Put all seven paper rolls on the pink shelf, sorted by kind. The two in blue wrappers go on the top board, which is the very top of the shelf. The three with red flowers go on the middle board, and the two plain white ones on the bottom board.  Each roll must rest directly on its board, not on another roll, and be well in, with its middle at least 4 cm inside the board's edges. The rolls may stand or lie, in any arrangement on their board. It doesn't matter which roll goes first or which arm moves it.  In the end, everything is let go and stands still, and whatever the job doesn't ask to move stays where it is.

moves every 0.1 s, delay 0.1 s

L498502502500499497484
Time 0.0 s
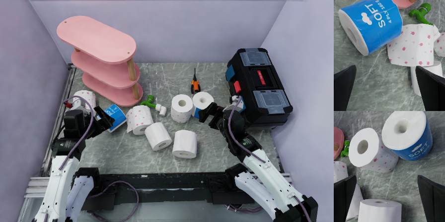C559 R550694368483539590589546496087 L435698357514560579585451522087

L496503503500498494484
L492507506499496488489
L492508510500496483500
L493507513501497478500
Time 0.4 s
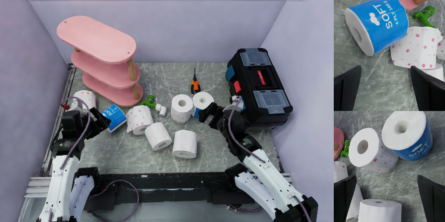C559 R550694368483539590589546496087 L432700357512561578582450527071

L494506514503498476500
L495502514505499474500
L496500514507499474500
L496498513508500473500
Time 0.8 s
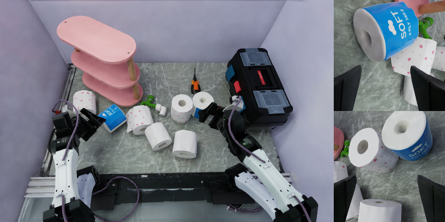C559 R550694368483539590589546496087 L425707360517561577564434538071

L496498512508500474500
L494497510509500474500
L494496509509500474500
L493495506510500474500
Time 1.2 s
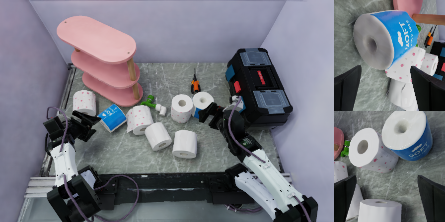C559 R550694368483539590589546496087 L421711362526555579542420542071

L492494505510500475500
L497490504510502482500
L501491506509503485500
L505492507509503487500
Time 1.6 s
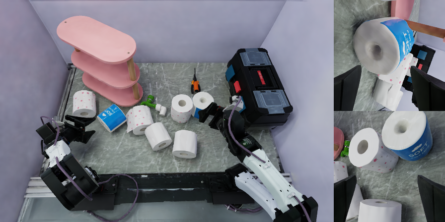C559 R550694368483539590589546496087 L416714363532547582520412542071

L505495506508502488500
L507495506506502491500
L508491507507502495500
L509490508507503497500
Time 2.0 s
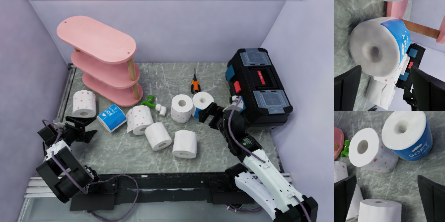C559 R550694368483539590589546496087 L417715364535541584511409540071

L511492508505503497500
L512494507504504498500
L509494505504503498500
L506496503503502499500
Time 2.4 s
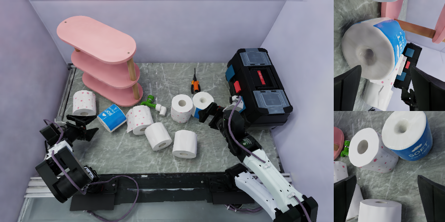C559 R550694368483539590589546496087 L419714366536538585509408537071

L505497502
L504497502
L505497501
L504498501
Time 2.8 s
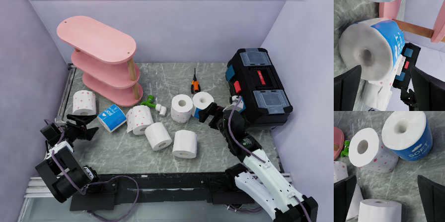C559 R550694368483539590589546496087 L419714367536537586509407536071

L504498500
L503498500
L502499499
L502499499
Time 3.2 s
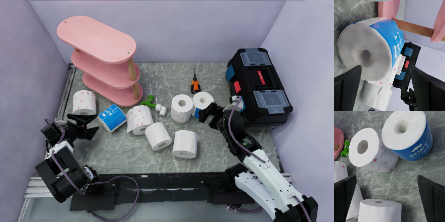C559 R550694368483539590589546496087 L419714367537537585509407536071

L502499499
L502499499
L502498500
L501498500
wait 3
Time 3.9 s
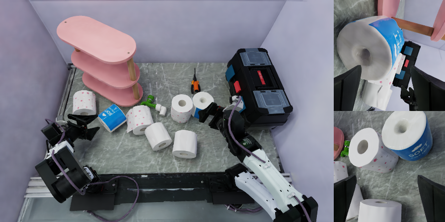C559 R550694368483539590589546496087 L420714367538536585509407535071

hold
L502501506
L504504511500501500500
L506506516
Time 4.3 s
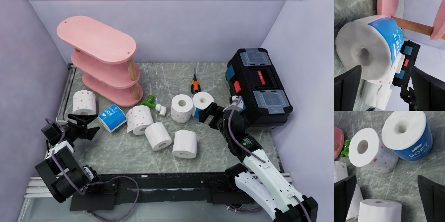C559 R550694368483539590589546496087 L420714367538536585509407535071

L504509519
L502507519500497502500
L501506518500496503500
L501506517500495504500
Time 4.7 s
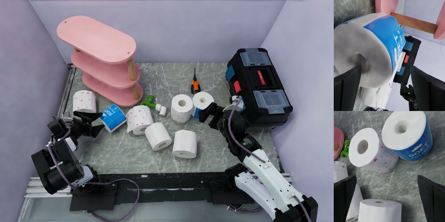C559 R550694368483539590589546496087 L425715371544535583509407535071

L502507516500495503500
L501507514499494503500
L499507512499494502500
L498506511500494502500
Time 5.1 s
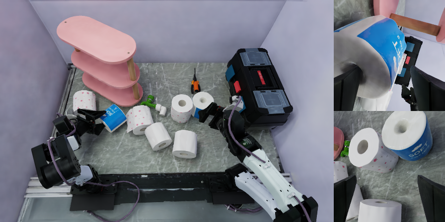C559 R550694368483539590589546496087 L428717374544535583510407535071

L498506511500495502500
L497505509500495502500
L495503507500495503500
L494499507500495503494
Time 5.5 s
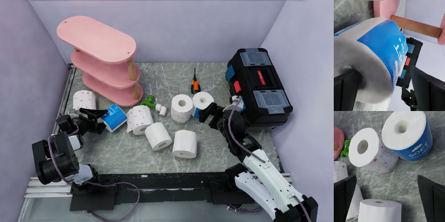C559 R550694368483539590589546496087 L430718376544536583510407535071

L495496508500495502494
L497493509500496502488
L498489510500496502488
L498487512500496502488
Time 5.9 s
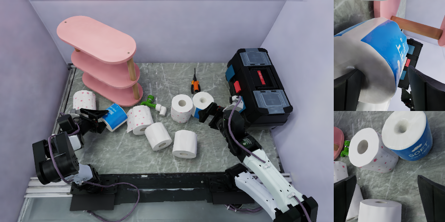C559 R550694368483539590589546496087 L430718377543536583509407536063

L497485514501496503488
L495486514501496503488
L493486513502496503488
L490486511502495503488
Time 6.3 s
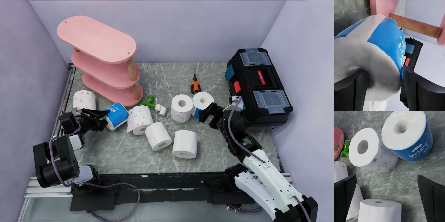C559 R550694368483539590589546496087 L432716377543537582510407536047

L489486509501495503488
L486481507501495503488
L482476504502495503488
L479473502502496503488
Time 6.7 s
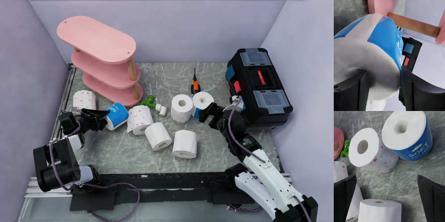C559 R550694368483539590589546496087 L432715377543538582509408537041

L477471501503496503488
L484475502504498503488
L491481503504500502494
L495486504503501502494
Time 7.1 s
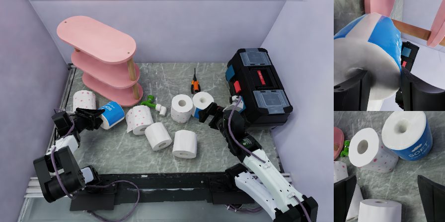C559 R550694368483539590589546496087 L428710376539539584508408539038

L495486505504501502494
L494485506505500503504
L493483507505500503500
L493484507505500503500
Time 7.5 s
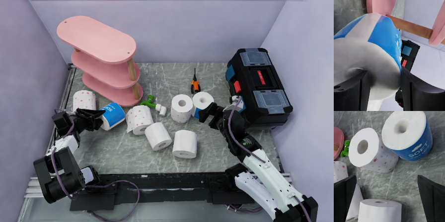C559 R550694368483539590589546496087 L428710375540539583508409540038

L495488505504500502500
L498495502
hold
hold
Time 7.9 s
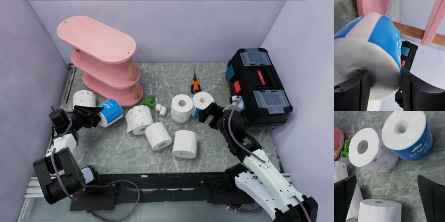C559 R550694368483539590589546496087 L427706377539537584510407536038

hold
L497491498501499499500
L495481495
L491463493503498498500
L490448492504498497500
L491439493504498496500
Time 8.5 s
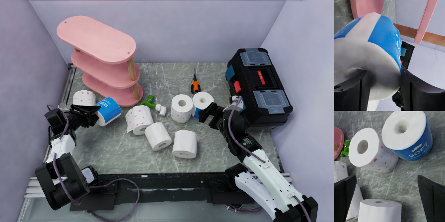C559 R550694368483539590589546496087 L424699376538534586510406533038

L493437493502498494500
L496438494499498492500
L496439496498498490500
L497440497497498490500
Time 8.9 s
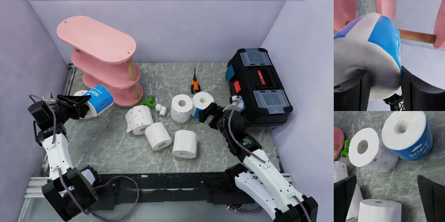C559 R550694368483539590589546496087 L421679375535526590510403524038

L496440499497498490500
L497440500497497490500
L496440502497497490500
L495442505497496489500
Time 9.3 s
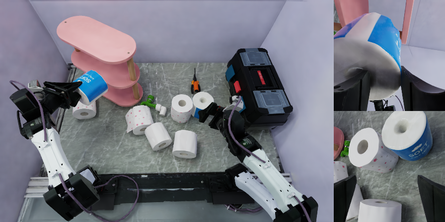C559 R550694368483539590589546496087 L419653375535520592507402519038

L494443508497496489500
L495443513497496489500
L496443518497496489500
L501449530497496490500
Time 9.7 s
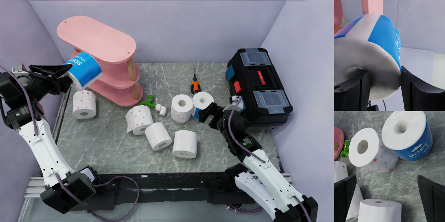C559 R550694368483539590589546496087 L418634376534515593503401515038

L507456542497496490500
L509475550495496490500
L506489554494494491500
L504498554494492492500
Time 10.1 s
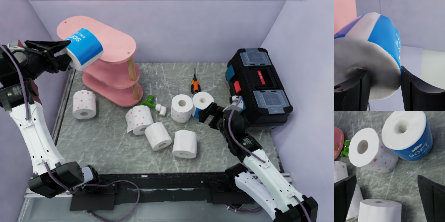C559 R550694368483539590589546496087 L423615386538511592497401513038

L505501554495491494500
L507500553498492496500
L509499552500492497500
L508500551501492498500
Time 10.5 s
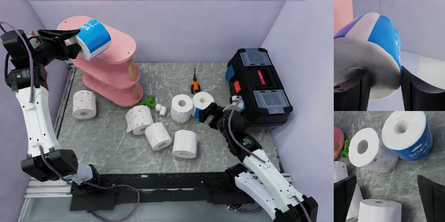C559 R550694368483539590589546496087 L428617400539515591492402519038

L507499547502492498500
L505497541503492498500
L504495534504492499500
L503492528504493499500
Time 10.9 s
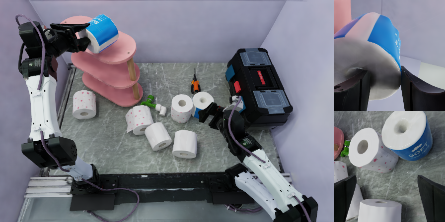C559 R550694368483539590589546496087 L431620411538517591491403522038

L502494523505493499500
L500496519505494499500
L500499517504494499500
L500504517503495499500
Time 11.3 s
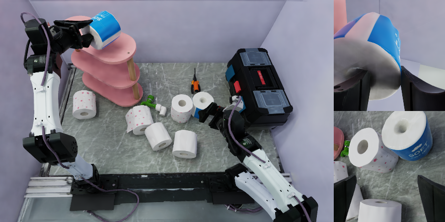C559 R550694368483539590589546496087 L433619415536515592491402519038

L500509518501495499500
L500513519500495499500
L500516520499495498500
L499515518499495498500
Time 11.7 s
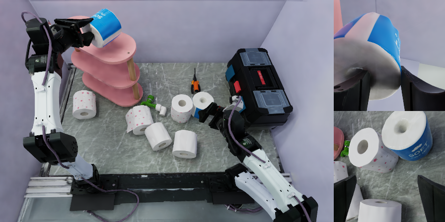C559 R550694368483539590589546496087 L434618416537513592491402517038

L499513517499495498500
L498510515500495499500
L498509514500495499500
L498509514500495499500
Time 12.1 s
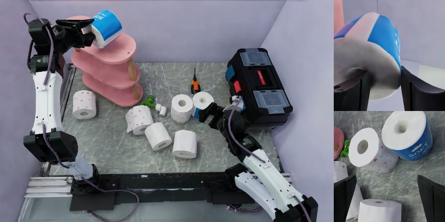C559 R550694368483539590589546496087 L434620417536513592490402517038

L498510514499495499500
L498509512499496499500
L497506509500497499500
L497502504
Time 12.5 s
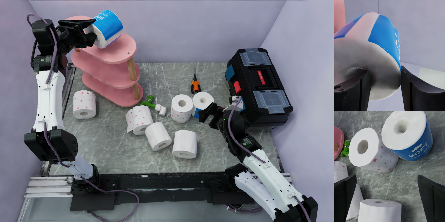C559 R550694368483539590589546496087 L435622420534513593490402518038

L499498500
L500496498
L501496498
L501497497
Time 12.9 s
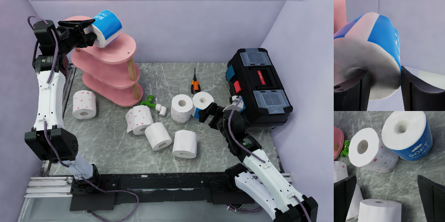C559 R550694368483539590589546496087 L433623421532513594489402517038

L501498497
L501498497
L501498497
L501498498
L501499498
L501498498
L502501500501500499500
L503503502
L504507503502500499500
L506507503503499499500
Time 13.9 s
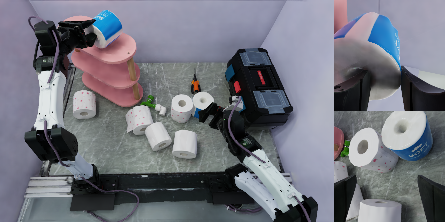C559 R550694368483539590589546496087 L434624422532513594488402518038

L505506503503499499500
L504504501504499500500
L502500499504499500500
L501502499503498501500
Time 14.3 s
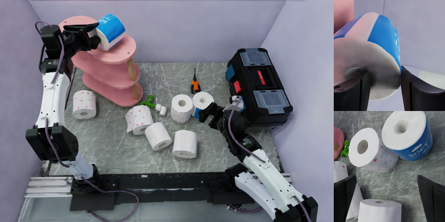C559 R550694368483539590589546496087 L435628423533512594487402517038

L500503499
L500504500
L500504500
L500504500
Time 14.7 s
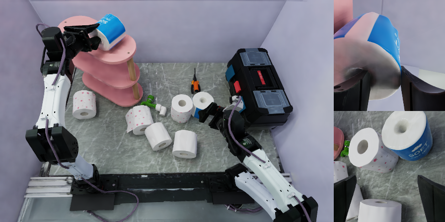C559 R550694368483539590589546496087 L436629423533510594487402515037

L499504500
L499504500
L499504500499499500521
L499504500499499500521
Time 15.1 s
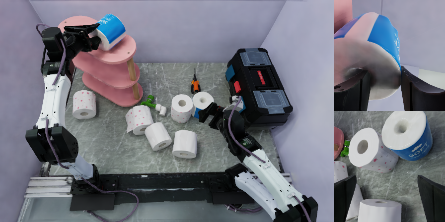C559 R550694368483539590589546496087 L436629423533509594487402514037

L499505500499499500517
L499511502497499500500
L499510502497499500500
L500508502
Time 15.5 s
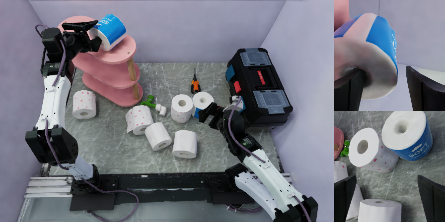C559 R550694368483539590589546496087 L436628423532508594487402513058

L500505502
L498503499
L496503496
L495502495
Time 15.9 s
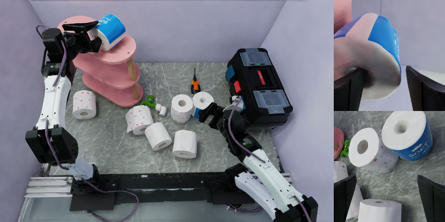C559 R550694368483539590589546496087 L436628423532509594487402513058

L495502495
L495500495
L496498495
L496498496
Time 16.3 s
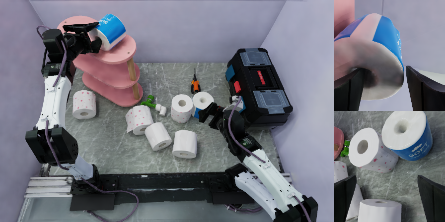C559 R550694368483539590589546496087 L436629423532510594487402514058

L496498496
L497498496
L498498497
L499499498
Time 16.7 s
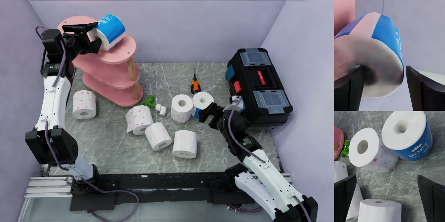C559 R550694368483539590589546496087 L435629422531510594486402515058

hold
hold
hold
hold
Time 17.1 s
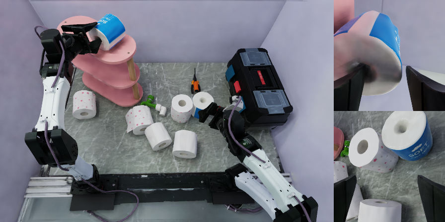C559 R550694368483539590589546496087 L435629422532510594487402515058

L497501498
L495501495
L492501491
L490499488
L490497484
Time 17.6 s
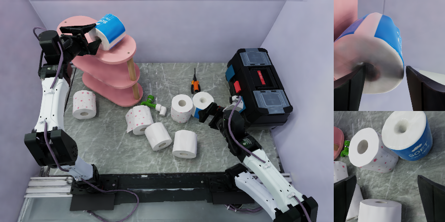C559 R550694368483539590589546496087 L433630420532510594487402515058

L491497484
L493499485
L495501488
L496502491
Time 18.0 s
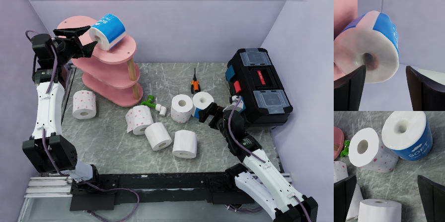C559 R550694368483539590589546496087 L429628416531509595487402514058

L497502492
L497502492
L497502492
L497501493
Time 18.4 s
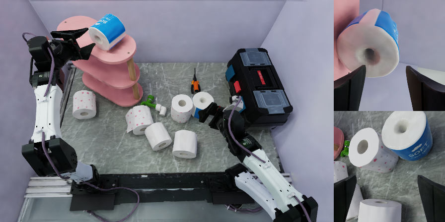C559 R550694368483539590589546496087 L428629413532509594487402514058

L498501496
L499502498
L500503500
L500503500
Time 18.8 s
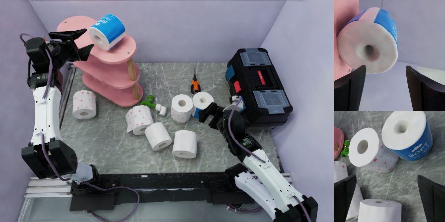C559 R550694368483539590589546496087 L427628411532509594487402514058

L500502501
L500502501
L500502501
L500502501
L500502501
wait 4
L505500492500501503500
L511499484501502507500
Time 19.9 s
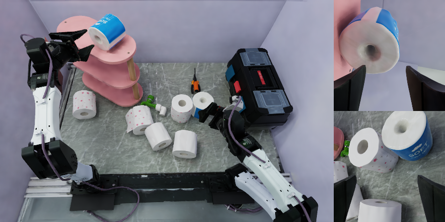C559 R550694368483539590589546496087 L427629411532509594487402514058

L520499473502504512500
L528497465503505515500
L529497469503505515500
L532504472502506516500
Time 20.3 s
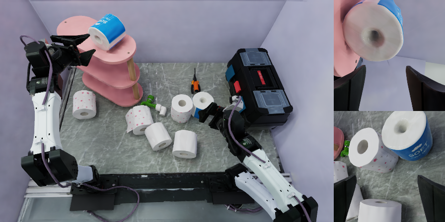C559 R550694368483539590589546496087 L432628403534511593497401513058

L531512476501506518500
L526518483499504516500
L529521483500505518500
L531521484501505520500
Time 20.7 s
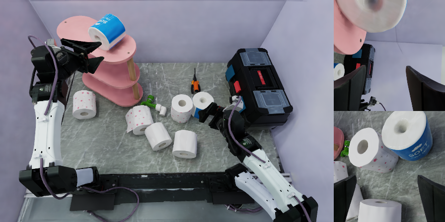C559 R550694368483539590589546496087 L441629395540513591511401510058

L526519487501504517500
L527520489501504519500
L527523490501503520500
L523521493500503517500
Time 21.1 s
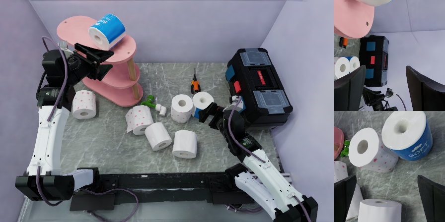C559 R550694368483539590589546496087 L452634389545520587530405506058

L525524493500504519500
L525525495501504520500
L522522496501503517500
L524524496501504518500
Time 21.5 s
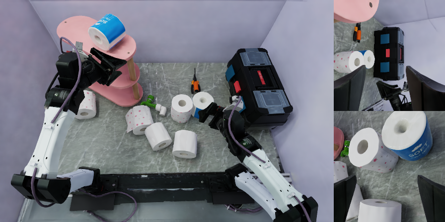C559 R550694368483539590589546496087 L462640385548527584546411502058

L524528498501503520500
L520524500501503517500
L524528502500504519500
L523533505500504521500
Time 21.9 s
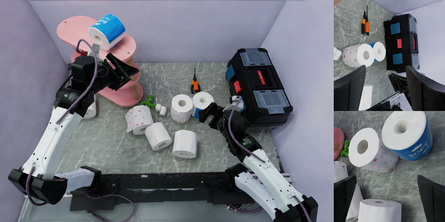C559 R550694368483539590589546496087 L470645382550532580559419496058

L521528504500503518500
L523528504500505519500
L523526507501505520500
L519520507501504516500
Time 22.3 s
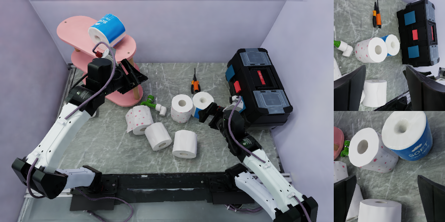C559 R550694368483539590589546496087 L478654381549542576572431492058

L523521509502505517500
L523517511503506517500
L521508510504505514500
L524513512503506516500
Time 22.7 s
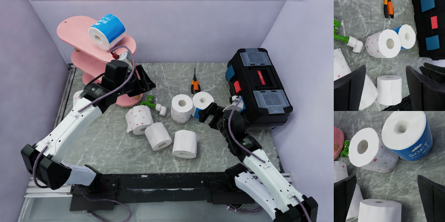C559 R550694368483539590589546496087 L485664382548552571582444487058

L524517513503507517500
L521512512504506515500
L524517513503507516500
L524520513503507517500
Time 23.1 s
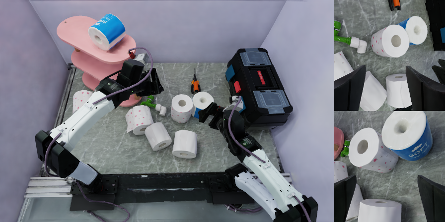C559 R550694368483539590589546496087 L491671384546559567587455480058

L522513513503506514500
L524519513502507516500
L524522513502508517500
L521516513503506515500
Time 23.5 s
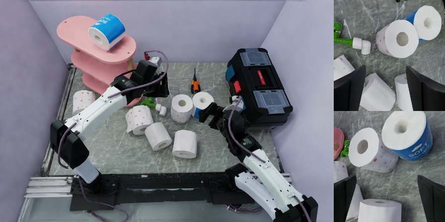C559 R550694368483539590589546496087 L499680387542567562591469472058

L523521512502508516500
L523524512502508518500
L521518512503507515500
L520522511503507515500
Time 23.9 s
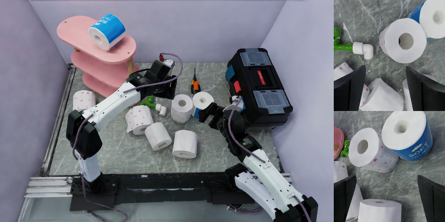C559 R550694368483539590589546496087 L506688390537573558591483463058

L516522508502506514500
L516517510503505512500
L515514510503505511500
L510508506503503508500
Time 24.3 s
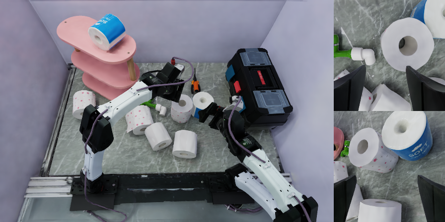C559 R550694368483539590589546496087 L510696392532578554590494456058

L508506506503501505500
L506505505503500503500
L507505506503500502500
L508508507503499502500
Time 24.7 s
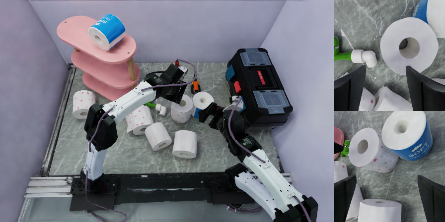C559 R550694368483539590589546496087 L511699393530579553589498454058

L508510507503499502500
L509511508503499502500
L509511507503499502500
L508510506503499501500
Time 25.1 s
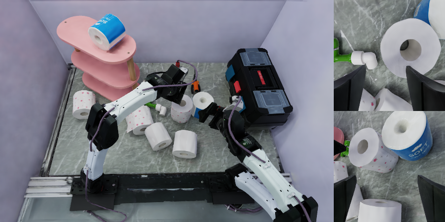C559 R550694368483539590589546496087 L512701393529579553588499453058

L507508505
L507506504
L506506503
L505506502
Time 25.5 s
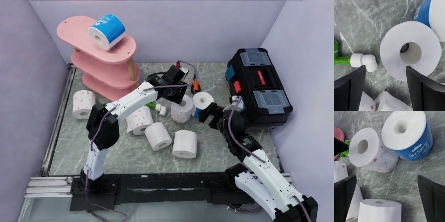C559 R550694368483539590589546496087 L512702394530579554588499453058

L505506502
L504506502
L503506501
L501503501
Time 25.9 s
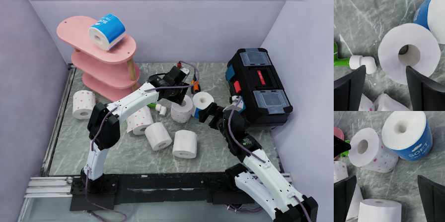C559 R550694368483539590589546496087 L514703395529578555588500453058

hold
L500498501
hold
hold
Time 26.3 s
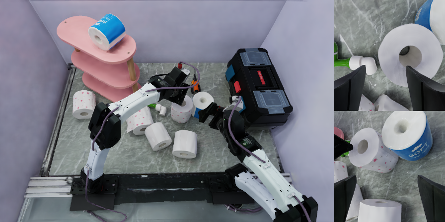C559 R550694368483539590589546496087 L514704395528578556589501454058

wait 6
L503504503
L506510507501500499500
L508516509502500498500
L509519511
L507521509
L505522508
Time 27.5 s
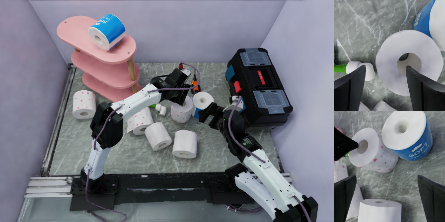C559 R550694368483539590589546496087 L516707397529577557589501454058

L503522506
L501521506
L501518505
L500517505
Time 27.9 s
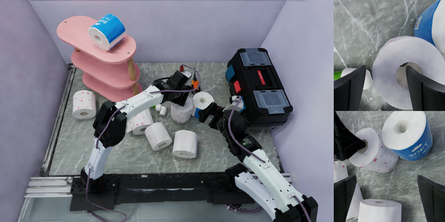C559 R550694368483539590589546496087 L517712399529576557589500454058

L499513503
L497511502
L497509501499501501460
L497508501499501501460
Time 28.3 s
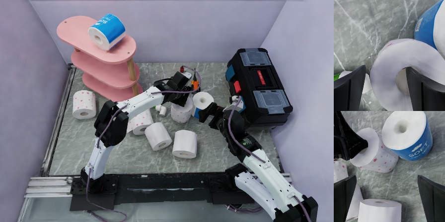C559 R550694368483539590589546496087 L518714400530576558589500454052

L496508501499500501460
L496508501499500501472
L496508500499500501474
L497508500499501501474
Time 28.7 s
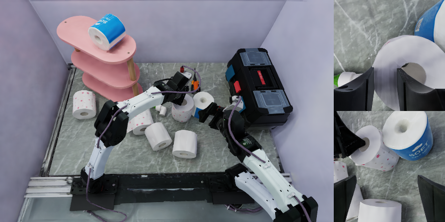C559 R550694368483539590589546496087 L518714400530576558589500454027

L498507499499501501474
L497505497
L496502495
L493498489
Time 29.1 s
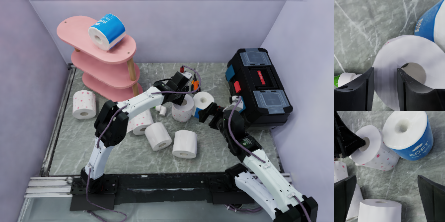C559 R550694368483539590589546496087 L518714400530575558589500454027

L489494484
L486490478
L482487475497500502490
L485487478497500503490
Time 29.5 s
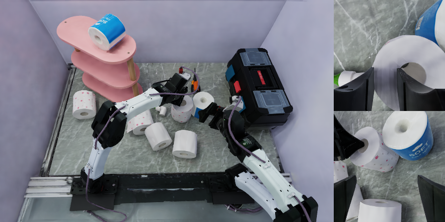C559 R550694368483539590589546496087 L517714398531575559589500454027

L490486483497500502490
L494486487
L495486488
L495486488
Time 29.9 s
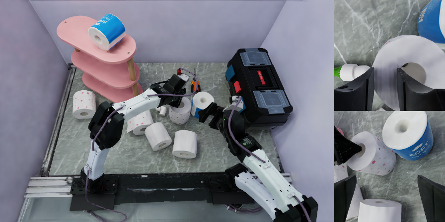C559 R550694368483539590589546496087 L515714396530576558589500454026

L495486489
L496486490
L499487494
L503488498
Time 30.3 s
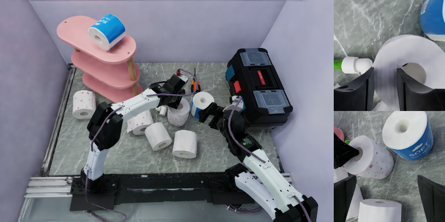C559 R550694368483539590589546496087 L513713393528579555589501454026

L505489503503500497490
L505490506504500497490
L505491506503499497490
L505493506503499497490
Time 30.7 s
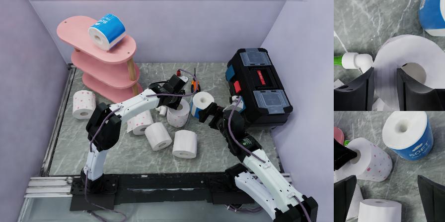C559 R550694368483539590589546496087 L512712392528579555588502453026

L505494506503500497490
L504494506503500498490
L503495505
L502496503
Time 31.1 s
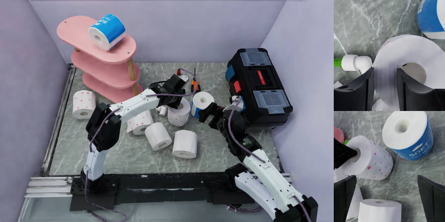C559 R550694368483539590589546496087 L513711393529578556588501453026

L501497502
L500498502
L500498501
L500498501
L500498501
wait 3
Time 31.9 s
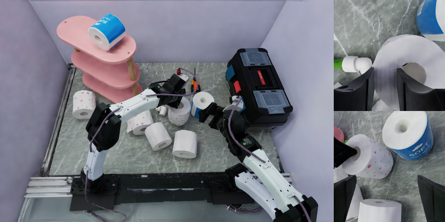C559 R550694368483539590589546496087 L514711393529577557589501454026

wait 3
L498491496502501500490
L496482493504502500490
L491469488508503499490
L486463483510504500490
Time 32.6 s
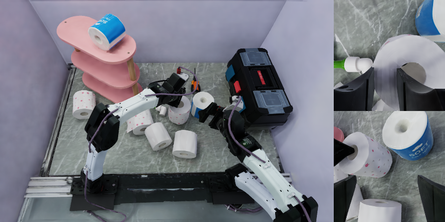C559 R550694368483539590589546496087 L513706393531575559588501453026

L474461478514506502490
L466462478518507504490
L456469480521507506490
L452471484523507507490
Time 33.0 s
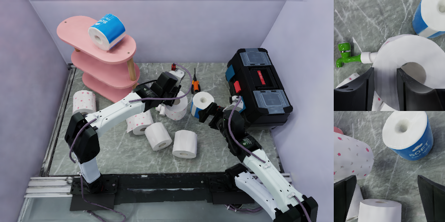C559 R550694368483539590589546496087 L506688387536563568585507449026

L455478489522506508490
L459484494521505508490
L465492498518504508490
L464498499517503509490
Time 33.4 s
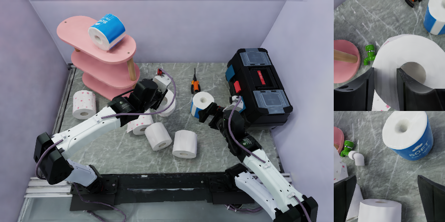C559 R550694368483539590589546496087 L493675380540547579581522446026

L462499498517502509490
L465500498516502508490
L464498497517501508490
L464497497519501508490
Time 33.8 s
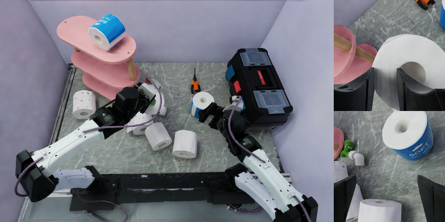C559 R550694368483539590589546496087 L482671377541536584578534448026

L469502498516501508490
L468504497517500509490
L468503497518500509490
L476508499514501508490
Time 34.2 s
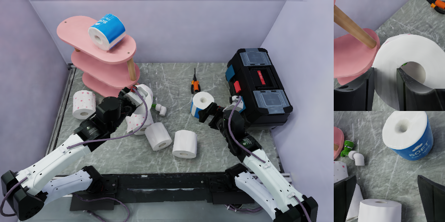C559 R550694368483539590589546496087 L469664373539518590576548457026

L474508498516500509490
L474506498518500510490
L471511494521499511490
L469510492523498512490
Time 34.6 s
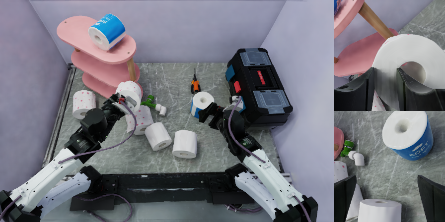C559 R550694368483539590589546496087 L457662370535503594574560471026

L473506491524498511490
L479505492522499511490
L488505496517500510490
L493509497513500510490
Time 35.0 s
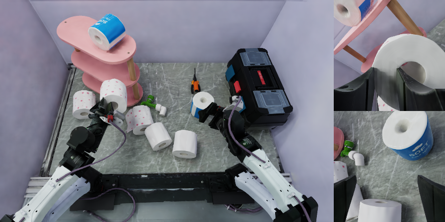C559 R550694368483539590589546496087 L445661365529483594572569490026

L497511498511501509490
L497513498510501508490
L498513499508500507490
L500513501505501506490
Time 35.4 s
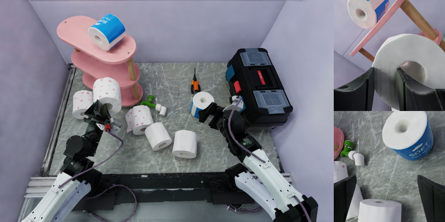C559 R550694368483539590589546496087 L440660362527470591568574504026

L502514501504501506490
L501516502504501506490
L501518502503501506490
L501519502503500506490
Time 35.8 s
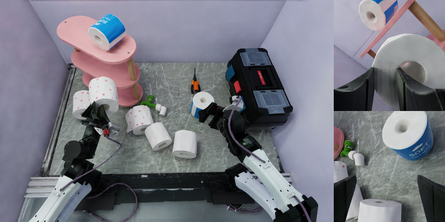C559 R550694368483539590589546496087 L438658359526463589566574512026

L503517504501501506490
L506517506499502505490
L507518508497502505490
L507519508497503504490
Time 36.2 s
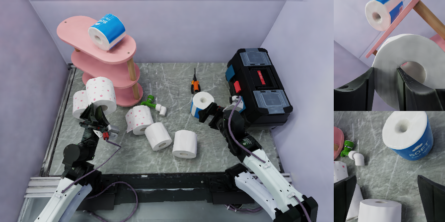C559 R550694368483539590589546496087 L437658358525459588565575517026

L508520509496503504490
L508520509496503504490
L507519508495502503490
L505514506496502502490
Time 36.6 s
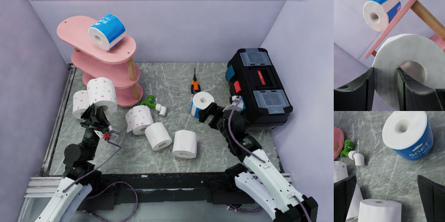C559 R550694368483539590589546496087 L438660359527460588563576515026

L502506503
L501502501
hold
hold
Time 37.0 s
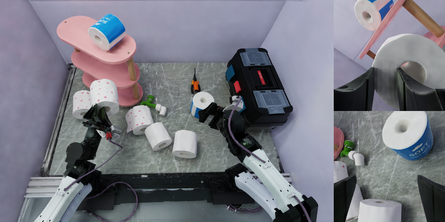C559 R550694368483539590589546496087 L439663360529463588562577512026

hold
hold
L499500503501499499490
L500500506502498499490
L499500510502497499490
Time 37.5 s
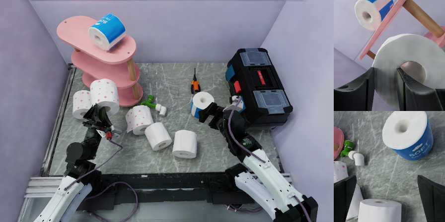C559 R550694368483539590589546496087 L439663360529462588562577513026

L498499512503496498490
L496494515504497498490
L493490517505497497490
L491487521506498498490
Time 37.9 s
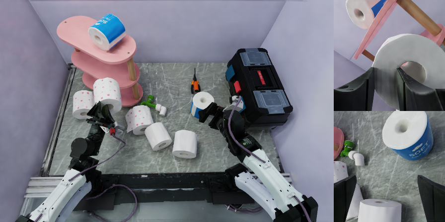C559 R550694368483539590589546496087 L440667366528465589561578511026

L492484524507499497490
L496479524508502497490
L498473525509503496490
L499465525511503496490
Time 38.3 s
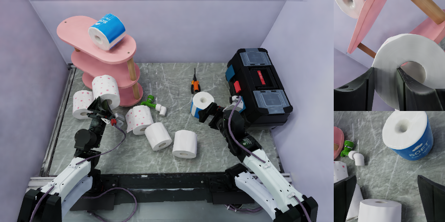C559 R550694368483539590589546496087 L436671375525469592560579511026

L497467528510502497490
L497472530508502497490
L497479531506502498490
L499486532503503498490
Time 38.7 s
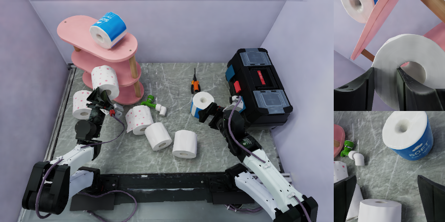C559 R550694368483539590589546496087 L435667385524463590561578515026

L499487532503503498490
L498486533503502498490
L497486533503502498490
L496486533503501498490
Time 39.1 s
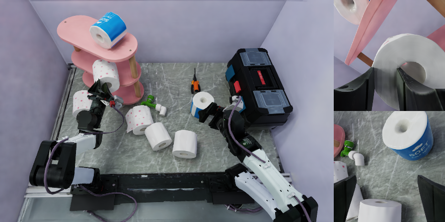C559 R550694368483539590589546496087 L434667395526463589561578514026

L495485533503501498490
L495485534503501498490
L495485534503501498490
L495485534503501498490
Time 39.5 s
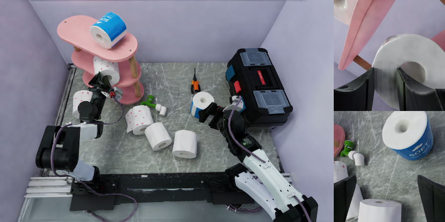C559 R550694368483539590589546496087 L433668405526463589562578514026

L495486533503501498490
L496486530503501498490
L496487527502500498490
L496488523
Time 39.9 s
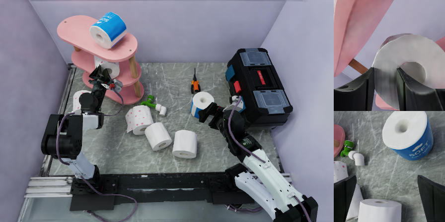C559 R550694368483539590589546496087 L432668415526463589562577514026

L496489522
L495492523
L495492523
L495493523
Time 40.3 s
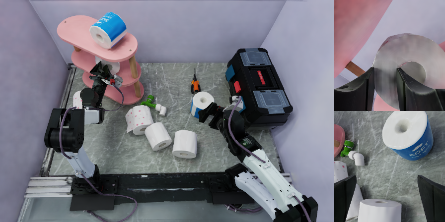C559 R550694368483539590589546496087 L431668421526462589562577515026

L495494523
L495495523
L495496523
L496496518
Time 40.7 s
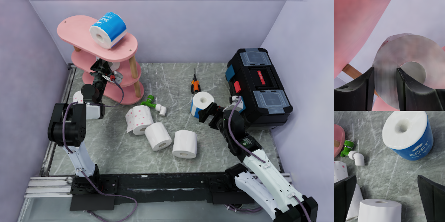C559 R550694368483539590589546496087 L430668426526461588562577516026

L496499515
L496502512
L496502511
L497504509
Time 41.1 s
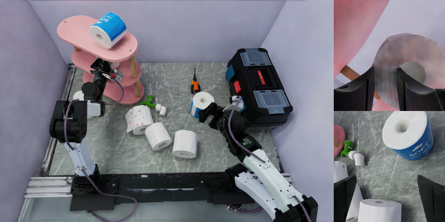C559 R550694368483539590589546496087 L430669429526460588562576517026

L497505509
L497505509
L497504509497500499490
L497504509497500499490
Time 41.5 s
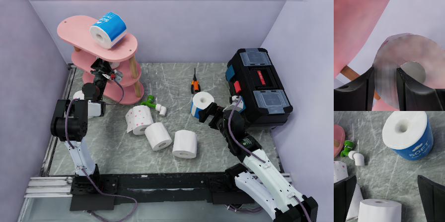C559 R550694368483539590589546496087 L430669429526458587562576518026

L497504509496500498490
L497503509496500498523
L497503509496500498523
L497504508496500499521
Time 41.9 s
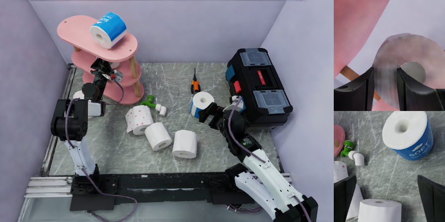C559 R550694368483539590589546496087 L430668430526457587562576518036

L498509506495500499500
L499509504496500499500
L500504502
hold
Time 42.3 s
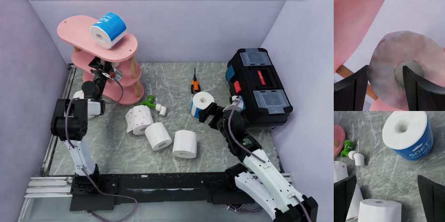C559 R550694368483539590589546496087 L429670431526461588563576515048

L500496497
L500496493
L500496491
L500496492
L500496492
L500496492
L500496492
L500496492
L500496492
L500495493
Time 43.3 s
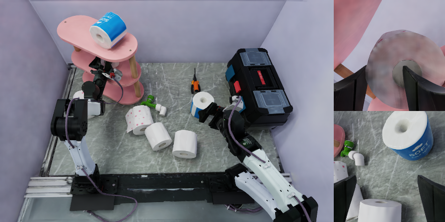C559 R550694368483539590589546496087 L429671431526462589563576514048

L500495495
L500495497
L500495498
L500495499
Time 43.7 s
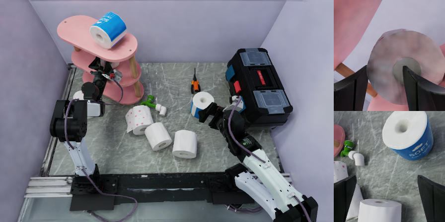C559 R550694368483539590589546496087 L429671430526462589563576514048

L499496499
L499498500
hold
hold
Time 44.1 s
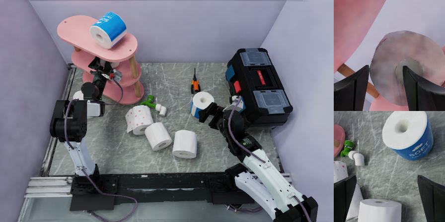C559 R550694368483539590589546496087 L429670429526461588563576515048

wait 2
L500501497
L500502493
L501502488
L501502484
L502500481
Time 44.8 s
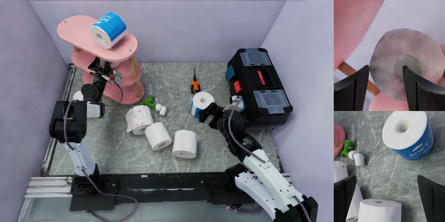C559 R550694368483539590589546496087 L429671427526461589563576515048

L502499481
L503499483
L503498486
L504499489
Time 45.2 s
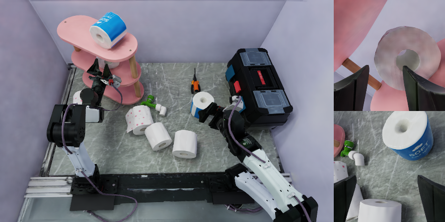C559 R550694368483539590589546496087 L429671422525461588564576516048

L505500490
L506501491
L507502491
L508502491
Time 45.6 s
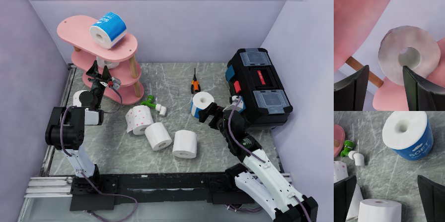C559 R550694368483539590589546496087 L429670418524460588564575516048

L508502494
L507501497
L506501499
L506502500
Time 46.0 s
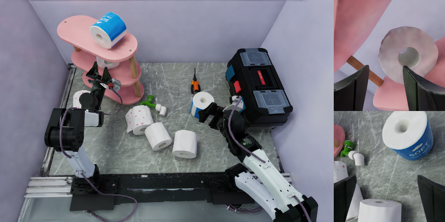C559 R550694368483539590589546496087 L429670417524460588564575516048

L506502500
L506502500
L505502500
L503502500
L501502500
L501502500
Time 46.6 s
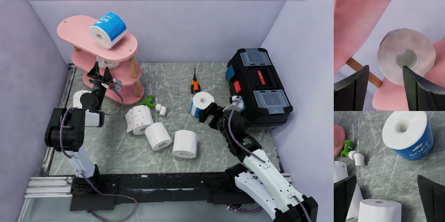C559 R550694368483539590589546496087 L430670417525460588563576516048

L501502500
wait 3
L500500501499500503507
L501499501499499505507
L502499502498499508505
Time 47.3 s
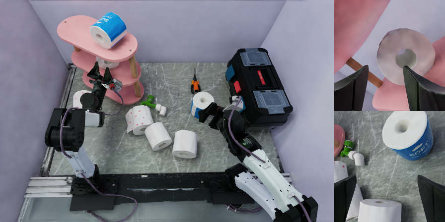C559 R550694368483539590589546496087 L431670417525460588563576516052

L503499503497500510500
L504500504496500511500
L505501506496500512500
L505501507496500512500
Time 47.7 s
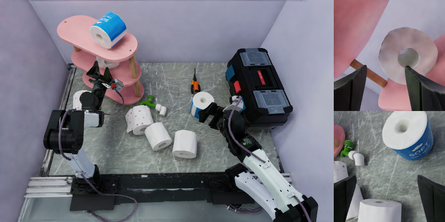C559 R550694368483539590589546496087 L431670416526463589556581517054

L505500507496501512500
L506498508497501512500
L506494508498501513500
L506492508498501513500
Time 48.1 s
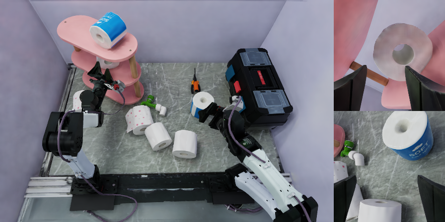C559 R550694368483539590589546496087 L431672417528470591548587514054

L506490508499501513500
L506489508499501512500
L506489508499502512500
L506491508498502512500
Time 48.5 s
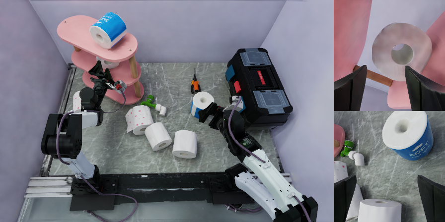C559 R550694368483539590589546496087 L432672418531475592538592512054

L507490508498502512500
L506490508499501512500
L506490508499501512500
L507490508499502512500
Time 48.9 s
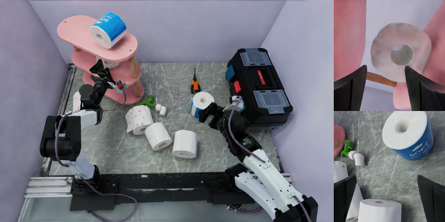C559 R550694368483539590589546496087 L432672419532482593527596509054

L508490507498502512500
L508488507499502512500
L508487507499502512500
L508488507499502512500
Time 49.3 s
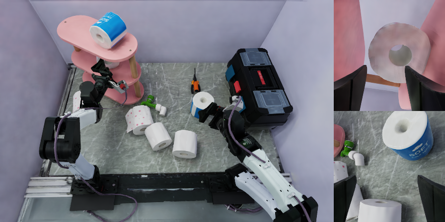C559 R550694368483539590589546496087 L433672420533488594516599507054

L507489507499502512500
L507489506499502512500
L507488506499502512500
L506488505500502508500
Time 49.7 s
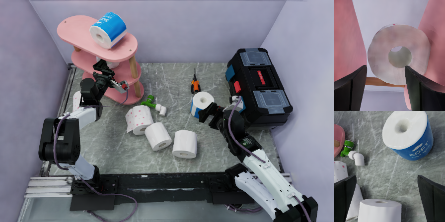C559 R550694368483539590589546496087 L434672421534494594506600504054

L505487504500502505500
L504488504501502503500
L504487504
L504484503503502501500
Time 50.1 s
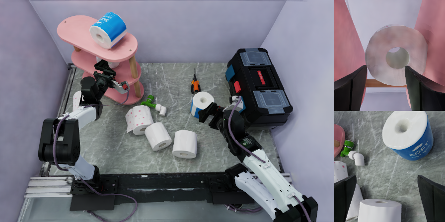C559 R550694368483539590589546496087 L435673422535499594499600502054

L503483503503502500500
L503485503502502500500
L503491501
L502497500
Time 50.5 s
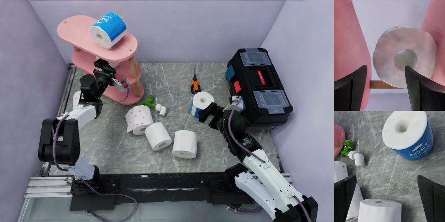C559 R550694368483539590589546496087 L435670423535497594499600504054

L501502499
L501503500
hold
hold
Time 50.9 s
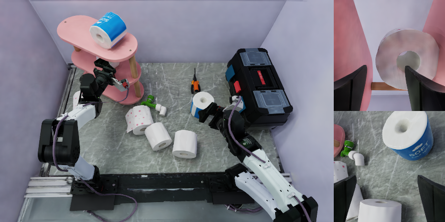C559 R550694368483539590589546496087 L436669423536497593499600504054

hold
L499501504500502499500
L500501508500504499500
L500501512500504499500
L498504517500504499500
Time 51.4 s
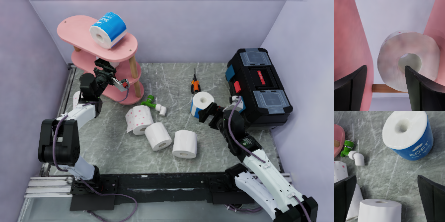C559 R550694368483539590589546496087 L437668423539496592499600505054

L496509518
L494511519
L493508517
L493506516
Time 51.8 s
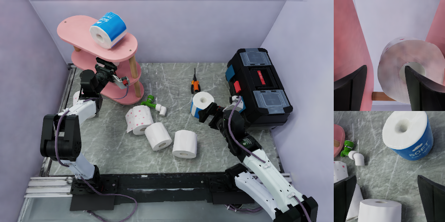C559 R550694368483539590589546496087 L438668427542496590499600505054

L493507515
L492508514498498499500
L492508513498498499500
L492508513498498499500
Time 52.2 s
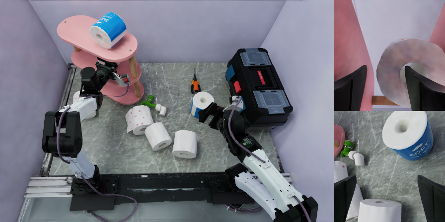C559 R550694368483539590589546496087 L439667430543495590499600506054

L492509511498498499500
L492509509498498499500
L492510507498498499460
L492510506498498499460
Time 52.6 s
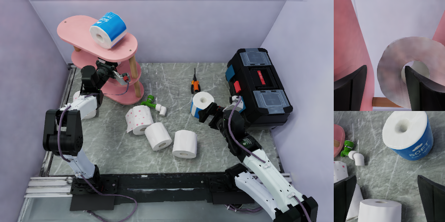C559 R550694368483539590589546496087 L439667432543495590499600506049

L492509506498498499460
L492509505498498499475
L492508504498498499476
L494508502498498499476
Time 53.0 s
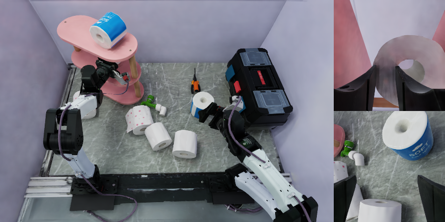C559 R550694368483539590589546496087 L438667433543495590499600506025

L496505501497498499490
L497502501497498499490
L498499501497499499490
L498497501497499499490
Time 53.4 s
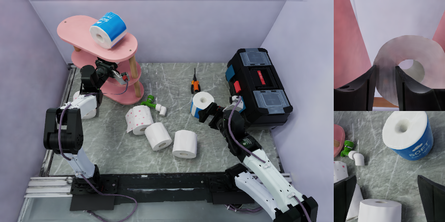C559 R550694368483539590589546496087 L438667433543495590499600506025

L498497500
L498498499
L499498498
L499498498
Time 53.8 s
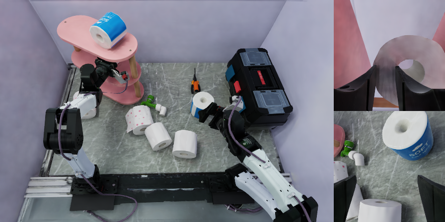C559 R550694368483539590589546496087 L437667433543496590500600505025

L499498498
L499498498
L499498498
L499498498
L499499498
L499499498
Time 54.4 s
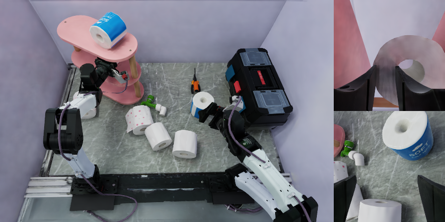C559 R550694368483539590589546496087 L437667433543496590500600504025

hold
hold
hold
hold
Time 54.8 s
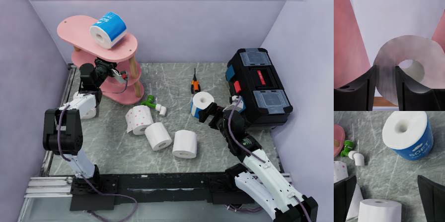C559 R550694368483539590589546496087 L437667433542497591500600503025

L500500499
L501502498
L501503497
L501505496
L502506496
L502508495
L502507495
L502507496
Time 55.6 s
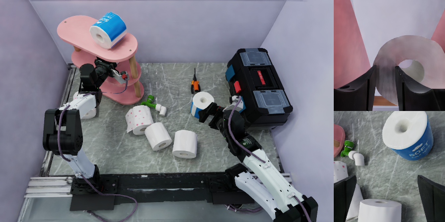C559 R550694368483539590589546496087 L437667433542497591500600503025

L502507496
L502507497
L503506497500500501531
L503506497500500501531
L502506497500500501528
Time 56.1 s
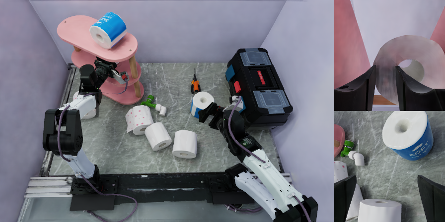C559 R550694368483539590589546496087 L437668432541497591500600503039

L502501498
L503496499
L503494500503501501500
L502494500503501501500
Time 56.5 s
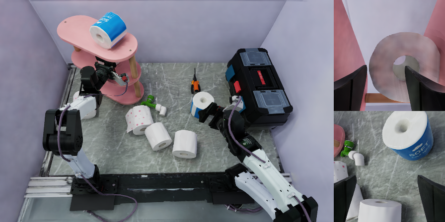C559 R550694368483539590589546496087 L436670432541499591500600501054

L502493497503501501500
L502494494
L502495492
L502496493
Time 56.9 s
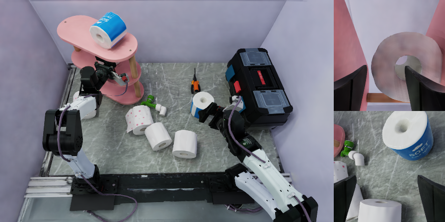C559 R550694368483539590589546496087 L436670431541498591500600502054

L502495496
L502496498
L502499498
L502498498
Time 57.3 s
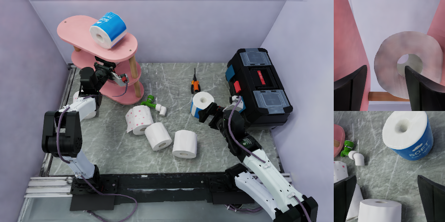C559 R550694368483539590589546496087 L436669430541497591500600503054

L502499498
L502498499
L502498499
hold
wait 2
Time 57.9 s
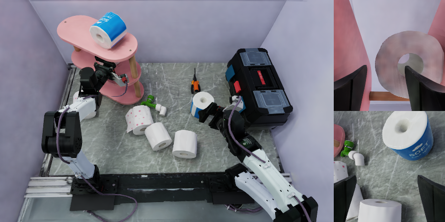C559 R550694368483539590589546496087 L436668430541497591499600504054

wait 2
L501501497
L501502494
L500502490
L500501488
L501501487500500500505
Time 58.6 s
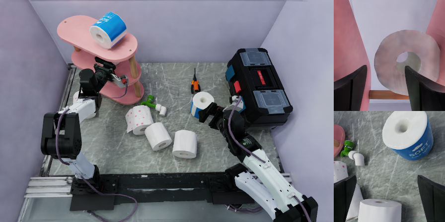C559 R550694368483539590589546496087 L436669428541497591499600503054

L501501487500500500505
L501501490
L502501491
L503501493
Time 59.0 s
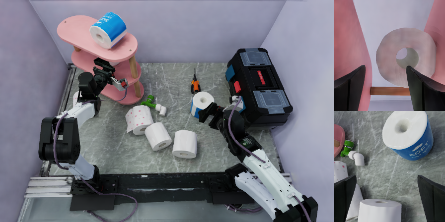C559 R550694368483539590589546496087 L436669424541497591499600504059

L504502492
L504502492
L504502492
L502502496
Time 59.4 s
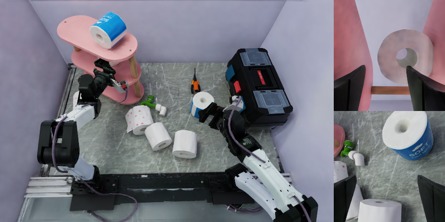C559 R550694368483539590589546496087 L437669421542497591499600504059

L501502499
L499503501
L499503501
L499503501
L499503501
L499503501
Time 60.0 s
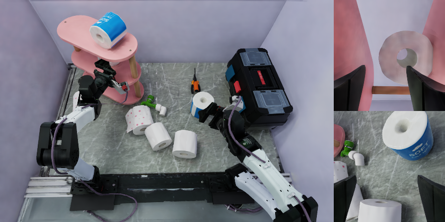C559 R550694368483539590589546496087 L438668420542497591499600504059

L499503501
L499502501
L499502501
L500502501
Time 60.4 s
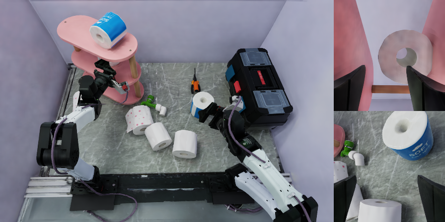C559 R550694368483539590589546496087 L438669420541497591499600504059

L500502501
L500502501
L500502501
L500502501
L500502501
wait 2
L495502492499500500515
L489502484499500500515
L481504472497500500510
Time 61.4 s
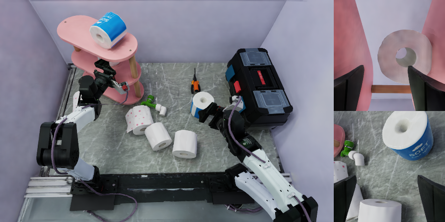C559 R550694368483539590589546496087 L438670419541498591499600503068

L475499464498499499500
L479495470
L482502470497501499500
L482512470494502499500
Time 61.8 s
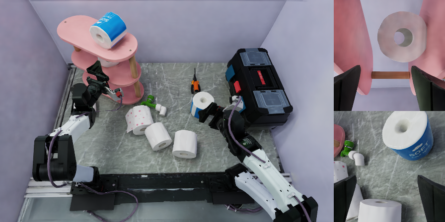C559 R550694368483539590589546496087 L431669410538497592499600503074

L479520467491502499500
L478522465491502499500
L482524466491503498500
L483530466490503498500
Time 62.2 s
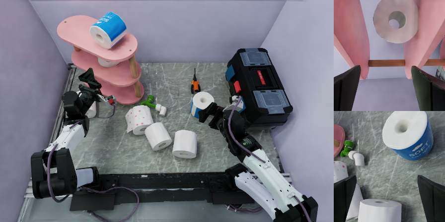C559 R550694368483539590589546496087 L423672401536501593500600499074

L484536467489503498500
L485537468488503498500
L487538469488504498500
L488539470488504497500
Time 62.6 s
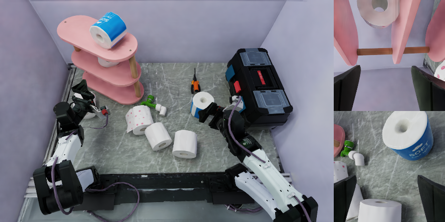C559 R550694368483539590589546496087 L416680391534508594501600492074

L489541470488504497500
L490543471488504496500
L490544472489504496500
L490544473489504496500
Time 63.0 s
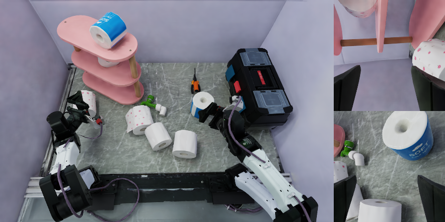C559 R550694368483539590589546496087 L410689383533515593502599484074

L491544474490504496500
L492541480490504496500
L495539486491504495500
L497534490492504495500
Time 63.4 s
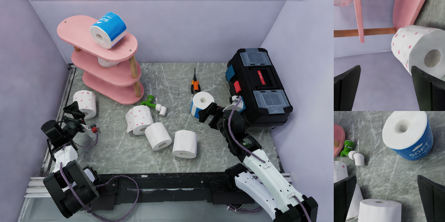C559 R550694368483539590589546496087 L403702376530523592503597475074

L499528491494504496500
L499522492496504496500
L502515493497504496500
L505512498498504496500
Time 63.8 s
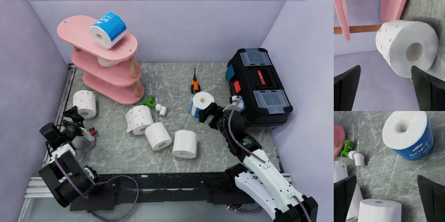C559 R550694368483539590589546496087 L400709375531528591504595470074

L506508501499504496500
L506508504499503496500
L506507505500503496500
L506505507500503496500
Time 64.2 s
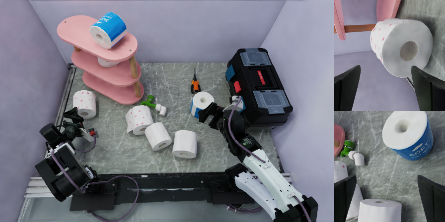C559 R550694368483539590589546496087 L400712375531529591504595468074

L505505507499502496500
L504504504499501496500
L503502502499501497500
L502501501499500497500
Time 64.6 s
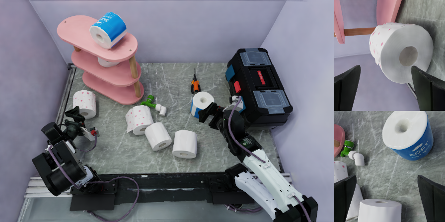C559 R550694368483539590589546496087 L401713377533528590504595469074

L502503500498501496500
L502503500498501496500
L503503500498501496500
L502502500498501496500
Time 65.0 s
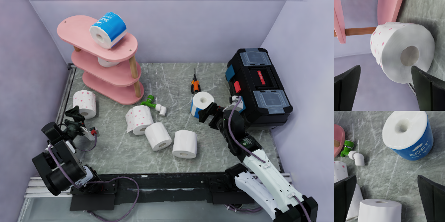C559 R550694368483539590589546496087 L401713377533528590504595469074

L502501500499501497500
L502501500
L502500500
L502499500
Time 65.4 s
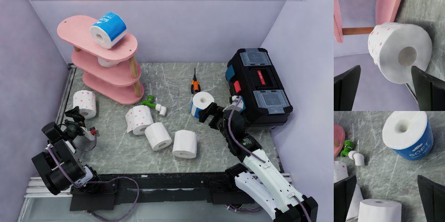C559 R550694368483539590589546496087 L401714377533528590507594468074

L502498500
L501498501
L500497501
L500497501
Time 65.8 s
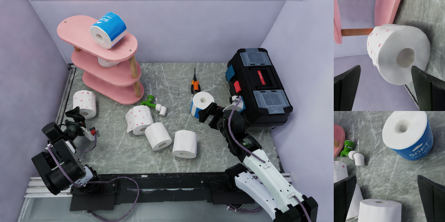C559 R550694368483539590589546496087 L401714377534528590507594467074

L499497501
L499498501
L499498501
L499499507
L499501513502501501500
L499502519503501501500
L497501522505500502500
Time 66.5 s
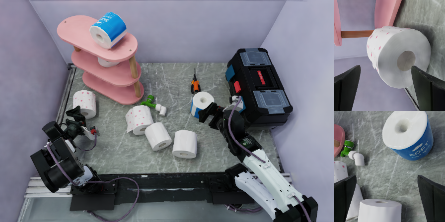C559 R550694368483539590589546496087 L402715379536528589508594467074

L495496522505499504500
L493493522505497505500
L491493521505496505500
L491497519503496504500
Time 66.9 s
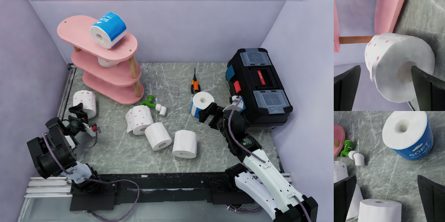C559 R550694368483539590589546496087 L403716384539526588508595468074

L491501517502496503500
L492499515502496503500
L493499514502496503500
L493499512502496503500
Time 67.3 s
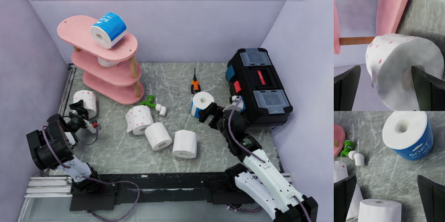C559 R550694368483539590589546496087 L402717389539526588507595469074

L493499509502496503500
L493498506502496503500
L493495506502496503490
L493492507502496503490
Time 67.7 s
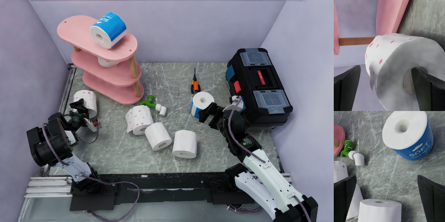C559 R550694368483539590589546496087 L402717391539526589507595469072

L493488509501496503477
L493486510501496503483
L493484511501496503460
L493482511501496503460
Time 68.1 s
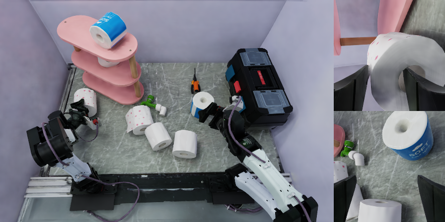C559 R550694368483539590589546496087 L402715393538526589507595469046

L494485508501496502460
L495487504501497502460
L495487502502497503463
L495485502502497503464
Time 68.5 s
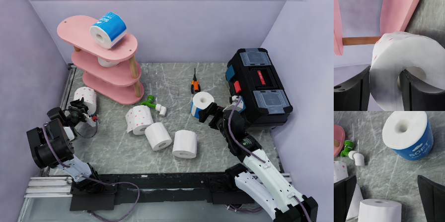C559 R550694368483539590589546496087 L401713395538526589508595469037

L495479502503497503464
L494472503503497504464
L494467503504497504490
L494465504504497505490
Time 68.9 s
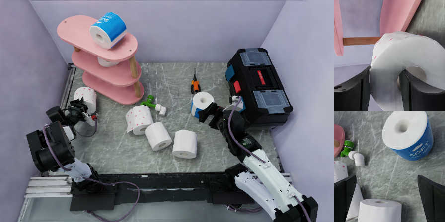C559 R550694368483539590589546496087 L402712394538527588509594467036

L494474503503497504490
L494485502502497503490
L495491502502497503490
L495492502502497504490
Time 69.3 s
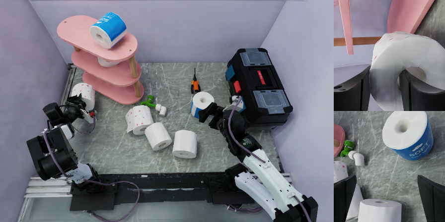C559 R550694368483539590589546496087 L401705395538526589508595469036

L494490503503497504490
L494490503504497504490
L495488503504498505490
L496488503504498504490
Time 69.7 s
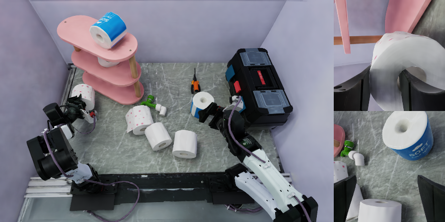C559 R550694368483539590589546496087 L401706395537528589509594467036

L497489503504499504490
L499492502503500503490
L499497502
L500499501
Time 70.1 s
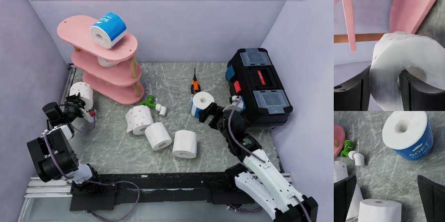C559 R550694368483539590589546496087 L400703395535526590507595469036

hold
hold
hold
hold
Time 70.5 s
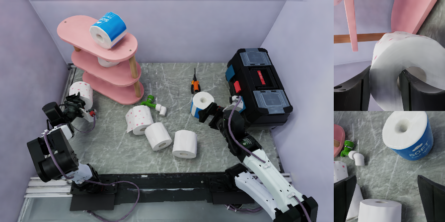C559 R550694368483539590589546496087 L400703395535526590506595471035

hold
L503495492500499500490
L506488483500497500490
L515473472501495501490
L523467462501494500490
L533470459499494498490
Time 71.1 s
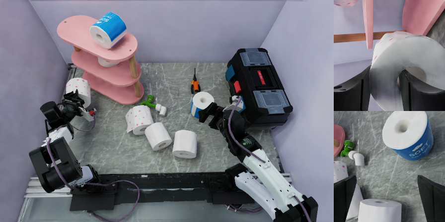C559 R550694368483539590589546496087 L402692392532520593500598478035

L536477462496494495490
L537485468493495493490
L536490471492495492490
L532487474493495492490
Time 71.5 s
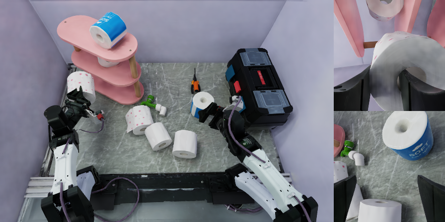C559 R550694368483539590589546496087 L416672381532511594496599490035

L530478474496495493490
L517485487496494495490
L505499498495492495490
L494512509493491496490
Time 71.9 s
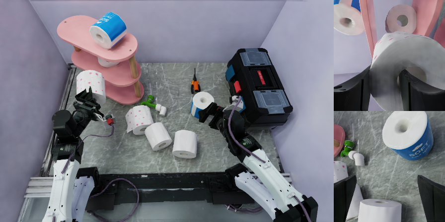C559 R550694368483539590589546496087 L430660373536505593499600495035

L492519513492492497490
L495514511494494497490
L498508509496495498490
L500503508498496498490
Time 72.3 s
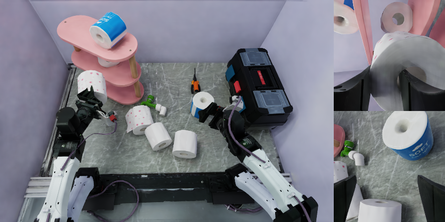C559 R550694368483539590589546496087 L430663375533509594500599490035

L499501507499496498490
L496499506500496498490
L494497504500496498490
L494495503501496498490
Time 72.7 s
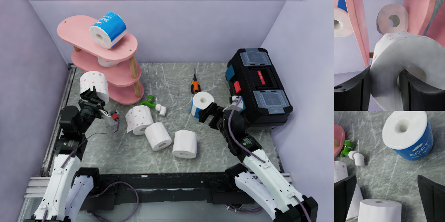C559 R550694368483539590589546496087 L432665376532512594500599487035

L495495503501497498490
L495496503501497498490
L496497503501498498490
L497497502
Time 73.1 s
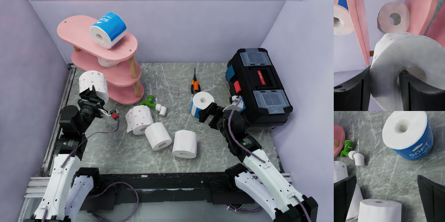C559 R550694368483539590589546496087 L431664377531511594501599488035

L498497501
L498498500
hold
hold
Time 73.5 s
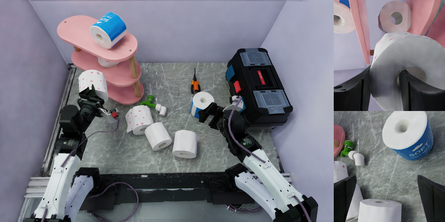C559 R550694368483539590589546496087 L431664377530510595502599489035

hold
hold
L495500503500500499490
L489499506501500498490
L480500512502500497490
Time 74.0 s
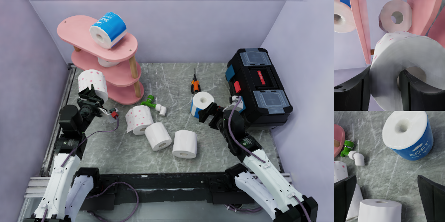C559 R550694368483539590589546496087 L429663378529510595503599489035

L477500516502502496490
L474499520503504495490
L474498522504506494490
L482495517505508494490
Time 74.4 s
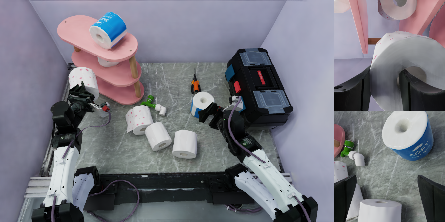C559 R550694368483539590589546496087 L418665383523509597507599489035

L483490517506508495490
L483488517507509495490
L482486517507508495490
L477490519506507495490
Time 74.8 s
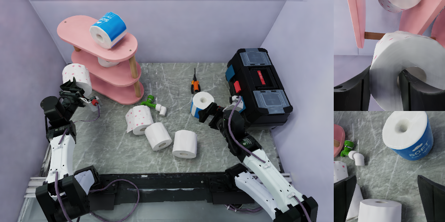C559 R550694368483539590589546496087 L408666390525505597514599491035

L476492519505507494490
L478492518505506495490
L476493518505506495490
L475494519505506494490
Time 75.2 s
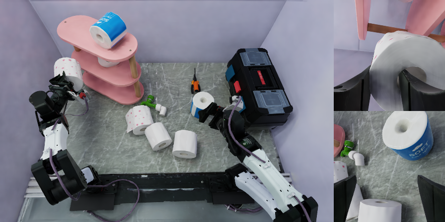C559 R550694368483539590589546496087 L397665397526500597520598495035

L478495517504505495490
L478496520503504494490
L481497521503505494490
L491497526503504495490
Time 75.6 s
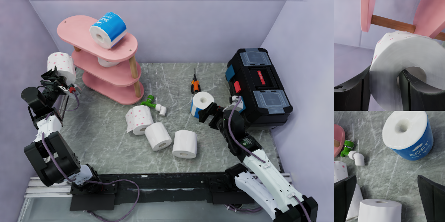C559 R550694368483539590589546496087 L387664404527494596525597499035

L500501528501503496490
L512502528499503497490
L520501530
L521502531
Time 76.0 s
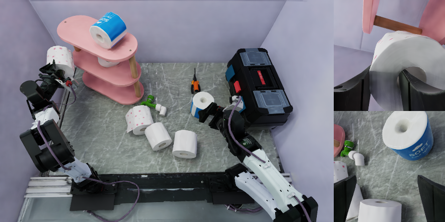C559 R550694368483539590589546496087 L386662412530490595527596501035

L518507530498499498490
L510510522497498498490
L508511519496497498490
L506509517497497499490
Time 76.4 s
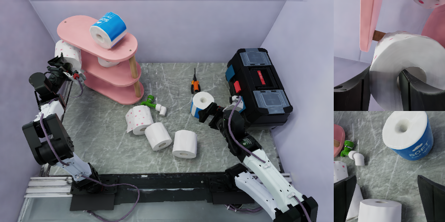C559 R550694368483539590589546496087 L392661420532489594528596501035

L508507517497498499490
L509510517496499499490
L507512514496499499490
L506512512496499499490
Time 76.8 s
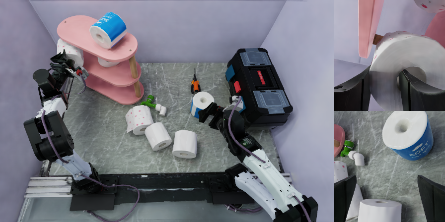C559 R550694368483539590589546496087 L393661424531488594528596503035

L506512511496499500490
L507511512496499500490
L508510512496499500490
L507511509496499500490
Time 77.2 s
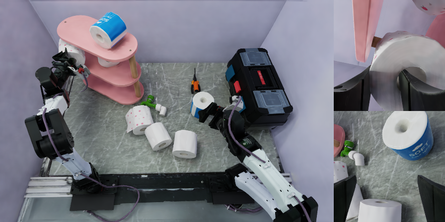C559 R550694368483539590589546496087 L395661427531488594528596503035

L505512506495499500490
L503513504495499499490
L502513504495499499490
L503512503495499500490
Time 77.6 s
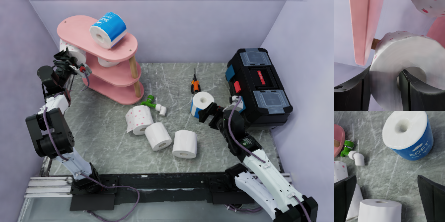C559 R550694368483539590589546496087 L395661428530488595528596503035

L503512503495500500490
L503511503496500500490
L503507502
L501504501
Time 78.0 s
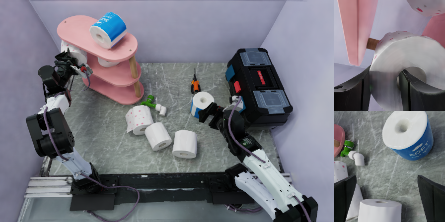C559 R550694368483539590589546496087 L396663429530491595528596500035

hold
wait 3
L502499503501500501490
L503499506502500501490
L505499510503500502490
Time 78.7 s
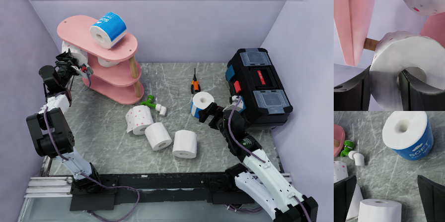C559 R550694368483539590589546496087 L396664429530492595528596499034

L507497512504500502490
L507494512504500502490
L507491511505500502490
L507490510505500502490
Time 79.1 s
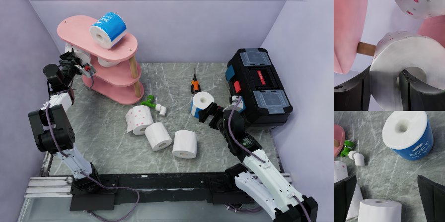C559 R550694368483539590589546496087 L398667433530494595528596498034

L506491510504500501490
L506494510504500501490
L506496509504499501490
L504499506503499501490
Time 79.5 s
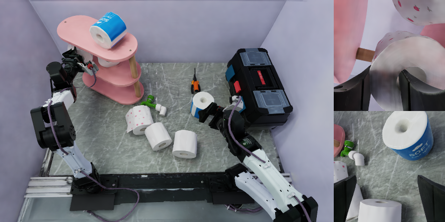C559 R550694368483539590589546496087 L400667436531493595527596499034

L502500503503499501490
L500498500503500501490
L500500500
L500501499
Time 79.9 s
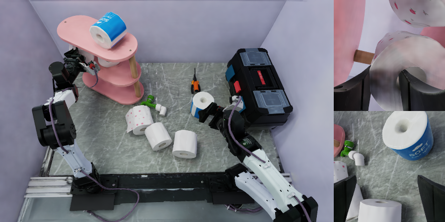C559 R550694368483539590589546496087 L401668438530492595526596500034

hold
hold
hold
hold
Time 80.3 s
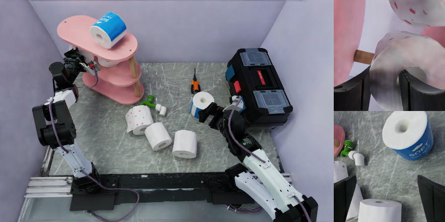C559 R550694368483539590589546496087 L401668438530492595526596500034

L500501499502500500523
L500501498501500500523
L500501498501500500522
L500507499
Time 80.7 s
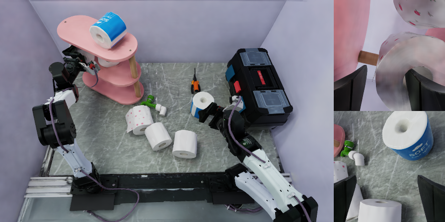C559 R550694368483539590589546496087 L401667438531489595525597503054

L500508499
L500508500
L500508500
L500506497
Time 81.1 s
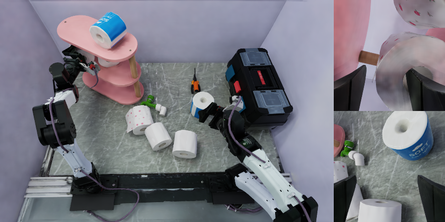C559 R550694368483539590589546496087 L401667438531488594525597504056

L500505494
L501504492
L500503493
L500498494
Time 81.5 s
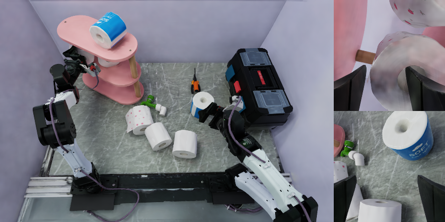C559 R550694368483539590589546496087 L401669437531489595525597503056

L500493496
L500492496
L499492496
L499492496
L499492496
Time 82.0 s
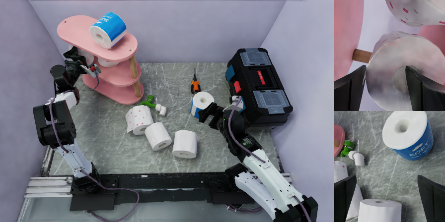C559 R550694368483539590589546496087 L401669437531490595526597502056

L500495497
hold
hold
L500502500
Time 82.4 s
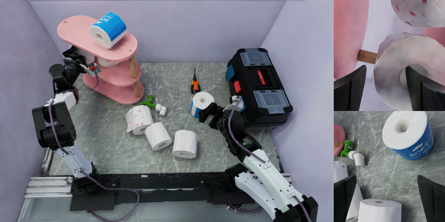C559 R550694368483539590589546496087 L402667436531490595526597502056

hold
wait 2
L500501496
L500502493
L501502488
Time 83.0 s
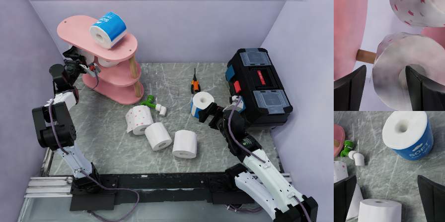C559 R550694368483539590589546496087 L402668436531490595526597501056

L500499484
L501496481502500500505
L501494481503500501505
L503493483503500501500
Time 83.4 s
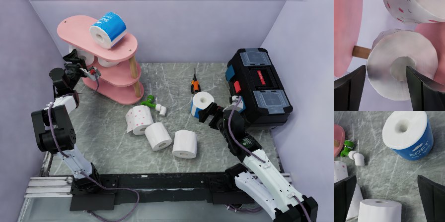C559 R550694368483539590589546496087 L402670432530493595527596499058

L503493486503501501500
L503494488503501501500
L502494490503501501500
L502495490503501501500
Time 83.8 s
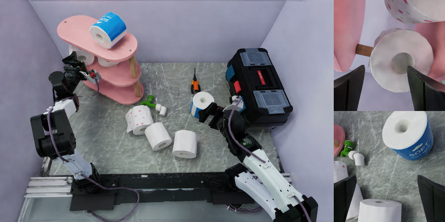C559 R550694368483539590589546496087 L403670426530492595527596499061

L502495490503501501500
L502495491503501501500
L501494494503501501500
L501494497503501501500
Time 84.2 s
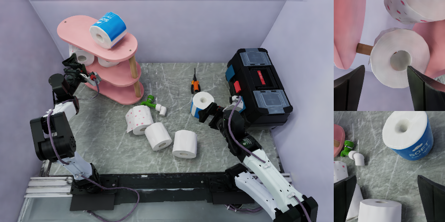C559 R550694368483539590589546496087 L404670424530492595527596500061

L500495498
L500496498
L500496498
L500496499
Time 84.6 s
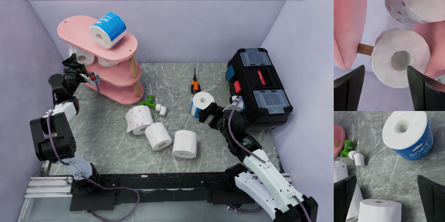C559 R550694368483539590589546496087 L404669423530492595526596500061

L500496499
L500497499
hold
hold
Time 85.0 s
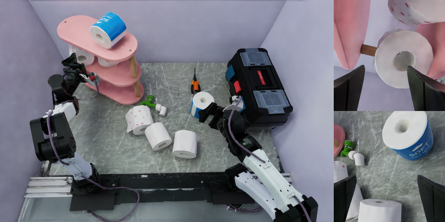C559 R550694368483539590589546496087 L404668423531490595526597502061

hold
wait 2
R508496499501502501500 L507503493499500500506
R516491499501504502500 L515504485499500501506
R525486496502507503500 L525505476499499502500
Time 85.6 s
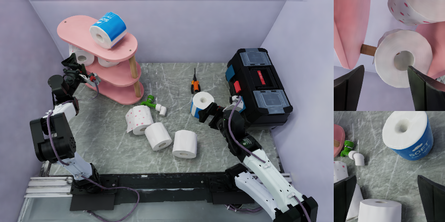C559 R551693368484539590588547496087 L404669422531490595526597501064

R530482493502508504500 L531503473499499503500
R529480490502507505500 L535504474499499504500
R528478488503507505500 L533509475498498504500
R526478485503507505500 L530515476496496504500
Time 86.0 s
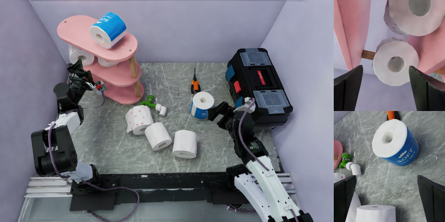C559 R562689367493535593585550487087 L414668412533490594524597502067

R525479482503506505500 L530519476495496504500
R517485486501504504500 L521516484495496504500
R512487487501503503500 L520515485495496504500
R507489487501501502500 L522517484495495504500
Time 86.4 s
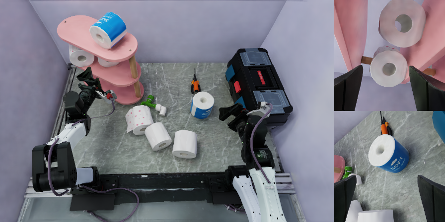C559 R571683363501531595582554481087 L424670404534492594522598500067

R509488485502502503500 L530522479494496504500
R509487488502503502500 L523518484494497504500
R503490492 L520517485495496505500
R497493496 L521519485494495505500
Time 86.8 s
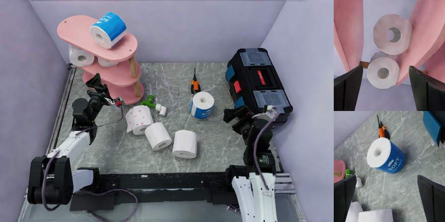C559 R575682360505529595580556478087 L434673397536494593520598499067

R496495497 L530524480493496506500
R496494498 L522520485494497505500
R497493498 L519518485495495506500
R497493499 L519520484494495506500
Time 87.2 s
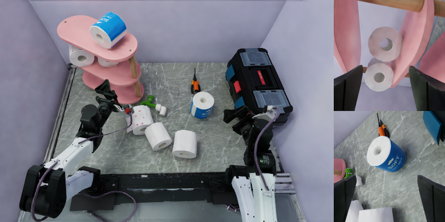C559 R574681359504530595580557479087 L443675390536497593517598496067

R498496499 L530523479494497507500
L521518484495497506500
L518517485495495506500
L519518483495495507500
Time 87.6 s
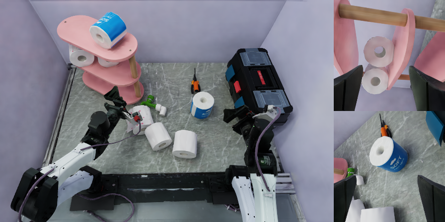C559 R574680359503530595580557480087 L453678384538500592514599494067

L528519477494497508500
L519517483495497507500
L516516483495495508500
L516517481496495508500
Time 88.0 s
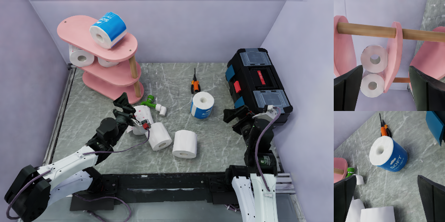C559 R574680359503530595580557480087 L462681377540504591511599491067

L527519474495497508500
L519516481496497508500
L515517482496495508500
L516517480496495508500
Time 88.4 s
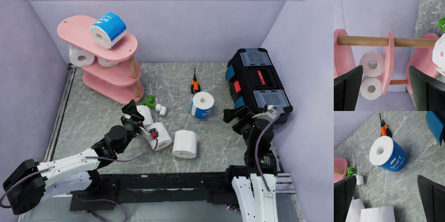C559 R574680359503530595580557480087 L471684369542508590507599488067

L525516473496498508500
L519513479497498507500
L516510481497496506500
L519507479498495505500
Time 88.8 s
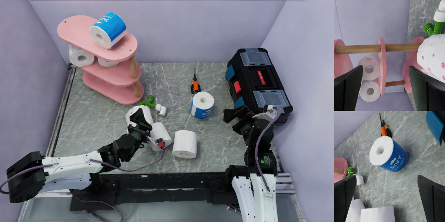C559 R574680359503530595580557480087 L478688361545513589501599486067

L527507472498497505500
L522501479499497504500
L519499480500496503500
L520500479500496503500
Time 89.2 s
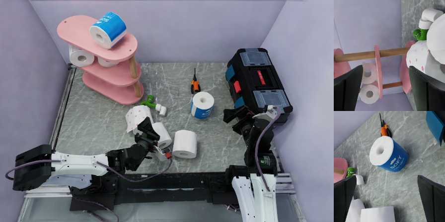C559 R574680359503530595580557480087 L485692353546517587495598483067

L528503471500498504500
L522502477500497504500
L520503478501497503500
L521504477501496503500
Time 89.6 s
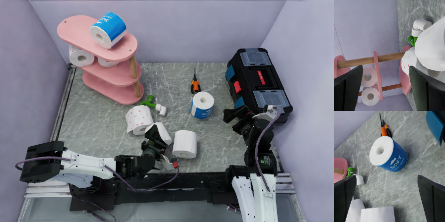C559 R574680359503530595580557480087 L493695345547520586491598482067

L528507470501498504500
L523504476501498503500
L521505477502497503500
L521508477502497503500
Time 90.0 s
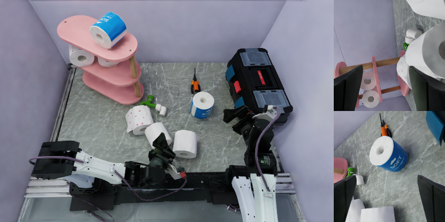C559 R574680359503530595580557480087 L500698337548521585488598482067

L528512471503498505500
L522509477503498504500
L522509479503497504500
L523511479503497503500
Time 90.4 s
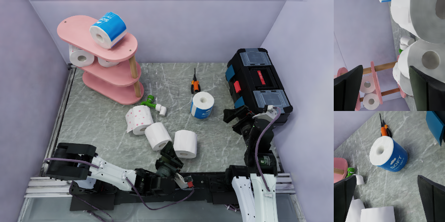C559 R574680359503530595580557480087 L508702330549523584485597482067

L530514474503498504500
L523513478503499504500
L521513482504498504500
L520511486504497504500
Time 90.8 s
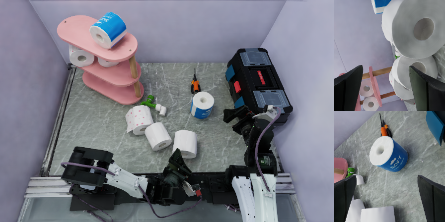C559 R574680359503530595580557480087 L516708323550525583482597482067

L523512485504498504500
L521512485504498504500
L516509487504498504500
L512506495504498503500
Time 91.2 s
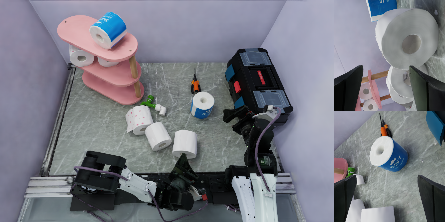C559 R574680359503530595580557480087 L522712320550526583480596482067

L508503500505498502500
L505501504505498502500
L506501506504498502500
L505503508504498503500
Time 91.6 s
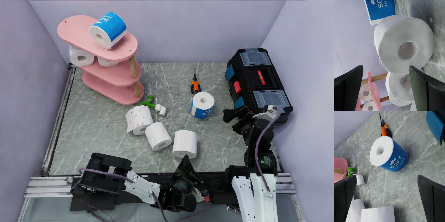C559 R574680359503530595580557480087 L525714319550525583480596483067

L505504510504498503500
L505505509504499504500
L505505505503499504500
L504505502503500504500
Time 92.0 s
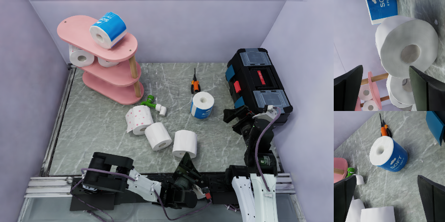C559 R574680359503530595580557480087 L526713322549524584481597484067

L502506500503500504500
L502506500502500504500
L501506500502500504500
L501507500502499505500
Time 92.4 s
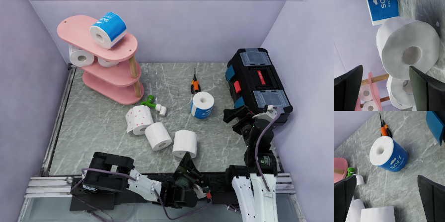C559 R574680359503530595580557480087 L526713322549523584481597484067

L501506500502499505500
L501503500502499503500
L501498500
L502494500
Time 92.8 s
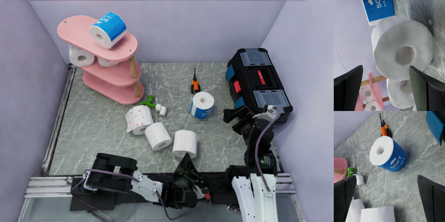C559 R574680359503530595580557480087 L526716323548525584477596485067

L502494500
L501495500
L499497500
L498499501
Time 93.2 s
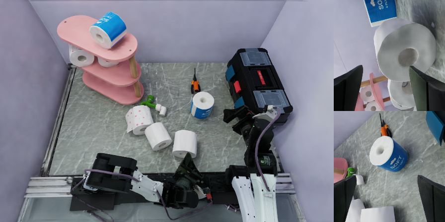C559 R574680359503530595580557480087 L527715322549524584478596485067

L498499500
hold
hold
hold
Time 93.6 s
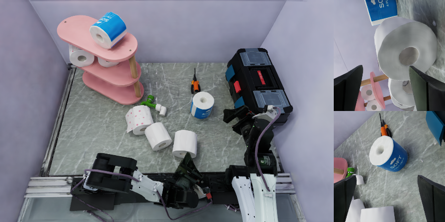C559 R574680359503530595580557480087 L527715323548523585477596486067

hold
L503501506500501500500
L507503513501502500500
L509504518
L510507521500503499500
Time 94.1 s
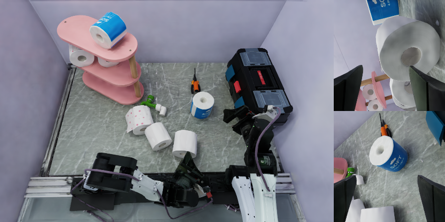C559 R574680359503530595580557480087 L527714324547522585477597487067

L509509519499504500500
L509509516498505500500
L508509514498505500500
L506510513498505500500
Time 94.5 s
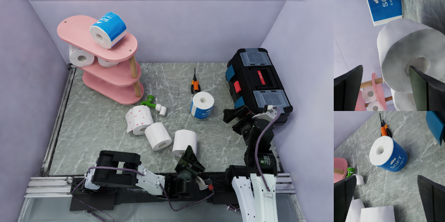C559 R574680359503530595580557480087 L529714331546522586478597488067

L505510511498505500500
L504510510498505500500
L503510505499505500500
L502510502499504501500
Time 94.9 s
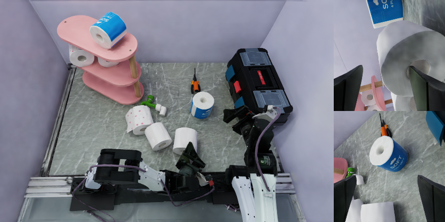C559 R574680359503530595580557480087 L530715335547522586479597487067

L502509501499504501491
L501507501498504501491
L502505503498504501480
L502503503498504500486
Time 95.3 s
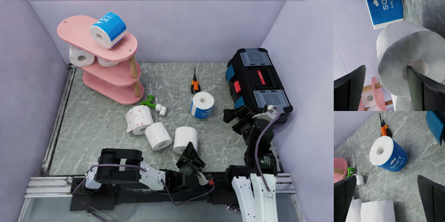C559 R574680359503530595580557480087 L530715336547522585478597488056

L502501504499504500460
L502499504499504500460
L502498502499503500463
L502497501499503499471
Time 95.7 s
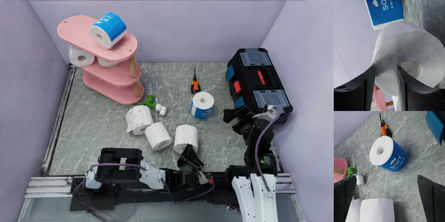C559 R574680359503530595580557480087 L530715337547522585477597488029

L502494501498503499471
L502492501498503499471
L502485501498503499490
L502478500498503499490
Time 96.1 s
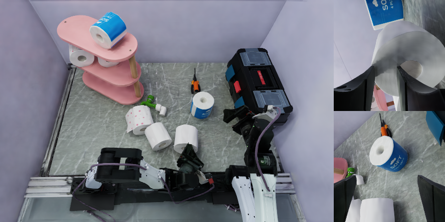C559 R574680359503530595580557480087 L530715337547523585476596488029

L503472500498503498490
L504467500499503496490
L506471500499503494490
L506478500499502494490
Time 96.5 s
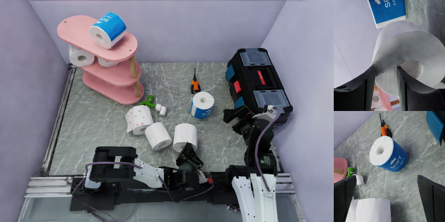C559 R574680359503530595580557480087 L529712337547524585472595488029

L506484500499502495490
L506486500499502496490
L507485500499502495490
L507485500499502495490
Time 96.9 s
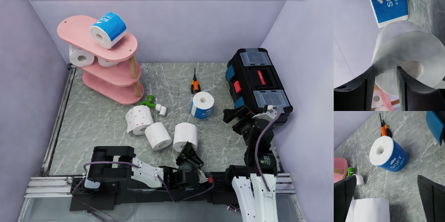C559 R574680359503530595580557480087 L529710337547524585473595488029

L506485500499502494490
L504488500499502496490
L503493500499502497490
L502498500
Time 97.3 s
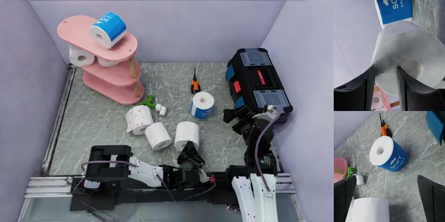C559 R574680359503530595580557480087 L530707337549523584476596487029

hold
hold
hold
hold
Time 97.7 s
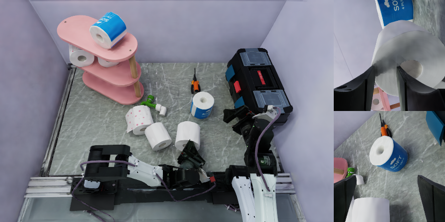C559 R574680359503530595580557480087 L531706337550523583477596487029

hold
hold
L499502500
L499502500
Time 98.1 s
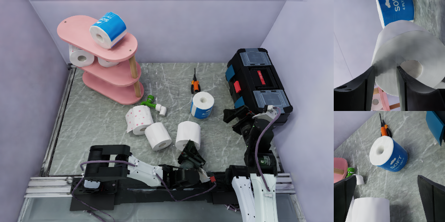C559 R574680359503530595580557480087 L531706337550523583478597487028

L496493504
L492484508500501501490
L482469517500502500490
L472457523500503500490
L458458527499504502490
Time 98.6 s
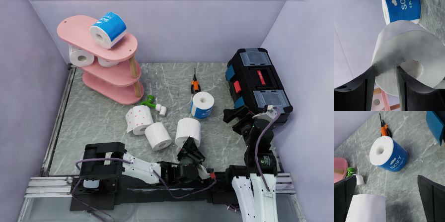C559 R574680359503530595580557480087 L531702339551522583480597487028

L451466528499505504490
L452483523499506507490
L457497518499506509490
L463506513498507510490
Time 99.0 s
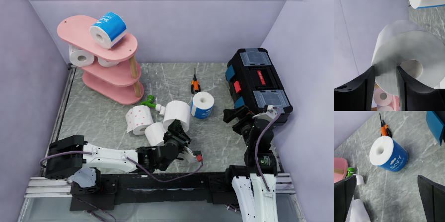C559 R574680359503530595580557480087 L514681351552517584488598487028

L477514506498507511490
L476513506498506509490
L473512507498506508490
L465512510498505508490
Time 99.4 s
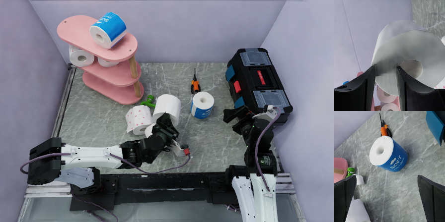C559 R574680359503530595580557480087 L504678355554518582485598488028

L472511508498504507490
L473511506499504506490
L474516505498505506490
L466520507498505507490
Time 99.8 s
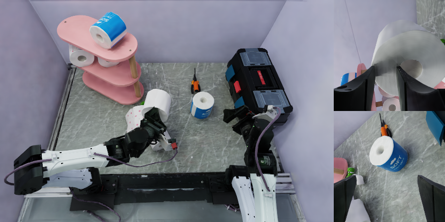C559 R574680359503530595580557480087 L493675359554517582486598489028

L473517506498504506490
L475516504498505506490
L476518503498506506490
L469523504497506506490
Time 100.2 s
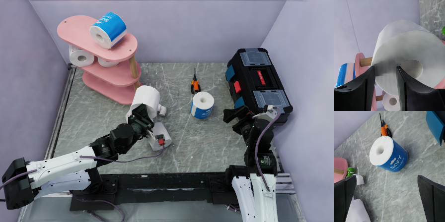C559 R574680359503530595580557480087 L481674363553516583486599490028

L476521503497505506490
L479522501497505505490
L480525501497506505490
L472530502497506506490
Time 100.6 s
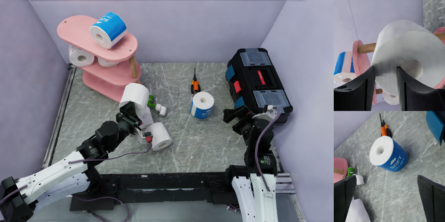C559 R574680359503530595580557480087 L469674365552514584486599492028

L477525502497505505490
L482525500497506504490
L484528499497507503490
L476536501496506504490
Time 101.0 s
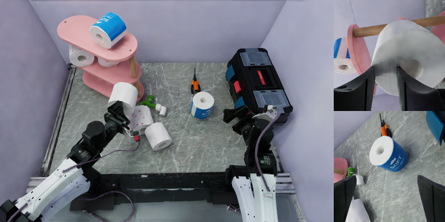C559 R574680359503530595580557480087 L457675367549512587486599494028

L482532500496505503490
L487531499496507503490
L489530499497508502490
L479536501497506501490
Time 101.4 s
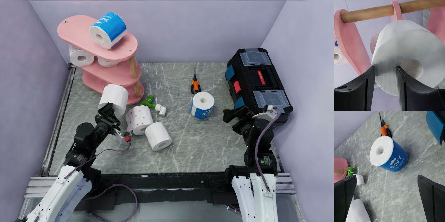C559 R574680359503530595580557480087 L446681368546513588484599494028

L473535504498503501490
L477530504500505500490
L480525505502507500490
L491519503502508500490
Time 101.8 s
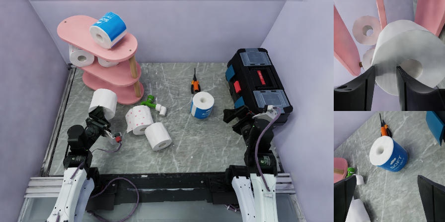C559 R574680359503530595580557480087 L433689370540516590484598490028

L491518506502508500490
L490515509503507501490
L483517512503505500490
L476521515503503501490
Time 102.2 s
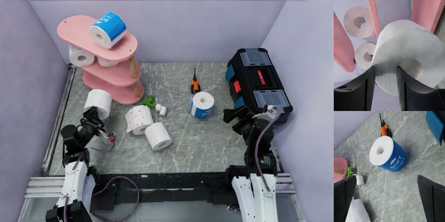C559 R574680359503530595580557480087 L425694372539515591484598491028

L479517517505503501490
L487508514507505502490
L490502514509505503490
L492495514510505504490
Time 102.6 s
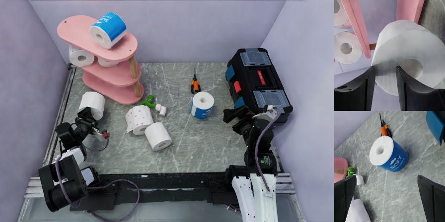C559 R574680359503530595580557480087 L413706378535519592487598484028

L492495515510504504490
L493496515508504503490
L497490516508504503490
L500488515507504502490
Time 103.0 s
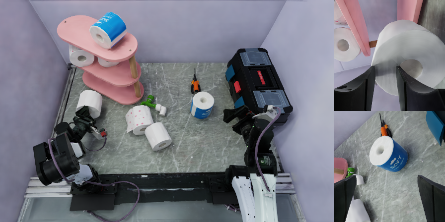C559 R574680359503530595580557480087 L409708382534516593485598488028

L503490514505504501490
L503496512503504500490
L505500512501504499490
L506502512500504499490
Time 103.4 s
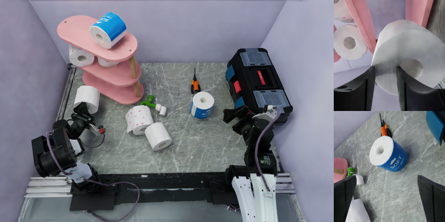C559 R574680359503530595580557480087 L407705386533512594482598494028

L507502512500504499490
L507502510500503499490
L506503507500503498490
L506503505
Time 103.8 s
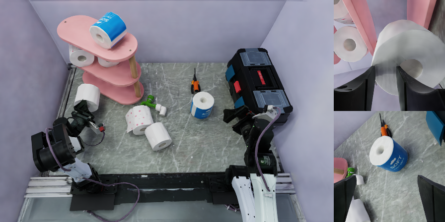C559 R574680359503530595580557480087 L407705388534512593482598494028

L505503504
L506502504499502498490
L506502504499502498490
L505502503
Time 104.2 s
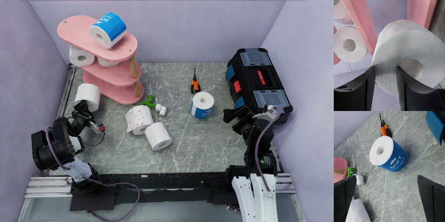C559 R574680359503530595580557480087 L407705388535511593482598495028

L503503502
L501503500
hold
hold
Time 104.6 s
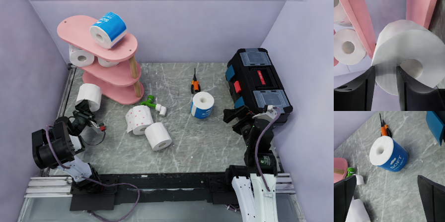C559 R574680359503530595580557480087 L408706389536512593484598494028

hold
L501498502501501501490
L501496504503501501490
L502494508504502501490
L502493511505502501490
L501493518504502501490
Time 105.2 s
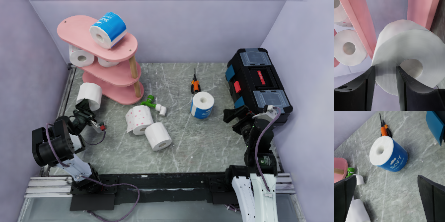C559 R574680359503530595580557480087 L409706391537510592483598496028

L501493523503501501490
L500495529
L498498532
L496502533
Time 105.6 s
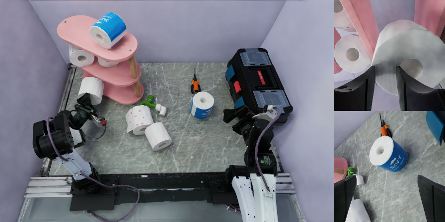C559 R574680359503530595580557480087 L410703398540507591482598500028

L495504534499497499490
L495505534498497499490
L496506534497497499490
L495507534497497499490
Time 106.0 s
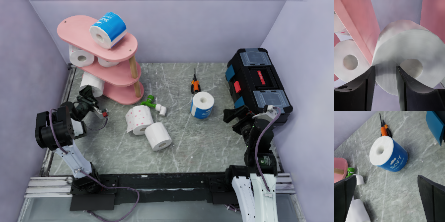C559 R574680359503530595580557480087 L410702410540505591481598502028

L495508532496497499490
L495509522496498499490
L496509518496498499490
L496508516496498499490
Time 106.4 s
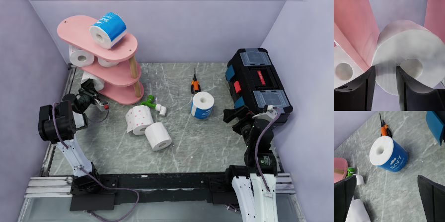C559 R574680359503530595580557480087 L410702419540505592481598503027

L497508517496498499490
L497507516496498499490
L497507510496498499490
L496508508497498499490
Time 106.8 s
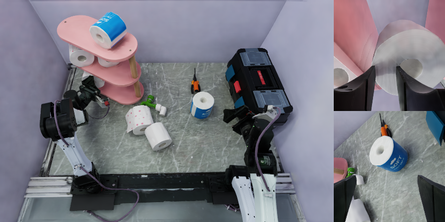C559 R574680359503530595580557480087 L410702424540506592481598502027

L497508508497498499490
L497507510497498499490
L498505511
L497503509
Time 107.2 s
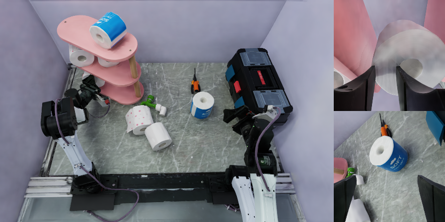C559 R574680359503530595580557480087 L410703427539506592482598501027

L497504506
L496506503497499499490
L497507502497499499490
L497506501
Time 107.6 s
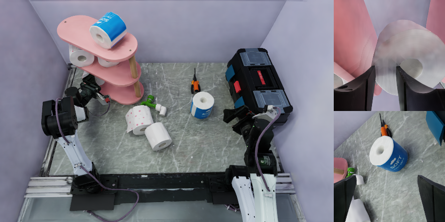C559 R574680359503530595580557480087 L410703428539506592482598501027

L497505501
L497505501
L497504501
L498502501
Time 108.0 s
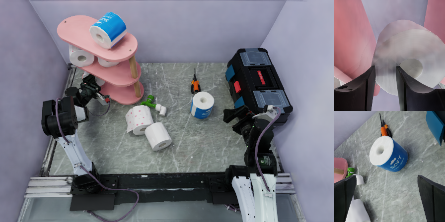C559 R574680359503530595580557480087 L409704428539507592482598500027

L498501500
hold
hold
hold
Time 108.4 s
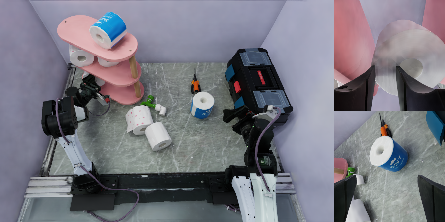C559 R574680359503530595580557480087 L409705428539508592483598498027

hold
L498501501501501500490
L497502502501503499490
L496503507
L498502510
L499499512
L500498513
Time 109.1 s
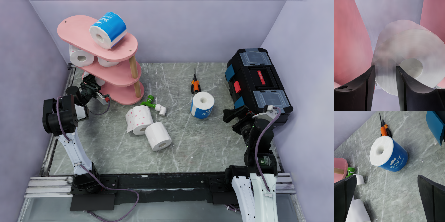C559 R574680359503530595580557480087 L409707431539509592483599498027

L501501512
L501504510
L502506506
L503507502
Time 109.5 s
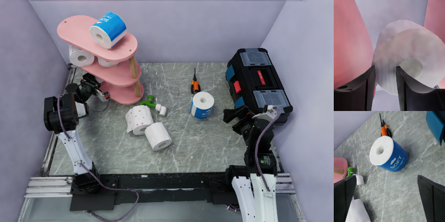C559 R574680359503530595580557480087 L407706435539507592483599500027

L503507501
L503504500
L503502500
L504498500
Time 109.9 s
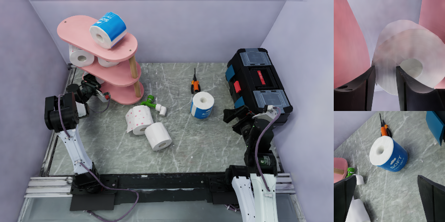C559 R574680359503530595580557480087 L407709436539508592484599498027

L504497500
L504497500501502501523
L504497500501501501523
L504497500501501501521
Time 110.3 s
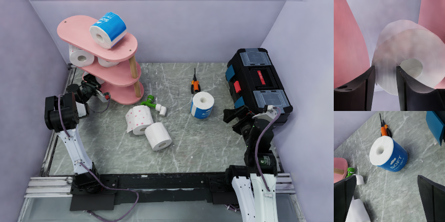C559 R574680359503530595580557480087 L407709436539508592483599499037

L503501499
L503502498
L503502498
L503502498
L503501495
L502500492
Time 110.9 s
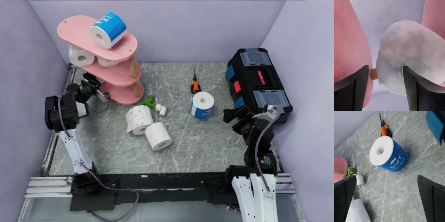C559 R574680359503530595580557480087 L407708436539507592483599500049

L501500490
L501500491
L500498492
L500496494
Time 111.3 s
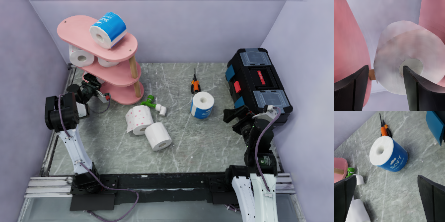C559 R574680359503530595580557480087 L408709435540508591483598499049

L500496494
L500496494
L500496494
L499496495
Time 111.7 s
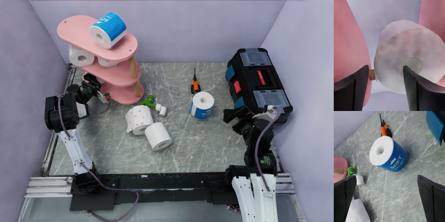C559 R574680359503530595580557480087 L408709435540508591483598499049

L499497497
L498499498
L498499499
L498499499
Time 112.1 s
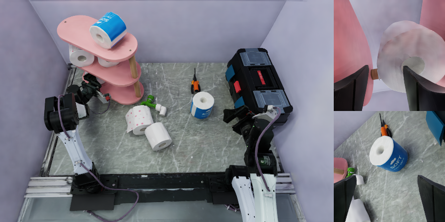C559 R574680359503530595580557480087 L409708434540508591483598499049

L498500500
hold
L499501496
L499501493
L500502488500501499506
L499503485501500499507
L498503482501500500505
L497502482
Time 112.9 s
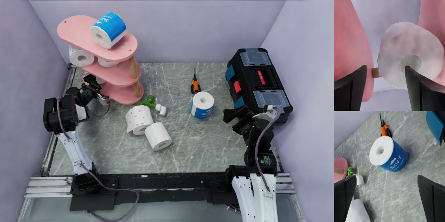C559 R574680359503530595580557480087 L409708431541508591483599499055

L497500485
L497497488
L498499489
L498502490
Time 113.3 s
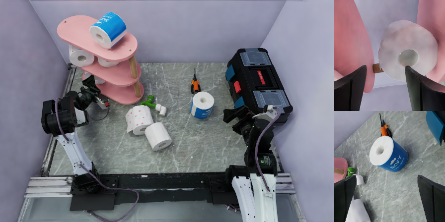C559 R574680359503530595580557480087 L409708425541507591483599500055

L498503490
L498502491
L498502492
L498502495
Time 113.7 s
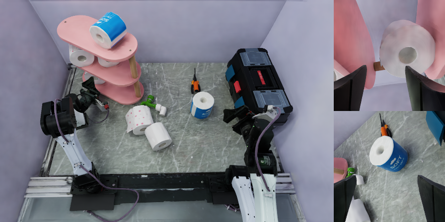C559 R574680359503530595580557480087 L409708422541507591483599500055

L497503497
L497504499
L497504499
L497504500
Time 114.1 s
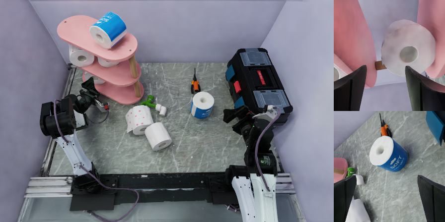C559 R574680359503530595580557480087 L409708421541506591483598501055

L498504500
L498504500
L498504500
L499504500
L499504500
L500504500
L500504500
L500504500
L500504500
L506499492498498499507
L511494485497497499507
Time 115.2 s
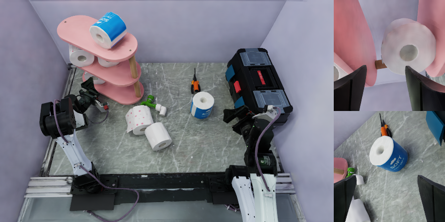C559 R574680359503530595580557480087 L409708421541506591483598501056

L519488475496494499505
L524479472496492500500
L521482480497493500500
L520489480496492499500
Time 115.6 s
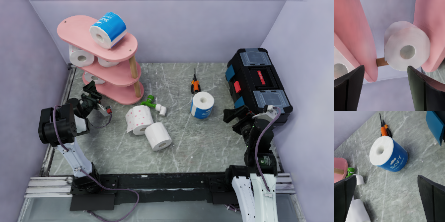C559 R574680359503530595580557480087 L414705412538510592483598497062

L518496479493490498500
L523501472491489497500
L527494471492490497500
L525494472492488497500
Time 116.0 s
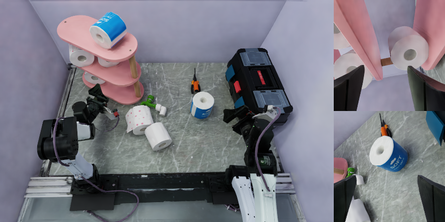C559 R574680359503530595580557480087 L423701404533513593482598492062

L524500472490487496500
L514507480491489497500
L514510480490488497500
L515511479489487497500
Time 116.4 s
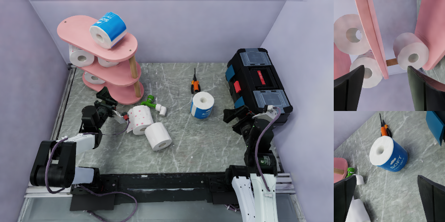C559 R574680359503530595580557480087 L433696396530515594484598490062

L526508474489488497500
L517504479492490497500
L511506480492488498500
L512509479490487499500
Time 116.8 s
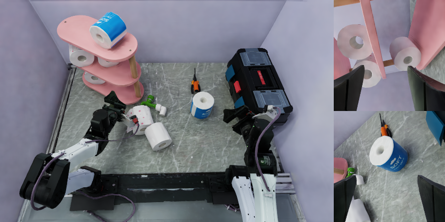C559 R574680359503530595580557480087 L442695389525521595486597482062

L524505474491488499500
L517499480494490499500
L513493482496487498500
L514487482497486498500
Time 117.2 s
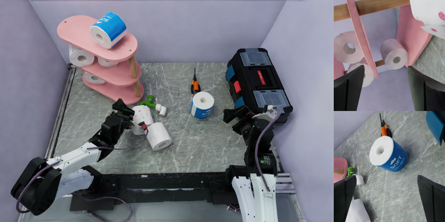C559 R574680359503530595580557480087 L451700380521530593485595473062

L525483477497488498500
L518483483499490497500
L512485482499488497500
L513488479498487498500
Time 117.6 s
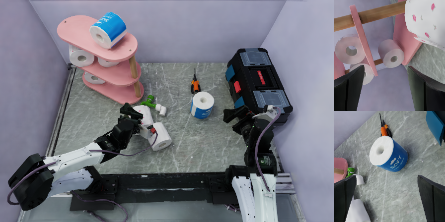C559 R574680359503530595580557480087 L459698374519534592485594469062

L524487472498489498500
L519487480499490498500
L514490479500489499500
L514492477500488500500
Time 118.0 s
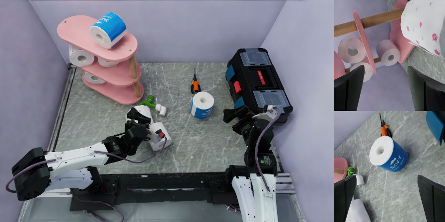C559 R574680359503530595580557480087 L467696366516537592486593465062

L524491470501490500500
L518489478502491499500
L514491478503490499500
L514492476503490499500
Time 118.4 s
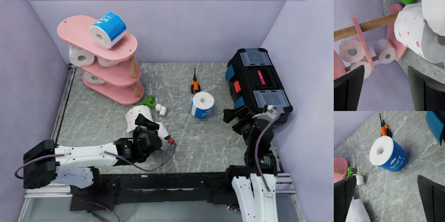C559 R574680359503530595580557480087 L475696358511539591486591462062

L523491471504491499500
L526492468505492499500
L523494469507491499500
L518494472507492500500
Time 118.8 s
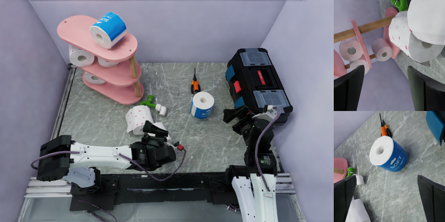C559 R574680359503530595580557480087 L485697349508541591487591460062

L519497473509492500500
L520498474510493500500
L520498477511494500500
L520504479511494500500
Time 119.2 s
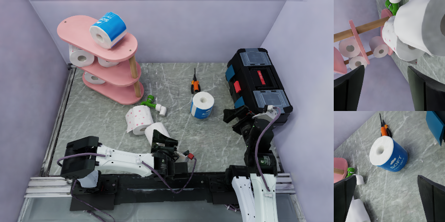C559 R574680359503530595580557480087 L493701341503540592488591461062

L520508482512494500500
L523510483513494500500
L521514488514496501500
L517512493513497501500
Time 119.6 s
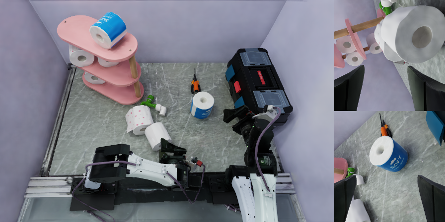C559 R574680359503530595580557480087 L500709335496536593490593464062

L513508498513498500500
L513503500512499499500
L513500500511501499500
L511496500510502500500
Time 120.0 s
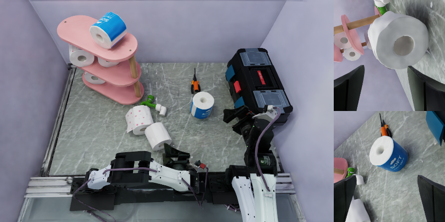C559 R574680359503530595580557480087 L503716333491531595491594468062

L508492503508503501500
L506490506508504501500
L505489508507504502500
L503490510507504502500
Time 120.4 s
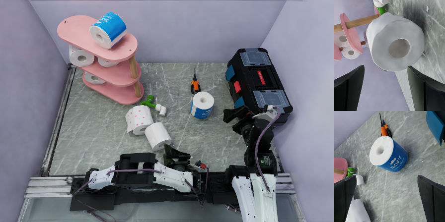C559 R574680359503530595580557480087 L504718334490529595493595470062

L501491511507504503500
L500490512507504502500
L502487510507504501500
L504483507507504500500
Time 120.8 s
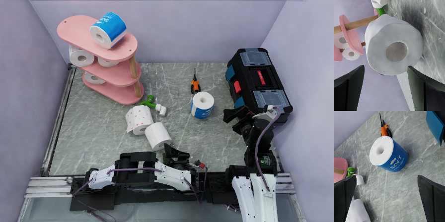C559 R574680359503530595580557480087 L503720336490529595490595470062

L505481504507504500500
L505481504507503500500
L504481504507503500500
L504481504507503500500
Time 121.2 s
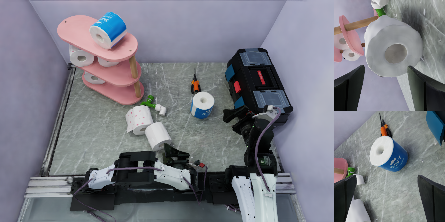C559 R574680359503530595580557480087 L503721336490528595490595471062

L504482503506503500500
L503485502505502500500
L502490501503501500500
L501495500
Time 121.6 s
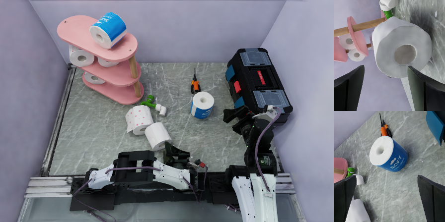C559 R574680359503530595580557480087 L504717337492524597490596475062

L502499500
L503500499
L502501499
L501502499
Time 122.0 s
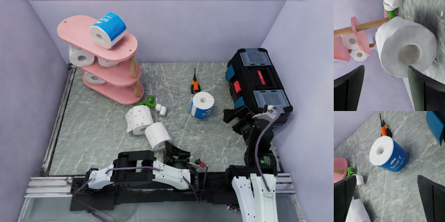C559 R574680359503530595580557480087 L504715337493522597489597477062

L500503500
L499503500
L499503500
L500503500
L500503500
L500503500
L500504506500501501500
L499505513502502501500
L497507519502502502500
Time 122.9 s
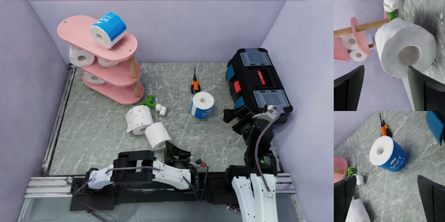C559 R574680359503530595580557480087 L505716337493523597490597477062

L495505523503502502500
L497501522503502500500
L498499519503502499500
L499498516503502499500
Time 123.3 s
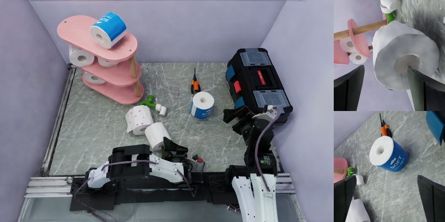C559 R574680359503530595580557480087 L502719343493523597487596477062

L499498514503502499500
L498499513503502499500
L497499512
L499497508
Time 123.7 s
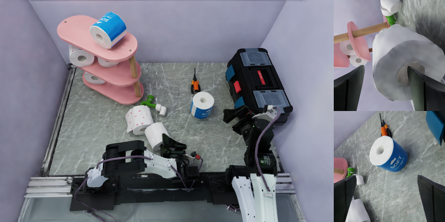C559 R574680359503530595580557480087 L501719348494523597486596477062

L501496505
L500496503502500499493
L498496503502500500493
L496494504502499500483
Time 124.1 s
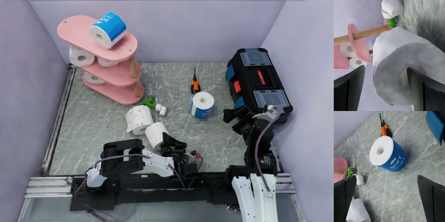C559 R574680359503530595580557480087 L501719349495522597487596477058

L496492505502499499487
L495491506502499499460
L495489505502500499460
L495490504502500500465
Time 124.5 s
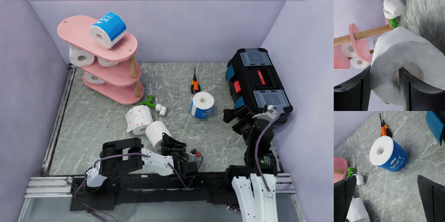C559 R574680359503530595580557480087 L501718350495522597487597478032

L496493502501500500472
L497493501501500500473
L497492500501500500473
L499486496501500500473
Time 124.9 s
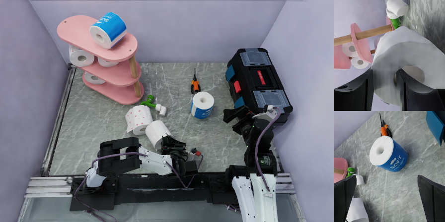C559 R574680359503530595580557480087 L501716351495521598488597478027

L501481492
L503477488
L506474486
L505480487
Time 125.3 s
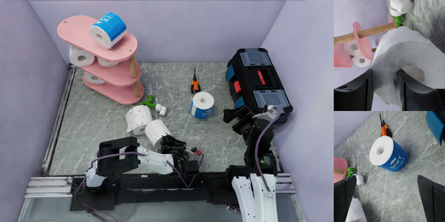C559 R574680359503530595580557480087 L501713350494522597488597477027

L501487490
L497493495
L498494497
L501494497
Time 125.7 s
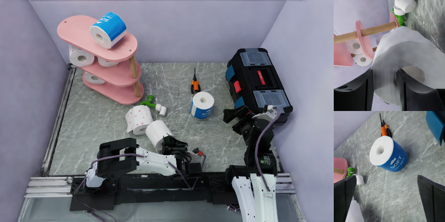C559 R574680359503530595580557480087 L502710348494522597488597477027

L502495497
L502495497
L503495498
L503495499
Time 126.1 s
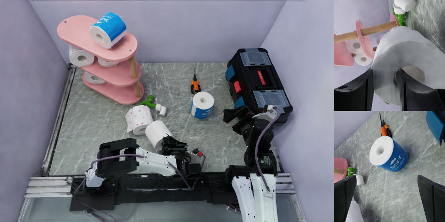C559 R574680359503530595580557480087 L502710347494522597488597477027

L502495500
L501496501
L500497501
hold
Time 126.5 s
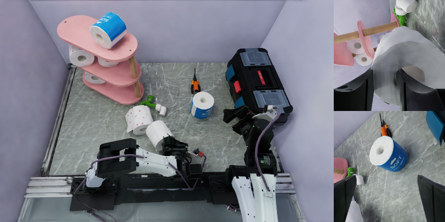C559 R574680359503530595580557480087 L502709347495521598488597478027

hold
hold
hold
hold
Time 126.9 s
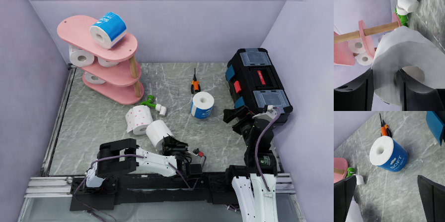C559 R574680359503530595580557480087 L502709347495521598488597479027

L499491495499502500490
L498483490498505499490
L492465486496510498490
L485453483494514499490
L473449491493517501490
L470452498492518502490
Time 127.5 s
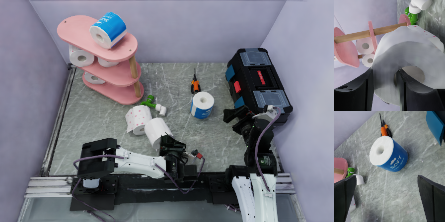C559 R574680359503530595580557480087 L499695343504520598491598480027

L469470508492517505490
L474484515492516506490
L478496520493516508490
L491507515494513508490
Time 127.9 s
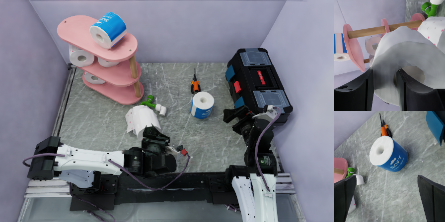C559 R574680359503530595580557480087 L485678345517523596492597478027

L493511516495514506490
L493513519495515505490
L484516524495516504490
L491511519496514502490
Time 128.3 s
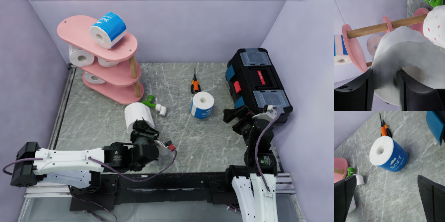C559 R574680359503530595580557480087 L476677351521526594486596477027

L496511517498516500490
L499516519498518501490
L492522523499518502490
L486519525501518500490
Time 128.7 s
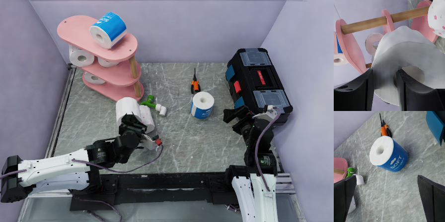C559 R574680359503530595580557480087 L465678357524527593483596477027

L491516523503521498490
L502514518502522498490
L504515517504524498490
L505514516505525497490
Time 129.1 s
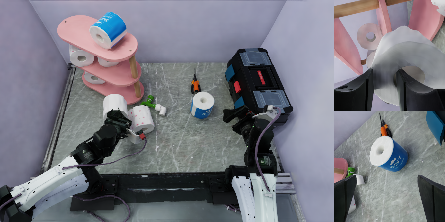C559 R574680359503530595580557480087 L451682365525526593483596478027

L511513512505523497490
L508513511506523497490
L511510510508526496490
L500514511509526495490
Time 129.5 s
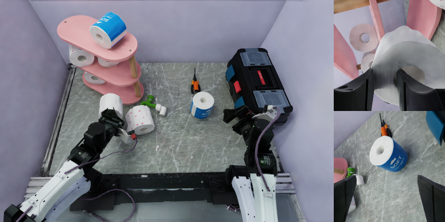C559 R574680359503530595580557480087 L444689369531526591480596479027

L495516510510526496490
L501514507511530496490
L504512505513533496490
L514500501514531497490
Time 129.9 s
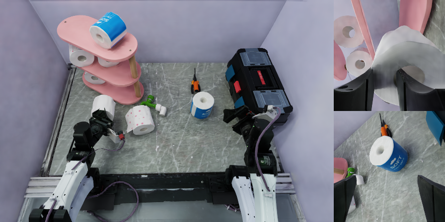C559 R574680359503530595580557480087 L431700374536526590482596479027

L515494500516531497490
L515491499518530498490
L513488498518526499490
L510495499515523499490
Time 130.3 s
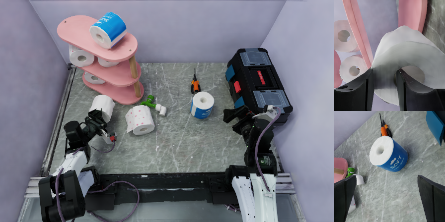C559 R574680359503530595580557480087 L427705377548522585484597484027

L514492498516523500490
L512489499517522500490
L511488497514519500490
L515481499514517501490
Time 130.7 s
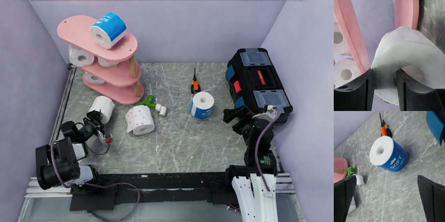C559 R574680359503530595580557480087 L424711379555519581485598487027

L518476502514516501490
L517481504512515501490
L517488504508514500490
L519489503507514499490
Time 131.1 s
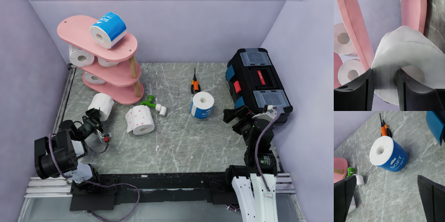C559 R574680359503530595580557480087 L424709381557515581483598494027

L520489503507514499490
L518491502506513499490
L517492500506512498490
L516491497505511498490
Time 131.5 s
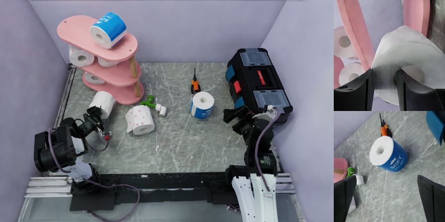C559 R574680359503530595580557480087 L425708384559514580482598496027

L515491496505511498490
L514491495505511498490
L514491495505511498490
L514491495504511498490
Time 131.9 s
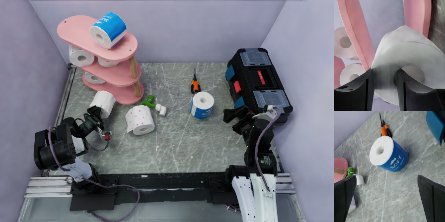C559 R574680359503530595580557480087 L425708384559513580482598498027

L514492494504510498490
L513493494503509499490
L511495494502508499490
L510499495501507499490
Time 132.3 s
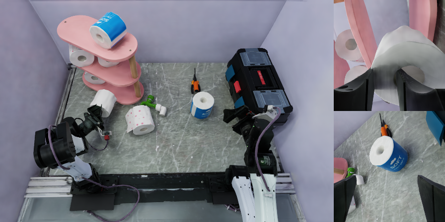C559 R574680359503530595580557480087 L427706384562510578483598501027

L507499496500505499490
L504500498
hold
hold
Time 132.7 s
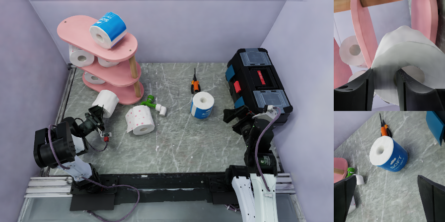C559 R574680359503530595580557480087 L429706383567509574484599503027

hold
hold
hold
hold
hold
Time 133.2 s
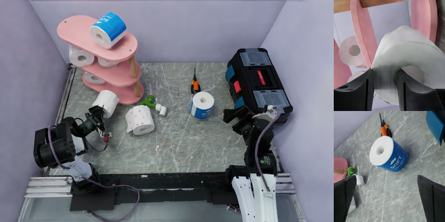C559 R574680359503530595580557480087 L429706383567509574484599503027

hold
hold
hold
hold
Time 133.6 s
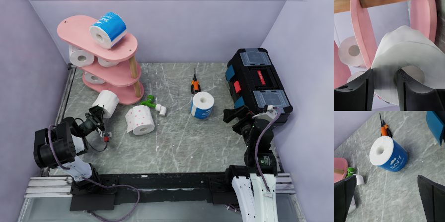C559 R574680359503530595580557480087 L429706383567509574484599502027

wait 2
L498500502501499499490
L498500504501500497490
L497498507502500496490
L496497509502500495490
L496493509503500494490
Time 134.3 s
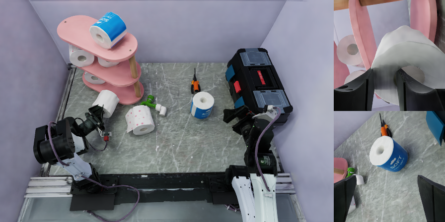C559 R574680359503530595580557480087 L428707384567508574487599502027

L497492509504501494490
L499493511504501495490
L502494513504501496490
L506493519503501498490
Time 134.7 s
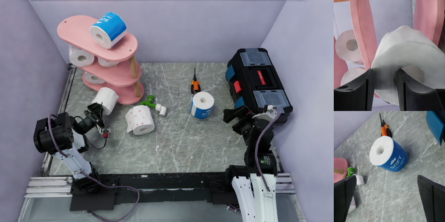C559 R574680359503530595580557480087 L427706388567503574492600504027

L508495525
L507498530
L506504532498498499490
L504511533496497498490
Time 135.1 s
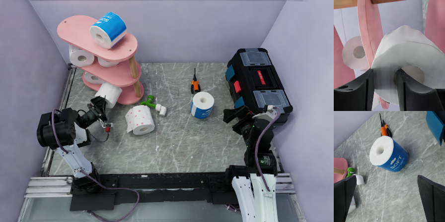C559 R574680359503530595580557480087 L431702394570499572492599510027

L503512531495496498490
L501512523495496498490
L500511519495496498490
L499510517496497498490
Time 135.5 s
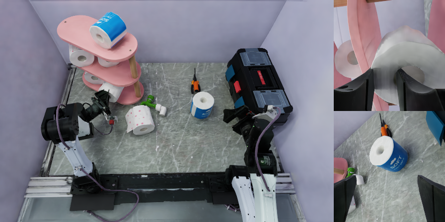C559 R574680359503530595580557480087 L434702404569499572492599510027

L500511518496497499490
L500511516496498499490
L499510511496498499490
L499509509497498499490
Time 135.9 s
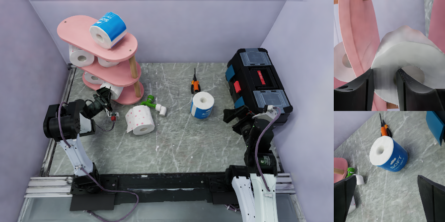C559 R574680359503530595580557480087 L435703408569499572492599509027

L499510509497498499490
L500509510497498499490
L500509511497498499490
L499508509498498499490
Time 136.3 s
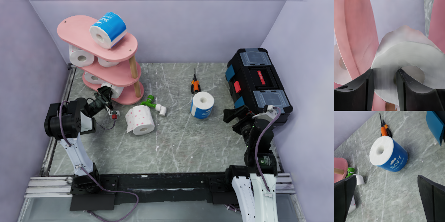C559 R574680359503530595580557480087 L436703410569500572492599508027

L498508507498498499490
L497509504497498499490
L497507503498498499490
L497506502
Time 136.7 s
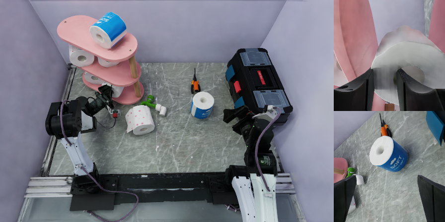C559 R574680359503530595580557480087 L436704412569500573492599508027

L498506502
L498505502
L498503501
hold
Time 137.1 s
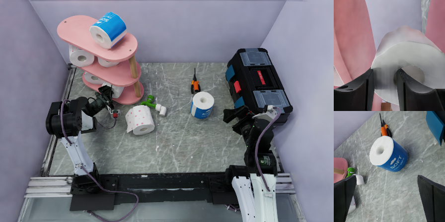C559 R574680359503530595580557480087 L435706413568501574493600506027

hold
L500497500
L500497500
L500498500
L500498500
hold
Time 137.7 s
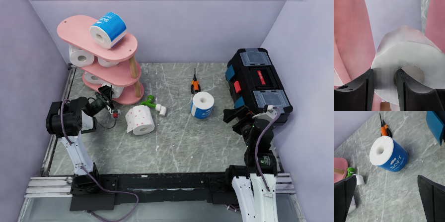C559 R574680359503530595580557480087 L435706413568501574493600506027

hold
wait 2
L501502503
L501503507
L503504512
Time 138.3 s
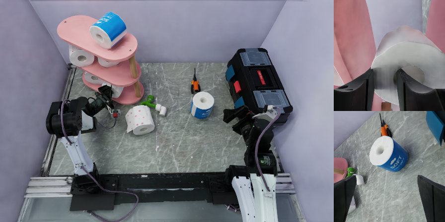C559 R574680359503530595580557480087 L435705413567500574493600506027

L504504514
L505505514
L505506514
L503511510
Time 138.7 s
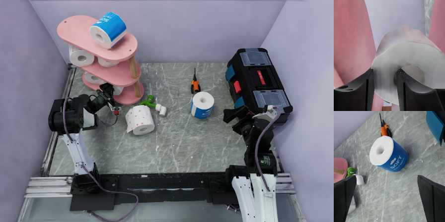C559 R574680359503530595580557480087 L436705418568499573493599508027

L502514506497499499490
L501514502497499499490
L500511501
L500506500
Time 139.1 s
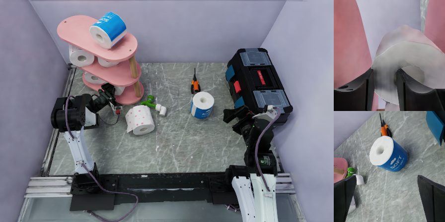C559 R574680359503530595580557480087 L437709420568500574493600506026

L500503500
hold
hold
hold
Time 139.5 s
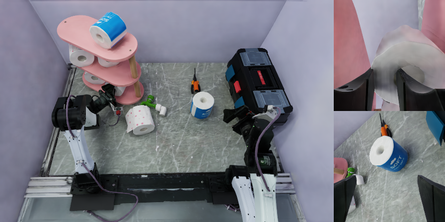C559 R574680359503530595580557480087 L437711420568500574493600506026

L500499500500500500523
L500500500500500500523
L501500500500500500522
L501502500
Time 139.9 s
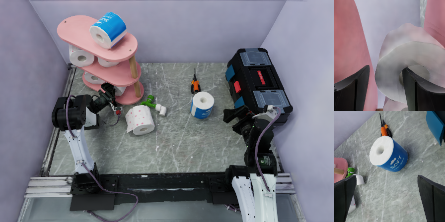C559 R574680359503530595580557480087 L437710420567499574493599507047

L501504500
L501504500
L501504499
L500503497
L498503494
L498502492
L498502492
L498502492
L498502492
L498502493
L497501494
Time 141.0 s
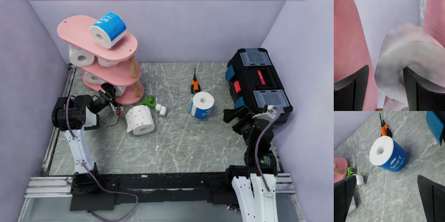C559 R574680359503530595580557480087 L437710419567499574493599507049

L498497497
L499496498
L499496499
hold
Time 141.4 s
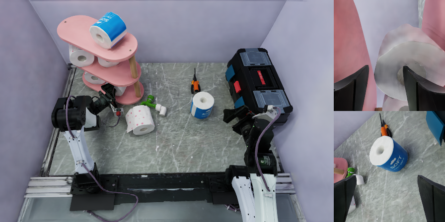C559 R574680359503530595580557480087 L437710418567500574493600506049

hold
hold
hold
hold
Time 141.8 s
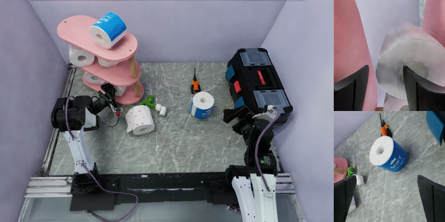C559 R574680359503530595580557480087 L437710418567500574493600507049

L499502496
L498503493
L496504488500500500506
L495503486500500500506
L494500483501500500505
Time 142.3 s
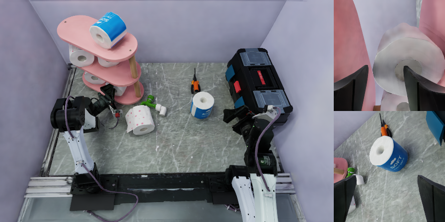C559 R574680359503530595580557480087 L436711415567501574493600505052

L495498483
L496497485
L497497488
L498497490
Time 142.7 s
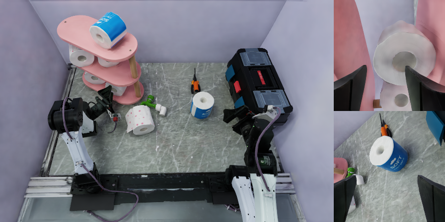C559 R574680359503530595580557480087 L434712410567501574493600505055

L498498490
L498498491
L498499491
L498499492
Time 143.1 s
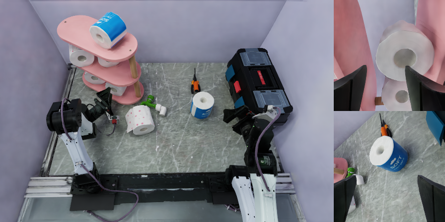C559 R574680359503530595580557480087 L433711407567500574493600506055

L499499494
L500499497
hold
hold
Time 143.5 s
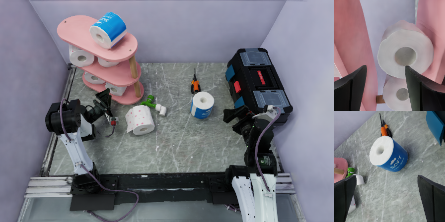C559 R574680359503530595580557480087 L433711406567500574493600506055

hold
hold
L503497491498498500512
L506493483497496501512
L511487473496493501508
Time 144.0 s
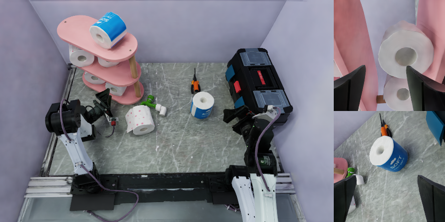C559 R574680359503530595580557480087 L433710404567500574493600506062

L514485470495490502500
L514493477494490501500
L515498478492489501500
L514502479490486501500
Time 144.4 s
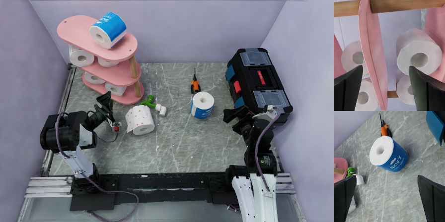C559 R574680359503530595580557480087 L439701393564500577492600506067

L511508483489487501500
L513506482490486501500
L512511483488484501500
L509519486487486501500
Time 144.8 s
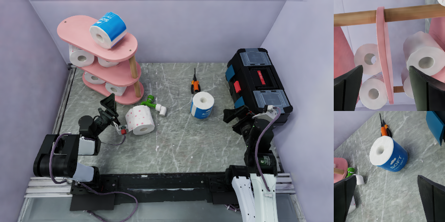C559 R574680359503530595580557480087 L444695386559500581492599506067

L509517485488486501500
L506520487487483502500
L513522481486483502500
L514516477489483503500
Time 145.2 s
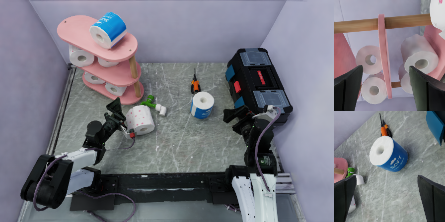C559 R574680359503530595580557480087 L453694378553504585492600500067

L508517479489481504500
L505521479488480505500
L504519478488480506500
L504512477491479506500
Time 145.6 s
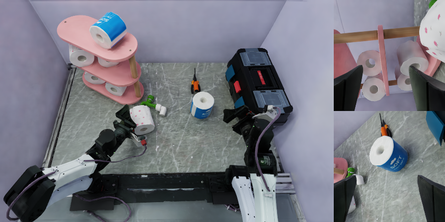C559 R574680359503530595580557480087 L462695369547510588491599493067

L505505476493479505500
L508499475495478504500
L510503476496478504500
L512509476497477504500
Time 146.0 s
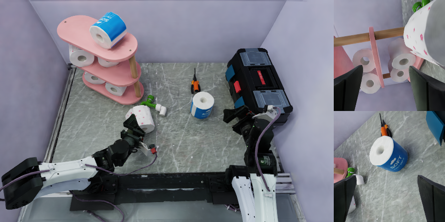C559 R574680359503530595580557480087 L469698359539518590488598486067

L507512482498479504500
L508516487500480503500
L509517491501482501500
L512515493502484500500
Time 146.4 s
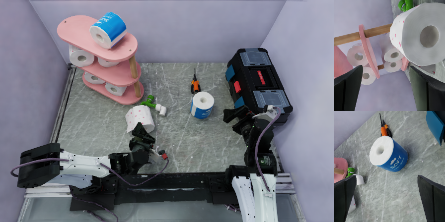C559 R574680359503530595580557480087 L474704353527525593483596479067

L513516497502487500500
L510513501503489499500
L509512503503490499500
L509510503503492499500
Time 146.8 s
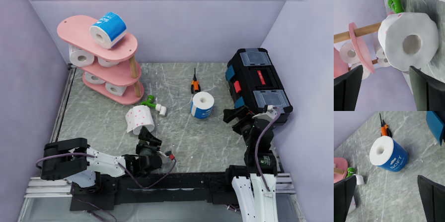C559 R574680359503530595580557480087 L478711352517527595483596476067

L510504503504493498500
L508499503504494497500
L505496505505495497500
L502494507505495498500
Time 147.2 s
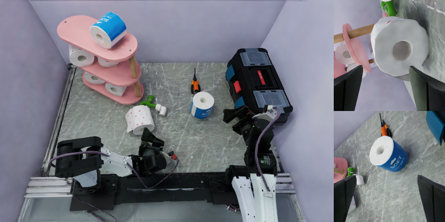C559 R574680359503530595580557480087 L480716352513528595483595475067

L500494510505495499500
L498496511504496501500
L497498511503496502500
L498500508503497503500
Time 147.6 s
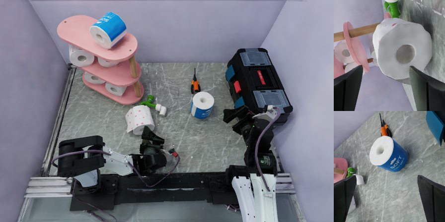C559 R574680359503530595580557480087 L481715355513525596488596476067

L499502504502498504500
L500503502501499505500
L499503501501499505500
L499503501501499505500
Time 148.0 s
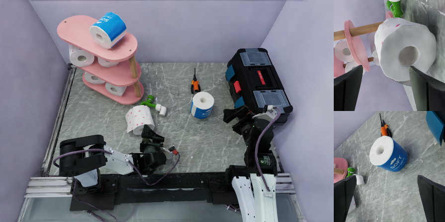C559 R574680359503530595580557480087 L481715356512524596489597477067

L499503501501499504500
L498502501501499504500
hold
hold
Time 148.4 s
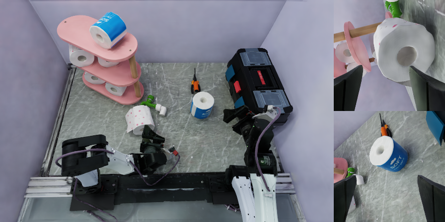C559 R574680359503530595580557480087 L481716356511525596485596477067

hold
hold
hold
L499500507
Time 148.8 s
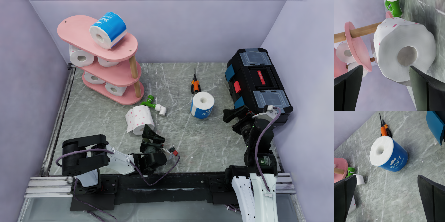C559 R574680359503530595580557480087 L481715356511524596484596477067

L500501513
L500502518
L503502519500500499500
L506502518500503498500
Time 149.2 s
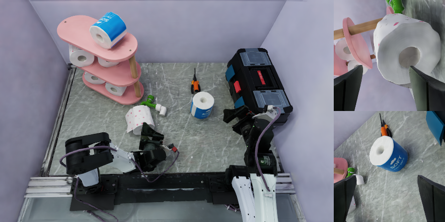C559 R574680359503530595580557480087 L478716360506523597484596478067

L507502516499504498500
L508501516499505497500
L507501515499505497500
L507502513499505497500
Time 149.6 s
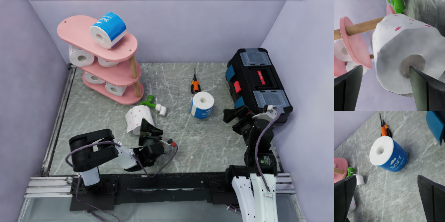C559 R574680359503530595580557480087 L477717365504523597484596478067

L507502511499505498500
L507502509499506498500
L507502509499505498500
L507502506499505498500
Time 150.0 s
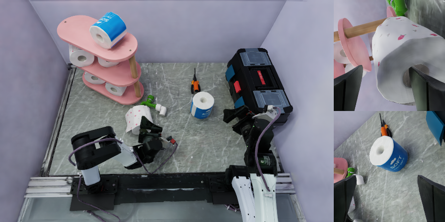C559 R574680359503530595580557480087 L476717369505523597485596478067

L507502503499505498500
L508499502499505498491
L507496503499505498491
L506495504499504499480
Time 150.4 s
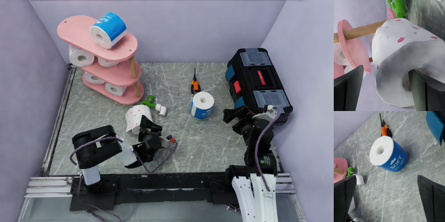C559 R574680359503530595580557480087 L476717370506523597485596478065

L507492504499504498486
L507490504499504498460
L508488505499504498460
L509487504499504497460
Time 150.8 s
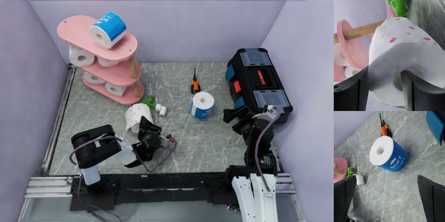C559 R574680359503530595580557480087 L476717371505523597484596478039

L510488503499504498464
L510487502500504497466
L511485502500504497466
L511478503500504496467
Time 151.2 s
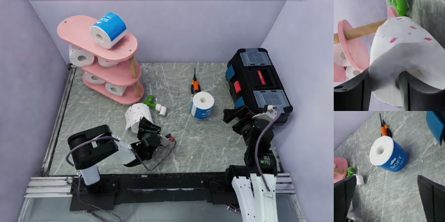C559 R574680359503530595580557480087 L475716371505524597483596477034

L511472503500504496490
L511466503501503495490
L511466503501503496490
L510475502501503497490
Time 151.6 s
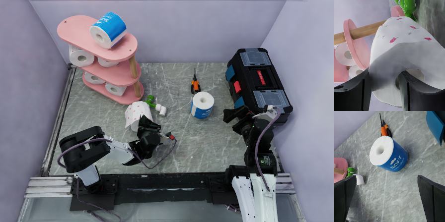C559 R574680359503530595580557480087 L476711372506524597484596477033

L509484502500503498490
L508489501500503498490
L508489502500503497490
L509488502501503496490
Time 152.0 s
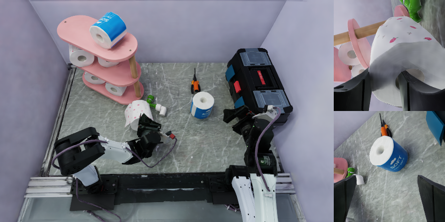C559 R574680359503530595580557480087 L476709372506525597483596477033

L510487502501503496490
L509487502501503496490
L507490501501502497490
L504495500
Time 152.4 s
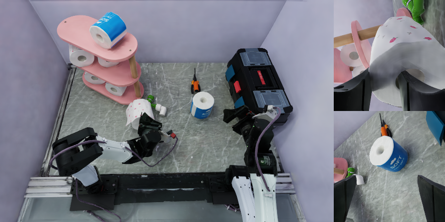C559 R574680359503530595580557480087 L477706372508524597485596477033

hold
L501502500
L500502500
hold
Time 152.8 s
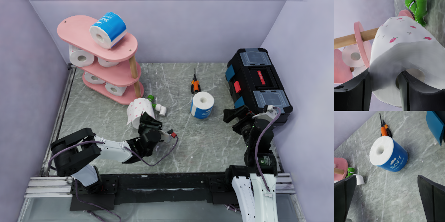C559 R574680359503530595580557480087 L478706372509524597485596478032

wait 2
L495497500500500496490
L490493500501499493490
L480486499502498486490
L471481498503497481490
L463482496503497477490
L462484495503498475490
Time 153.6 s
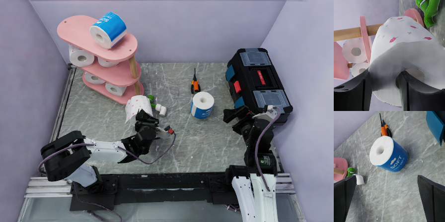C559 R574680359503530595580557480087 L474699373510520598498598480032

L463487494503498473490
L465488494504499473490
L466490494504500473490
L467492494504500474490
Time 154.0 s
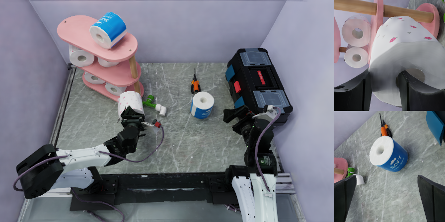C559 R574680359503530595580557480087 L461690372510511599524596487032

L469493494504500474490
L471495494504501474490
L472498494504502475490
L473501494504502475490
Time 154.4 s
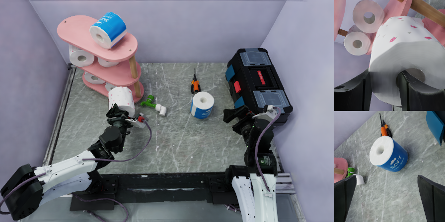C559 R574680359503530595580557480087 L449682371507499600550587497032

L475501495504502475490
L477501496505503475490
L477502498505503476490
L478502499505503476490
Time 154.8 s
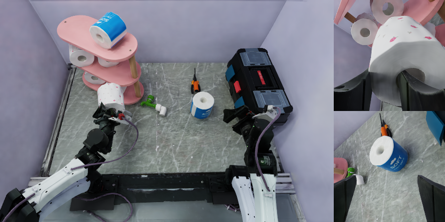C559 R574680359503530595580557480087 L438676369501488599570571508032

L479502501505503475490
L481501503505503475490
L481502506505504474490
L481500507506504474490
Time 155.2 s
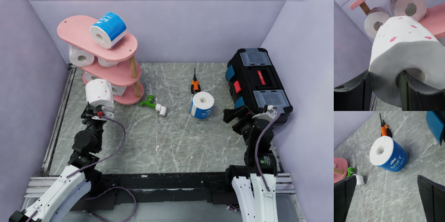C559 R574680359503530595580557480087 L427672368493480598583554517032

L491501506505505480490
L495498507506506481490
L498495508506506483490
L494492508507505483490
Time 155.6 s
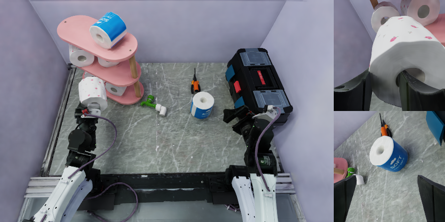C559 R574680359503530595580557480087 L420671369485478596591536522032

L494490507507503486490
L503486508508505489490
L509484509508505492490
L511483510508505494490
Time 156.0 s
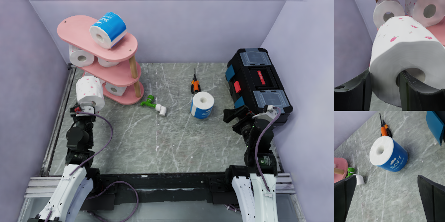C559 R574680359503530595580557480087 L416674372481480596594525524032

L510482510508504496490
L510481509509504496490
L510480508509503496490
L509479506509503496490
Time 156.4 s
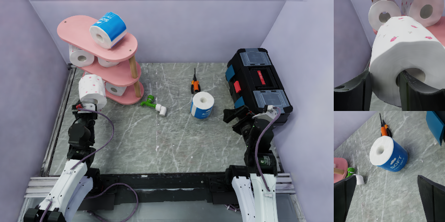C559 R574680359503530595580557480087 L417674375482480596595524522032

L507479503509502496490
L504479501509501496490
L503481500508501496490
L504483500507501496490
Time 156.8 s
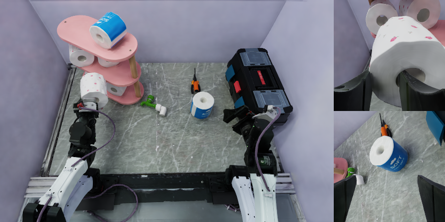C559 R574680359503530595580557480087 L418673376484479596595523521032

L504484500506502496490
L503487500506502497490
L502491500504501498490
L501496500
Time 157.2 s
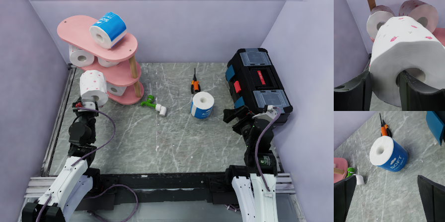C559 R574680359503530595580557480087 L419670376484475595596519522032

hold
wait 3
L500500500499500503490
L500499500499500505490
L500497501498499510490
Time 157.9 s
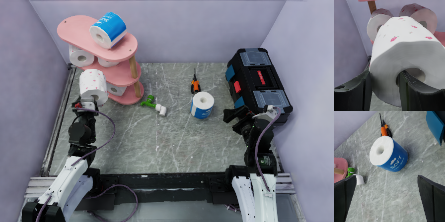C559 R574680359503530595580557480087 L419669376484473595596518522032

L501497501496499514490
L503497502495500520490
L505498502493500523490
L507501504491501527490
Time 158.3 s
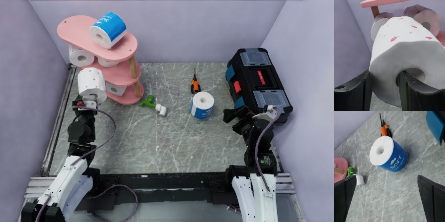C559 R574680359503530595580557480087 L419666376484472595593528524032

L508501504490501529490
L509502505489501530490
L510503505489501531490
L511505507489501531490
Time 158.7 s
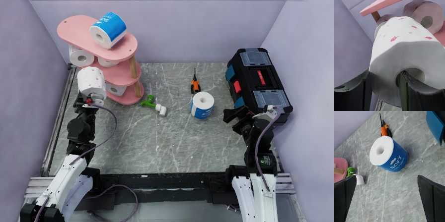C559 R574680359503530595580557480087 L420664377490475596584550522031

L511505507489500532490
L511504508489500532490
L512505508489500532490
L511506509489500531490
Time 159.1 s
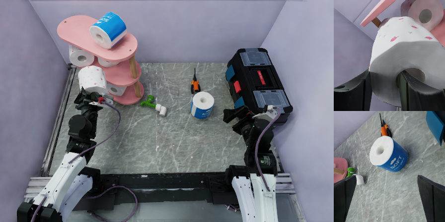C559 R574680359503530595580557480087 L423662379496480598568572518031

L511506508489500531490
L510506509489499531490
L510506509490499531490
L510507511490498531490
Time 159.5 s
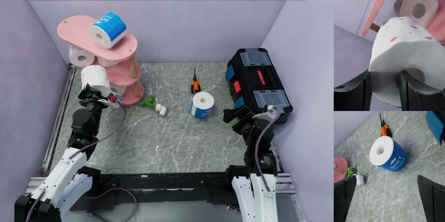C559 R574680359503530595580557480087 L427662382501488599546588510031

L509506511490498531490
L509506511490497531490
L508505511491497531490
L507506511491497529490
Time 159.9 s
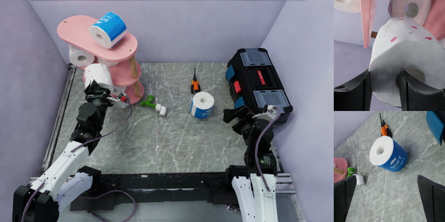C559 R574680359503530595580557480087 L432663386504497600522598502031

L506507511492497527490
L507506513493497521490
L508506516495498516490
L510505521496498511490
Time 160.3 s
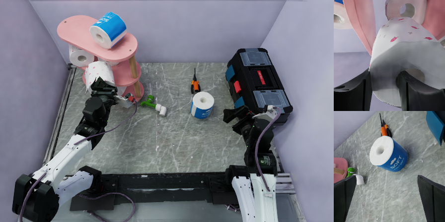C559 R574680359503530595580557480087 L435663390504503600501600497031

L510503524498498508490
L507499517500498505490
L506495515502498503490
L505492512503498502490
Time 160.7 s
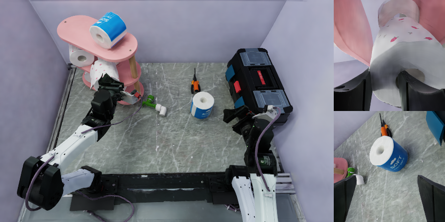C559 R574680359503530595580557480087 L439667397503509600494599491031

L506491514503498501490
L505494512
L503495509
L501495507
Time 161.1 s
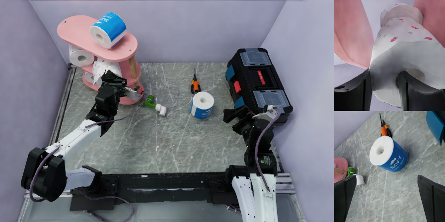C559 R574680359503530595580557480087 L441666401503508600494599492031

L502495508
L502495508
L503496508
L501497505
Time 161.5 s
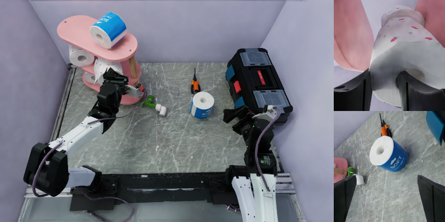C559 R574680359503530595580557480087 L443665404502508600494600492031

L500497503
L499497501
L498496500
L498496500
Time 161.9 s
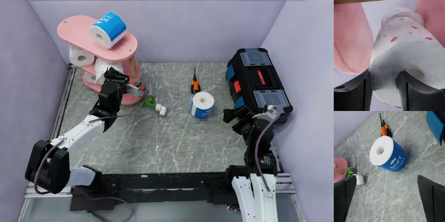C559 R574680359503530595580557480087 L443665405502508600494600493031

L498497500
L498497500
L499498500
hold
hold
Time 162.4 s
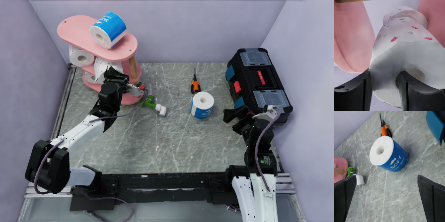C559 R574680359503530595580557480087 L443665405501506600493600494031

hold
hold
hold
L502501502501501500490
L503502504502502500490
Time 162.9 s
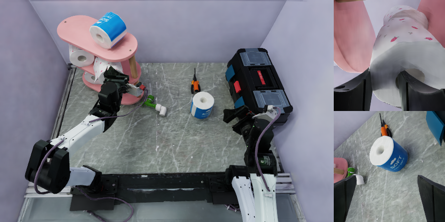C559 R574680359503530595580557480087 L443664405501506600492600494031

L505503507502503501490
L507503508503504501490
L508504510502504501490
L509503511502504500490
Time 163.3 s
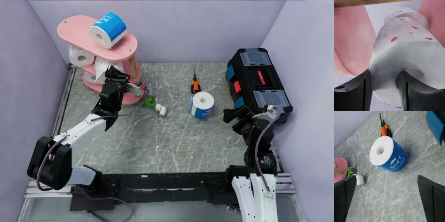C559 R574680359503530595580557480087 L444665407501504600492600496031

L509502512501503500490
L509499513501503499490
L509498512501503499490
L509500511501503499490
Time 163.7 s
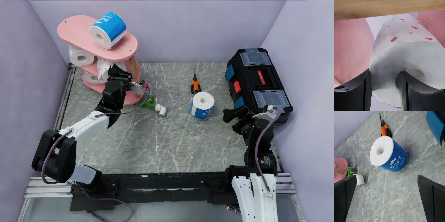C559 R574680359503530595580557480087 L446667411502504600491600496031

L508506508
L507509505
L505508502
L505507500
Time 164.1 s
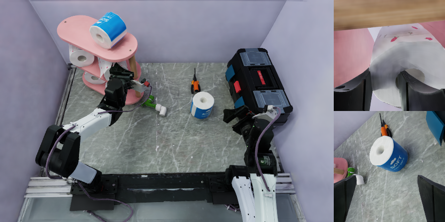C559 R574680359503530595580557480087 L447668413502504600491600496031

L504507499
L504509499
L504511499499503500490
L504512498498503501490
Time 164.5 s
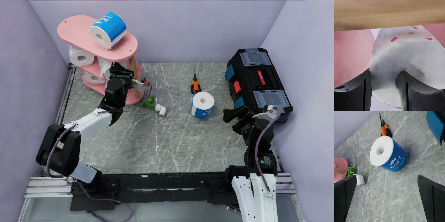C559 R574680359503530595580557480087 L447667414502501600492600499031

L504512498498503501490
L504513498497503501523
L504513498497503501523
L503513498497503501522
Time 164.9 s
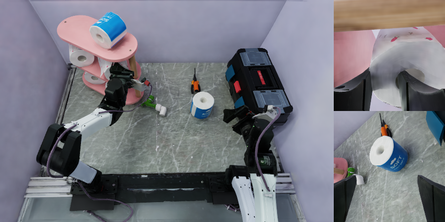C559 R574680359503530595580557480087 L447666414503501600493600500041

L502513498497502501500
L501511498497501501500
L501511499497501501500
L500511499496500501500
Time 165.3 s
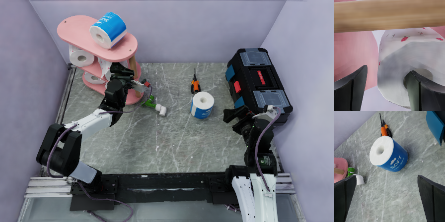C559 R574680359503530595580557480087 L448667413504500600492600500053

L501509497496500501500
L501508494496500501500
L502507492496500501500
L501505493497499501500
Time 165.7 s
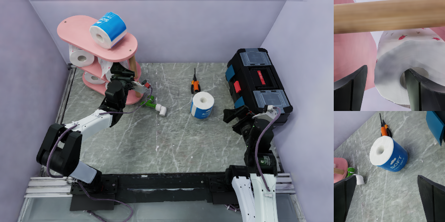C559 R574680359503530595580557480087 L449669413506502600492600499053

L498497495
L496492497
L494492497501497499500
L494492497501497499500
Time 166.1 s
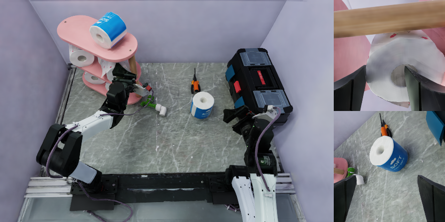C559 R574680359503530595580557480087 L450671412507504600490599496053

L494492497501498499500
L495492498
L496494499
L496498500
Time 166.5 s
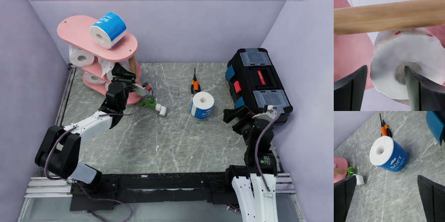C559 R574680359503530595580557480087 L450670411507503600491600497053

L497500501
L498499501
L499499501
L499499501
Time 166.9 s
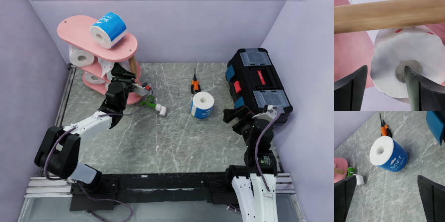C559 R574680359503530595580557480087 L449670411506504600491600497053

L499498501
L499498501
L500498501
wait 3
L501499497
L503499494
L504499489
L506500484
L508502479
L508506477
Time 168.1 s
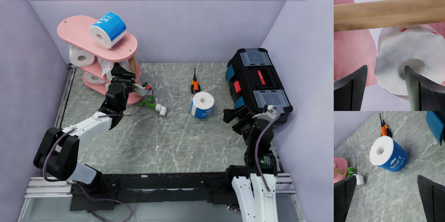C559 R574680359503530595580557480087 L450668409505502600492600498053

L506509480
L505509483
L504510485
L504511486
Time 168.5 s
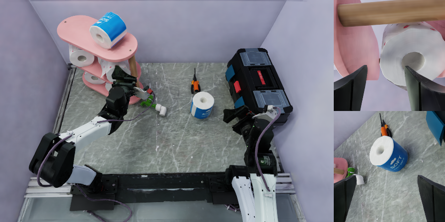C559 R574680359503530595580557480087 L451667404506501600492600499053

L504511486
L504512487
L504512488
L503512490497500502500
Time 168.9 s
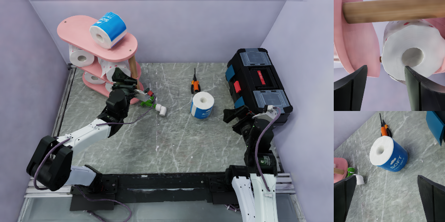C559 R574680359503530595580557480087 L452666401505501600493600500053

L503512493497500502500
L502513495497500502500
L502513496497500502500
L503513496497501502500
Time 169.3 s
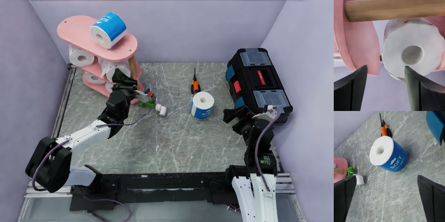C559 R574680359503530595580557480087 L452666400504501600493600500053

L503513496498501502500
L503511496
L502505498
hold
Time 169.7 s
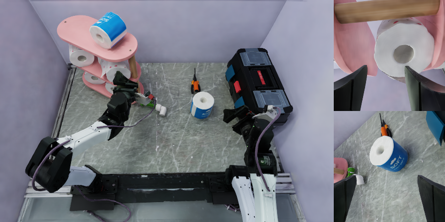C559 R574680359503530595580557480087 L453670399505504600491600497053

L500497500
L500497500
L500497500
L500497500
L500497500
hold
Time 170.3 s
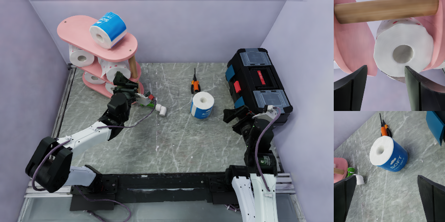C559 R574680359503530595580557480087 L453670399505503600491600497053

hold
hold
hold
hold
R498500504497499499475
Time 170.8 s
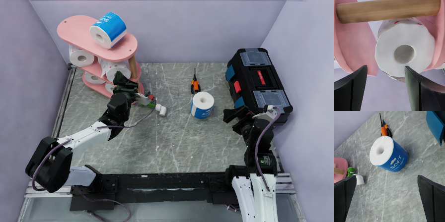C559 R574680359503530595580557480087 L453669399505503600491600498053

R496501508494498498475
R491502517488497497482
R488500524484496495500
R486500529480496493500
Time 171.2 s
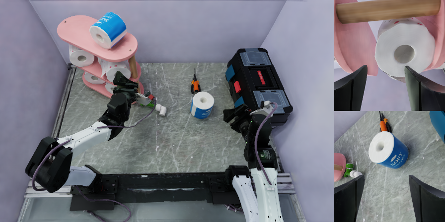C559 R571681362499537593581555479063 L453669399505503600491600498053

R486502531479497491500
R484506531478497490500
R483508530478497489500
R483510529478498489500
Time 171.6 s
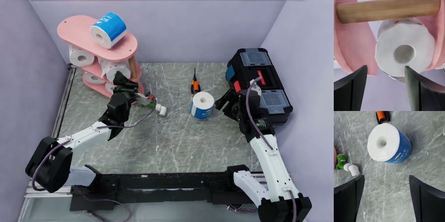C559 R564683374496558581586544473063 L453669399505503600491600498053

R483511528478498488500
R490507517484499491500
R489510516484499491500
R488513515483499490500
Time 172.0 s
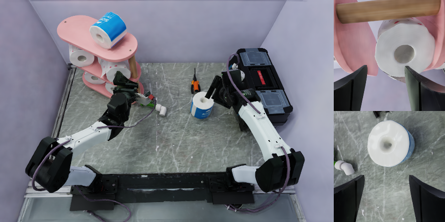C559 R556687385498573568590530470063 L453669399505503600491600498053

R487509516485499491500
R484515517483499490500
R486518514482499490500
R488514514484499490500
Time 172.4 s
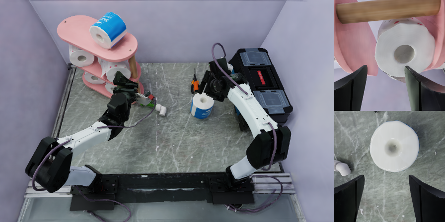C559 R550691393501583556593519470063 L453669399505503600491600498053

R487518512484499491500
R491519506485500491500
R492517505486500491500
R494515503488500492500
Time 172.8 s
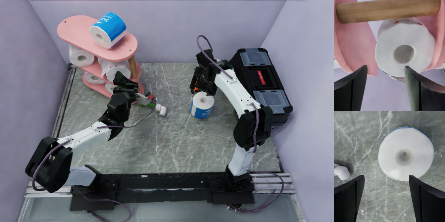C559 R544696400505588546595510471063 L453669399505503600491600498053

R498510498491501493500
R503509494493501494500
R505508492495502495500
R505508494497502496500
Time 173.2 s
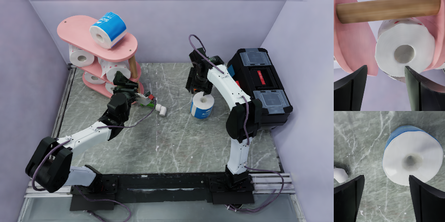C559 R541701402508592539596504472063 L453669399505503600491600498053

R504510495497501496500
R504513496497501496500
R504516496496501496500
R504518496496501496500
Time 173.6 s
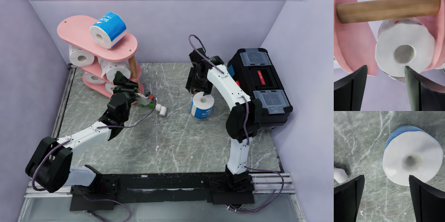C559 R541701402508592539596504471063 L453669399505503600491600498053

R504517495496501496500
R504514494496501496500
R504510495497501496500
R504509495497501496500
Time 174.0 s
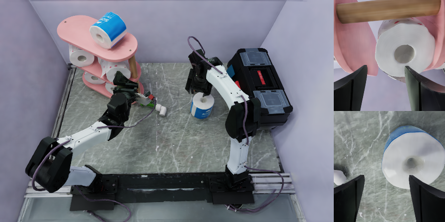C559 R541703403508592538596503471063 L453669399505503600491600498053

R504509495497501496500
R504508495497501496500
R504508495497501496500
R504506495498501497500
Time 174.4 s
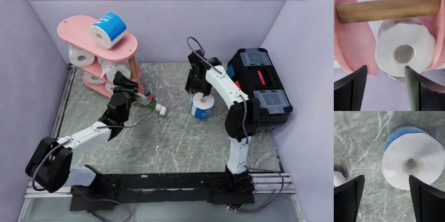C559 R541704403510592537596501471063 L453669399505503600491600498053

R504503495
R503501496
R501498497
R501498498
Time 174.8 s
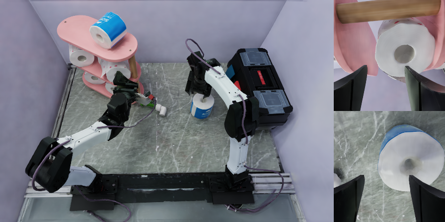C559 R542706402512593536596499471063 L453669399505503600491600498053

R500498498
R500498499
R500498499
R500498499
R500498500
R499497500
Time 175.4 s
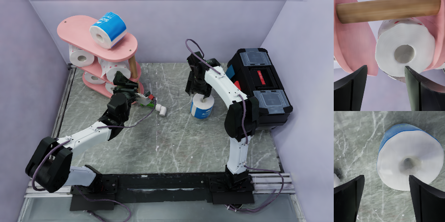C559 R542706401513593535596498470063 L453669399505503600491600498053

R499497500
R499497500
R500505503
R502513506502500501500
R502519508
R501519512504500502500
R500515514505500502500
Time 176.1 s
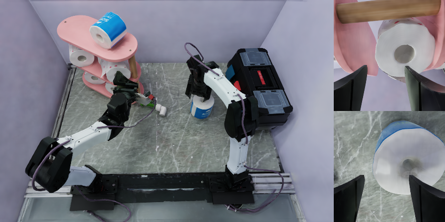C559 R543711400513594533596497471063 L453669399505503600491600498053

R499515514505500502500
R499514512505499502500
R500514511504499502500
R500513510503499502500
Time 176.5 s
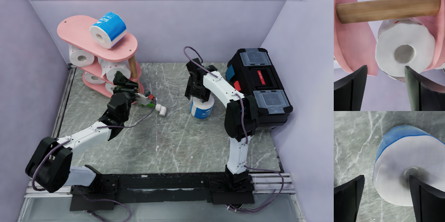C559 R543716401513593535595498470063 L453669399505503600491600498053

R499511509502499502500
R499508507
R500507506
R500506506501499501494
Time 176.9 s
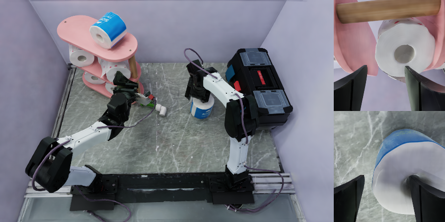C559 R543718402513592536595499470063 L453669399505503600491600498053

R500505505501499501494
R500505505501499501488
R500505505501499501488
R499504505501499501488
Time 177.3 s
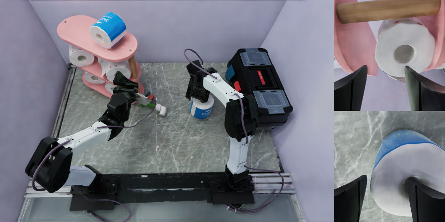C559 R543719402513592536595498470053 L453669399505503600491600498053

R498503505501499501488
R497502505501499501488
R498502503500499501488
R499502501499499500488
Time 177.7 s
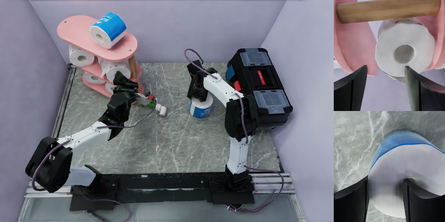C559 R543719403512592538595500470039 L453669399505503600491600498053

R500502500499500500488
R500502500499500500488
R500502500499500500494
R500502500499500500494
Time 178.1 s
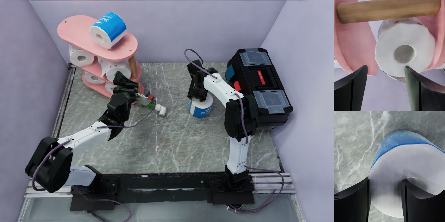C559 R543719404512592538596500470035 L453669399505503600491600498053

R499498500499500500494
R499494500499500500504
R500487500
R500480499
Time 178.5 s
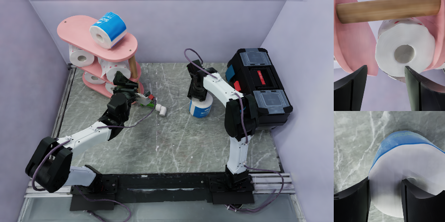C559 R543719404512592538596500471035 L453669399505503600491600498053

R500474499
R501468499
R502471499
R503478498
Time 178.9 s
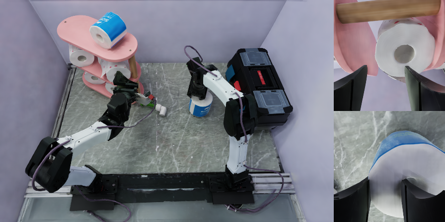C559 R542716404511593536596500471035 L453669399505503600491600498053

R503485496
R503486496
R502486498
R501488501
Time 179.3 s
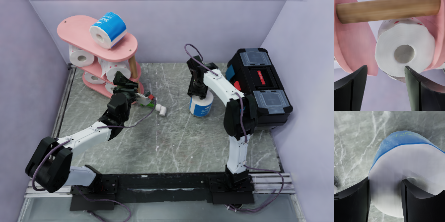C559 R542714403511593535596499471035 L453669399505503600491600498053

R501489501503501500500
R501490502503501500500
R501491502503501500500
R501492502503501500500
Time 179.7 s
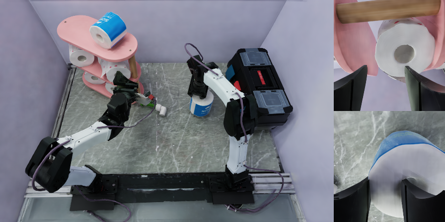C559 R542713403512593535596499471035 L453669399505503600491600498053

R501493502
R501495502
R501499501
R501501501
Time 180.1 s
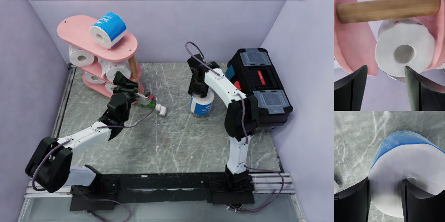C559 R542711403512592537596500471035 L453669399505503600491600498053

hold
hold
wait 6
L500503499499501498509
L500505497499502497509
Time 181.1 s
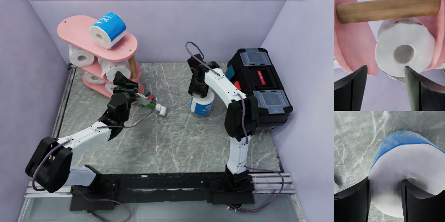C559 R543711403512592537596499470035 L453669399505503600491600498055

L500507496498503496506
L500510495498503495500
L500515494497504495500
L501519494496505496500
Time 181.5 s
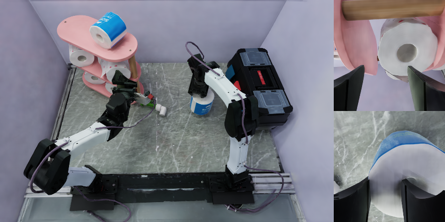C559 R543711404512592537595500470035 L453668398506502600495600499062

L501520495495505496500
R500502499 L501518495496505495500
L500518495496505495500
L500519495495505495500
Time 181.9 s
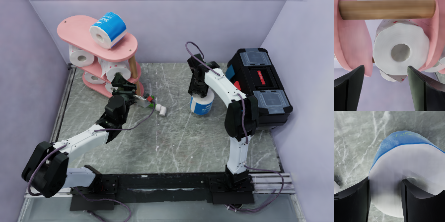C559 R543711404512592537595500470035 L453671396510503599500600497062

L500519495495505495500
L500518495495504495500
L499519495495504495500
L499520496495504495500
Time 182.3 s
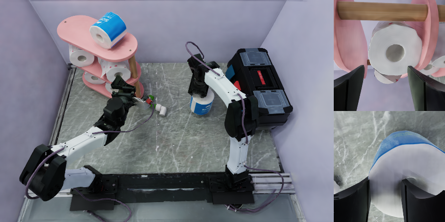C559 R543711404512592537595500470035 L454672394514504599505600495062

L498519496495504495500
L498519496495504495500
L498518496495504495500
L499518495495504495500
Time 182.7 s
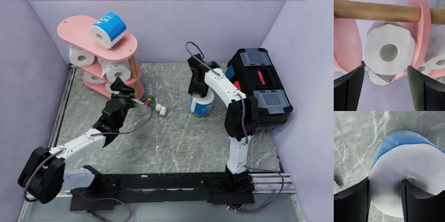C559 R543711404512592537595500470035 L454674393517505598510599493062

L499518495495504495500
L499519495495504495500
L498519496495504495500
L498519496495504495500
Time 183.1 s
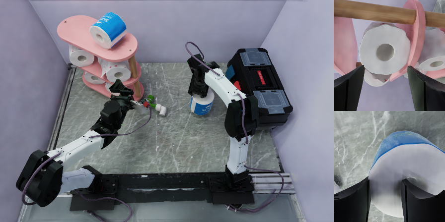C559 R543711404512592537595500470035 L454675392520506598514599491062

R496495497500499504500 L499518496495504495500
R493491494501499507500 L499517496495504495500
R485483490502498514500 L500517496495504495500
R477475487503496521500 L499517496495504495500
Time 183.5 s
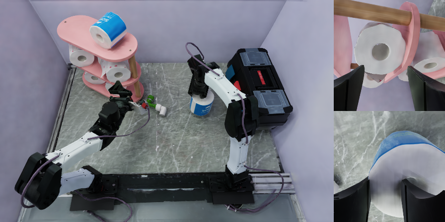C559 R542711403511592537596500470035 L454677391524507597519597488062

R470467487505495526500 L499518496495504495500
R466465488506495530500 L499518496495504495500
R463467489505495531500 L499518496494504495500
R461469490505494532500 L500517496494504495500
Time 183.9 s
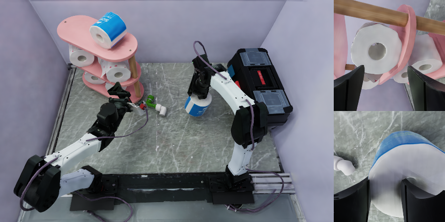C559 R537704398491591540594521473035 L454678390527507596525596486062

R460469492504493532500 L500517495494504495500
R460467492505493533500 L500518495494503495500
R459463493505492534500 L499519496494503495500
R459460492506492534500 L499518496494503495500
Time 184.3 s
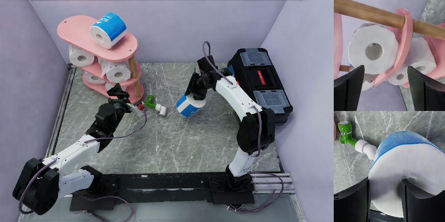C559 R530699395471586542588541476035 L455679389530507595529594483062

R459456493506491535500 L498518496494503495500
R459455493506490535500 L499517496495504495500
R460453493506489535500 L500517496495504495500
R461451492506489535500 L500517496494504495500
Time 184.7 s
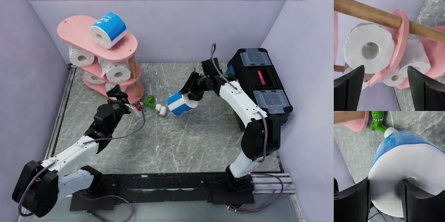C559 R520691392446572542573566480035 L455680388533508594534592480062

R462448491506488535500 L501515496494504494500
R464444490506487536500 L500514496494504494500
R465440489507486536500 L500515496494504493500
R466438487507484535500 L500517496493504493500
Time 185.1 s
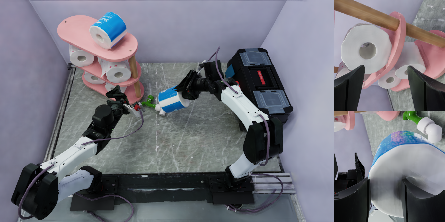C559 R512683390427555541553583484035 L455680387536508593539589477062

R467437484507483535500 L500518496493505492500
R468435482507482534500 L501518495492505492500
R467436477507481533500 L502517495492506491500
R465436472507479532500 L503516495492506490500
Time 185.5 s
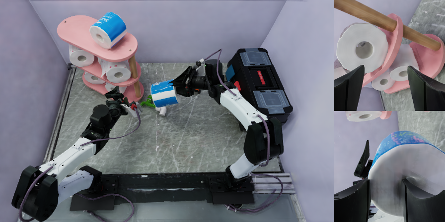C559 R505672389412531537529595489035 L455681386540508591545585473062

R467443471507480528500 L503516495491506489500
R471452473507481524500 L502517495491506489500
R481468481505485516500 L503516494490507488500
R488482487504489510500 L503515494490507488500
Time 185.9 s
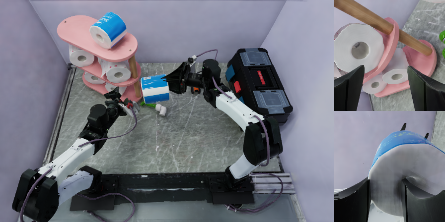C559 R497659384404509528508600495035 L456681385544507590551580468062

R494493492502492505500 L504515494489508487500
R495497494502493503500 L505514494489508486500
R495500494502494502500 L506512494488508485500
R495501495502494502500 L506510494488508484500
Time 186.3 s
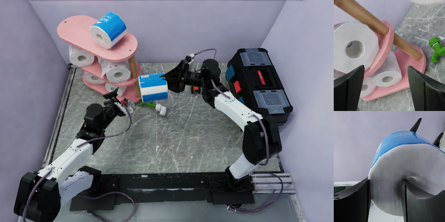C559 R495654382403502523501600496035 L456681384549507587559571461062

R496501496502495502500 L506508494488509484500
R497501496501496501500 L505505495489508484500
R499499497 L506503495489509484500
R500499498 L507500494489509484500
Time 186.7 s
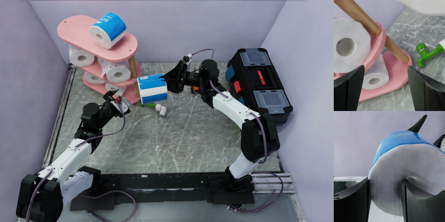C559 R494655381402500518499600498035 L457682383555507583567556451062

L507497495489509484500
L507495495490509483500
L506492496490508483500
L506490496491508483500
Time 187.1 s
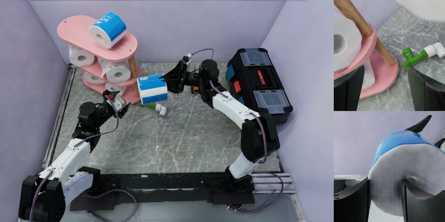C559 R494655381402499517499600498035 L458682381561506579571540442062

L506487497491508484500
L506485498492508484500
L505484498492508484500
L505486498492508484500
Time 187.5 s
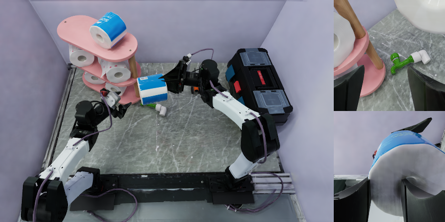C559 R494655381402499517499600498035 L459680380566504575573523435062

L504486497491508484500
L504485497492508484500
L504483497492508484500
L504483497492508485500
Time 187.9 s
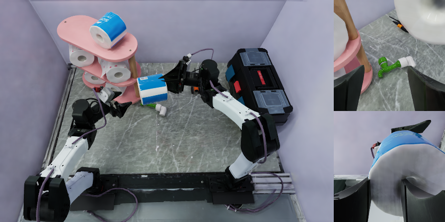C559 R494655381402499517499600498035 L460678378570501571571505430062

L504483496491508485500
L503482496491508485500
L502483496491508485500
L502483496491508486500
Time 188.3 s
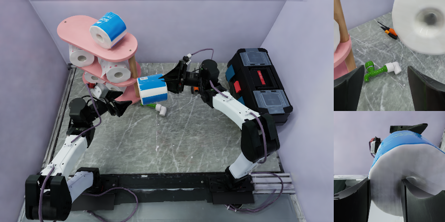C559 R494655381402500517499600498035 L461674377574497567567488426062

L502483496491508486500
L502482496491508486500
L501483496491508487500
L501484497492507488500
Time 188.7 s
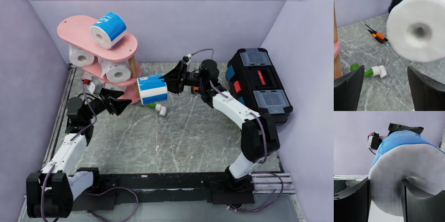C559 R494655381402500517499600497035 L461671375577493564560474424062

L500486497493506490500
L500486498494505491500
L499487498494505491500
L499487499494504491500
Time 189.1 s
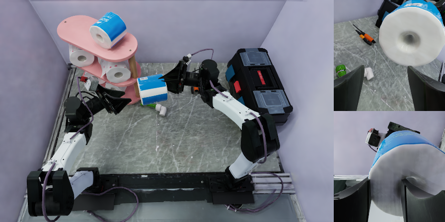C559 R494655381402500517499600497035 L462667373580489560552460424062

L498490500495503494500
L498493502497502496500
L497495503
L497497504
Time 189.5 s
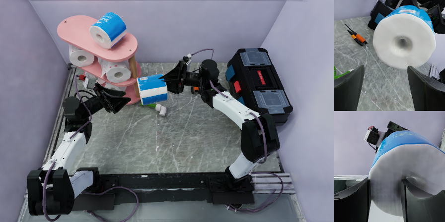C559 R494655381402500517499600497035 L463665372581487558546453425062

L497498505
L497498505
L497498504
L498498502
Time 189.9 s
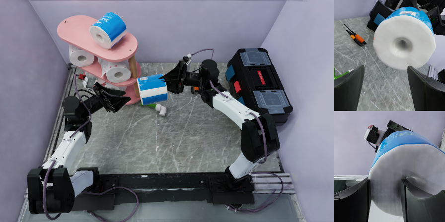C559 R494655381402500517499600497035 L462665373581487558546452425062

hold
hold
hold
hold
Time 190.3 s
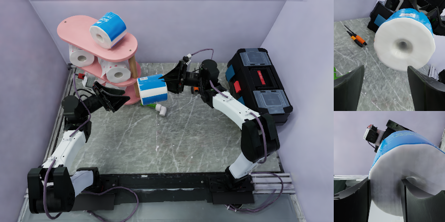C559 R494655381402500517499600497035 L462664373581486558546453425062

R500499500 L500497499497502497500
L501492496494503493500
L501489494491505490500
L502486492490506488500
L502485492489507488500
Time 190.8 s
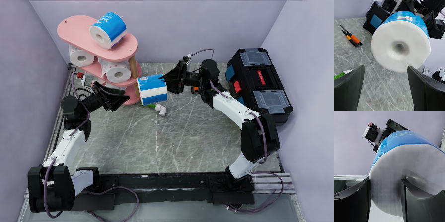C559 R494655381402500517499600497034 L462663373581485556541447426062

L502484492488507487500
L502483491488507487500
L502483491488507487500
L502483491488507487500
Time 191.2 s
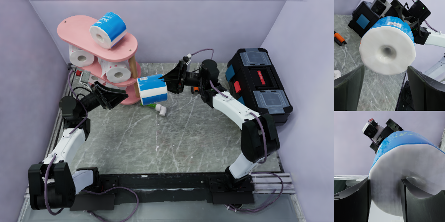C559 R494655381402500517499600497034 L462659371583481553531436430062

L503483492487507487500
L507487494490505490500
L510491497493503493500
L511495500496502496500
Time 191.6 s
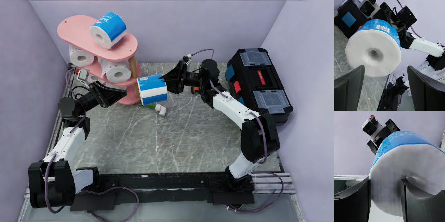C559 R494655381402500517499600497034 L463654369584477550518425436062

L512497501497501497500
L511498504497499497500
L511499506497498497500
L511500507496498497500
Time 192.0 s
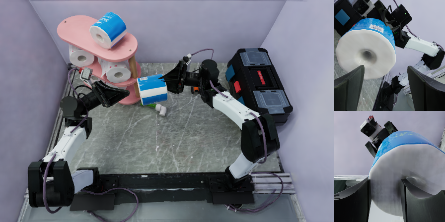C559 R494655381402500517499600497034 L466653368585476547515424436062

L508501507497498498500
L504502507497497499500
L502502506498497499500
L502502505498497499500
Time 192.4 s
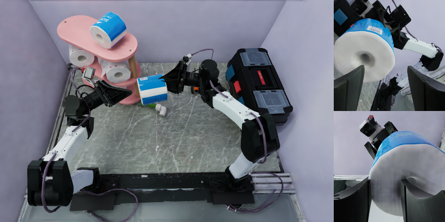C559 R494655381402500517499600497034 L468653368585476547513423437062

L502501505499497499500
L502501504
L502502504
L501502502
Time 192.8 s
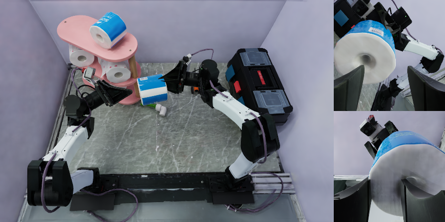C559 R494655381402500517499600497034 L468653369584476549514423438062

hold
hold
hold
hold
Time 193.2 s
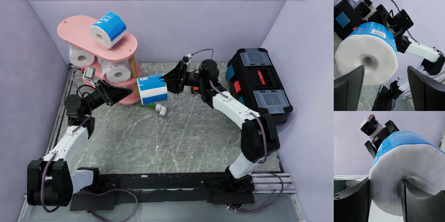C559 R494655381402500517499600497034 L468653370583476550515422439062

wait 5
L506502499500499500500
L512503499500498499500
L517504500499496498500
L517507503499494498500
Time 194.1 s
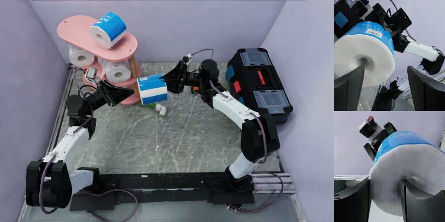C559 R494655381402500517499600497034 L471652368583475549514423437062

L515509508498494499500
L513509510497494499500
L512508511497496500500
R497499498 L514508509497498500500
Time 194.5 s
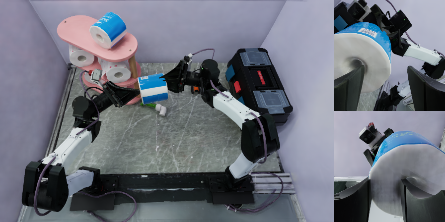C559 R495655382402500519499600497034 L476652369581473553515424437062

R496500496 L514509506497500501500
R495500494 L516508504497502501500
R494499491501496500500 L517508502497504501500
R493499490501496500500 L517508501497505502500
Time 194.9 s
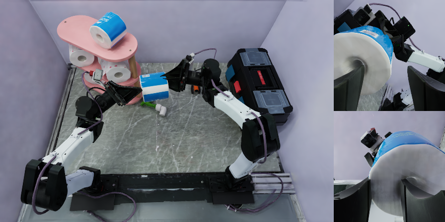C559 R496655384403500523500600497034 L477652372577472557518424438062

R492499488501495500500 L518507499497506502500
R491498487501494501500 L520505498497507502500
R491497486501494501500 L519505496497507502500
R490497485501494501500 L518504495497508502500
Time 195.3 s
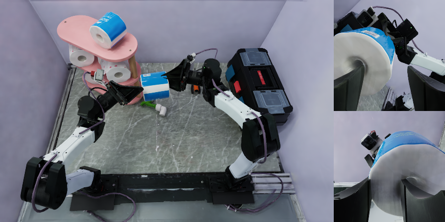C559 R497656385403501524500600497034 L478653373575472559520424439062

R489497484501493501500 L517504494497509502494
R489497483501493501500 L517504493497509502494
R489497483501493501500 L517504492497510502488
R489497483501493501500 L517503491497510501488
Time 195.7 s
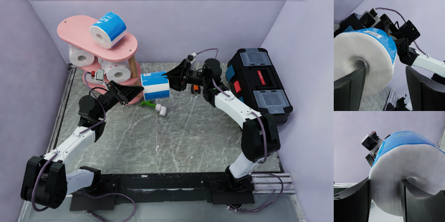C559 R497655386403501525500600497034 L478654374574473561521423439056

R489497483501493501500 L518502490498510501488
R488499484501493501500 L518501489498511501488
R488500484501493501500 L518501489498511501488
R488500485501493501500 L518500488498512501488
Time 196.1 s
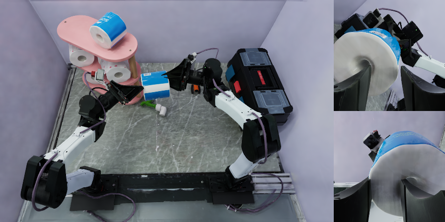C559 R497655385403500525500600498034 L477654375574473562523423440039

R488501485500493500500 L518499487499512501488
R488501485500493500500 L518499487499512501494
R488501485500493500500 L518499487499512501494
R488501485500493500500 L518499487499512501494
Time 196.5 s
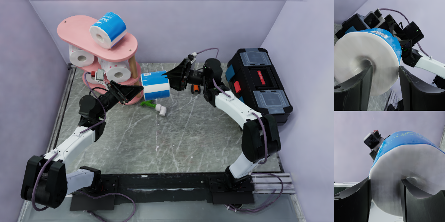C559 R497654385403500525500600498034 L477654375573473562523423441037

R488501485500493500500 L519499487499512501504
R488501485501493500500 L519499487499512501500
R488501485500493500500 L518499487499512501500
R488501485500493500500 L518499487499512501500
R488501485500493500500 L519499487499512501500
R488501485500493500500 L519499487499512501500
R488501485500493500500 L518499487499512501500
R488501485500493500500 L518499487499512501500
R488501485500493500500 L519499487499512501500
R488501485500493500500 L519499487499512501500
R488501485500493500500 L518499487499512501500
R488501485500493500500 L518499487499512501500
R488501485500493500500 L500500500500500500500
R488501485501493500500
R488501485500493500500
R488502485500493500500 L502501499
R489503486500493500504 L502502499
R489503486500493500500 L503502499
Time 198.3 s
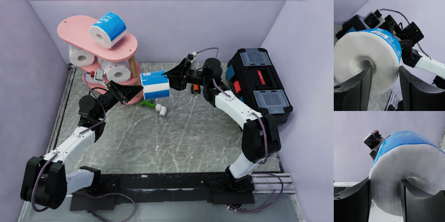C559 R497654385403500525499600498034 L477654375573473563523423440037

R489503486500493500500 L503502499
R489504486500493500500 L503502499499502500526
R489504486500493500500 L503503499499502500526
R490504486500493500500 L503503500499502500520
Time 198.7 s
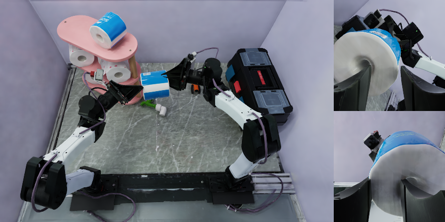C559 R496654384403500524500600498034 L477653375573472563523424440051

R496503492500495500500 L502505501
R504505500 L501503501
R505505502
R505504503
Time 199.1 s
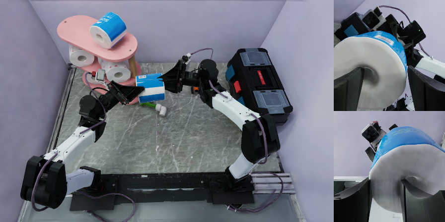C559 R493653381402500519499600499033 L478654375574474562522423440062

R504504503 L498499501500501500500
R503504504 L497499502500502500500
R501504504 L496498502500503501500
R500504504 L495497501500504501500
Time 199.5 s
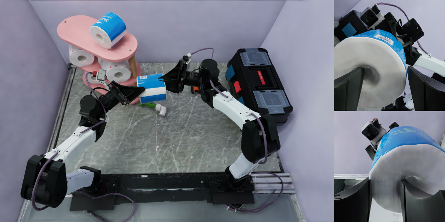C559 R494654380401500517499600499033 L479655374576474560521423440062

R500502503 L494495501500505501500
R500500503 L495493500500506501500
R500500503 L496490500501506500500
R500500503 L496488499502506500500
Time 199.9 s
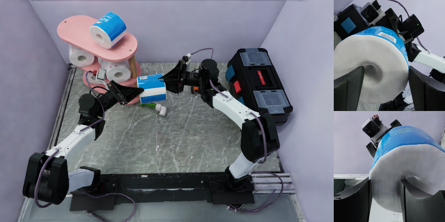C559 R494654381401500516500600499033 L478657374579476557519421441062

R500501502 L495488499502506500500
R500501502 L495487499502506500500
R500501502 L495487499503506500500
R500501502 L496486498503507501500
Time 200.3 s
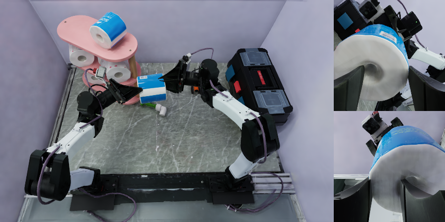C559 R494654381401500517499600499033 L477656375582477553516420442062

L496486497503507501500
L496486497503507501500
L496486496503507500500
L496488496503507500500
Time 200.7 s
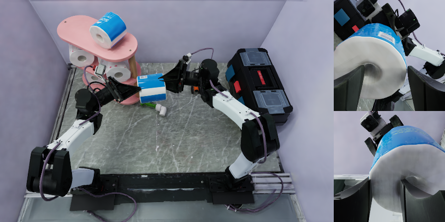C559 R494654381401500517499600499033 L476656375584478549513420441062

L497488496503506500500
L497488496503504500500
L498487497504503500500
L498488498504502500500
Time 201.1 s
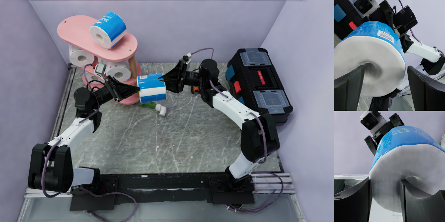C559 R494654381401500517499600499033 L476655374587478545510420441062

L498489499503501500500
L498489499503500500500
L498491499
L499494499
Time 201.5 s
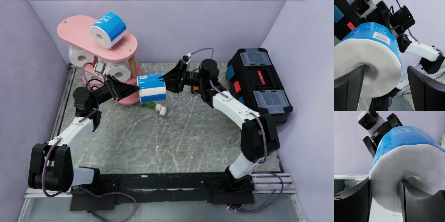C559 R494654381402500517499600499033 L475654374587477544509421440062

L499496499
L499496499
L499496499
L499496499
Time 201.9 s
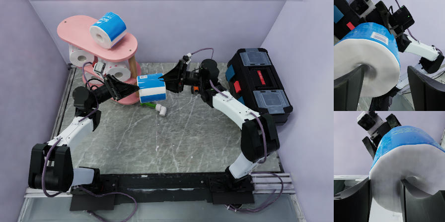C559 R494654381402500518499600499033 L475654374587477543509421439062

L499496500
L500497500
L500497500
L500498500
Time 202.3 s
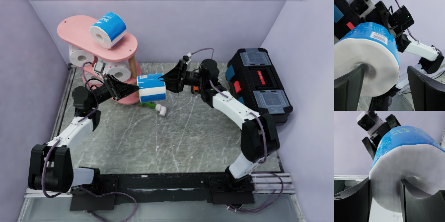C559 R494654381402500518499600499033 L475653374587477543509421440062

L500498500
L500498500
L500498500
L500498500
L500498500
L500498500
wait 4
L502501499500501500500
L504504498
L506504498
L508504498
L510504498
L512505499
L512505499
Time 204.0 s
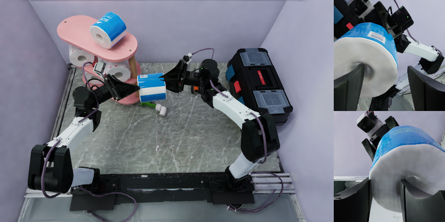C559 R494654382402500519499600498033 L476653374587477544509421439062

R499501498 L512505500
R499500498 L509506500
R499500498 L507506500
R499500497 L507506500
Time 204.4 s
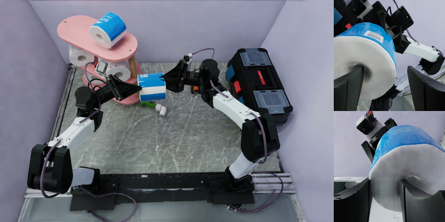C559 R494654382402500519499600498033 L478653374587476544509422439062

R499500497 L506506500
R499500497 L506506500
R499500498 L505506500498502501500
R499501498 L504505500498502501500
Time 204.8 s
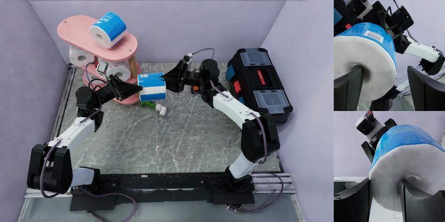C559 R494654382402500519499600498033 L478653374587476544510422438062

R499500498 L503505500
R499500498 L502505500
L500504501
L500503501
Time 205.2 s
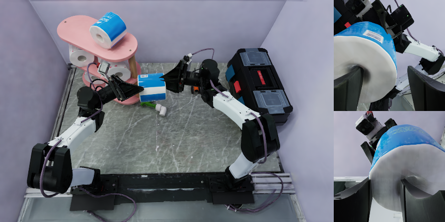C559 R494655382402500519500600498033 L479653373587477543509421439062

L499502500
hold
hold
hold
L501501501
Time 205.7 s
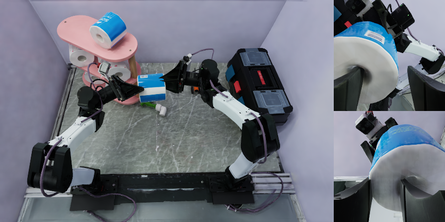C559 R494655381402500518500600498033 L480654373588477543509421439062

L503500501
L503500501
L502500501
L502500501500499500494
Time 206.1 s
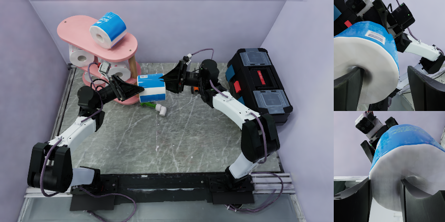C559 R494655381402500518500600498033 L480654373588478542509421440062

L502500501500499500494
L502499501500499500488
L502498500501500499488
L502498500501500499488
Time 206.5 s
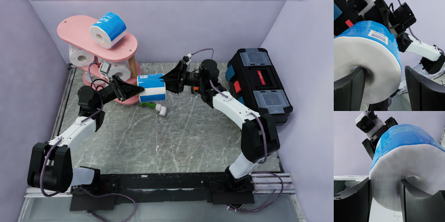C559 R494655381402500518500600498033 L480655374588479543510420440052

L501497500501500499488
R500500502 L501496499501500499488
L501495498501500499488
L501496499501500499494
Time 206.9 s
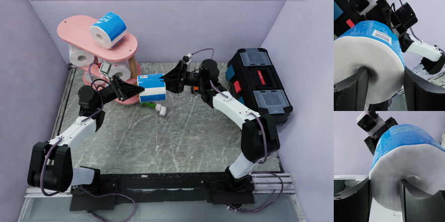C559 R494655381402500517500600498033 L480655374588479543510420441045

L501496499501500499494
L501496499501500499494
L501496499501500499504
L501496499
L501496499
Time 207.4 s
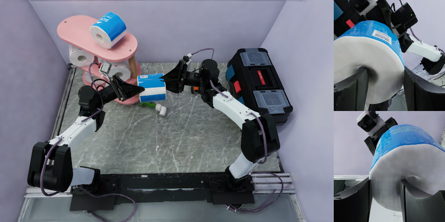C559 R494654381402500518499600498033 L480655374588479543510420441045

L500496499
L500496498
L500497499
L500497498
L500497498
L500497499
L500497499
L500497499
L500497499
L500497499
L500498499
L500498499
L500498499
R499501500499500500523 L500498499
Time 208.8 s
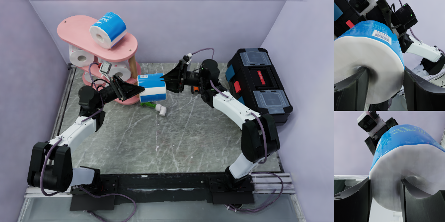C559 R494654381402499518499600499033 L480655374588478543510420441045

R499501500499500500523 L500498499
R499502500499500500519 L500498499
R499508501497500499500 L500498499
R499508501497500499500 L500498499
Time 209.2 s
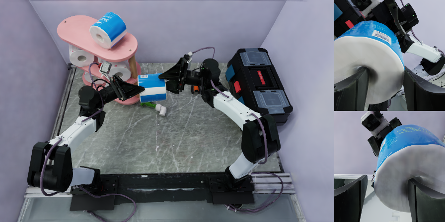C559 R494652381402498518498600501054 L480654374587478543509420440045

R500508502497500499500 L499502500
R501508503497500499500 L498505501
R503508504 L498506501
R506507504 L498506501
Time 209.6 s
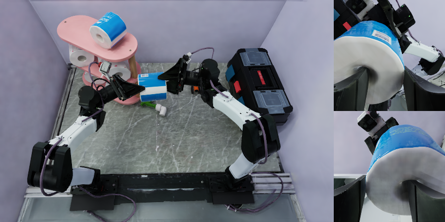C559 R493653380401498517498600500054 L481653373588476542508421439045

R506506504 L498506501
R506505504 L498506501
R506505504 L498505501
R506505504 L498505501
R506505504 L498505501
R506504504 L499504501
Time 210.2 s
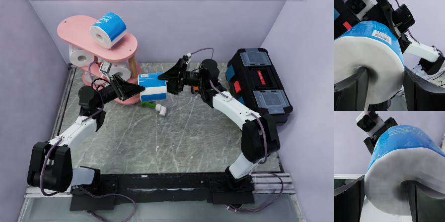C559 R493653380401499517499600499054 L481653374588477542508421439045

R505503504 L499504501
R504501503 L499503500
R504500503 L499502500
R503499502
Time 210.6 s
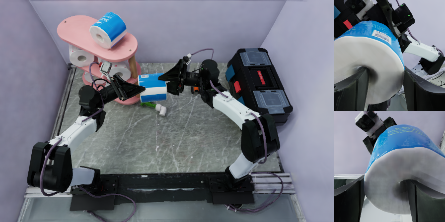C559 R494654381401500517499600498054 L481654374588478542509420440045

R501499501
hold
hold
hold
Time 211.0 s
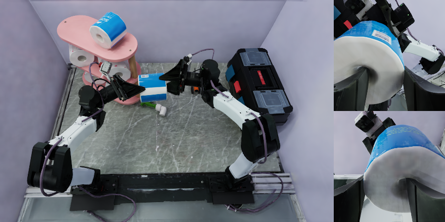C559 R495655381401500517499600497054 L481654374588478542509421440045

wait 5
R500498500
R504498501
R508498502
R513498503
R518498504
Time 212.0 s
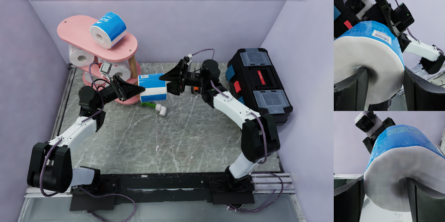C559 R495655381401500517499600497055 L481654373588478542509421440045

R523497504
R527497504
R529497502
R530495499
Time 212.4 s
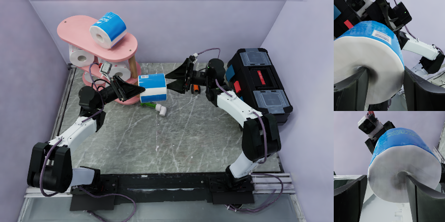C559 R502656384402500519499600496055 L481654373588478542509421440045

R521492494 L495492502502499500500
R511489490503497501500 L490486503503498500500
R503488487503496501500 L482473504505496500500
R500487487503496501500 L477462504508494500500
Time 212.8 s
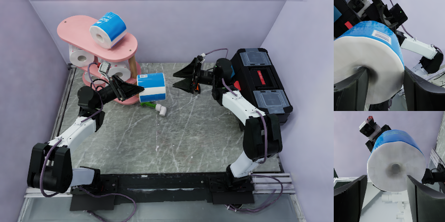C559 R508658387402501521499600495055 L479653374587477543510421439045

R500486488504497501500 L479458504508495500500
R500486489504497501500 L479455504509494500500
R500487490504498501500 L480458506507494500500
R500491493502498500500 L479460508505493500500
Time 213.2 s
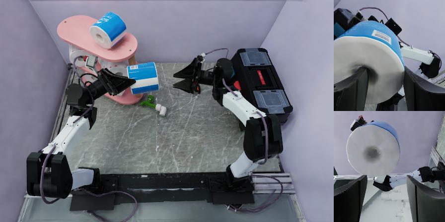C559 R509656385402500520499600496055 L472641374584471546514429431045

R499496497 L478458509505492500500
L478456509506492500500
L478456509506492500500
L478456510506491500500
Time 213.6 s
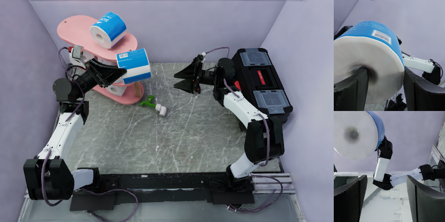C559 R509654383402499518499600498055 L465629376579466550520436426045

R499500502 L478458511505491500500
R500499502 L478459513504491500500
R500498502 L476460517504490500500
R500498502 L474462522504489499500
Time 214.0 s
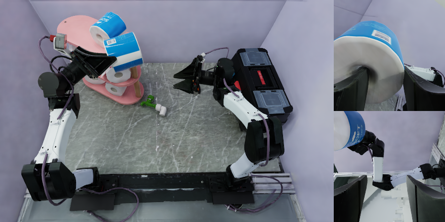C559 R509655383402500518499600496055 L458614377575461553526444421045

R500498502 L473466526503488499500
L471469531502487499500
L469469533503486499500
R500502501 L467468534504485499500
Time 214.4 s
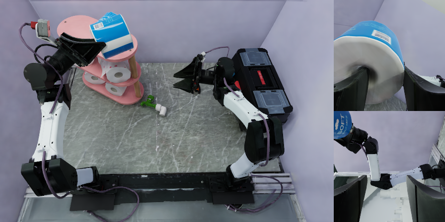C559 R509654383402500518499600498055 L451602380571457555534452419045

R500502501 L464472538504484498500
R500502501 L461476541503484498500
R500502501 L460479543503483498500
R500502501 L458484546502483499500
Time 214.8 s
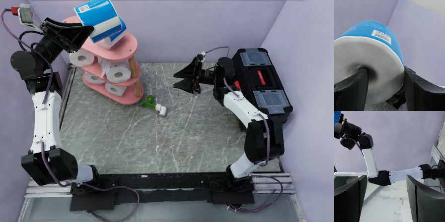C559 R509654383402500518499600498055 L444594386567455559542458419045

L457488547502483499500
L457491547503483500500
L457497548502483500500
L457502549502483500500
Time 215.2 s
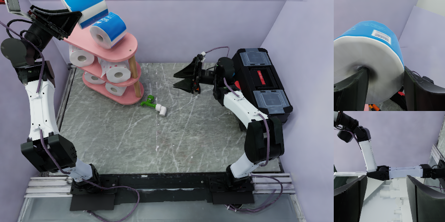C559 R509654383402500518499600498055 L432590397560453564554465424045

L458505548501483501500
L459509548501483502500
L459513547500484502500
L461516546500484503500
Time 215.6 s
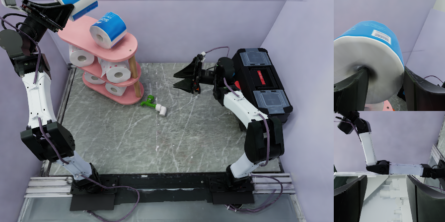C559 R509654383402500518499600498055 L424591407555453569563469429045

L463521546500485503500
L466524546499485504500
L468526544499485504500
L472529542499486505500
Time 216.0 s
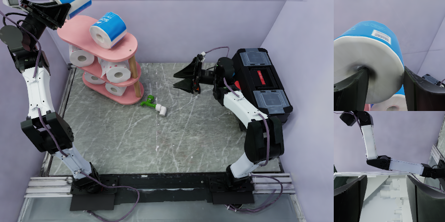C559 R509654383402500518499600498055 L415599420550456575572473436045

L476532540499487506500
L480534538498488507500
L486536535497489507500
L491537531497490506500
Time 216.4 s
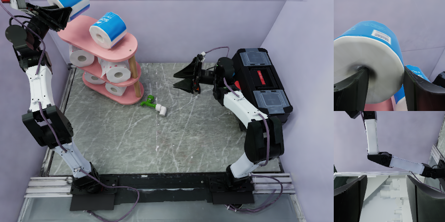C559 R509654383402500518499600498055 L410608429546460579578477442045

L496536527497492505500
L500537525496494504500
L501532523496495503500
L500529520496496502500
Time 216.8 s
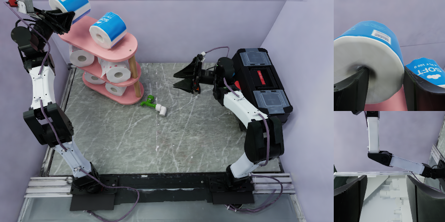C559 R509654383402500518499600498055 L409615433545463582582481446045

L499527517496496501500
L499527515496497500500
L499526515497497500500
L500522513498497500500
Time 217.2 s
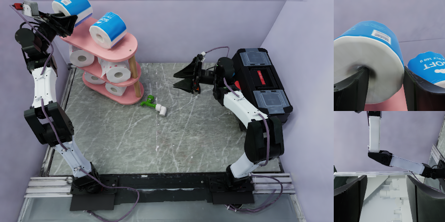C559 R509654383402500518499600498055 L409619435544465583583482448045

L501519512499497500500
L502519512
L502516511
L501512510
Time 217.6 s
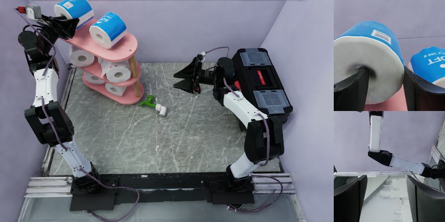C559 R509654383402500518499600498055 L409623436544466583583480449045

L501509509
L500509509
L500509509
L500510509
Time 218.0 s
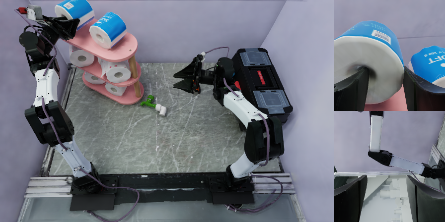C559 R509654383402500518499600498055 L409624436543466583584481449045

L500510509
L500509508
L499507505
L499503502
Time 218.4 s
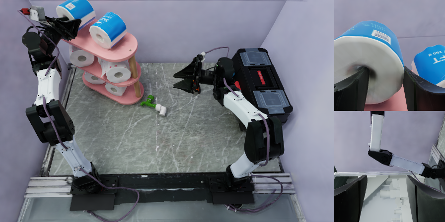C559 R509654383402500518499600498055 L409626438542466584584481450045

hold
L500498498
L500498498
L500498498
L501498498
L501498498
L501498498
L500498498
L500498499
L501498499
L501501499501501501500
L502504499502501501500
L502508499503501501500
L503511499505501501500
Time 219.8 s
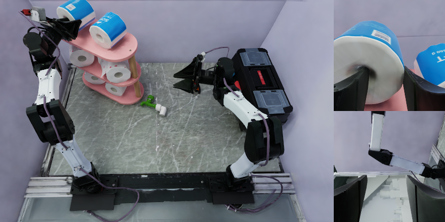C559 R509654383402500518499600498055 L409628439541467585585480451045

L503509499505501501500
L503506498505501501500
L503502499504501501500
L502503499503501500500
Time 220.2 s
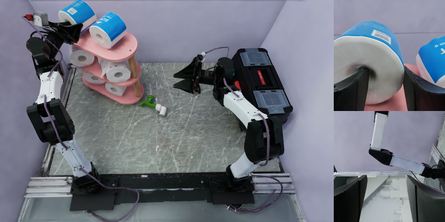C559 R509654383402500518499600498055 L409631439542465584585482450045

L502504500
L502504500
L502503501
L502502501
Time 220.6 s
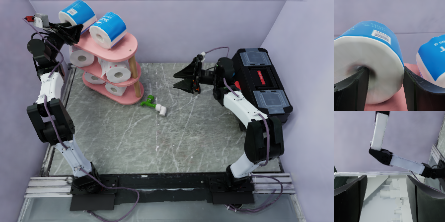C559 R509654383402500518499600498055 L409632438542464583585483450045

L502502501
L502502501501501500514
L502502501501501500514
L502503501501501500512
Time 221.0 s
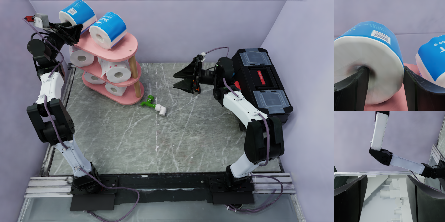C559 R509654383402500518499600498055 L409631438542463583585484450052

L501506503
L501508503
L500509504497501499500
L500509504497500499500
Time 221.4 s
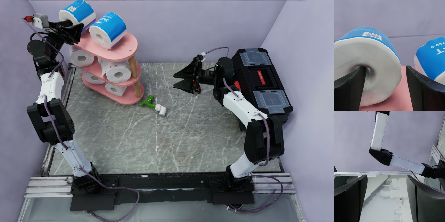C559 R509654383402500518499600498055 L410630438542461582585486449058

L499508501497500499500
L497506498497500499500
L496503495
L497499495
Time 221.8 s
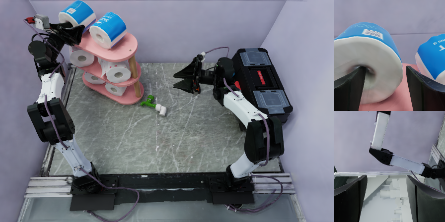C559 R509654383402500518499600498055 L410632438542463583585484449058

L497497495
L497497495
L497497495
L497497495
L497497495
L497497495
L498497495
L499497496
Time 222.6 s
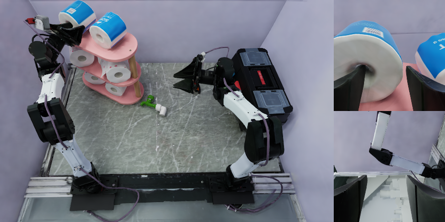C559 R509654383402500518499600498055 L410633438542463583585484449058

L499497497
L499497498
L499496498
L500496498
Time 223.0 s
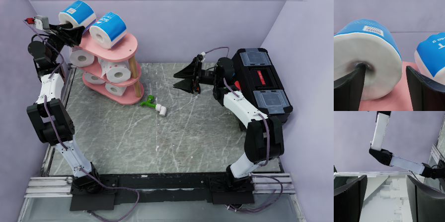C559 R509654383402500518499600498055 L410633437543464583584482449058

L500496499
L500496499
L500497499
L500497500
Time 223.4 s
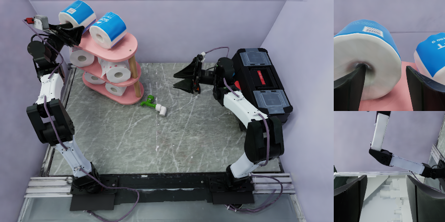C559 R509654383402500518499600498055 L410633437543464583584482449058

L500498500
L500497500
L500498500
L500498500
L500498500
L500498500
L500498500
L500498500
L498498497
L496498493
L494498489
L492499485
L491501481
L491504479
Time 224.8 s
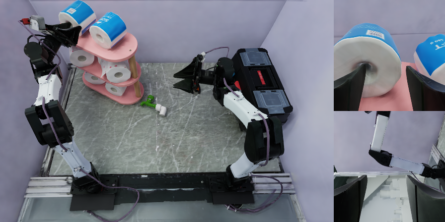C559 R509654383402500518499600498055 L407631434542463583585484450058

L489506477
L489506476
L489506474499502499528
L490506475499502499528
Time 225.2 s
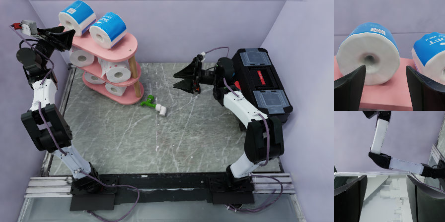C559 R509654383402500518499600498055 L403630428541462583585484451058

L492507478498503499520
L495506484498503499500
L496507487498503499500
L497509490497502499500
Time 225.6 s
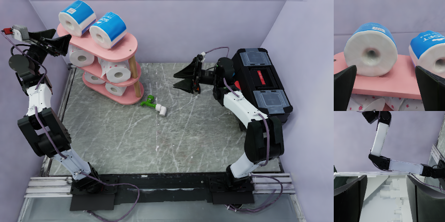C559 R509654383402500518499600498055 L399629420542461582585485450086

L497510491497502498500
L496510492497501498500
L496509492497501498500
L496510492497501498500
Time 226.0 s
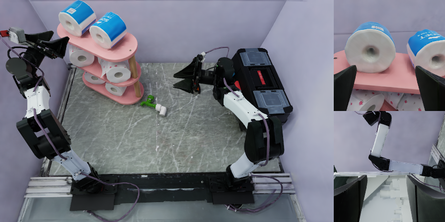C559 R509654383402500518499600498055 L398629417542462582585486449086

L496509493497501498500
L498510496497501498500
L499510499497502498500
L500511501497501498500
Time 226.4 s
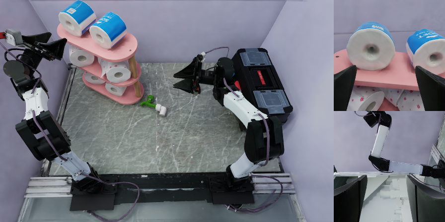C559 R509654383402500518499600498055 L397628415542461582585486449086

L499511501497501498500
L499511502497501498500
L498511502497501498500
L498510502497500498500
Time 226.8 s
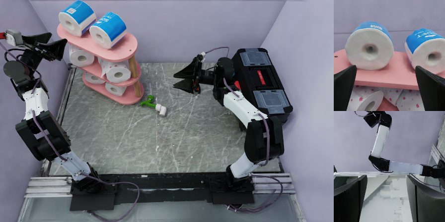C559 R509654383402500518499600498055 L397629414543462582585486449086

L498508502
L499506502
L499503502
L499501502
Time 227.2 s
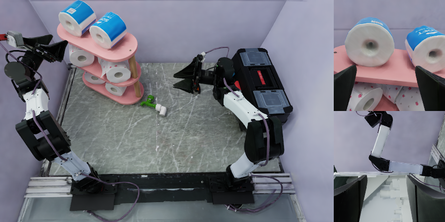C559 R509654383402500518499600498055 L397631414543463582584484449086

L499501502
L499501502
L499501502
L499501502
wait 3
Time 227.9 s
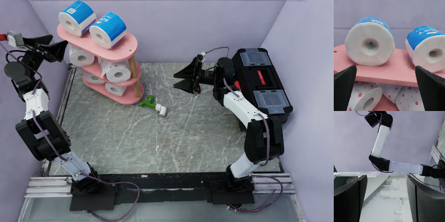C559 R509654383402500518499600498055 L397631414543463583584483449086

hold
hold
hold
hold
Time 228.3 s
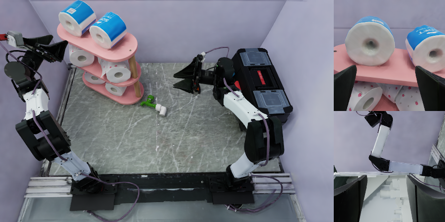C559 R509654383402500518499600498055 L397631414543463583584483449086

hold
hold
hold
hold
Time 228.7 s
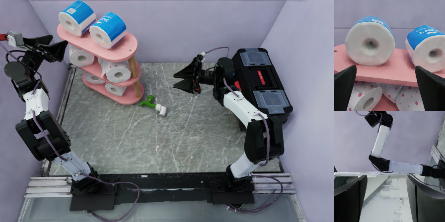C559 R509654383402500518499600498055 L397631414543463583584483449086

hold
hold
hold
hold
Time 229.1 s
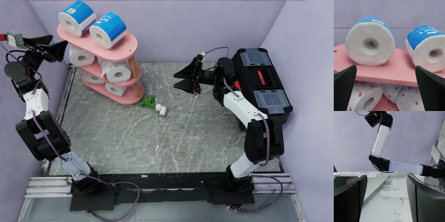C559 R509654383402500518499600498055 L397631415543463583584483449086

done
